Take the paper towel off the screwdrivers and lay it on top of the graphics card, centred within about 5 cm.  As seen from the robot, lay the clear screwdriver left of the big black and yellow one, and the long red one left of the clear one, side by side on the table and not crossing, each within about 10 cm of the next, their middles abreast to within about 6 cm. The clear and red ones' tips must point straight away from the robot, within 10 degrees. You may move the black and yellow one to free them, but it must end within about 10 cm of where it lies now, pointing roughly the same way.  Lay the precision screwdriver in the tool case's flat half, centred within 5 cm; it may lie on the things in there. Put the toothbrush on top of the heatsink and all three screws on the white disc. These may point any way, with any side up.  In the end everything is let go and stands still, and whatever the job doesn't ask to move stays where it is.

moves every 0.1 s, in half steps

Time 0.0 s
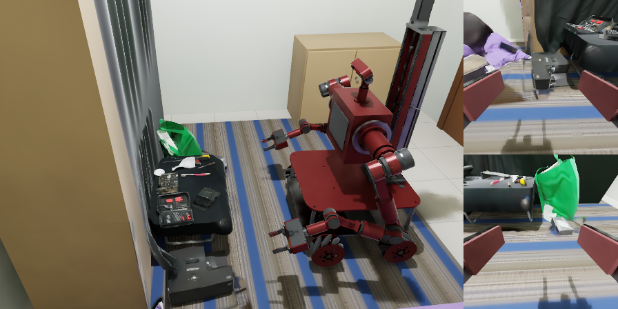C534 R555818737409541496495499600092e698796757 L548814525408538494493499600092e692807533 E500537

R481478483499502486492 B500500498
R460456461498504470492 L498492500
R451442453498504470490 L498492500
R451444453498504470491 L498494500
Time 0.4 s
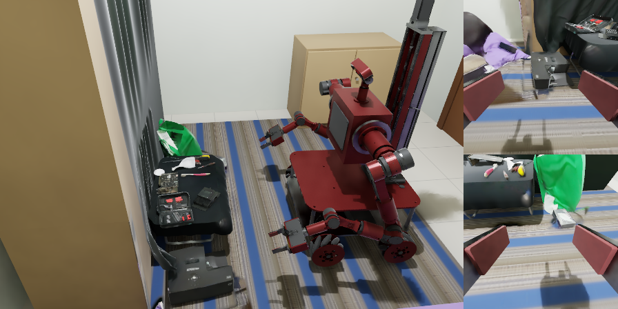C534 R549810732420560499499500600079e675805746 L548814526408538494493499600092e692807533 E500537

R451442453498504468489 L498494500
R451440453496504470490 L498494500
R449440451496504470488
R449440451498504468490
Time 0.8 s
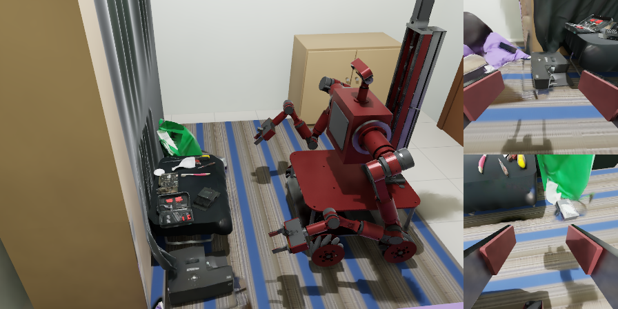C534 R540799723438578502505502600062e631805730 L548814526408538494493499600092e692807533 E500537

R451438451498504470489
R451440451498502470491
R451440453498502470489
R453440453498502468490
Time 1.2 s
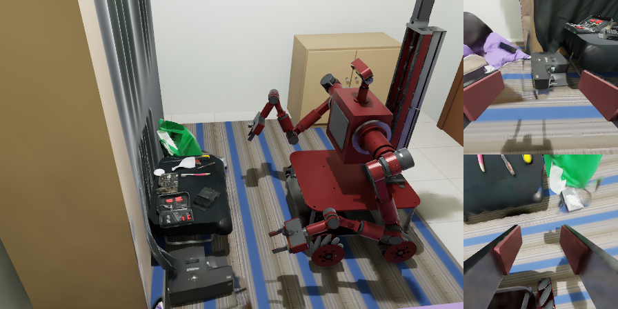C534 R530788714460591502509502600046e597789720 L548814526408538494493499600092e692807533 E500537

R453440453498502468489
R455440453500504470491
R455442453500504468489
R455442453498502468490
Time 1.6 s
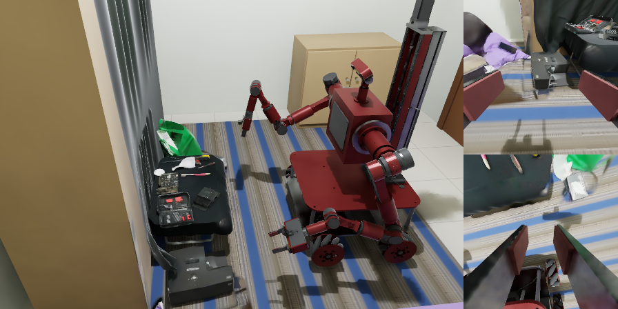C534 R520776705484599502513500599030e578767713 L548814526408538494493499600092e692806533 E500537

R457440455498502468488
R457440455498502468490
R476462472499500484500
R495484486
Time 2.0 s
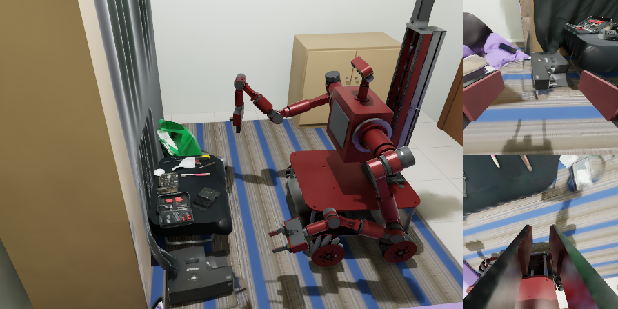C534 R513767698501600501516499599020e569747705 L548813525408538494493499600092e693804533 E500537

R498498494
R500498494 L500506500
R500498494 L500506500
R500498496
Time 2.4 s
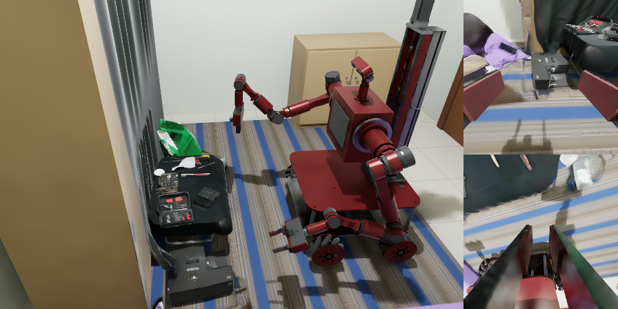C534 R513767698501600501516499599020e569747704 L548813525408538494493499600092e693804533 E500537

hold
B504503499
B508506499
B512509500
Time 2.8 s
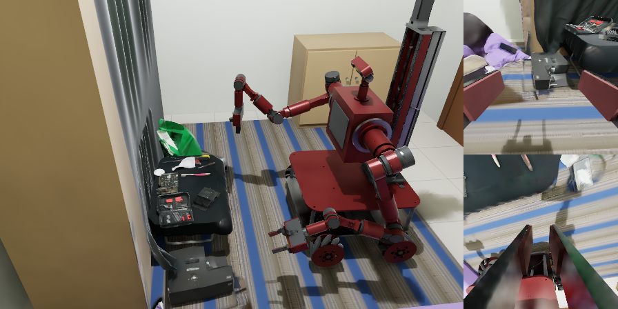C534 R513767697501600501515499599020e569747704 L548813525408538494493499600092e692804532 E500537

B514511500
B515512500
B515512500
B515512500
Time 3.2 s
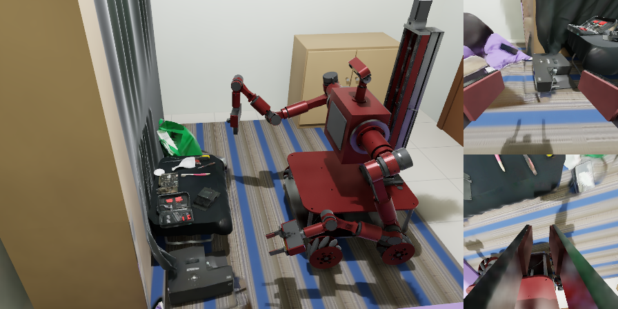C534 R509767694501600501515499599020e565747701 L544813522408538494493499600092e688804529 E500537

B515512500
B515512500
B515512500
B515513500
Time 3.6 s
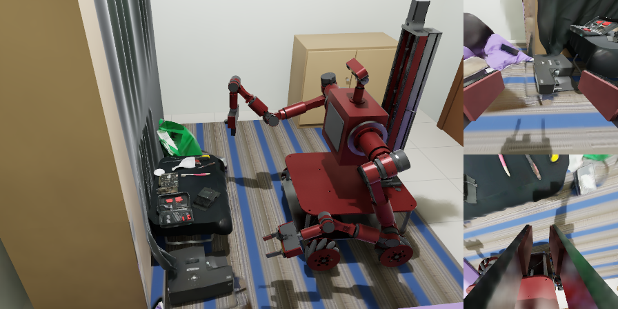C534 R505767691501600501515499599020e561747697 L540813519408538494493499600092e685804526 E500537

B515513500
B515513500
B515512500
B515512500
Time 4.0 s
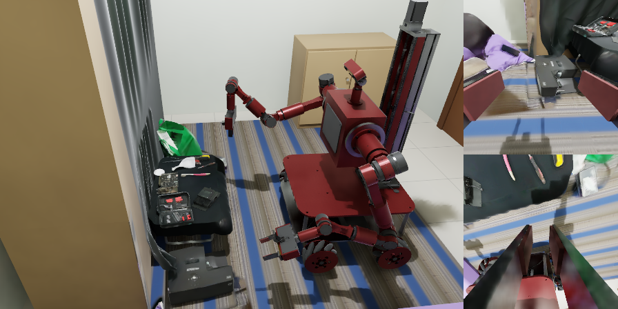C534 R502767687501600501515499599020e558747694 L536813515408538494493499600092e681804523 E500537

B515512500
B515512500
B515512500
B515512500
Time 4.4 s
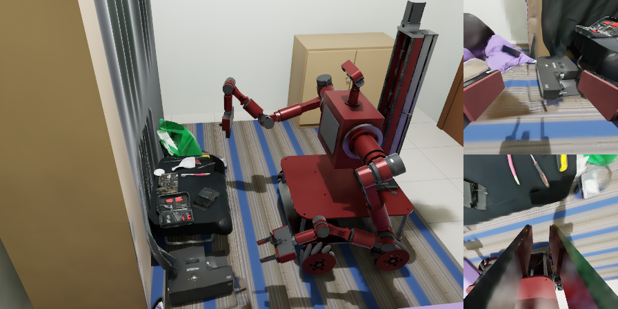C534 R498767684501600501515499599020e554747691 L533813512408538494493499600092e677804519 E500537

B515512500
B515512500
B515513500
B515513500
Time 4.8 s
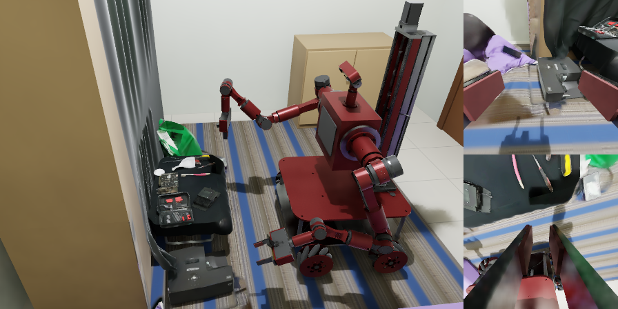C534 R494767681501600501515499599020e550747687 L529813509408538494493499600092e674804516 E500537

B515513500
B516512500
B516512500
B515512500
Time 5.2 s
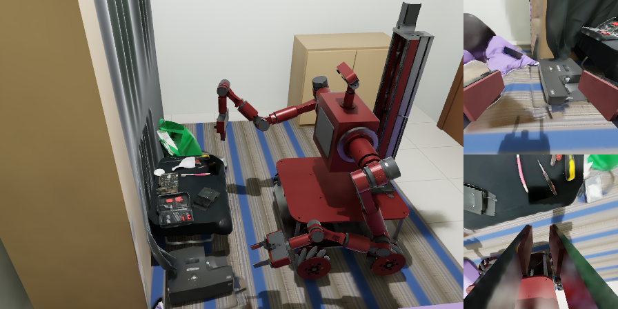C534 R490767678501600501515499599020e546747684 L525813505408538494493499600092e670804513 E500537

B515512500
B515512500
B515512500
B515512500
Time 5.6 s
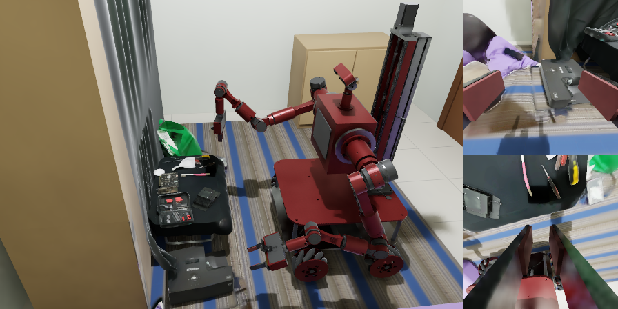C534 R487767674501600501515499599020e543747681 L521813502408538494493499600092e666804510 E500537

B515512500
B515513500
B515513500
B515513500
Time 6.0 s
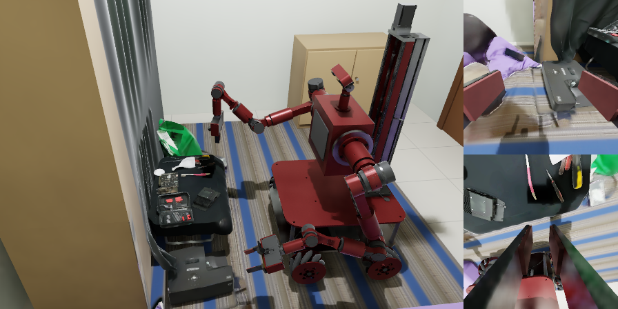C534 R483767671501600501515499599020e539747677 L518813499408538494493499600092e662804506 E500537

B515512500
B515512500
B515512500
B515512500
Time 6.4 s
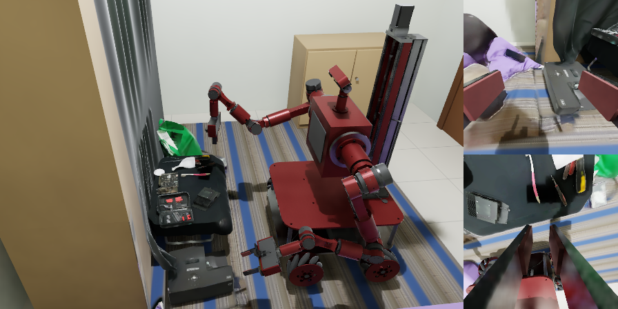C534 R479767668501600501515499599020e535747674 L514813495408538494493499600092e659804503 E500537

B515512500
B515512500
B515512500
B516512500
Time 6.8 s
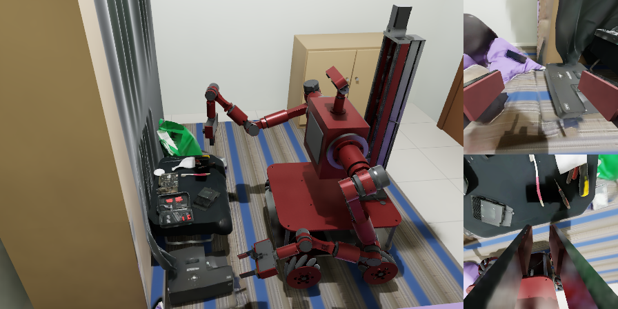C534 R475767665501600501515499599020e532747671 L510813492408538494493499600092e655804500 E500537

B516513500
B516513500
B515513500
B515512500
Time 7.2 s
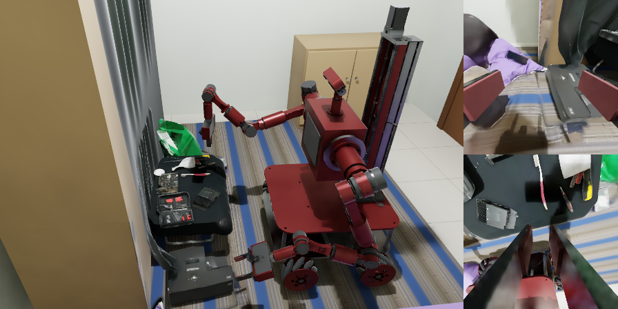C534 R471767661501600501515499599020e528747668 L506813489408538494493499600092e651804496 E500537

B515512500
B515512500
B515512500
B515512500
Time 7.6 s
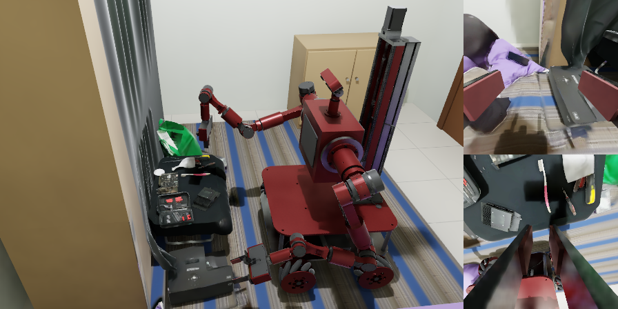C534 R468767658501600501515499599020e524747664 L503813486408538494493499600092e647804493 E500537

B515512500
B515512500
B515512500
B515513500
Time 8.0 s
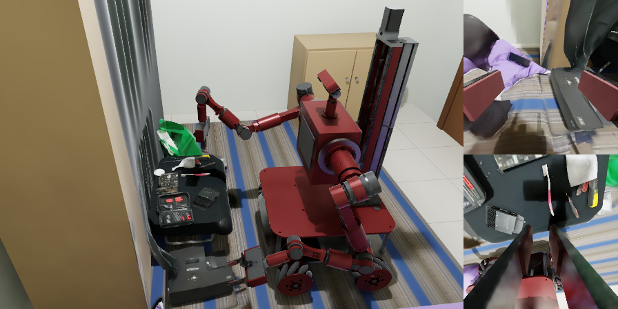C534 R464767655501600501515499599020e520747661 L499813482408538494493499600092e644804490 E500537

B515513500
B515513500
B515512500
B515512500
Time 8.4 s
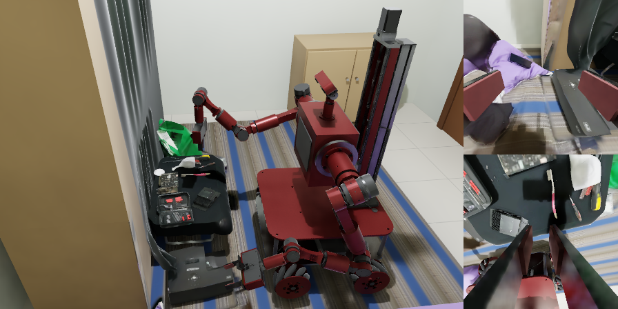C534 R460767651501600501515499599020e517747658 L495813479408538494493499600092e640804486 E500537

B515512500
B515512500
B515512500
B515512500
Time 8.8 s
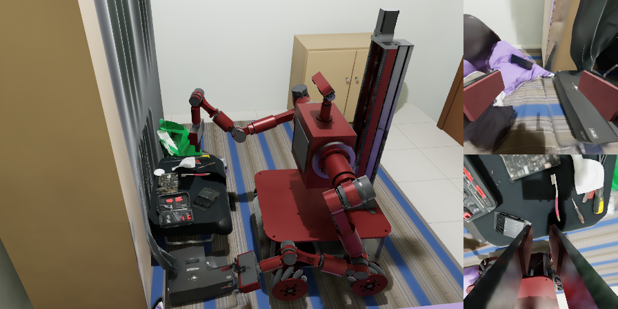C534 R457767648501600501515499599020e513747654 L492813476408538494493499600092e636804483 E500537

B515512500
B515512500
B515513500
B515513500
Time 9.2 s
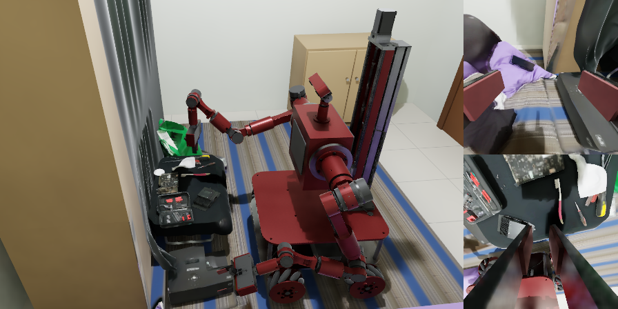C534 R453767645501600501515499599020e509747651 L488813472408538494493499600092e632804480 E500537

B515513500
B516512500
B516512500
B516512500
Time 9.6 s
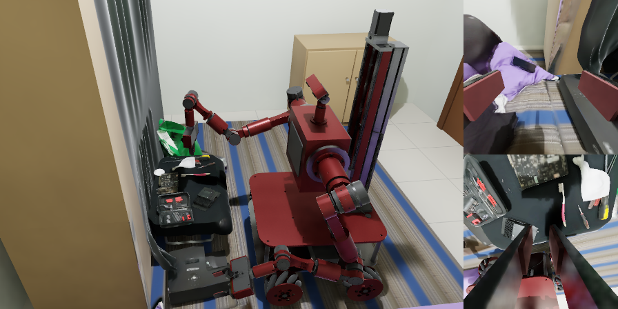C534 R449767641501600501515499599020e505747648 L484813469408538494493499600092e629804477 E500537

B515512500
B515512500
B515512500
B515512500
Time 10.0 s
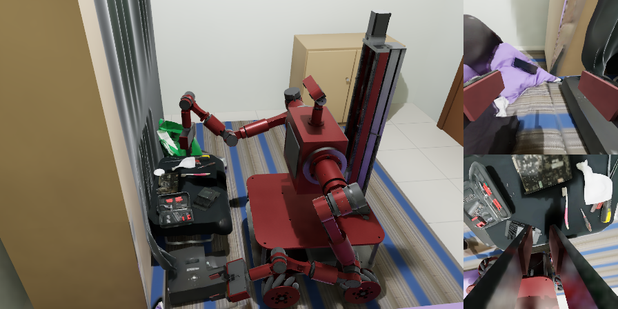C534 R445767638501600501515499599020e501747645 L480813466408538494493499600092e625804473 E500537

B515512500
B515513500
B515513500
B515513500
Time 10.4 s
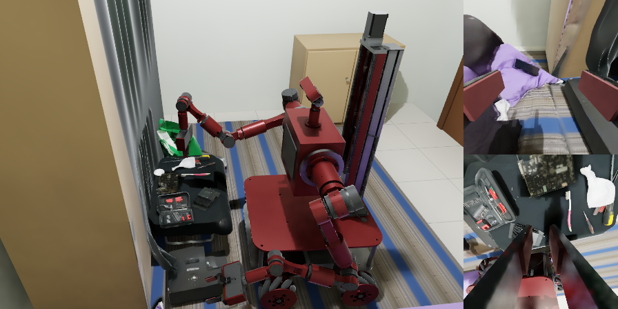C534 R442767635501600501515499599020e498747641 L477813463408538494493499600092e621804470 E500537

B515512500
B515512500
B515512500
B515512500
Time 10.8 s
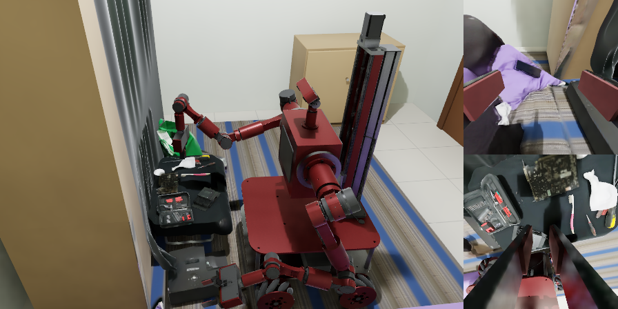C534 R438767632501600501515499599020e494747638 L473813459408538494493499600092e617804467 E500537

B515512500
B515512500
B515512500
B515512500
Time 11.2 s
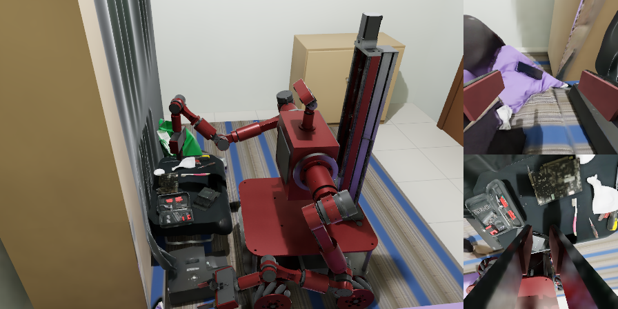C534 R434767628501600501515499599020e490747635 L469813456408538494493499600092e614804464 E500537

B511509500
B507507500
B504504500
hold
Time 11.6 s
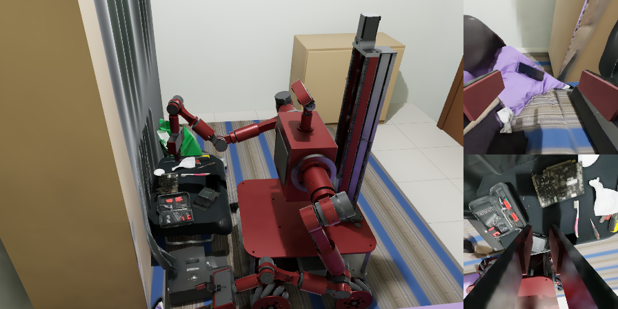C534 R432767626501600501515499599020e488747633 L467813454408538494493499600092e612804462 E500537

hold
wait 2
R498502500e500498496
R494508498500506500500e502502500
R490516495502512502500e500508506
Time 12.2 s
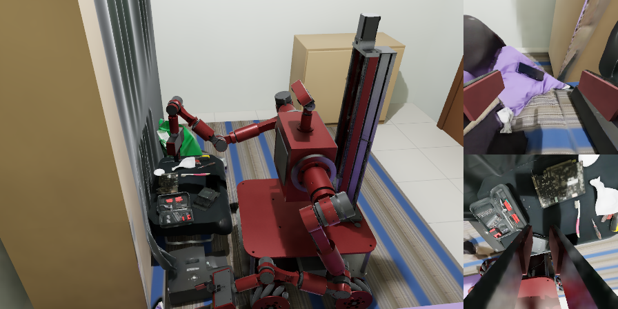C534 R431768626501600501518499598020e488747633 L467813454408538494493499600092e612804462 E500537

R484524493504516504500e501512510
R482532493502520502500e501514514
R480538493502524502500e501516516
R481546491502528504500e503520518
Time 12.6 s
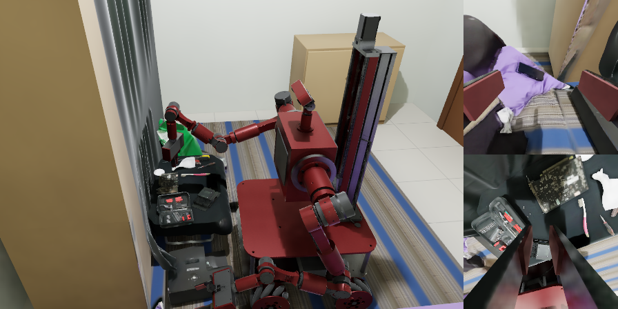C534 R427776624498600503535498594020e489750636 L467813454408538494493499600092e612804462 E500537

R481552489500530502500e503522522
R483556487500532502500e503520522
R487560489500532502500e505522522
R491564489498532500500e504522524
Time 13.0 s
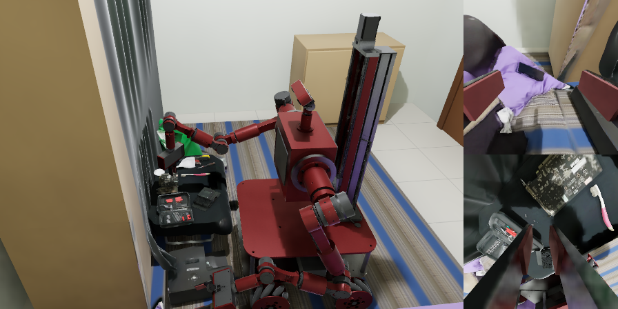C534 R424788621498600503558499582020e489755641 L467813454408538494493499600092e612804462 E500537

R493562492496534498500e505520522
R496560494496532498500e505518520
R500556494498530498500e505518520
R500548496498528498500e503514518
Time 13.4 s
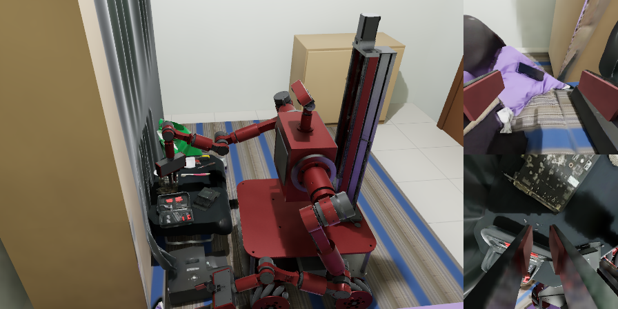C534 R423801619500600501576499565020e490759645 L467813454408538494493499600092e612804462 E500537

R500540498498522498500e503512514
R502530498498516498500e503508510
R500516500498508498500e502504506
R500506500e500500502
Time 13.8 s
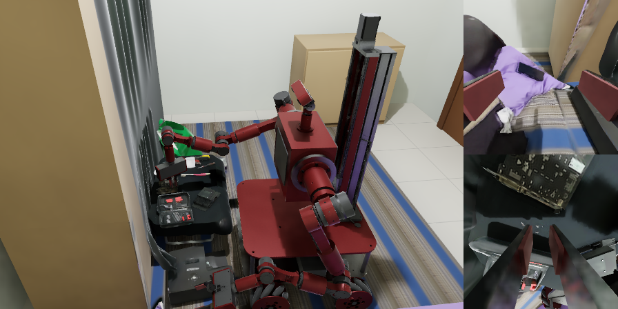C534 R423807619502600500582499557020e491761647 L467813454408538494493499600092e612804462 E500537

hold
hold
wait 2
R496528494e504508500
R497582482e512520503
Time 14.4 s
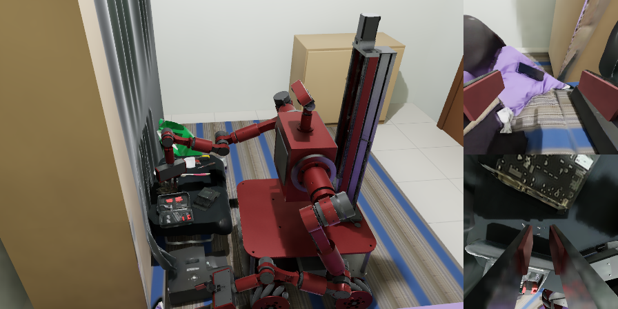C534 R423812618501600499582499557020e491761648 L467813454408538494493499600092e612804462 E500537

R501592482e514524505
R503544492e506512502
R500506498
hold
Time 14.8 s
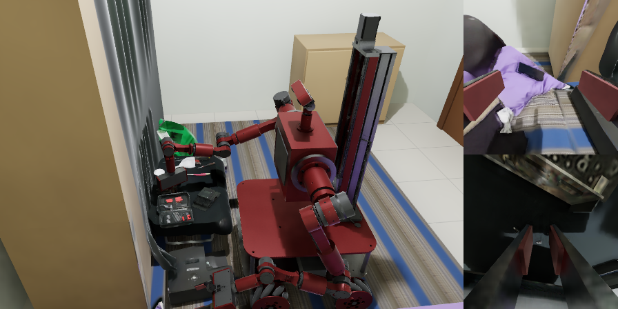C534 R423821616502600500582498557020e493764648 L467813454408538494493499600092e612804462 E500537

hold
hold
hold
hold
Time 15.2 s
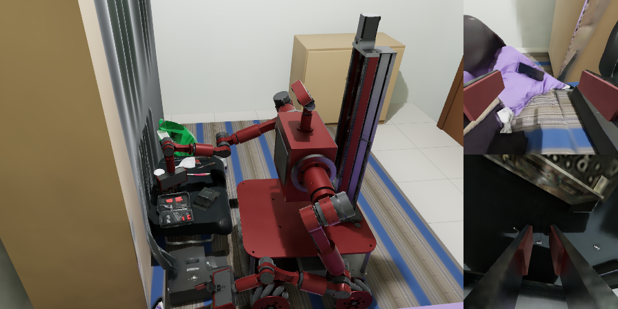C534 R423821616502600500582498557020e493764648 L467813454408538494493499600092e612804462 E500537

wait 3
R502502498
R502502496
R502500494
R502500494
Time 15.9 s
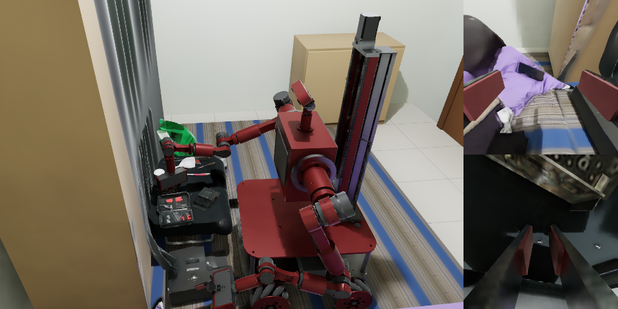C534 R423821616502600500582499557020e493764648 L467813454408538494493499600092e612804462 E500537

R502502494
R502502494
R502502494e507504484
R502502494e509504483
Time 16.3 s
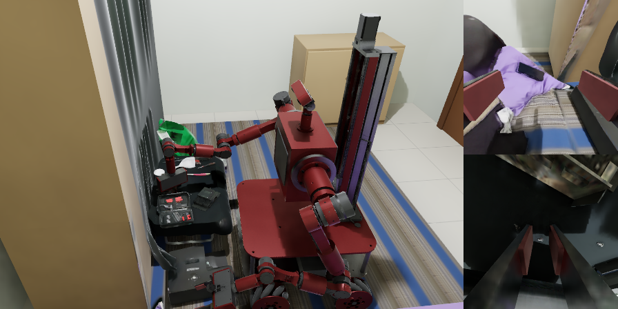C534 R424822614502600500583499556020e493765646 L467813454408538494493499600092e612804462 E500537

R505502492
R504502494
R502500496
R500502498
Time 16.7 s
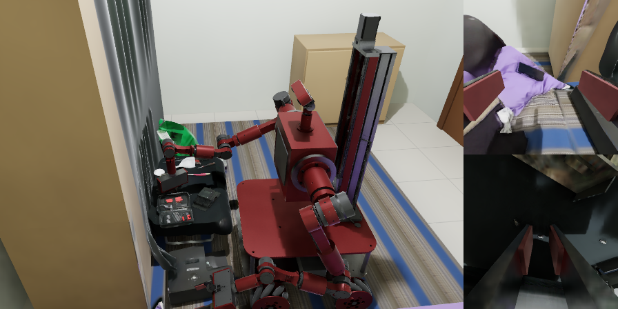C534 R424822613502600499582499557020e494765645 L467813454408538494493499600092e612804462 E500537

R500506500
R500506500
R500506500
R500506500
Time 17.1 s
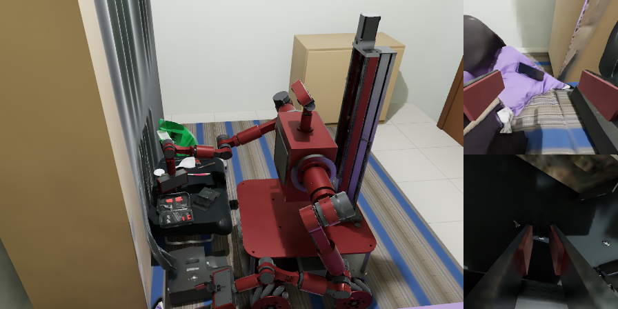C534 R424823613502600499583499556020e494765645 L467813454408538494493499600092e612804462 E500537

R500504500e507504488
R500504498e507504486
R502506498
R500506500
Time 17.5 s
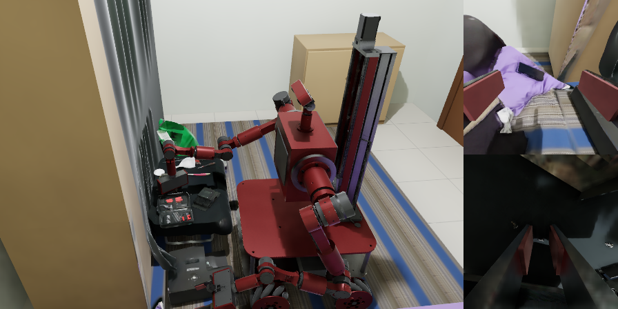C534 R424824613502600500583499556020e495766643 L467813454408538494493499600092e612804462 E500537

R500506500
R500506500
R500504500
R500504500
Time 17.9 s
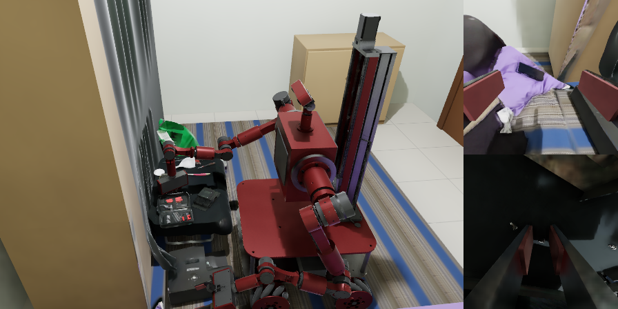C534 R424825613502600499583499556019e495766643 L467813454408538494493499600092e612804462 E500537

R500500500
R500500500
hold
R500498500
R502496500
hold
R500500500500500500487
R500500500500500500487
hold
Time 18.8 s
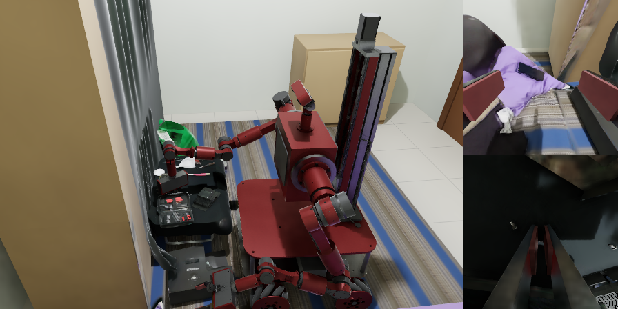C534 R424825613502600499583499556008e495766643 L467813454408538494493499600092e612804462 E500537

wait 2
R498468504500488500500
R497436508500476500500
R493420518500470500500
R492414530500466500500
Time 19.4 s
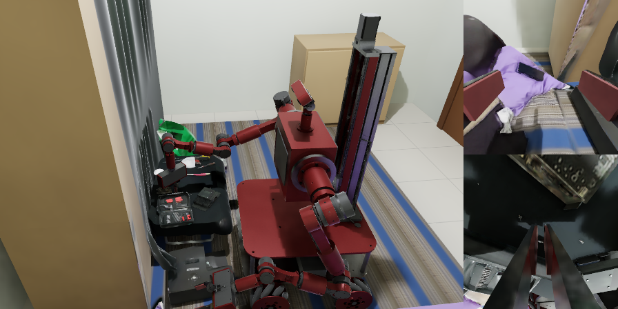C534 R424812616503600500570498572008e493763645 L467813454408538494493499600092e612804462 E500537

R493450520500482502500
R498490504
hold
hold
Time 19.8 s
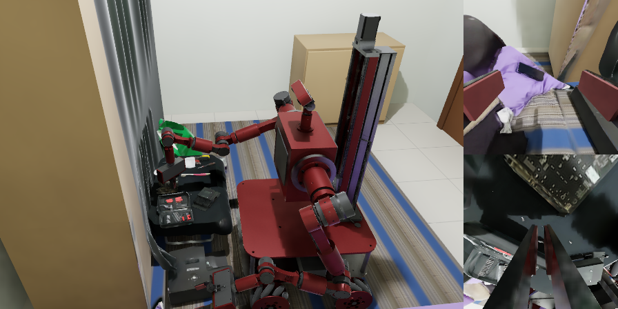C534 R423808618502600500566499575008e491761648 L467813454408538494493499600092e612804462 E500537

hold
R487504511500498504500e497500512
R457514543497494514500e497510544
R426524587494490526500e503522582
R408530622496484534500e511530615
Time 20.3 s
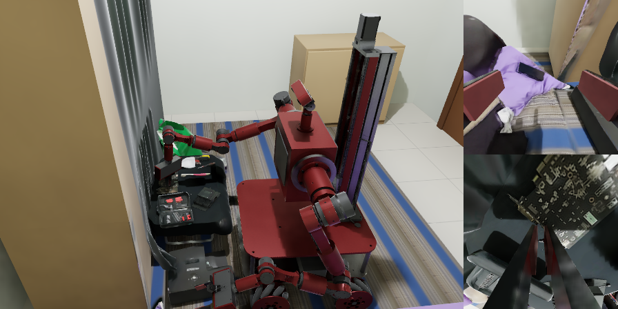C534 R412811630487599497560510579008e492764659 L467813454408538494493499600092e612804462 E500537

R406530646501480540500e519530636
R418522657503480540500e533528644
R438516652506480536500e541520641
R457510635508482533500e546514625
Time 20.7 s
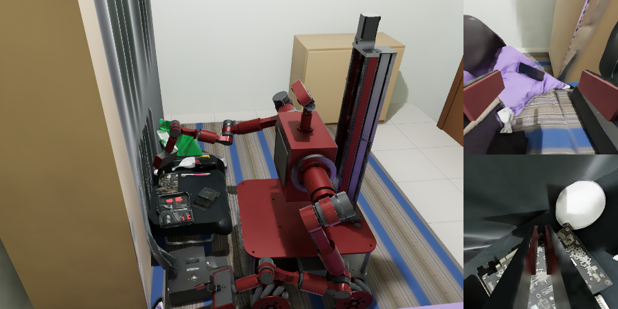C534 R395815661459591495541523588008e498769687 L467813454408538494493499600092e612804462 E500537

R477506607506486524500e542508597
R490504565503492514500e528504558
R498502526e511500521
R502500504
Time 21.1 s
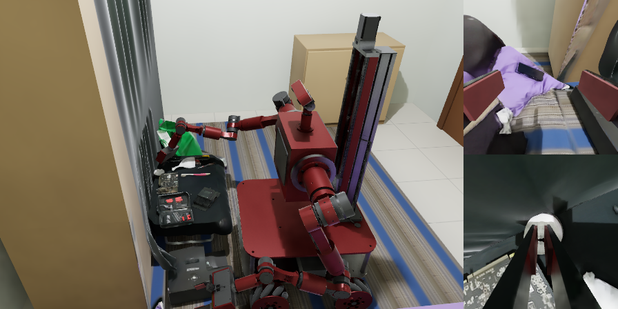C534 R393816674451587495534524591008e504770700 L467813455408538494493499600092e611804462 E500537

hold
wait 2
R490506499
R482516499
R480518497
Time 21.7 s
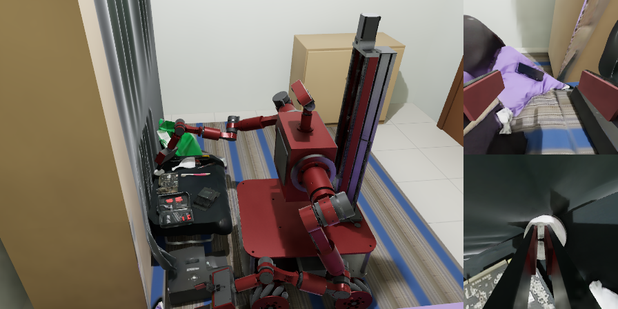C534 R391819673452587495534525591008e503770698 L467813455408538494493499600092e611804462 E500537

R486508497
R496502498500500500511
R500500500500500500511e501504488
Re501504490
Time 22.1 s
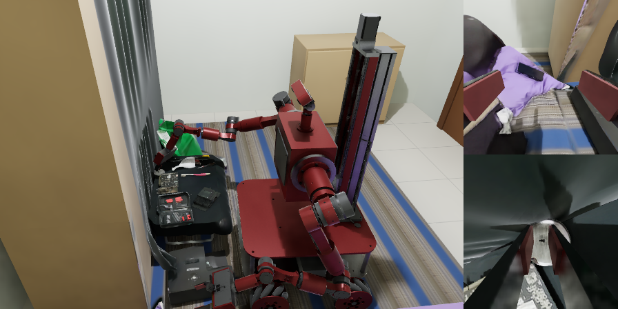C534 R390819673451587495534525591018e502770696 L467813455408538494493499600092e611804462 E500537

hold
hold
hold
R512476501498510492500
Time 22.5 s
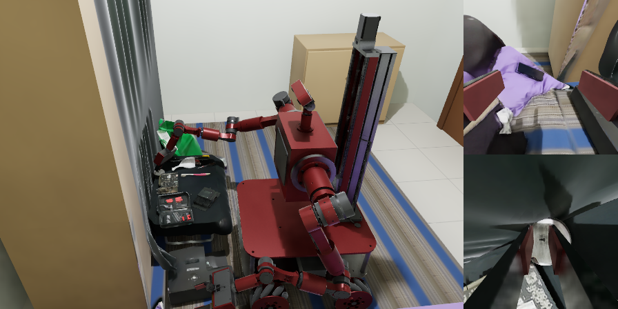C534 R391819673453588495536524590018e501769696 L467813455408538494493499600092e611804462 E500537

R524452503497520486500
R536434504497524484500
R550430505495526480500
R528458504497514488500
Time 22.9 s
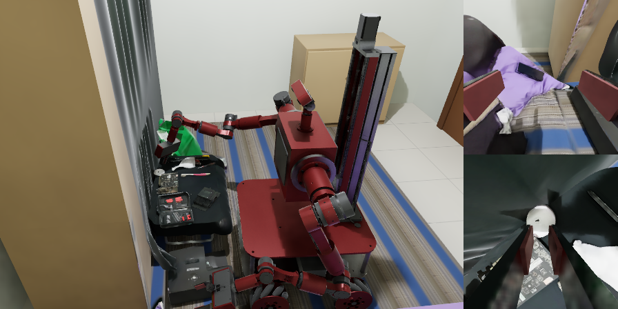C534 R399806673464593499554521582018e498765695 L467813455408538494493499600092e611804462 E500537

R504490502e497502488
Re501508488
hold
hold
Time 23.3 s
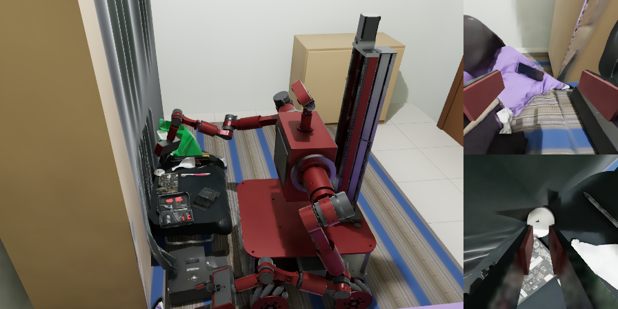C534 R399805674464593500554521581018e497765693 L467813454408538494493499600092e611804462 E500537

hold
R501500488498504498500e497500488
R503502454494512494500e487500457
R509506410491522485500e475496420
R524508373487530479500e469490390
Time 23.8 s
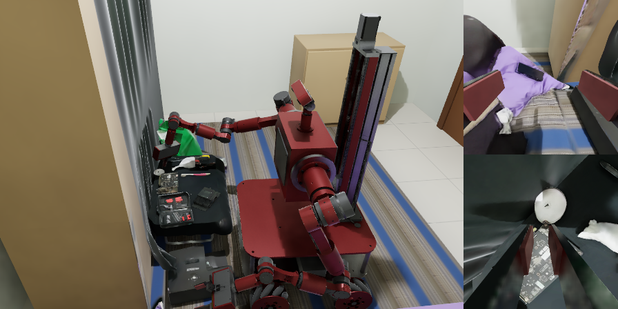C534 R401807661472596499567520572018e493764682 L467813455408538494494499600092e611804462 E500537

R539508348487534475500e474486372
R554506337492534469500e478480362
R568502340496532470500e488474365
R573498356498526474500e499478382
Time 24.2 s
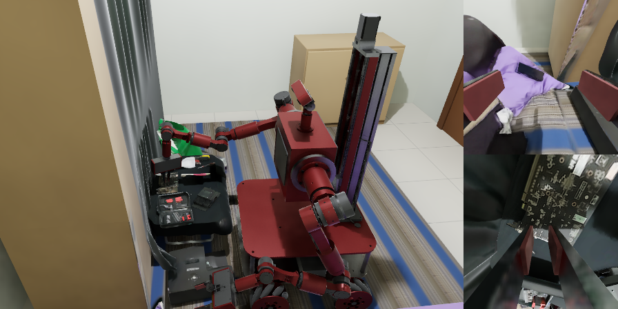C534 R413808628493600499586507550018e489760655 L467813454408538494493499600092e611804462 E500537

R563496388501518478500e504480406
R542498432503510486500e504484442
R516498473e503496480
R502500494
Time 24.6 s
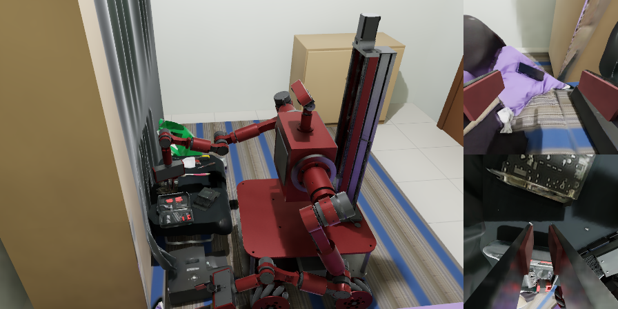C534 R420808615501600500589499545018e490757643 L467813454408538494493499600092e612804462 E500537

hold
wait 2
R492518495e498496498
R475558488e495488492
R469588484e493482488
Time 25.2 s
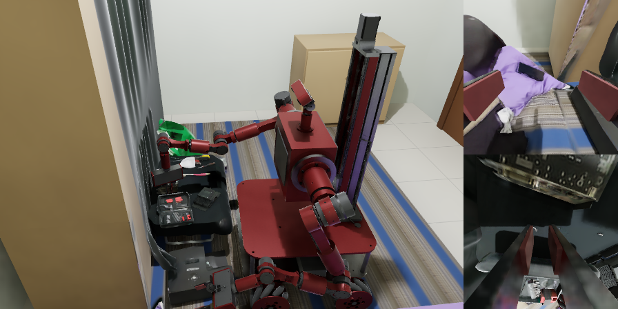C534 R417817614502600500590499544018e489756643 L467813454408538494493499600092e612804462 E500537

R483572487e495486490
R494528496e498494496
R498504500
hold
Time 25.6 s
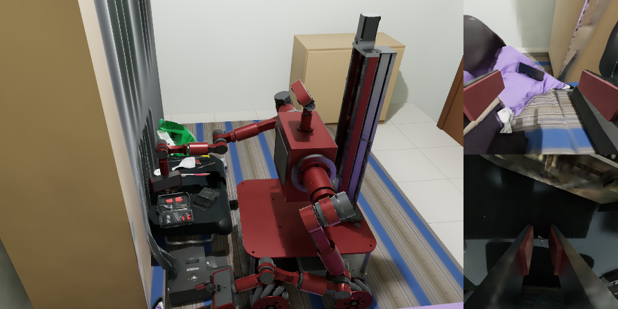C534 R415823613502600500590498544018e488754641 L467813454408538494493499600092e612804462 E500537

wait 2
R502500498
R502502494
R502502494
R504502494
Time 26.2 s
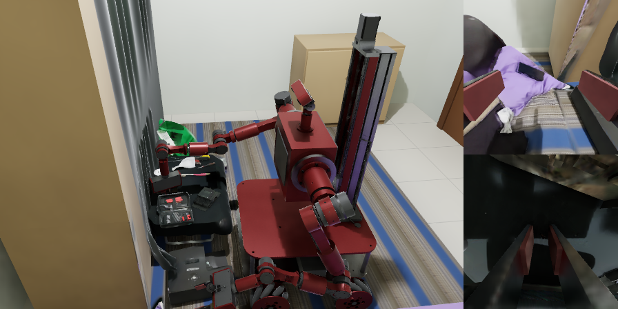C534 R415823612501600500589499545018e488754641 L467813454408538494493499600092e612804462 E500537

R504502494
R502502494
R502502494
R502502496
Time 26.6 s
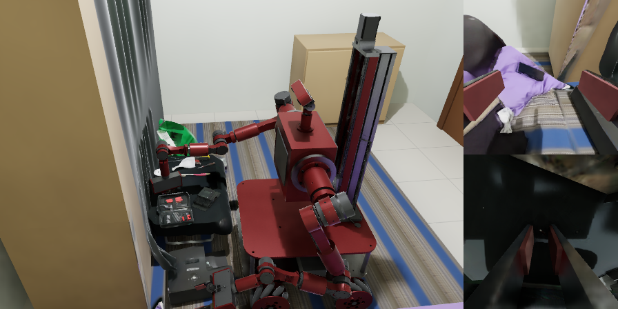C534 R416824611501600500589499545018e489755640 L467813454408538494493499600092e612804462 E500537

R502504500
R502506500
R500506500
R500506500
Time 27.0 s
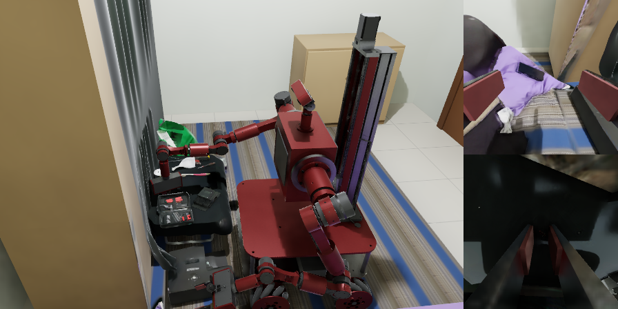C534 R416825611501600500589499545018e489755640 L467813454408538494493499600092e612804462 E500537

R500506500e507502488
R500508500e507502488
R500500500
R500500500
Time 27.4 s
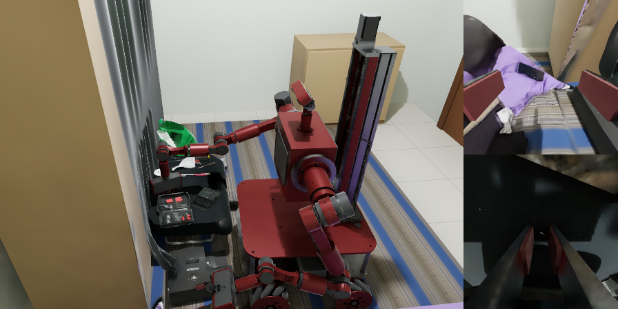C534 R416825611501600499590499544018e490755639 L467813454408538494493499600092e611804462 E500537

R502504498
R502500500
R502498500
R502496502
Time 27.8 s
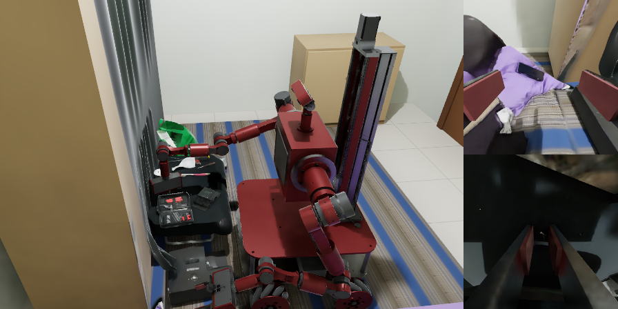C534 R416825611501600499590499544018e490755639 L467813454408538494493499600092e611804462 E500537

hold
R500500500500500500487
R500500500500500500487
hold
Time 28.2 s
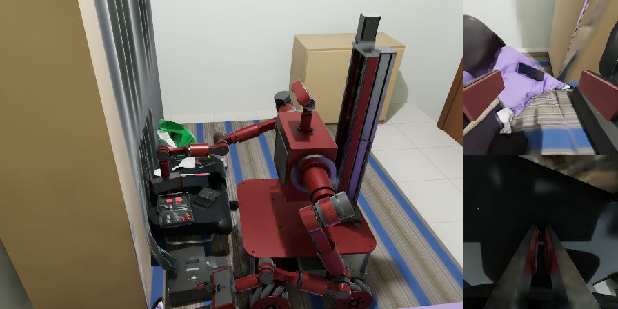C534 R416825611501600499590499544007e490755639 L467813454408538494493499600092e611804462 E500537

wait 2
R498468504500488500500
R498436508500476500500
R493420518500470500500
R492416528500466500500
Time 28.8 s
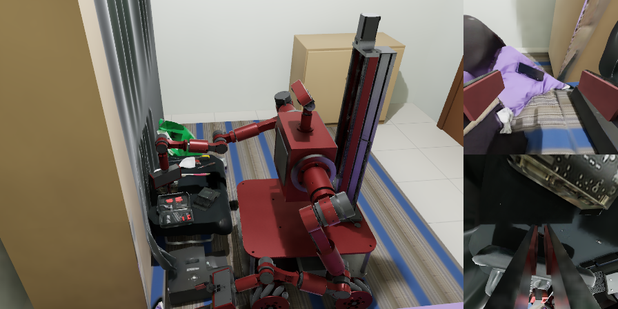C534 R416812614502600500579498561007e488753640 L467813454408538494493499600092e611804462 E500537

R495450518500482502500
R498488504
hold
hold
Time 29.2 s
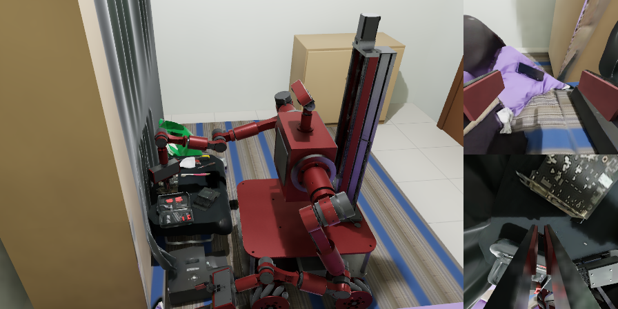C534 R415807616501600500576499565007e487752642 L467813454408538494493499600092e611804462 E500537

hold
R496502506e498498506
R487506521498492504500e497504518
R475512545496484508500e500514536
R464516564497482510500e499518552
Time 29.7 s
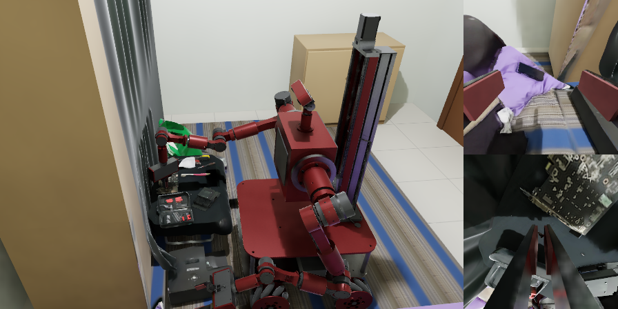C534 R411809621497600498570503571007e487754647 L467813454408538494493499600092e612804462 E500537

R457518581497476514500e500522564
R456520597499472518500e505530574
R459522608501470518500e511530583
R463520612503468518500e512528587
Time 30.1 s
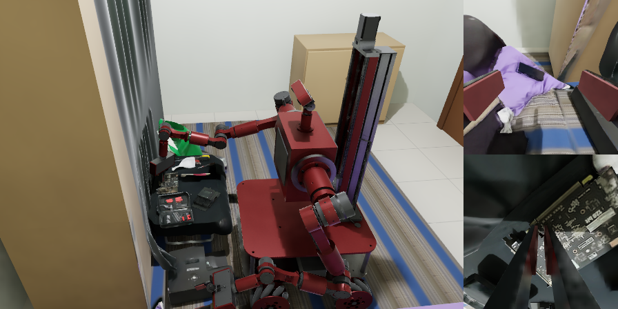C534 R402814642485599496550512586007e488759663 L467813454408538494493499600092e612804462 E500537

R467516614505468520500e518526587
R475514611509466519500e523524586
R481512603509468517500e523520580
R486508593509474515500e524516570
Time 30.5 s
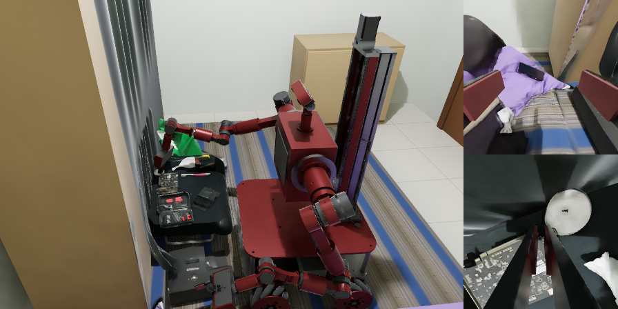C534 R397816665472596496525511596007e493764680 L467813454408538494493499600092e612804462 E500537

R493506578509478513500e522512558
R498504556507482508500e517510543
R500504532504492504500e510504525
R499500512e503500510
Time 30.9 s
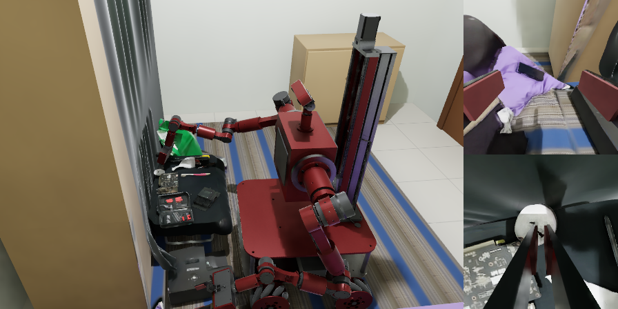C534 R396817675467595497515508599007e496766689 L467813454408538494493499600092e612804462 E500537

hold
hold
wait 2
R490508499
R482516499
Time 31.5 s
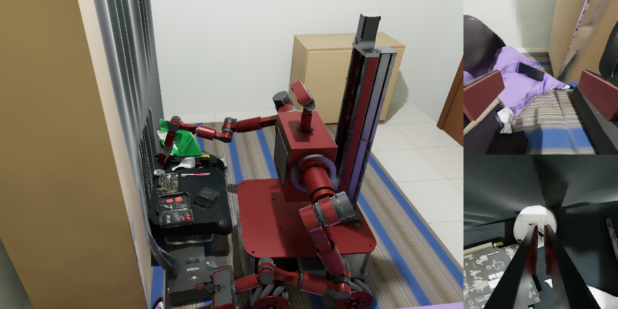C534 R395819675467594497515508599007e496766689 L467813454408538494493499600092e611804462 E500537

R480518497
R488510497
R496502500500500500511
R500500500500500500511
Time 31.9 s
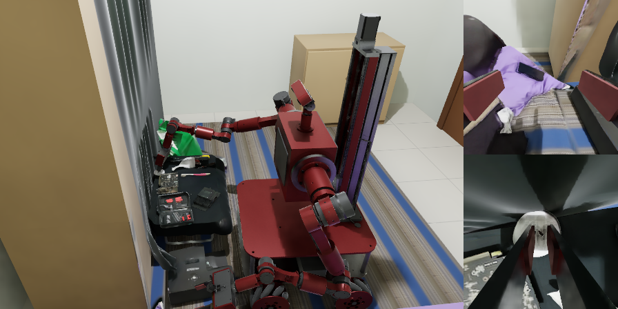C534 R393820675467594497515509599016e494764687 L467813454408538494493499600092e612804462 E500537

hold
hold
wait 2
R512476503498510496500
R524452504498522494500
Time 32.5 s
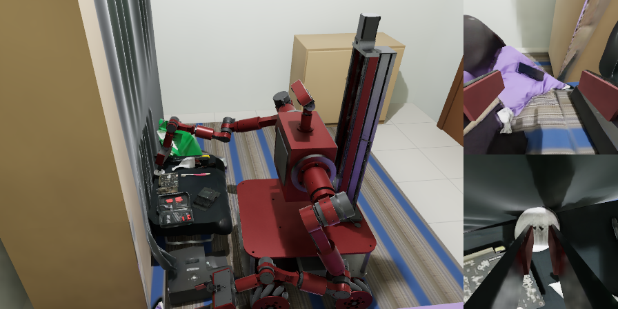C534 R395817674469595498520509598018e494764687 L467813454408538494493499600092e611804462 E500537

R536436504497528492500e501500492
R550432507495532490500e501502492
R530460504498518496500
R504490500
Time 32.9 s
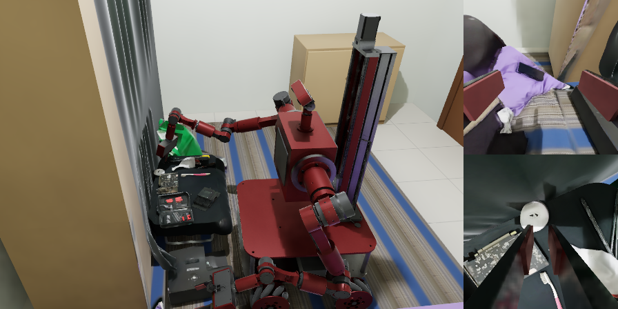C534 R401806676473596501537510592018e494764686 L467813454408538494493499600092e611804462 E500537

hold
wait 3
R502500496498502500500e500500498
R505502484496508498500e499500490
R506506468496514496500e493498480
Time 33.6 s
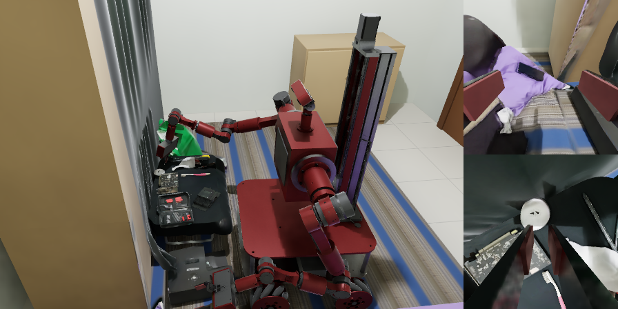C534 R402807673474597500541511591018e494764685 L467813454408538494493499600092e611804462 E500537

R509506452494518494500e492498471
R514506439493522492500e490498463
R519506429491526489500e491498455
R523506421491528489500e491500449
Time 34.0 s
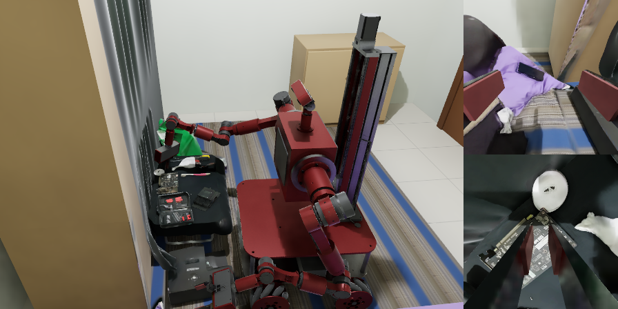C534 R405808660481598499558512580018e492764676 L467813454408538494493499600092e611804462 E500537

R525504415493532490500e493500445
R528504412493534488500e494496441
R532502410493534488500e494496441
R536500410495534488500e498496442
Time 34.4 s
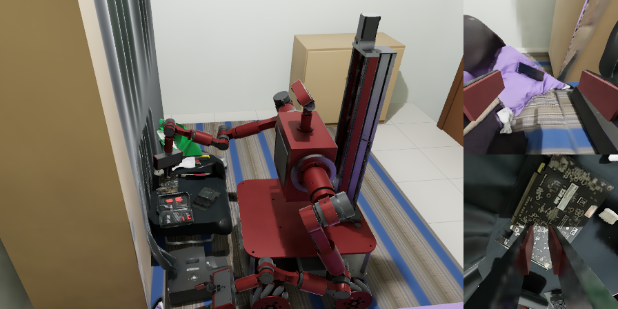C534 R412809641490599498579510560018e491764664 L467813454408538494493499600092e611804462 E500537

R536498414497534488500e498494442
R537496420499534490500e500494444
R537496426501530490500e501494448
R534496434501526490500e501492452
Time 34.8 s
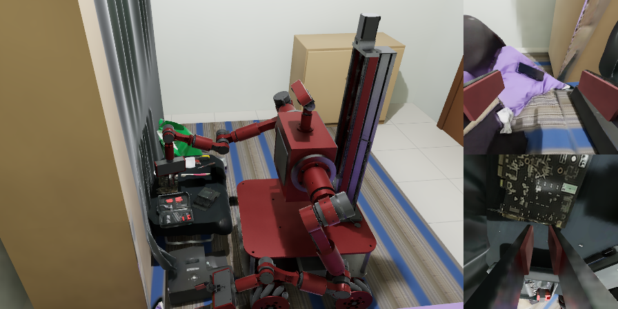C534 R419809625497600498592503538018e491762653 L467813454408538494493499600092e611804462 E500537

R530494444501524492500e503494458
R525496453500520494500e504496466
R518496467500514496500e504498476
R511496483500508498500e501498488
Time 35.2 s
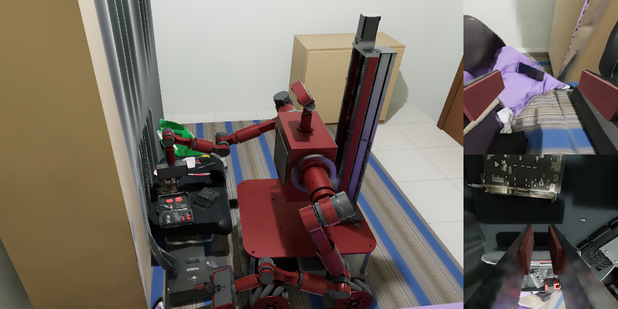C534 R424808616501600499597499525018e492762646 L467813454408538494493499600092e611804462 E500537

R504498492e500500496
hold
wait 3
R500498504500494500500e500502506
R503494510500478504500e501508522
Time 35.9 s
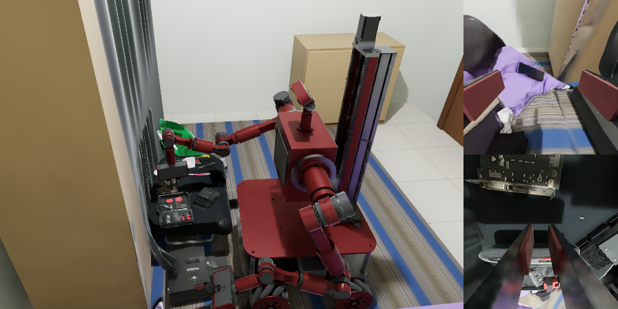C534 R425807616501600499596500529018e492762647 L467813454408538494493499600092e611804462 E500537

R511488517498458506500e501516542
R521486521498442506500e502520556
R535492524502430506500e506522567
R552500525504424502500e509522573
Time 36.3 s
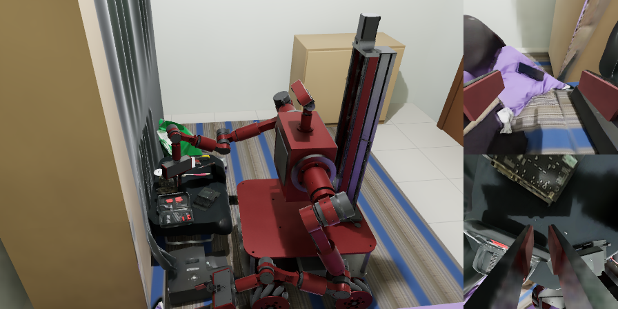C534 R431805620497600498571503571018e492766659 L467813454408538494493499600092e611804462 E500537

R564508526504424498500e511520573
R567512524504430496500e512518565
R559514522504444494500e511512551
R539510517504466496500e508508531
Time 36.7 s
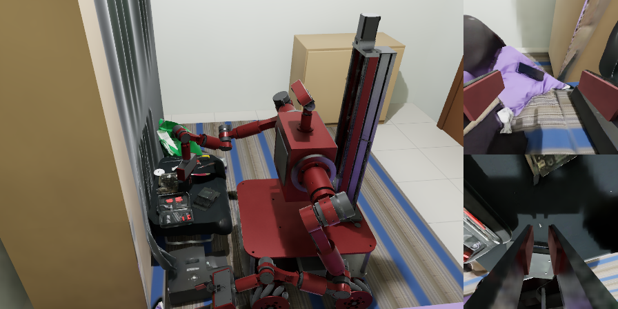C534 R444807624501600500530500595018e495769671 L467813454408538494493499600092e611804462 E500537

R516504507502488498500e503504512
hold
hold
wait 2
R498532494e505508508
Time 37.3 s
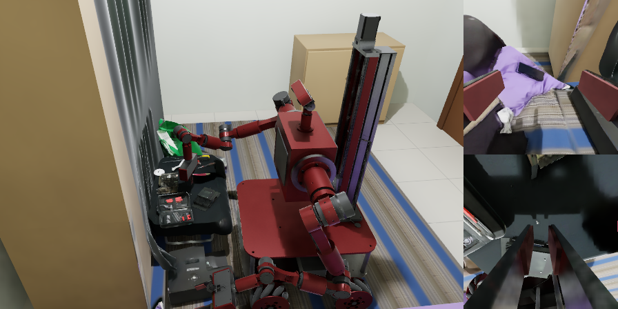C534 R445809624501600501527499596018e495770673 L467813454408538494493499600092e611804462 E500537

R503590486e517520521
R509600489e520522525
R506548496e511510513
R502508500
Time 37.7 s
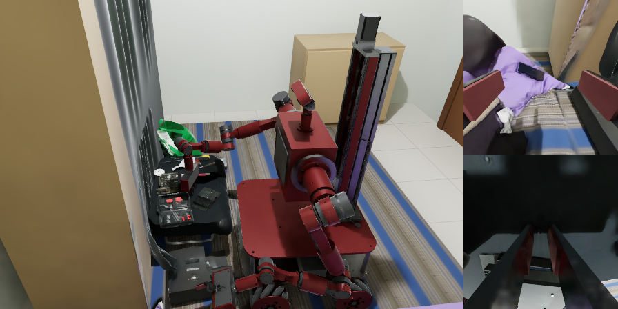C534 R447823623502600501527498596018e498773676 L467813454408538494493499600092e611804462 E500537

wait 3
R498500500
R494502500
R494504498
R496504498e507510486
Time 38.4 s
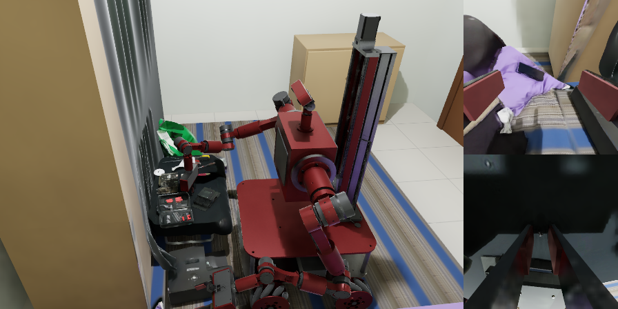C534 R446823623501600501527499596018e498773676 L467813454408538494493499600092e611804462 E500537

R498502498e509512485
R500506498
R500506500
R500506500
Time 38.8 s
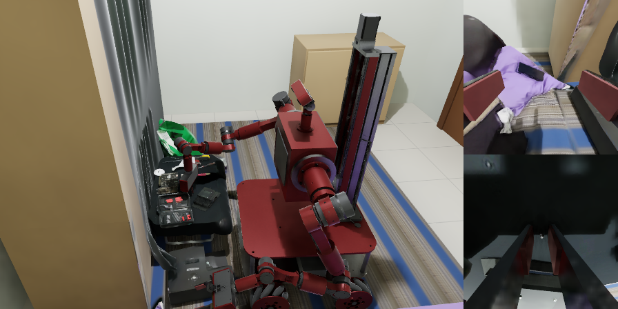C534 R445824622501600501527499596018e499775674 L467813454408538494493499600092e611804462 E500537

R498506500
R500506500e511512489
R500508500e513514487
R502508498
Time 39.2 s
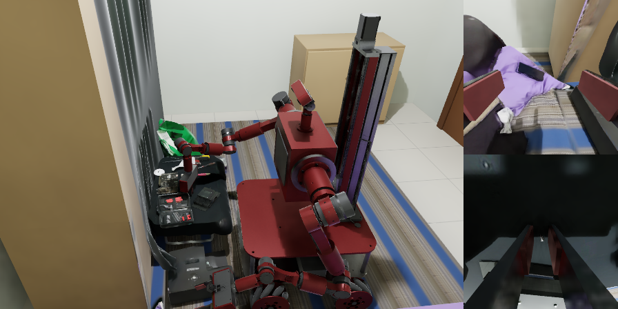C534 R445825622501600501527499596018e500776672 L467813454408538494493499600092e611804462 E500537

R500500500
R500500500
R502500500
R500498500
R500498500
R500496502
hold
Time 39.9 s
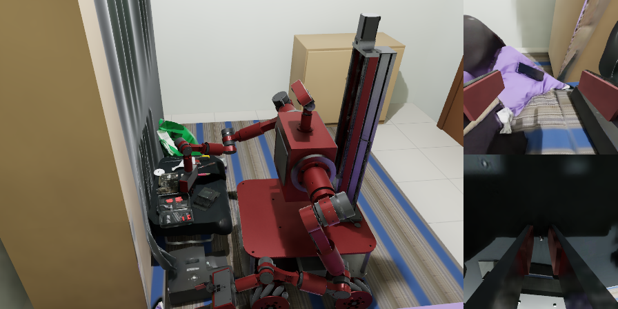C534 R445825623501600501527499596018e500776672 L467813454408538494493499600092e611804462 E500537

R500500500500500500488
R500500500500500500488
hold
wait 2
R498468504500488500505
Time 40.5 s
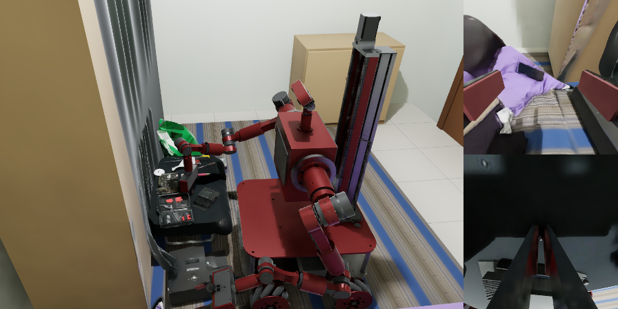C534 R446824623502600501525499597006e500775673 L467813454408538494493499600092e611804462 E500537

R498436508500476500500
R493418518500470500500
R490414527500466500500
R493450518500482502500e488482503
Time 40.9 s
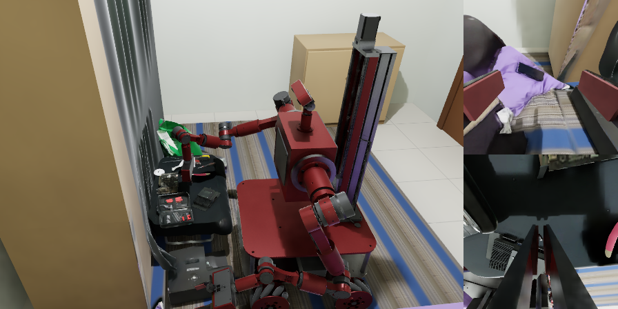C534 R444808627501600501504499600006e494769675 L467813454408538494493499600092e611804462 E500537

R498488506e502502492
hold
hold
hold
R486500505498500502500e498498500
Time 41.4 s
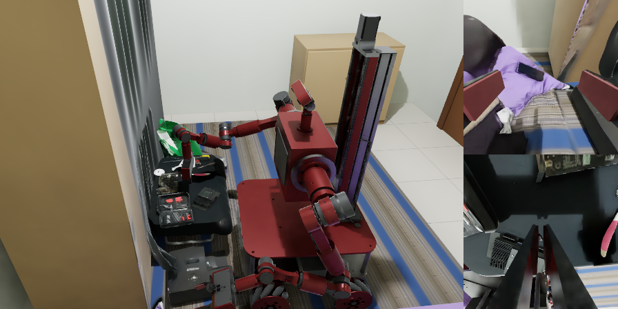C534 R444807627501600501503499600006e495769675 L467813454408538494493499600092e611804462 E500537

R447502521494502506500e498494504
R405504546491504511500e495490510
R377510576491506517500e495488516
R367516606493506520500e495486520
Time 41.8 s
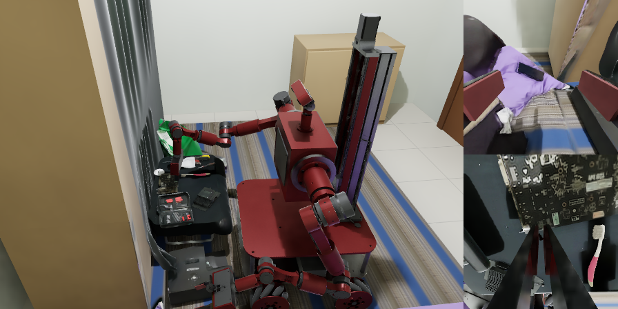C534 R422810640490599495505506600006e494767677 L467813454408538494493499600092e611804462 E500537

R376524627499504520500e495484520
R396530632503502518500e495484520
R422534621505500512500e495486518
R448530597505498508500e495486514
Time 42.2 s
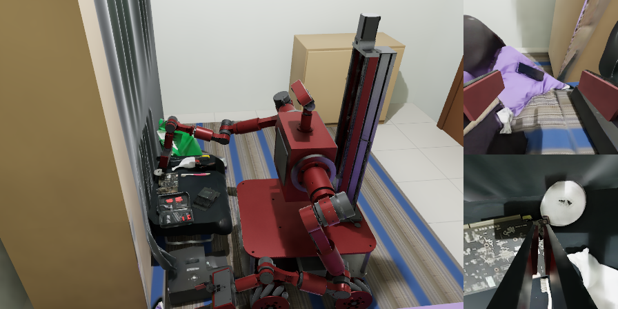C534 R401816666479598497504504600006e493764681 L467813454408538494493499600092e611804462 E500537

R472518558504498504500e498492508
R493506522e500498502
hold
hold
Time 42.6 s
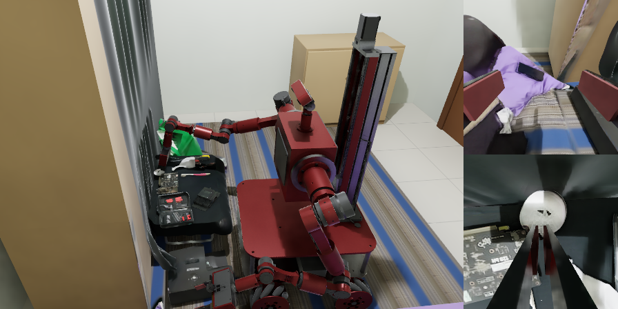C534 R399818672478597498503503600006e492763682 L467813454408538494493499600092e611804462 E500537

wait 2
R490508499
R482516499
R480516497
R486508497
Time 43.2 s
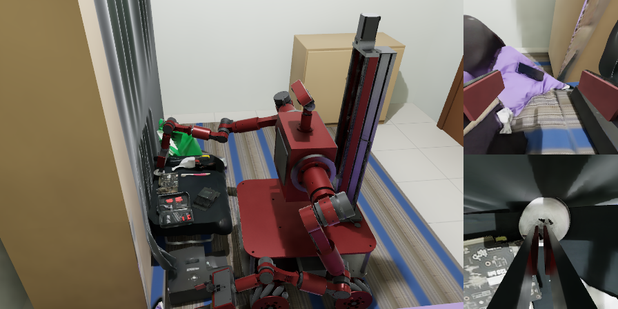C534 R396821671478597498503503600006e491761680 L467813454408538494493499600092e611804462 E500537

R496502500500500500514
R500498500500500500513
hold
hold
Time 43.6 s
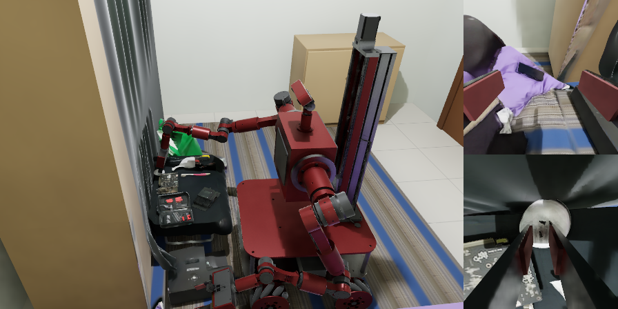C534 R395821671477597498503503600019e490760680 L467813454408538494493499600092e611804462 E500537

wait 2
R512476501502488498500
R524452501504478494500
R538438506504472492537
R548430507505468490537
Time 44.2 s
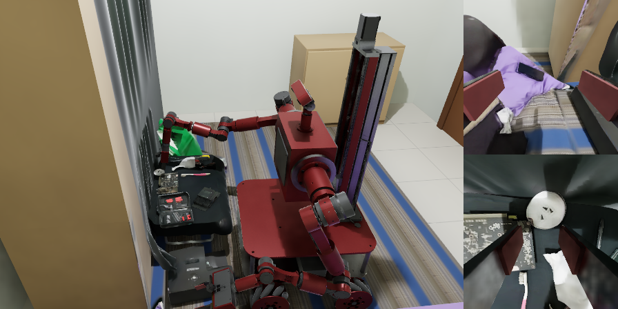C534 R402810672483599497485500599050e490759682 L467813454408538494493499600092e611804462 E500537

R528460506502482494512e500498498
R506492502e501502488
R502502498
hold
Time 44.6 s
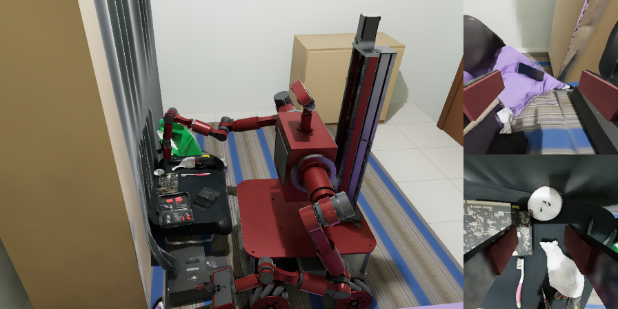C534 R404807673484599497480499598056e490759682 L467813454408538494493499600092e611804462 E500537

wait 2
R504500502502496498500e500500502
R515504511504486496500e503502508
R531508522504474492500e509508517
R542508531507464488500e511508523
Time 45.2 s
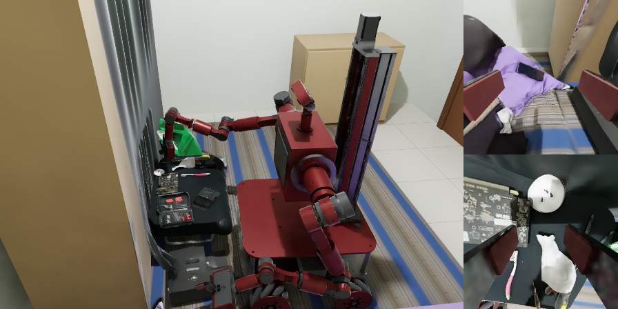C534 R409808675489599498465498594056e491760684 L467813454408538494493499600092e611804462 E500537

R550510535509460489500e512510527
R550508535507460488500e514510529
R546508531505462486500e512506525
R539506524503470488500e509504519
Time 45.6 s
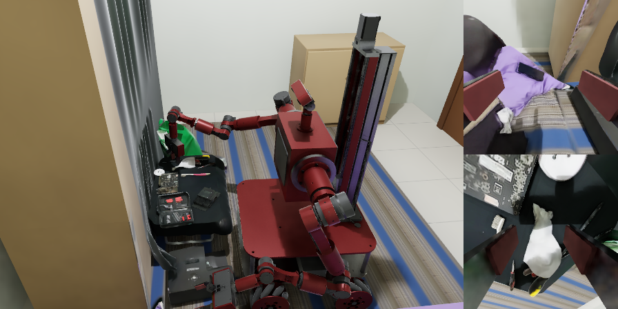C534 R420809682499600501438498579056e493761689 L467813454408538494493499600092e611804462 E500537

R523502515502482494500e507504512
R508500506e504502506
hold
hold
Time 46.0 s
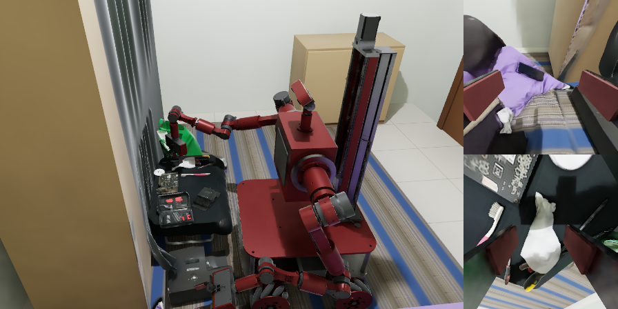C534 R422810684500600502434499575056e494762691 L467813454408538494493499600092e611804462 E500537

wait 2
R502512500498498500506
R504524502500496500506
R504528504500494500500
R504528502
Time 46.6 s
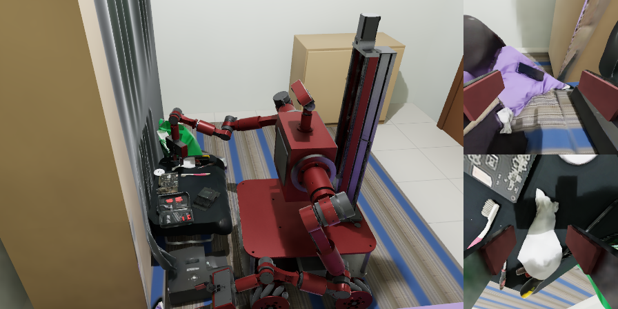C534 R422814684500600501431499573062e496764691 L467813454408538494493499600092e611804462 E500537

R504528502500496500500
R504526502500494500500
R504526504500494500500
R504524504500494500500e507514488
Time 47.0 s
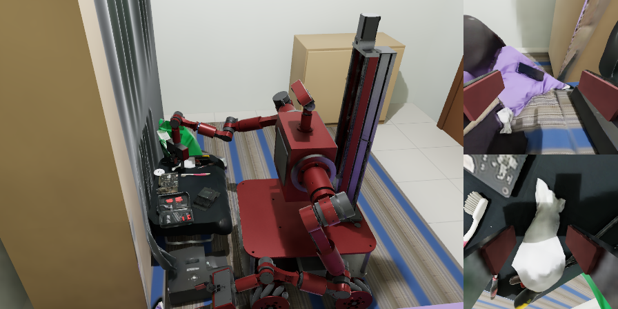C534 R423820685500600501428499570062e497766691 L467813454408538494493499600092e611804462 E500537

R502524500e505514484
R500528498
R500516500
R500504500500500500460
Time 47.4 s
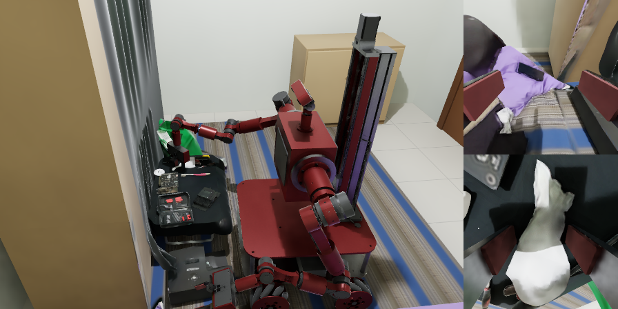C534 R423824685500600501428499569050e498768690 L467813454408538494493499600092e611804462 E500537

R500500500500500500460
R500500500500500500463
R500500500500500500474
R500500500500500500478
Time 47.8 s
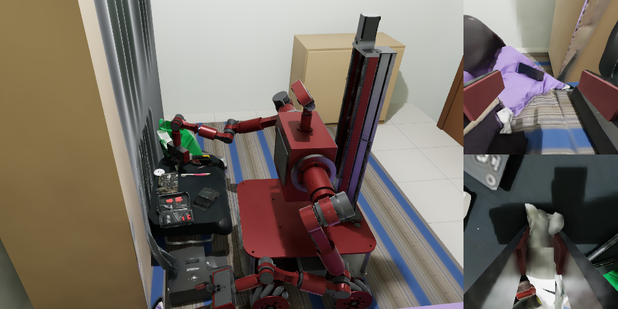C534 R423824685500600501428499569022e498768690 L467813454408538494493499600092e611804462 E500537

R500500500500500500479
R500500500500500500479
R500500500500500500479
R500464496
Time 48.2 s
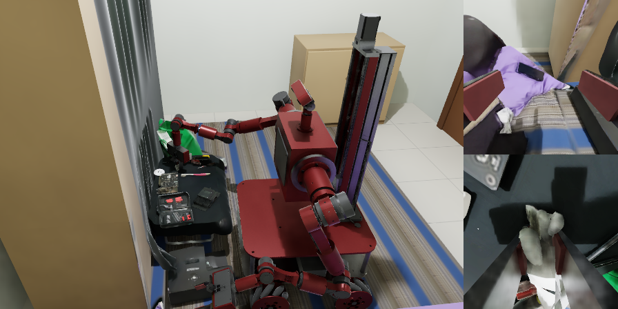C534 R424823685501600501428500569022e498768690 L467813454408538494493499600092e611804462 E500537

R498430494
R490418475502484506490
R487418459501470512490
R492454475500482508490
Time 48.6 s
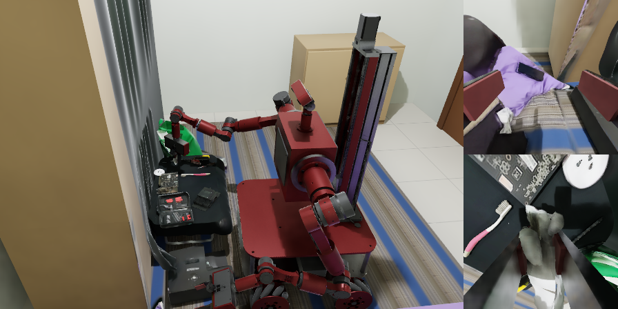C534 R422807680495600501420495560022e496765689 L467813454408538494493499600092e611804462 E500537

R498492494e499502488
Re501504488
hold
hold
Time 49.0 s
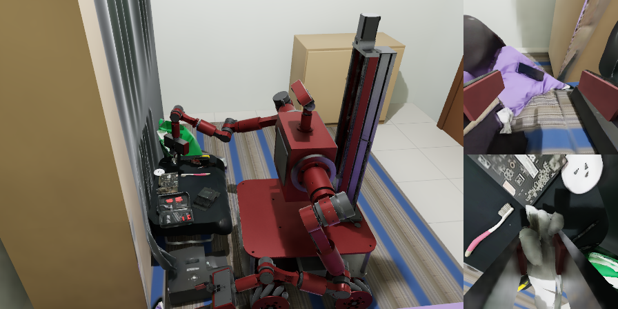C534 R421807679495600501420495559022e495765686 L467813454408538494493499600092e611804462 E500537

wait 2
R481504451502490504490e492500467
R446512336501466514490e478500400
R435512250501448520490e477498352
R458504287501458516490e485494377
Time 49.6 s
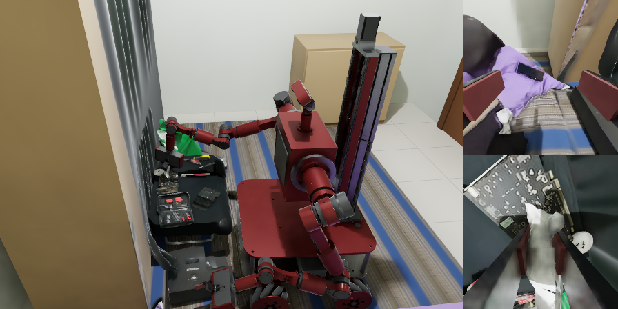C534 R412809644485599500408486537022e492765669 L467813454408538494493499600092e611804462 E500537

R487498407502482508490e495496448
R499498484
hold
hold
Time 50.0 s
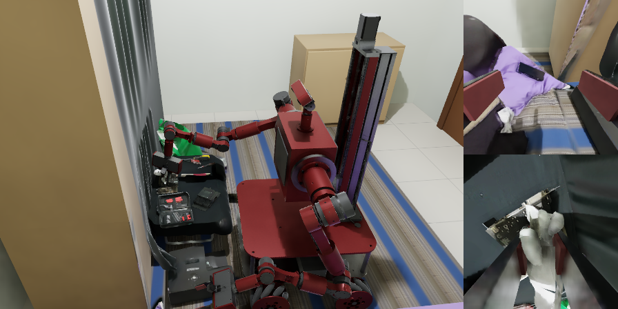C534 R410809636482598499407484532022e491764662 L467813454408538494493499600092e612804462 E500537

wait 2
R496512500
R494524500
R494526500
R494524500
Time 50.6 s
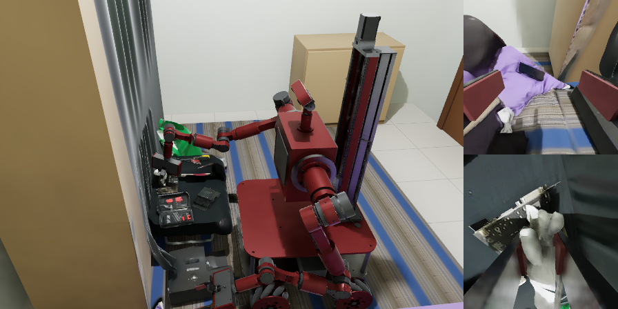C534 R409813637482598499407483532022e491765662 L467813454408538494493499600092e612804462 E500537

R496512500500500500523
R500502500500500500523
R500500500500500500511
hold
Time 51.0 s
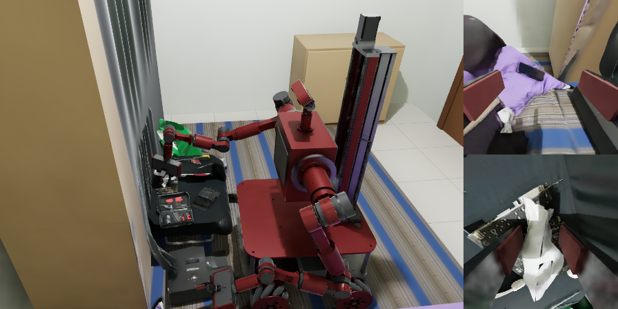C534 R409814637482598499407483532044e492765662 L467813454408538494493499600092e612804462 E500537

hold
hold
R502468502
R504440504
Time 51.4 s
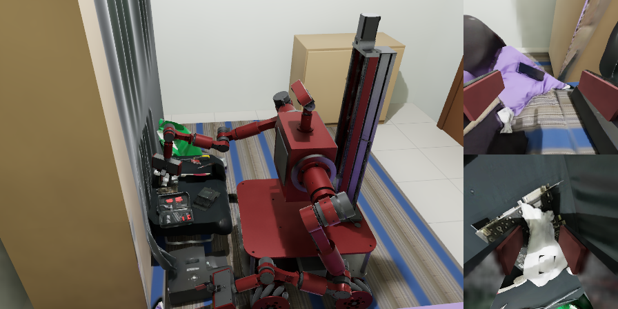C534 R410811637483599500407484532044e491764662 L467813454408538494493499600092e612804462 E500537

R513430515498516496489e491482489
R526430526498532494489e491484487
R517462513498520496500
R502492502
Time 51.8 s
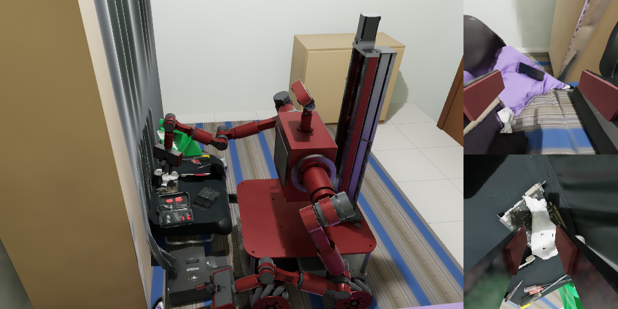C534 R413799640485599501412487545035e489761661 L467813454408538494493499600092e612804462 E500537

hold
hold
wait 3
R500498506500502502500e501502508
R496496526500508504500e502506528
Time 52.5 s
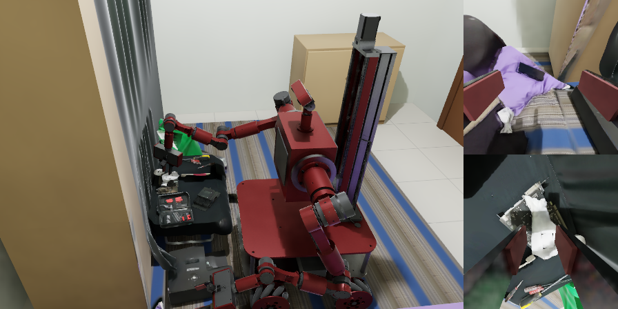C534 R413799641485599501412486546034e490761664 L467813454408538494493499600092e612804462 E500537

R495492550497518508500e504508554
R500490568495524510500e511512581
R509492583495526510500e519512601
R522496592495528510500e528512618
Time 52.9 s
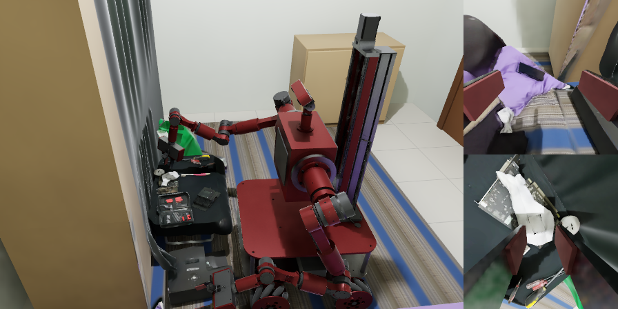C534 R414797656478597501424482562034e493763681 L467813454408538494493499600092e612804462 E500537

R540506595496528506500e540508629
R562518592496526500500e551504634
R584528588496526496500e561498634
R605538583497524490500e572492629
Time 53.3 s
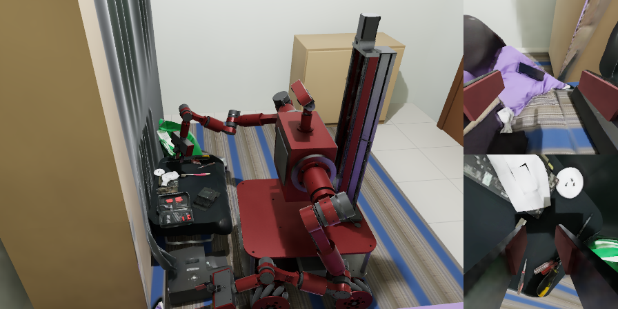C534 R429802674479598502438485577034e504764709 L467813454408538494493499600092e612804462 E500537

R621544576497522484500e576486619
R628546568497522480500e575482605
R626542558497520478500e572480587
R613534545499518480500e562482568
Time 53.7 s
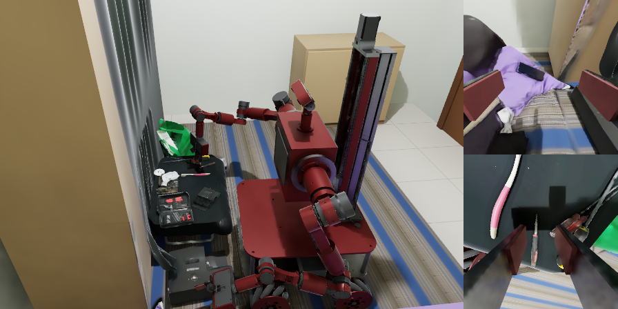C534 R456811687494600502451496587034e519761730 L467813454408538494493499600092e612804462 E500537

R588524534499512484500e547484549
R553514519499506490500e528490528
R520504507e509496509
hold
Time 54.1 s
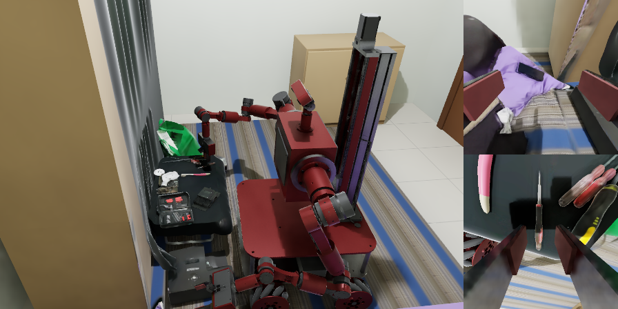C534 R466813691500600501454499589034e526759736 L467813454408538494493499600092e611804462 E500537

hold
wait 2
R502512500
R506524500500502500500
R508526500
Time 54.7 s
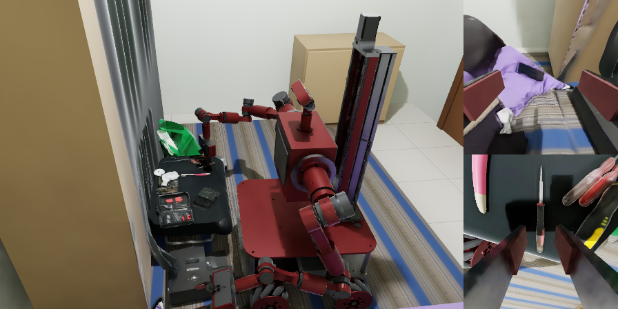C534 R466816690500600501455499589034e527760736 L467813454408538494493499600092e611804462 E500537

R506526500500502498500e513524489
R506526500e513526487
R508520499500502500500
R504520500
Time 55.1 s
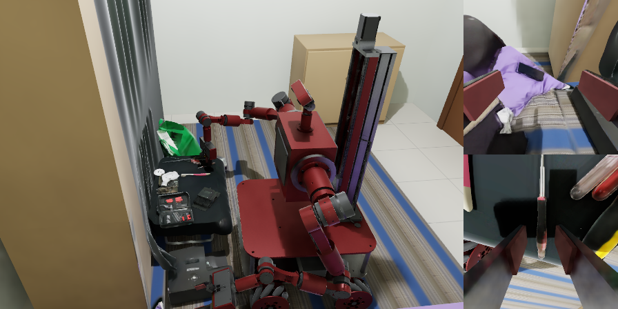C534 R468821691501600501456499590034e529764735 L467813454408538494493499600092e611804462 E500537

R500526500
R500514500500500500466
R500502500500500500466
R500500500500500500487
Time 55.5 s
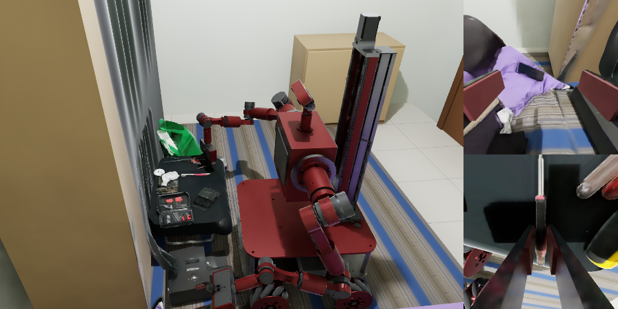C534 R468824691501600501457499590014e530764735 L467813454408538494493499600092e611804462 E500537

R500500500500500500487
R500500500500500500487
R500474498
R498450496
R491442481498514508490
R490442471495528514490e497508488
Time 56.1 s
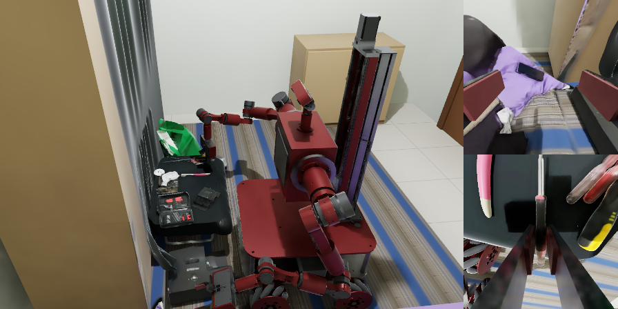C534 R467814688497600500464499593014e528763734 L467813454408538494493499600092e611804462 E500537

R495468482498516508490e499512488
R500496494
hold
hold
R490498495498500502490e496502496
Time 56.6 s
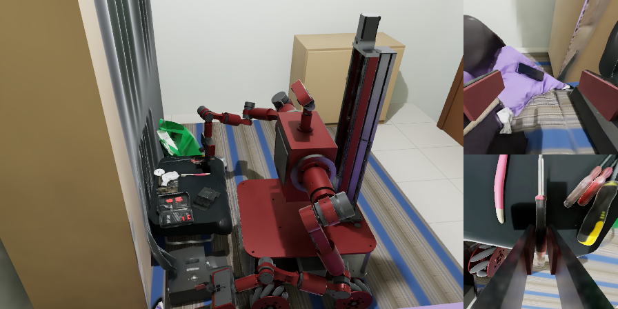C534 R466811686494600499468499595014e527765732 L467813454408538494493499600092e611804462 E500537

R463494482498502506490e479508479
R430490462495506510490e457516453
R402484438493508514490e440520430
R385478419493510516490e425522407
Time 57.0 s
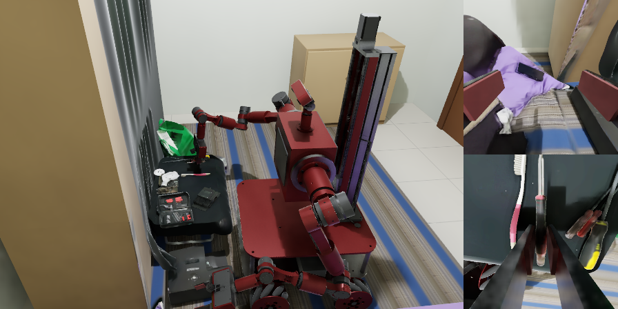C534 R449809677486599497474500597014e518768721 L467813454408538494493499600092e611804461 E500537

R378474400491512515490e419520385
R379474380489510511490e416514365
R390476363492510508490e419504345
R409478346492508504490e430496331
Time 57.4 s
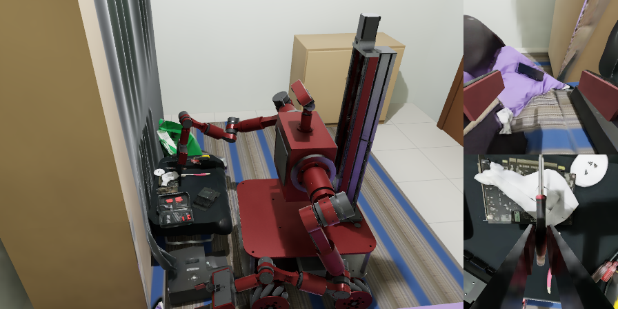C534 R424804651478597492482504598014e501770691 L467813454408538494493499600092e611804461 E500537

R432484334492504498490e443486324
R459490323496502494490e459474321
R487496317501496490490e475466324
R513500318505492488490e492462331
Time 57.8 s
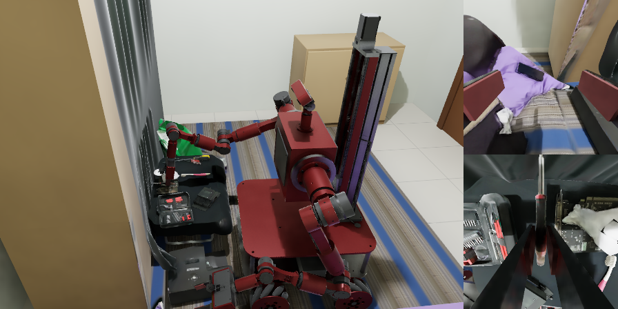C534 R417803614484598491483506598014e493764654 L467813454408538494493499600092e611804461 E500537

R535502328507488488490e507460344
R550502343509484489490e518460363
R558502363509484491490e523462383
R557500389508486493490e526468407
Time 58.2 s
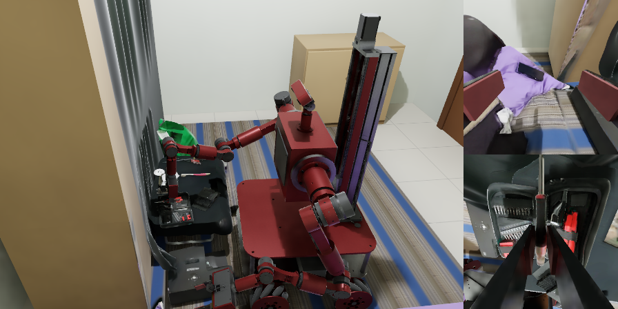C534 R427804583492600496473501596014e496757626 L467813454408538494493499600092e611804461 E500537

R545500421508488495490e520474433
R527500456504492496490e512484463
R511500485e505494488
hold
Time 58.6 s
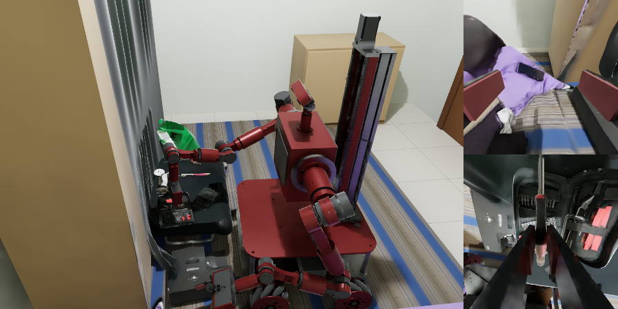C534 R432804574495600499469499595014e498753618 L467813454408538494493499600092e611804462 E500537

hold
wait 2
R500512500
R500524500
R500528500
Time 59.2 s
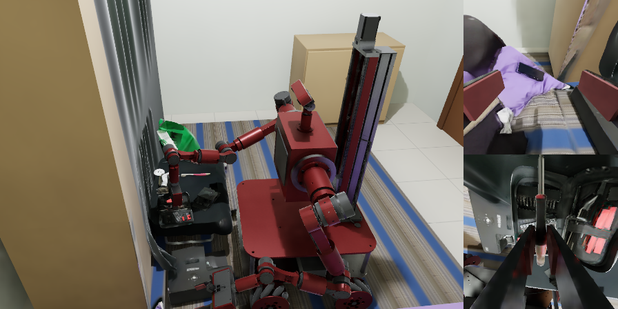C534 R432807574494600499469499595014e499754618 L467813454408538494493499600092e611804462 E500537

R500526500
R500526500
R500528500
R500528500
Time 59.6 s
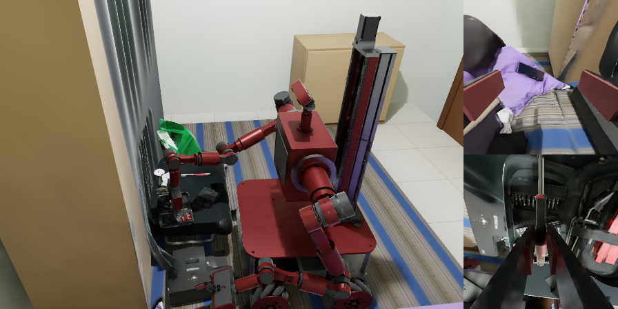C534 R432812574494600499469499595014e500756618 L467813454408538494493499600092e611804462 E500537

R500528500e513508491
R500518500e511506489
R502514498
R502516500
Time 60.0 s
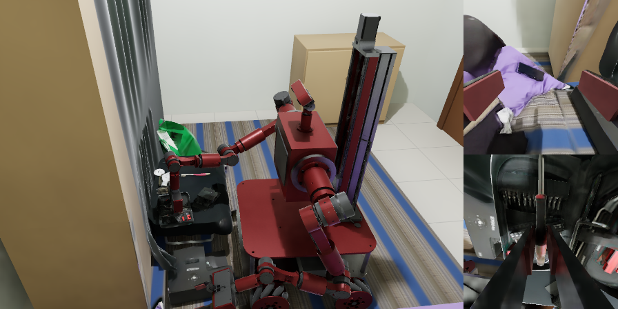C534 R432817574494600499469499595014e501757617 L467813454408538494493499600092e611804462 E500537

R500508500500500500514
R500502500500500500511
hold
hold
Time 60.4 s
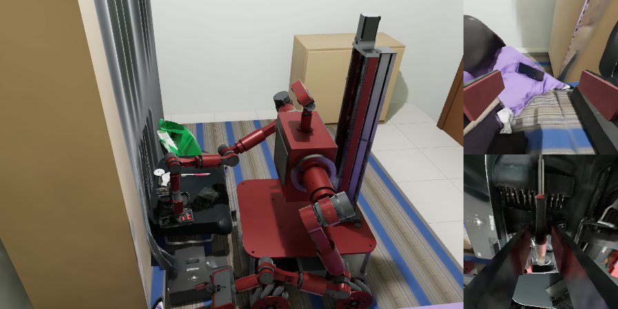C534 R432818574495600499469500595025e501758617 L467813454408538494493499600092e611804462 E500537

hold
hold
R500460504
R501420508
R504406528500516498511
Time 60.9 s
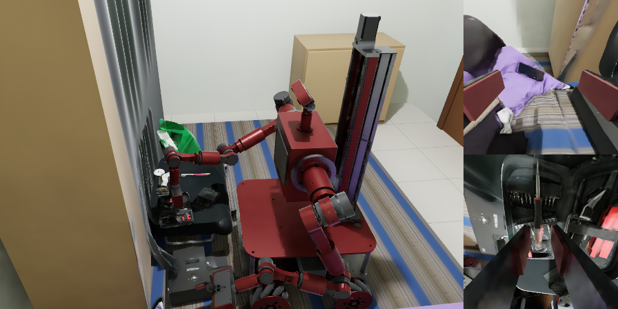C534 R433807576495600499471500596029e500756617 L467813454408538494493499600092e611804462 E500537

R509408549500532494511
R504450530500518498500
R500490506
hold
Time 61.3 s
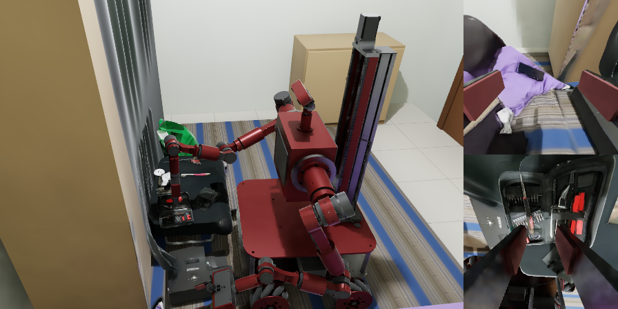C534 R433798581496600499482500598036e498754619 L467813454408538494493499600092e611804462 E500537

hold
hold
R496498506500502500500e496498506
R484498525498506502500e489504521
R471500550496510504500e483516545
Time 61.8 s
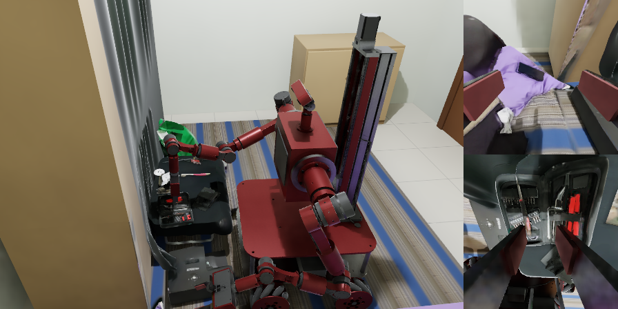C534 R431798585495600498484501599036e497755623 L467813454408538494493499600092e611804462 E500537

R459500574496514508500e478522569
R456500595495518510500e476528591
R461502612495518510500e477530609
R468506624495516508500e482532623
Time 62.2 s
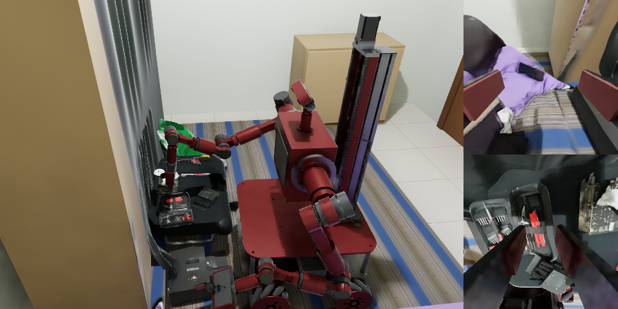C534 R422798605488599495497504600036e493761643 L467813454408538494493499600092e611804462 E500537

R482510631498514506500e489530636
R501516634500512504500e501528644
R519524636502508502500e512526649
R540532631502506498500e525520648
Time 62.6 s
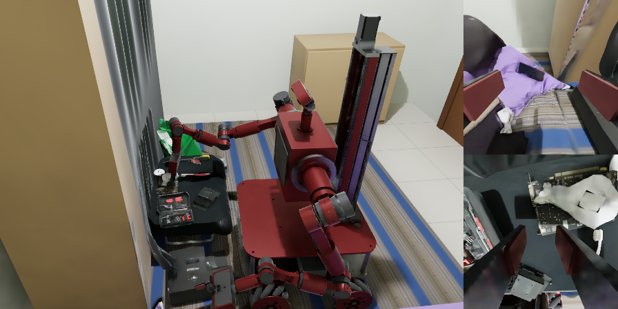C534 R424801633485599496504505600036e493766673 L467813454408538494493499600092e611804462 E500537

R556536624505504492500e533512642
R571538617505502488500e538504631
R577536605505502486500e544502619
R578536589505502486500e544498601
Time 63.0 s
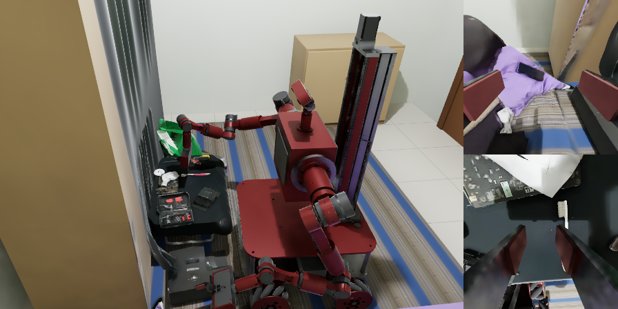C534 R439809656494600499506501600036e501768699 L467813454408538494493499600092e611804462 E500537

R572530571503500486500e539496581
R557520554503500488500e530494558
R534510530502502494500e518496533
R513504511e507498512
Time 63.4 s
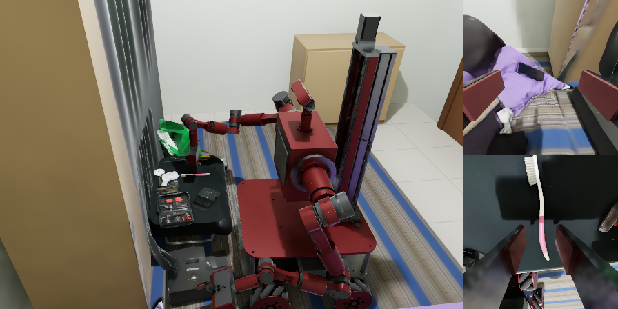C534 R450813666501600501507499600036e507767711 L467813454408538494493499600092e611804462 E500537

hold
hold
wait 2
R502512500
R504524500
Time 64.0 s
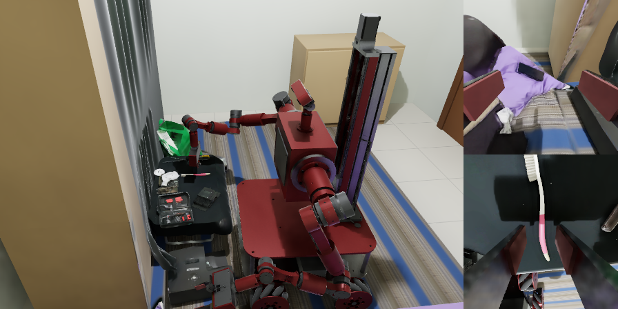C534 R450815666501600501507499600036e508768711 L467813454408538494493499600092e611804462 E500537

R506528500500498500500
R506528500
R506526500e515524487
R504518500e513524485
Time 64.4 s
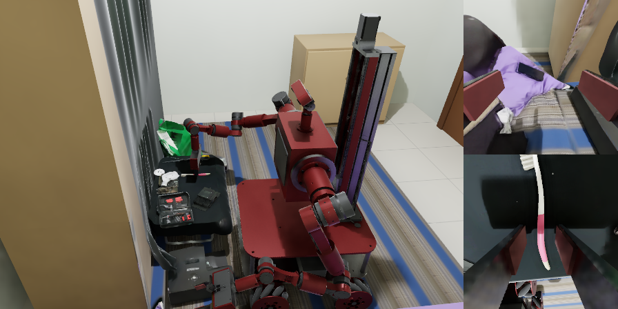C534 R451820666501600501506499600036e511771710 L467813454408538494493499600092e611804462 E500537

R504520500
R500526500
R500516500500498500464
R500504500500498500464
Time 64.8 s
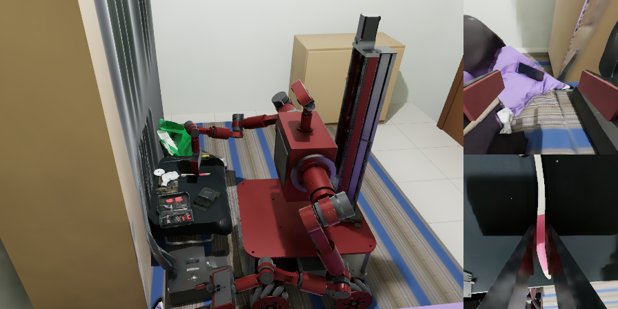C534 R452824666501600501506499600010e512773710 L467813454408538494493499600092e611804462 E500537

R500500500500500500490
R500498500500500500492
R500500500500500500492
R500500500500500500492
R500462500
R500424498
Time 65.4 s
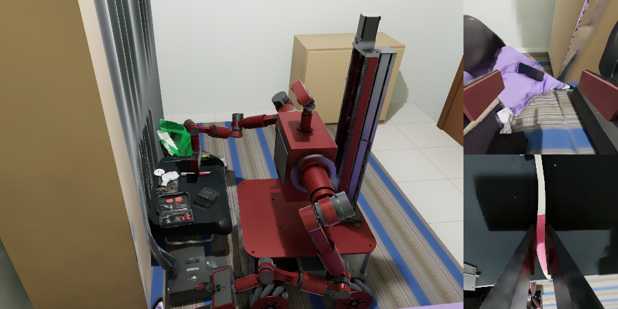C534 R452819666501600501505499600009e511771709 L467813454408538494493499600092e611804462 E500537

R500412492500484500492
R503414488500468500492e469476484
R505414478500464500492e468480474
R510416467500464500492
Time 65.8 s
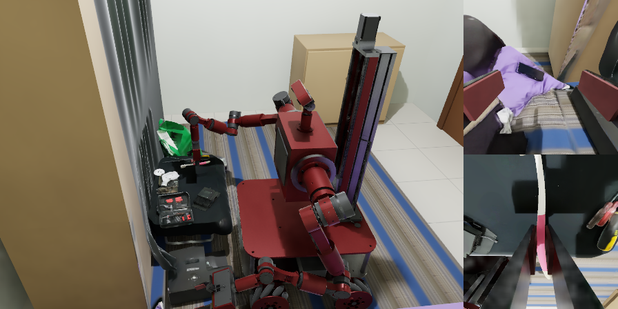C534 R453800663502600502483499599009e503766706 L467813454408538494493499600092e611804462 E500537

R513412451500466502492
R516412437500466502492
R508452462500480500492e472488460
R501488490e495506480
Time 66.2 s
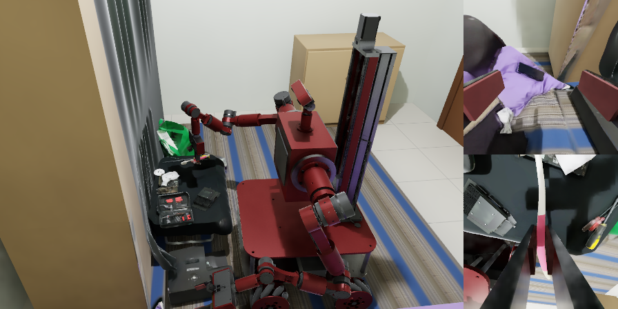C534 R455786653500600501464499593009e496761699 L467813454408538494493499600092e611804462 E500537

R502500498
hold
hold
R501516478500488500492e501506490
R511554421500458500492e499524458
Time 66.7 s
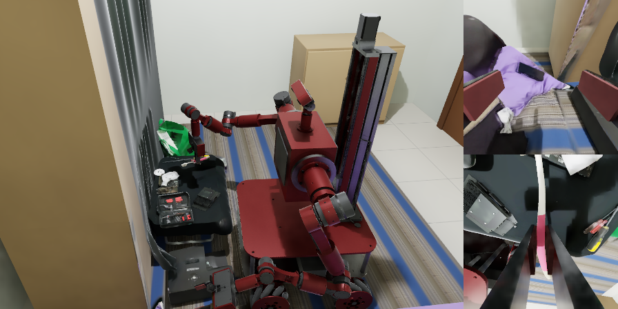C534 R456790649500600502456499590009e496763695 L467813454408538494493499600092e611804462 E500537

R531592360502428498492e501542426
R553606333500416498492e504546410
R562592345498422500492e509542416
R546560397498450500492e510528442
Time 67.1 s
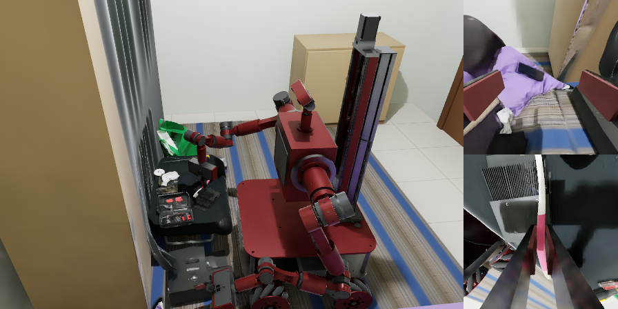C534 R466810618500600502415499552009e497771681 L467813454408538494493499600092e611804461 E500537

R521522459498482500492e503510476
R504502494
R500500500
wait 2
R500512500
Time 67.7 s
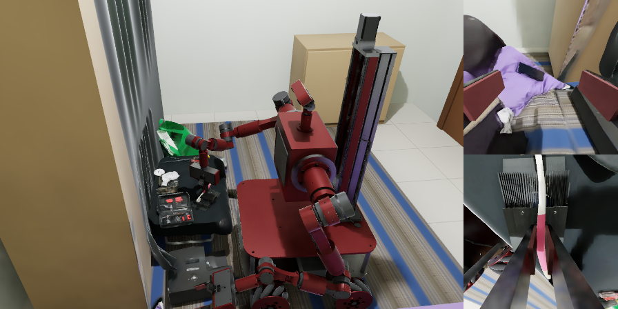C534 R468812615500600501412499548009e498772678 L467813454408538494493499600092e611804462 E500537

R500522500
R500524500
R500516500e517520487
R500506500500500500516e513518485
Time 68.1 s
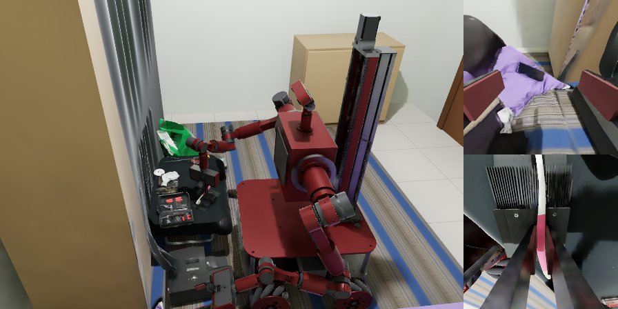C534 R467816615500600501412499548015e500775677 L467813454408538494493499600092e611804462 E500537

R502502498500500500516
hold
hold
hold
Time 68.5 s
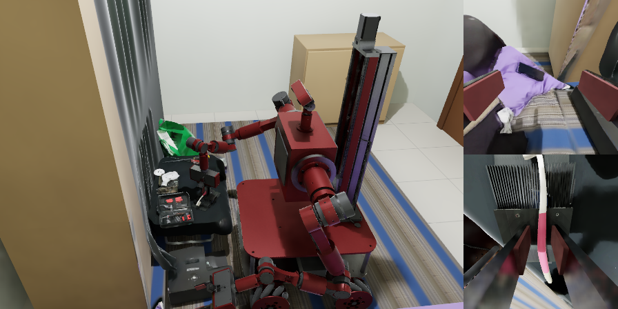C534 R468816615500600501412499548025e500775677 L467813454408538494493499600092e611804462 E500537

hold
R499460514
R496420528
R495448518
R498488504e500500494
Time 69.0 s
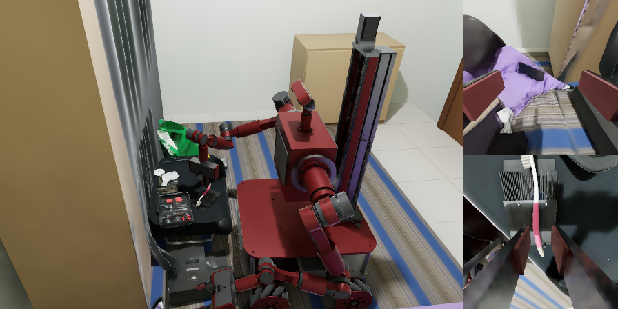C534 R467806619499600501412499548025e497772678 L467813454408538494493499600092e611804462 E500537

Re505506492
hold
hold
hold
R498502506500504500500e502500504
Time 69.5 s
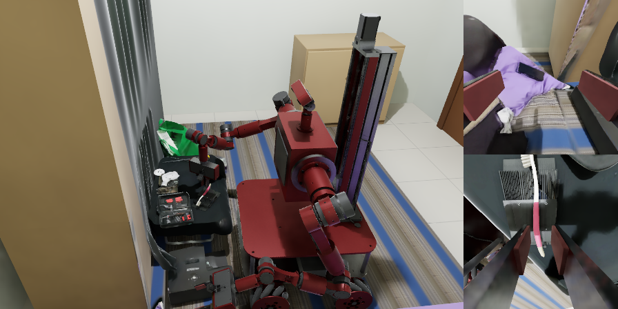C534 R467806619499600501412499548025e498772678 L467813454408538494493499600092e611804462 E500537

R490508525500516500500e503498522
R483516551502530498500e507496547
R477524577502542498500e512494567
R472526596500554498500e521492584
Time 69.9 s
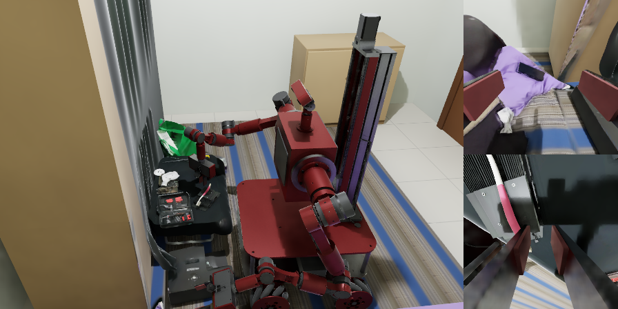C534 R463810631501600502428499570025e500771689 L467813454408538494493499600092e612804462 E500537

R471528612500562498500e526488596
R476528625502566500500e535484603
R481526635502570500500e541482605
R485522639500572500500e548478601
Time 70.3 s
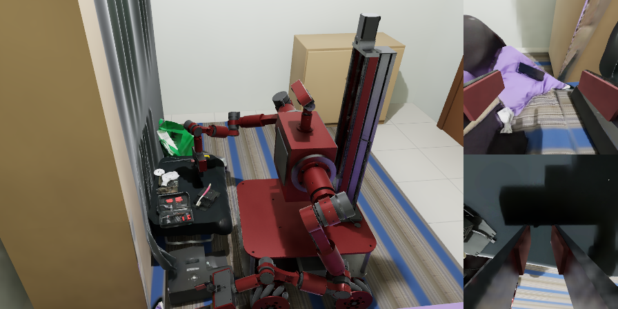C534 R458815658502600501473499596025e507768710 L467813454408538494493499600092e612804462 E500537

R491518636502570500500e552476596
R498514628502564500500e551474585
R501508614500558502500e551476573
R504504596500550502500e546478559
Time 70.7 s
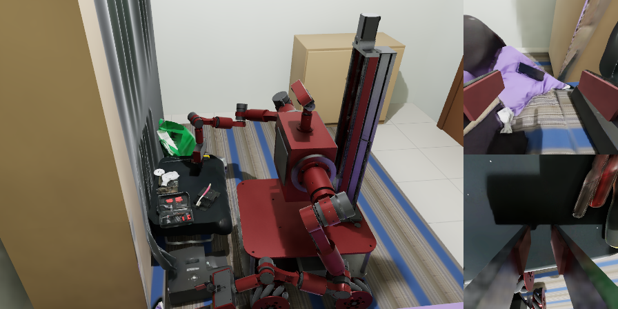C534 R457818683502600501521499598025e518763727 L467813454408538494493499600092e612804462 E500537

R505502572500536502500e535482542
R503500542502520502500e520490525
R503500516502506500500e507496508
hold
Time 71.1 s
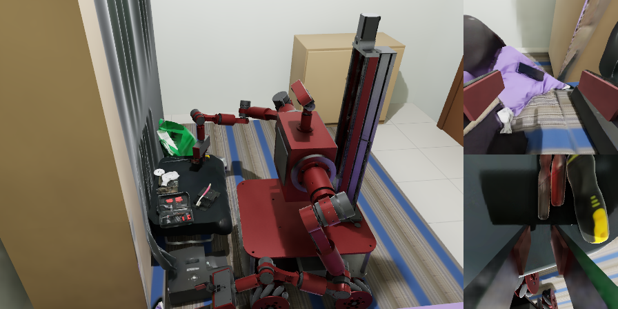C534 R458819692501600501534499594025e522761732 L467813454408538494493499600092e611804462 E500537

hold
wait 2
R502512502
R504522504
R506524504
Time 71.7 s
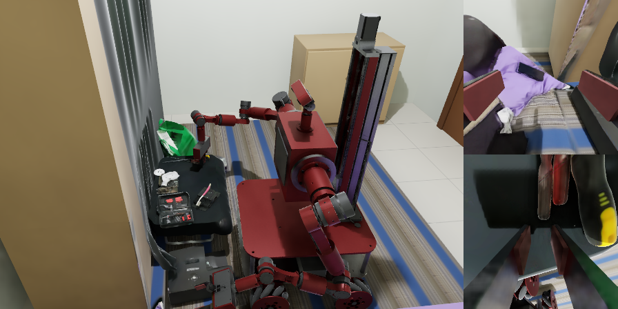C534 R458821692501600501534499594025e523762732 L467813454408538494493499600092e611804462 E500537

R494516508e505518488
R479510509e495518482
R476510506
R488506503
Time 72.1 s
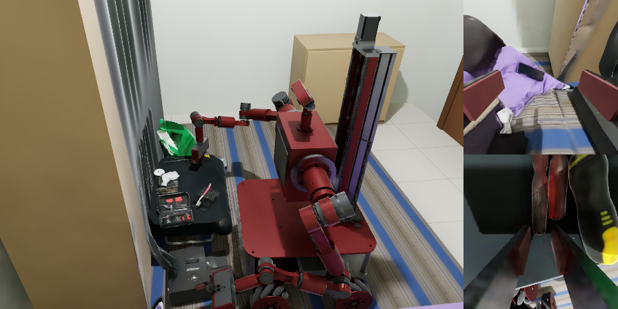C534 R455824694502600501534499594025e523764730 L467813454408538494493499600092e611804462 E500537

hold
R502500498
R502500500500500500475e504512492
R500500500500500500475e502510492
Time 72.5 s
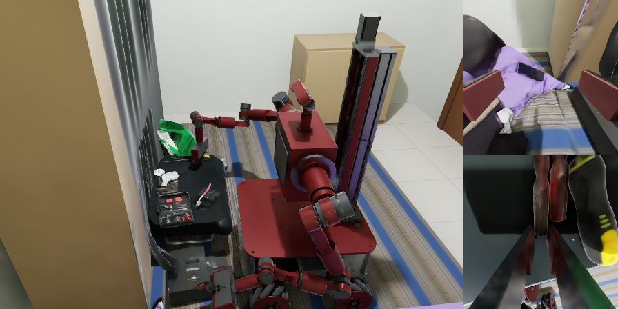C534 R455824694501600501534499594014e523765729 L467813454408538494493499600092e611804462 E500537

R500500498498500500487
R500500500500500500487
R500500500500500500487
R512498495
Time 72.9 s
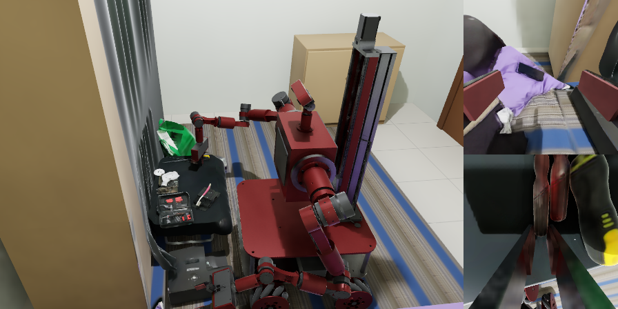C534 R455824693501600501534499594014e523765729 L467813454408538494493499600092e611804462 E500537

R523498491500500498490
R520500493
R520498493
R524498494498500498490
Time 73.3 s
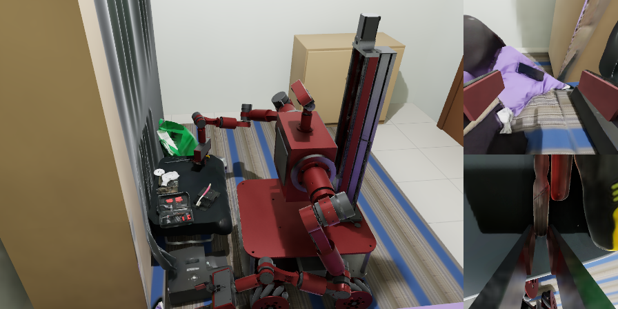C534 R460824692502600500534499594014e525766730 L467813454408538494493499600092e611804462 E500537

R527500492e514514497
R527498492e514514497
R527500492500500498490
R527498492
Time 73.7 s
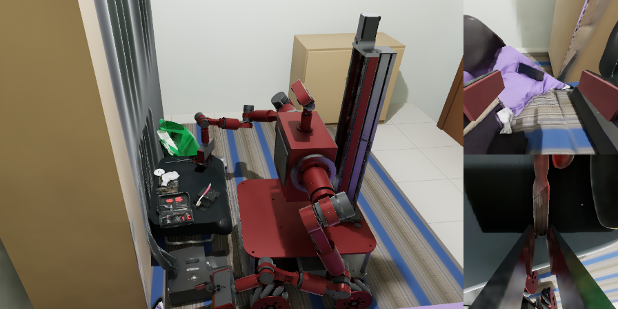C534 R466823690503600500534499594014e528768730 L467813454408538494493499600092e611804462 E500537

R527498492498500498490
R525498492
R525496492
R527496492500500498490
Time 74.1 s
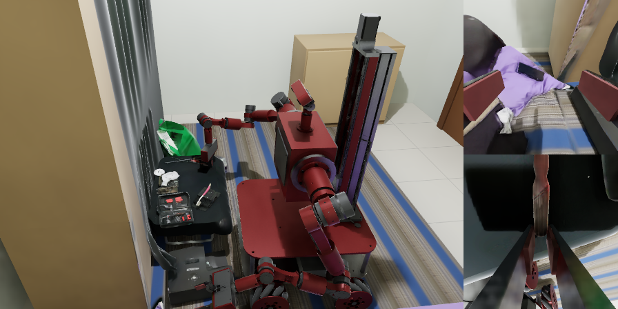C534 R471823688505600499534499594014e531769731 L467813454408538494493499600092e611804462 E500537

R527498492
R527498492
R527496492500500498490
R525496492
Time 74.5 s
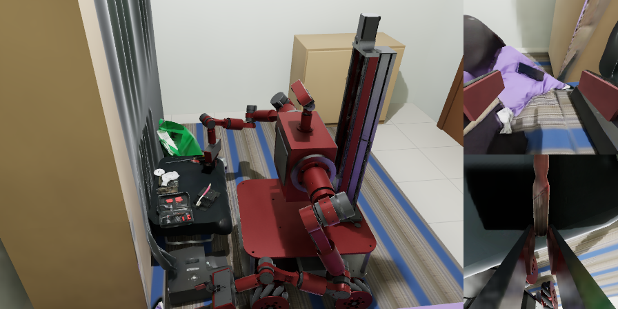C534 R477822686506600499534499594014e533769732 L467813454408538494493499600092e611804462 E500537

R514498495
R514498495498500498490
R523496491
R527496492
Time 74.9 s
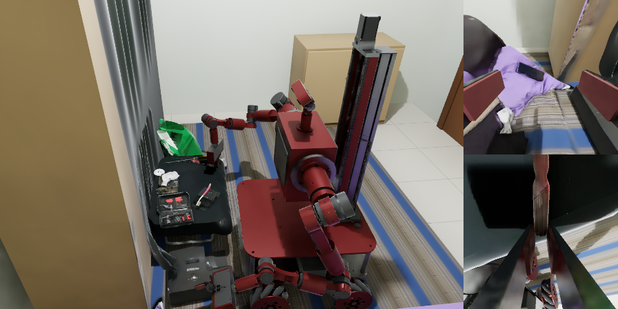C534 R481822684507600499533499594014e535770733 L467813454408538494493499600092e611804462 E500537

R527496492500500498490
R525496492
R525496492
R527496492498502498490
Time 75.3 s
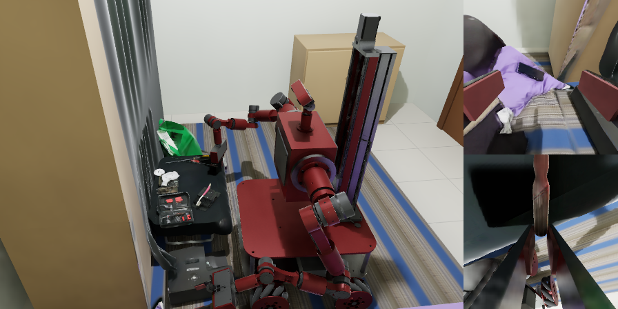C534 R487821682508600498534499594014e537770734 L467813454408538494493499600092e611804462 E500537

R516498495
R520480493500496498490
R531460490500492498490
R516448495501484508490
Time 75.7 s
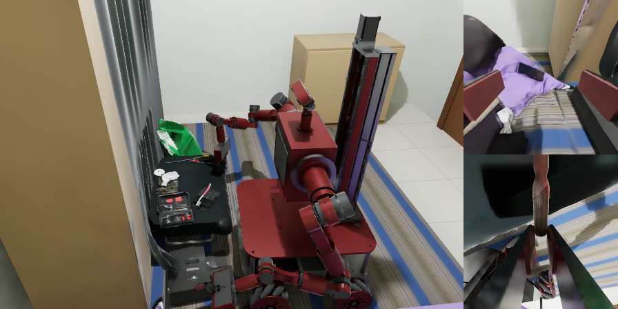C534 R492815680509600499529499596014e537769734 L467813454408538494493499600092e611804462 E500537

R498438502505478516490
R496464502503488510490
R498492500
hold
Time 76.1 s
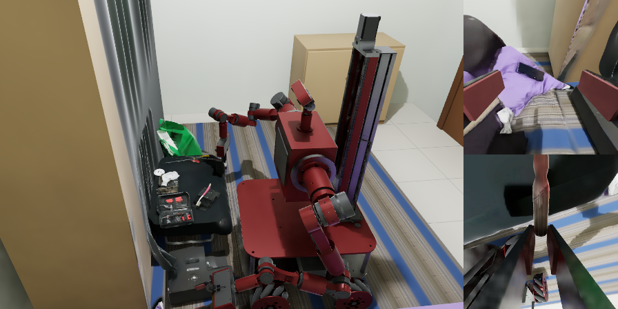C534 R492809680502600501522499597014e535767735 L467813454408538494493499600092e611804462 E500537

hold
R492502501498498500490e496498500
R472510500498490498490e486496497
R448518501498480498490e474490494
R428524506498476500490e468486494
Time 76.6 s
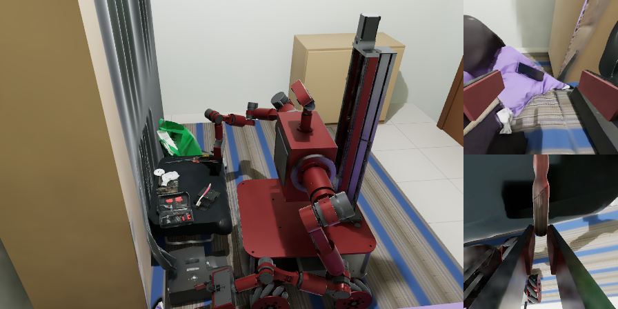C534 R484812681504600500511500599014e532765735 L467813454408538494493499600092e611804461 E500537

R417528515498474502490e464482494
R417528521500474502490e464480496
R422524525502476502490e466480494
R436518524502482502490e472484494
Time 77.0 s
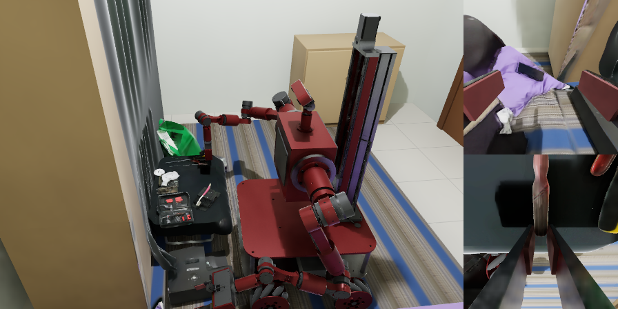C534 R468818686503600500491500600014e526762734 L467813454408538494493499600092e611804461 E500537

R463512518502490502490e484490497
R486504507e494496500
hold
hold
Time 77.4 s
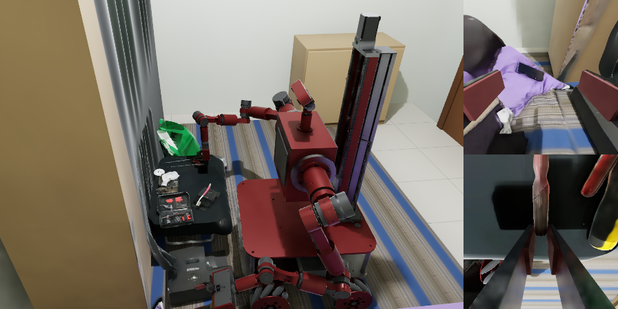C534 R464819687502600501488499599014e524761734 L467813454408538494493499600092e611804461 E500537

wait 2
R500512500
R500522500
R502524500
R500520498e507522486
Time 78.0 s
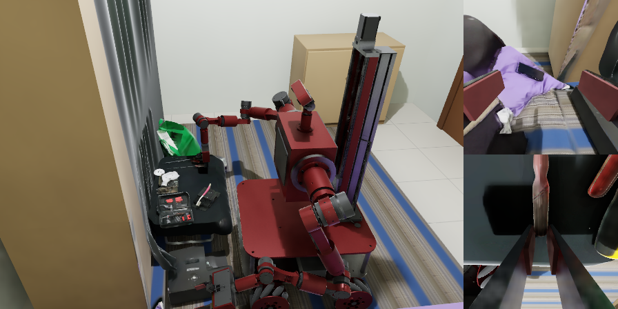C534 R464823687502600501488499599014e525762733 L467813454408538494493499600092e611804461 E500537

R500510500500500500514e505518486
R502504498500500500510
hold
hold
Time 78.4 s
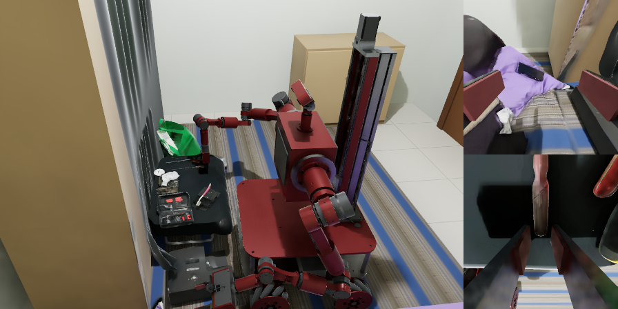C534 R464824687502600501488499599025e525764732 L467813454408538494493499600092e611804461 E500537

hold
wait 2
R491460511
R481418521
R485446513
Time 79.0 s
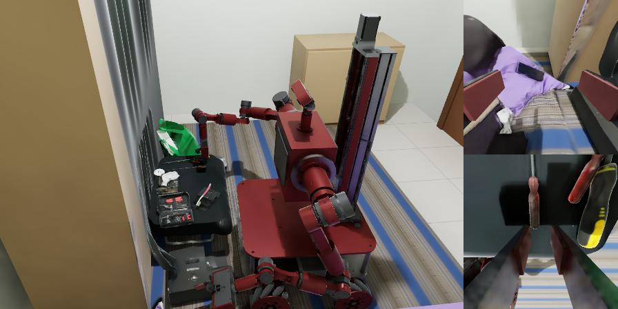C534 R462815689502600501488499599025e523761732 L467813454408538494493499600092e611804461 E500537

R496488504e496502494
Re498508492
hold
hold
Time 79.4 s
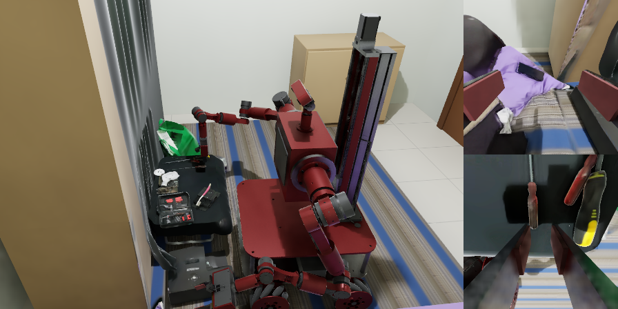C534 R462814690502600501488499599025e523761732 L467813454408538494493499600092e611804461 E500537

hold
R492504507500514500500e498500498
R474516524500546500500e498496500
R464524538500566502500e498494504
R472518534500550502500e500496504
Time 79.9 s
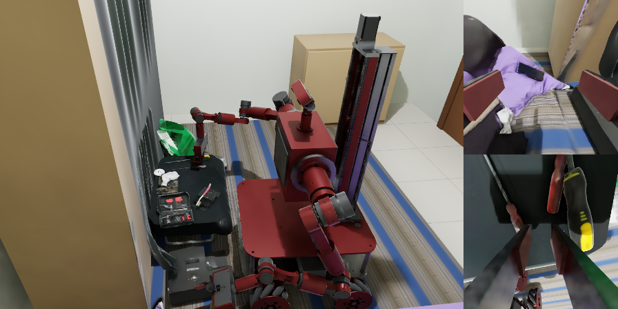C534 R456818695502600500522499598025e522761732 L467813454408538494493499600092e611804461 E500537

R489506515500520500500e500498502
hold
hold
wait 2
R502512502
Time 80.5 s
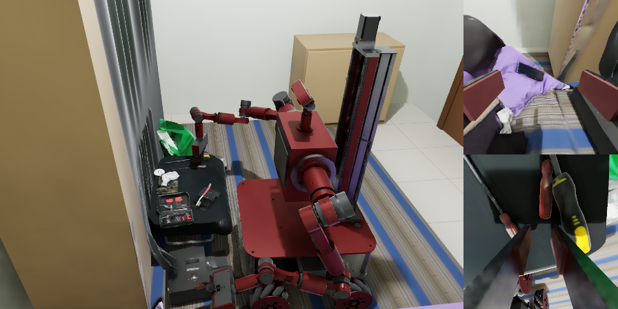C534 R455818696501600500527499596025e523761732 L467813454408538494493499600092e611804461 E500537

R502524502
R502528504
R502518502
R490510503e499518484
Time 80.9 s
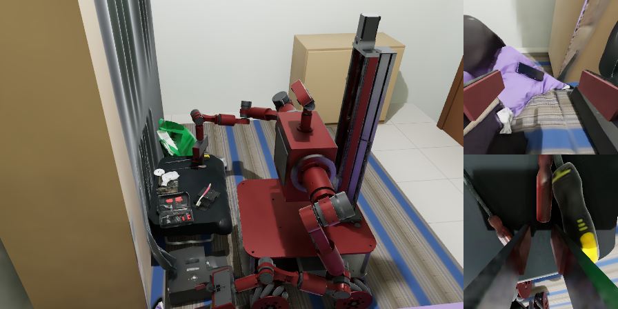C534 R455822697501600501528499596025e524762732 L467813454408538494493499600092e611804461 E500537

R478508507e489518477
R478510505
R488506503
hold
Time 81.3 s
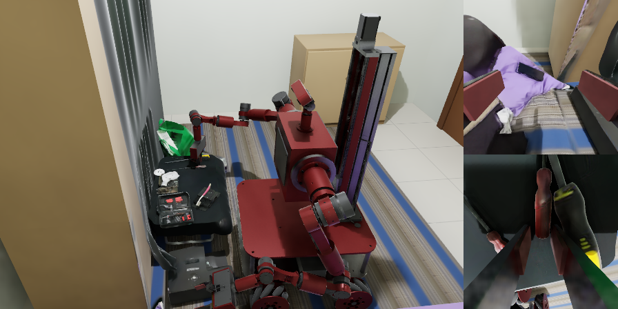C534 R452824698502600500528499596024e522764729 L467813454408538494493499600092e611804461 E500537

R500500500
R500500500500502500476e502510492
R500498500500502500476e502510492
R502500498500500500486
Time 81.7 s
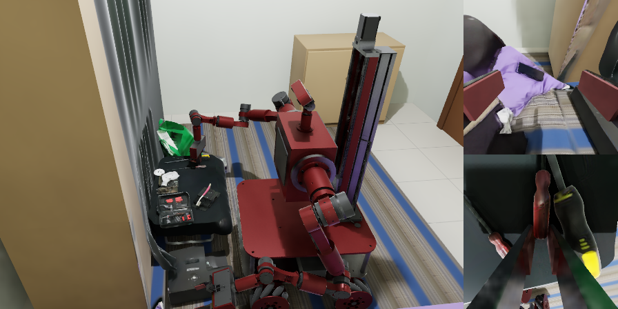C534 R451824698501600501528499596015e522765728 L467813454408538494493499600092e611804461 E500537

R502500500500500500486
R500500500500500500486
R510498497
R524498493500500498490
R522498493
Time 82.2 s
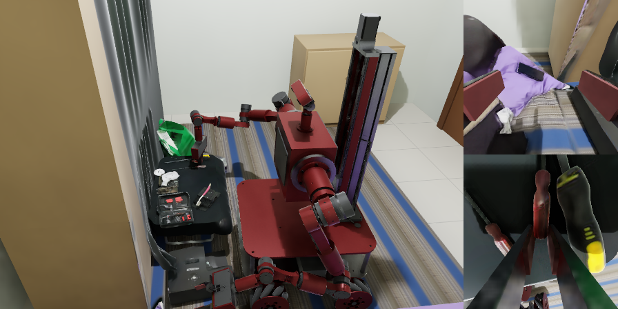C534 R454824697502600501528499596015e524766729 L467813454408538494493499600092e611804461 E500537

R520498495498500498490
R524498494
R526498494
R526500494500500498490e514514497
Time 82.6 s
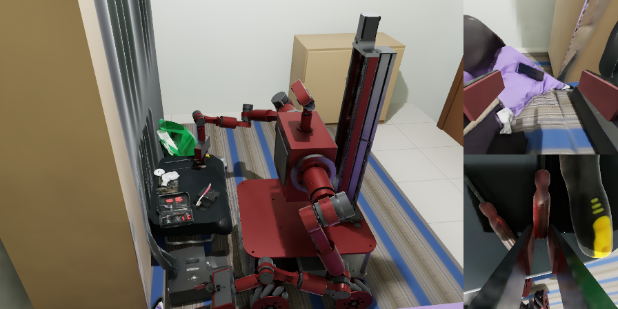C534 R460824696503600500528499596015e526767730 L467813454408538494493499600092e611804461 E500537

R527500492e512514495
R529500492500500498490
R522498495
R520498495500500498490
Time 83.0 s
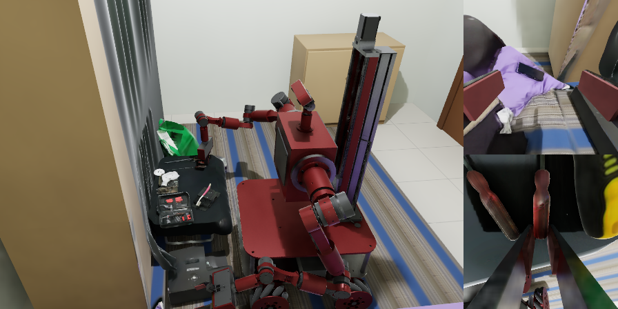C534 R465823694505600500528499596015e529768730 L467813454408538494493499600092e611804461 E500537

R524496494
R527496492498502498490
R526496494
R526496494500500498490
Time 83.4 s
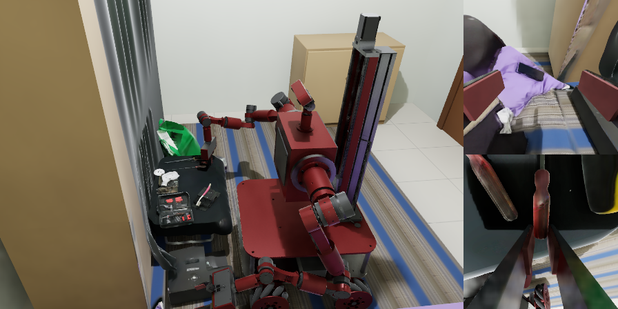C534 R470823693506600499528499596015e532769732 L467813454408538494493499600092e611804461 E500537

R526496494
R522498493
R522498495500500498490
R524496494
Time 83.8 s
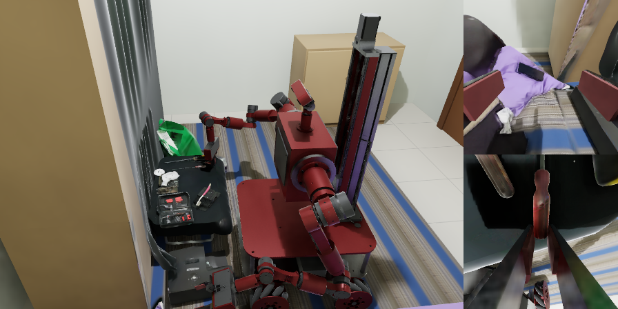C534 R476822691507600499528499596015e534769733 L467813454408538494493499600092e611804462 E500537

R526496494498500498490
R526496494
R526496494500500498490
R527496492
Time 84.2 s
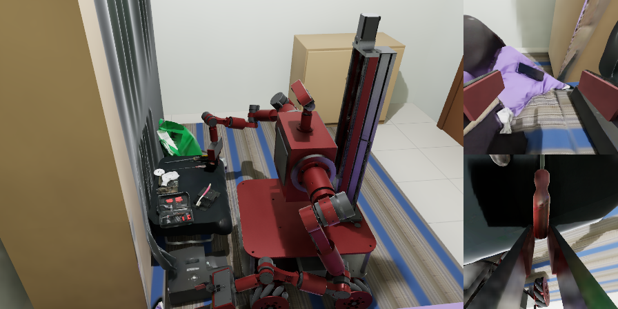C534 R481821689509600499528499596015e537770734 L467813454408538494493499600092e611804461 E500537

R520496493
R526478494500496498490
R535458492500492498490
R516444497501486508490
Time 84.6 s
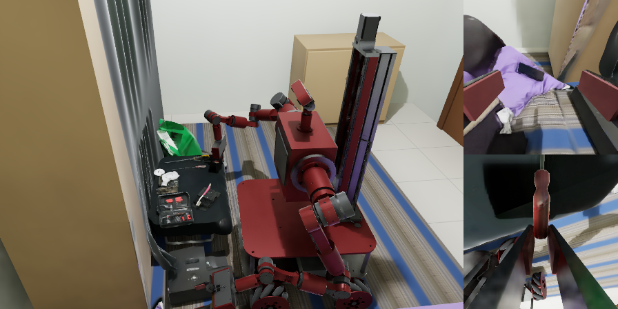C534 R488815688509600499523499597015e538769735 L467813454408538494493499600092e611804462 E500537

R498438502503480516490
R496464502501488510490
R498492500
hold
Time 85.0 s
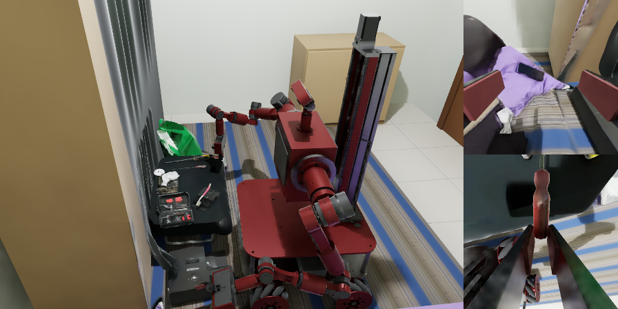C534 R487809688503600500516499599015e536766736 L467813454408538494493499600092e611804461 E500537

hold
R482506493500496500490e488502493
R441522474496484500490e459502477
R398538458496472502490e428498460
R376542456500468502490e411490451
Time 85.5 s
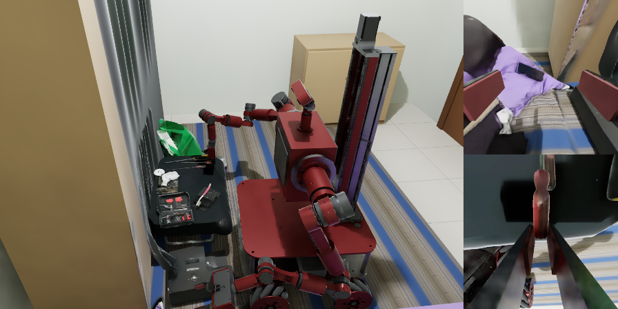C534 R472815682504600499501501600015e528766732 L466813454408538494494499600092e611804461 E500537

R386534465504470502490e417484453
R423518479504480504490e446486469
R468504492502492502490e479494487
R494500498
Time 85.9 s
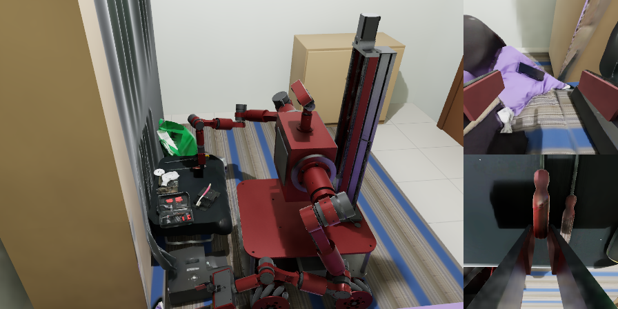C534 R459819678502600501488499599015e516764725 L467813454408538494493499600092e612804462 E500537

hold
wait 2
R500512500
R500524500
R500526500
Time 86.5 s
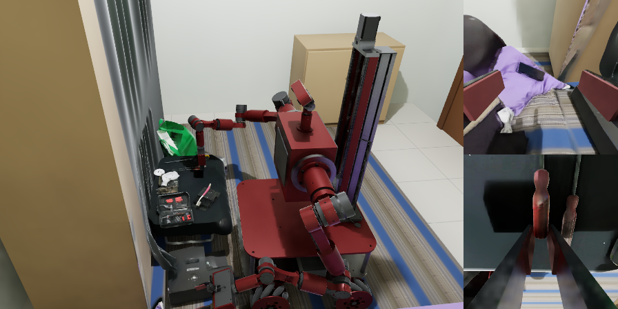C534 R458822678502600502488499599015e517765725 L467813454408538494493499600092e612804462 E500537

R500518500e511522489
R502508500500500500514e509518489
R502504498500502500511
hold
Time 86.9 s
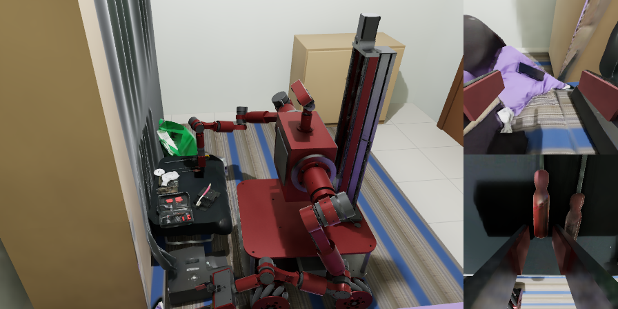C534 R458824678502600502488499599027e518767723 L467813454408538494493499600092e612804462 E500537

hold
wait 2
R500460500
R500420500
R500400504498498500534
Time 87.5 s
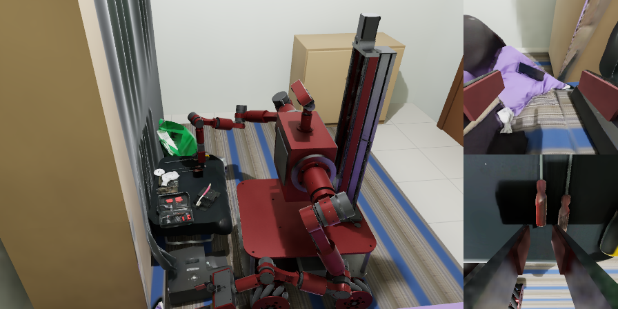C534 R459813678503600502488499599038e515764723 L467813454408538494493499600092e612804462 E500537

R503394508498498500534
R509392517500500502510e479482491
R514394525e479484489
R509444513
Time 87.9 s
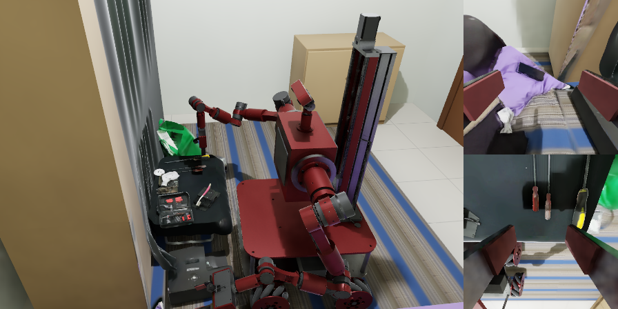C534 R461792682502600501488499599061e511759723 L467813454408538494493499600092e612804462 E500537

R502488502
hold
hold
hold
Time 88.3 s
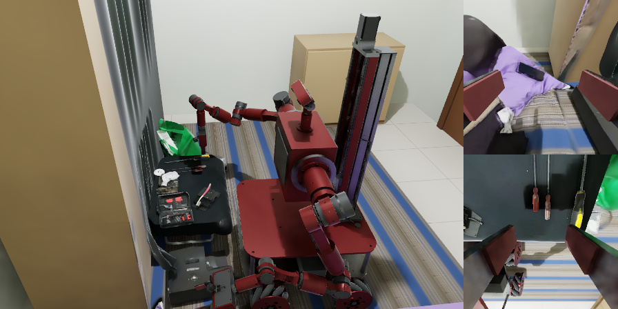C534 R461790682501600501488499599061e511759723 L467813454408538494493499600092e612804462 E500537

hold
hold
hold
hold
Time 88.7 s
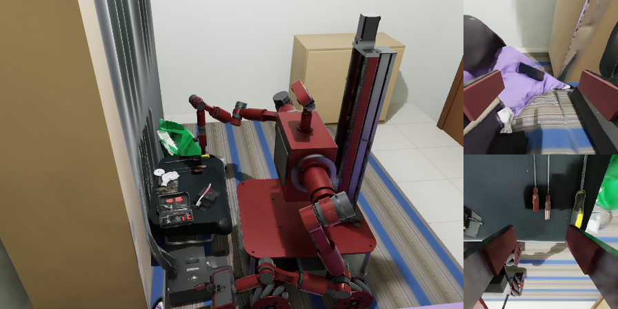C534 R461790682501600501488499599061e511759723 L467813454408538494493499600092e612804462 E500537

hold
hold
hold
hold
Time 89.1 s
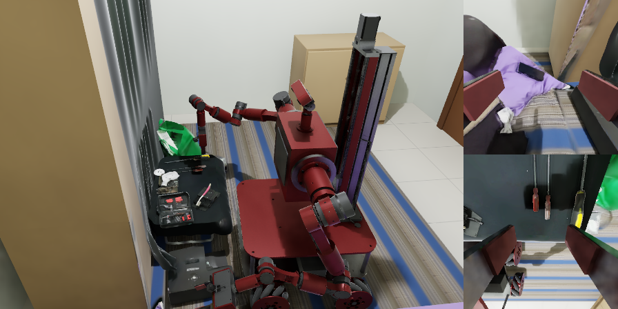C534 R461790682501600501488499599061e511759723 L467813454408538494493499600092e612804462 E500537

done
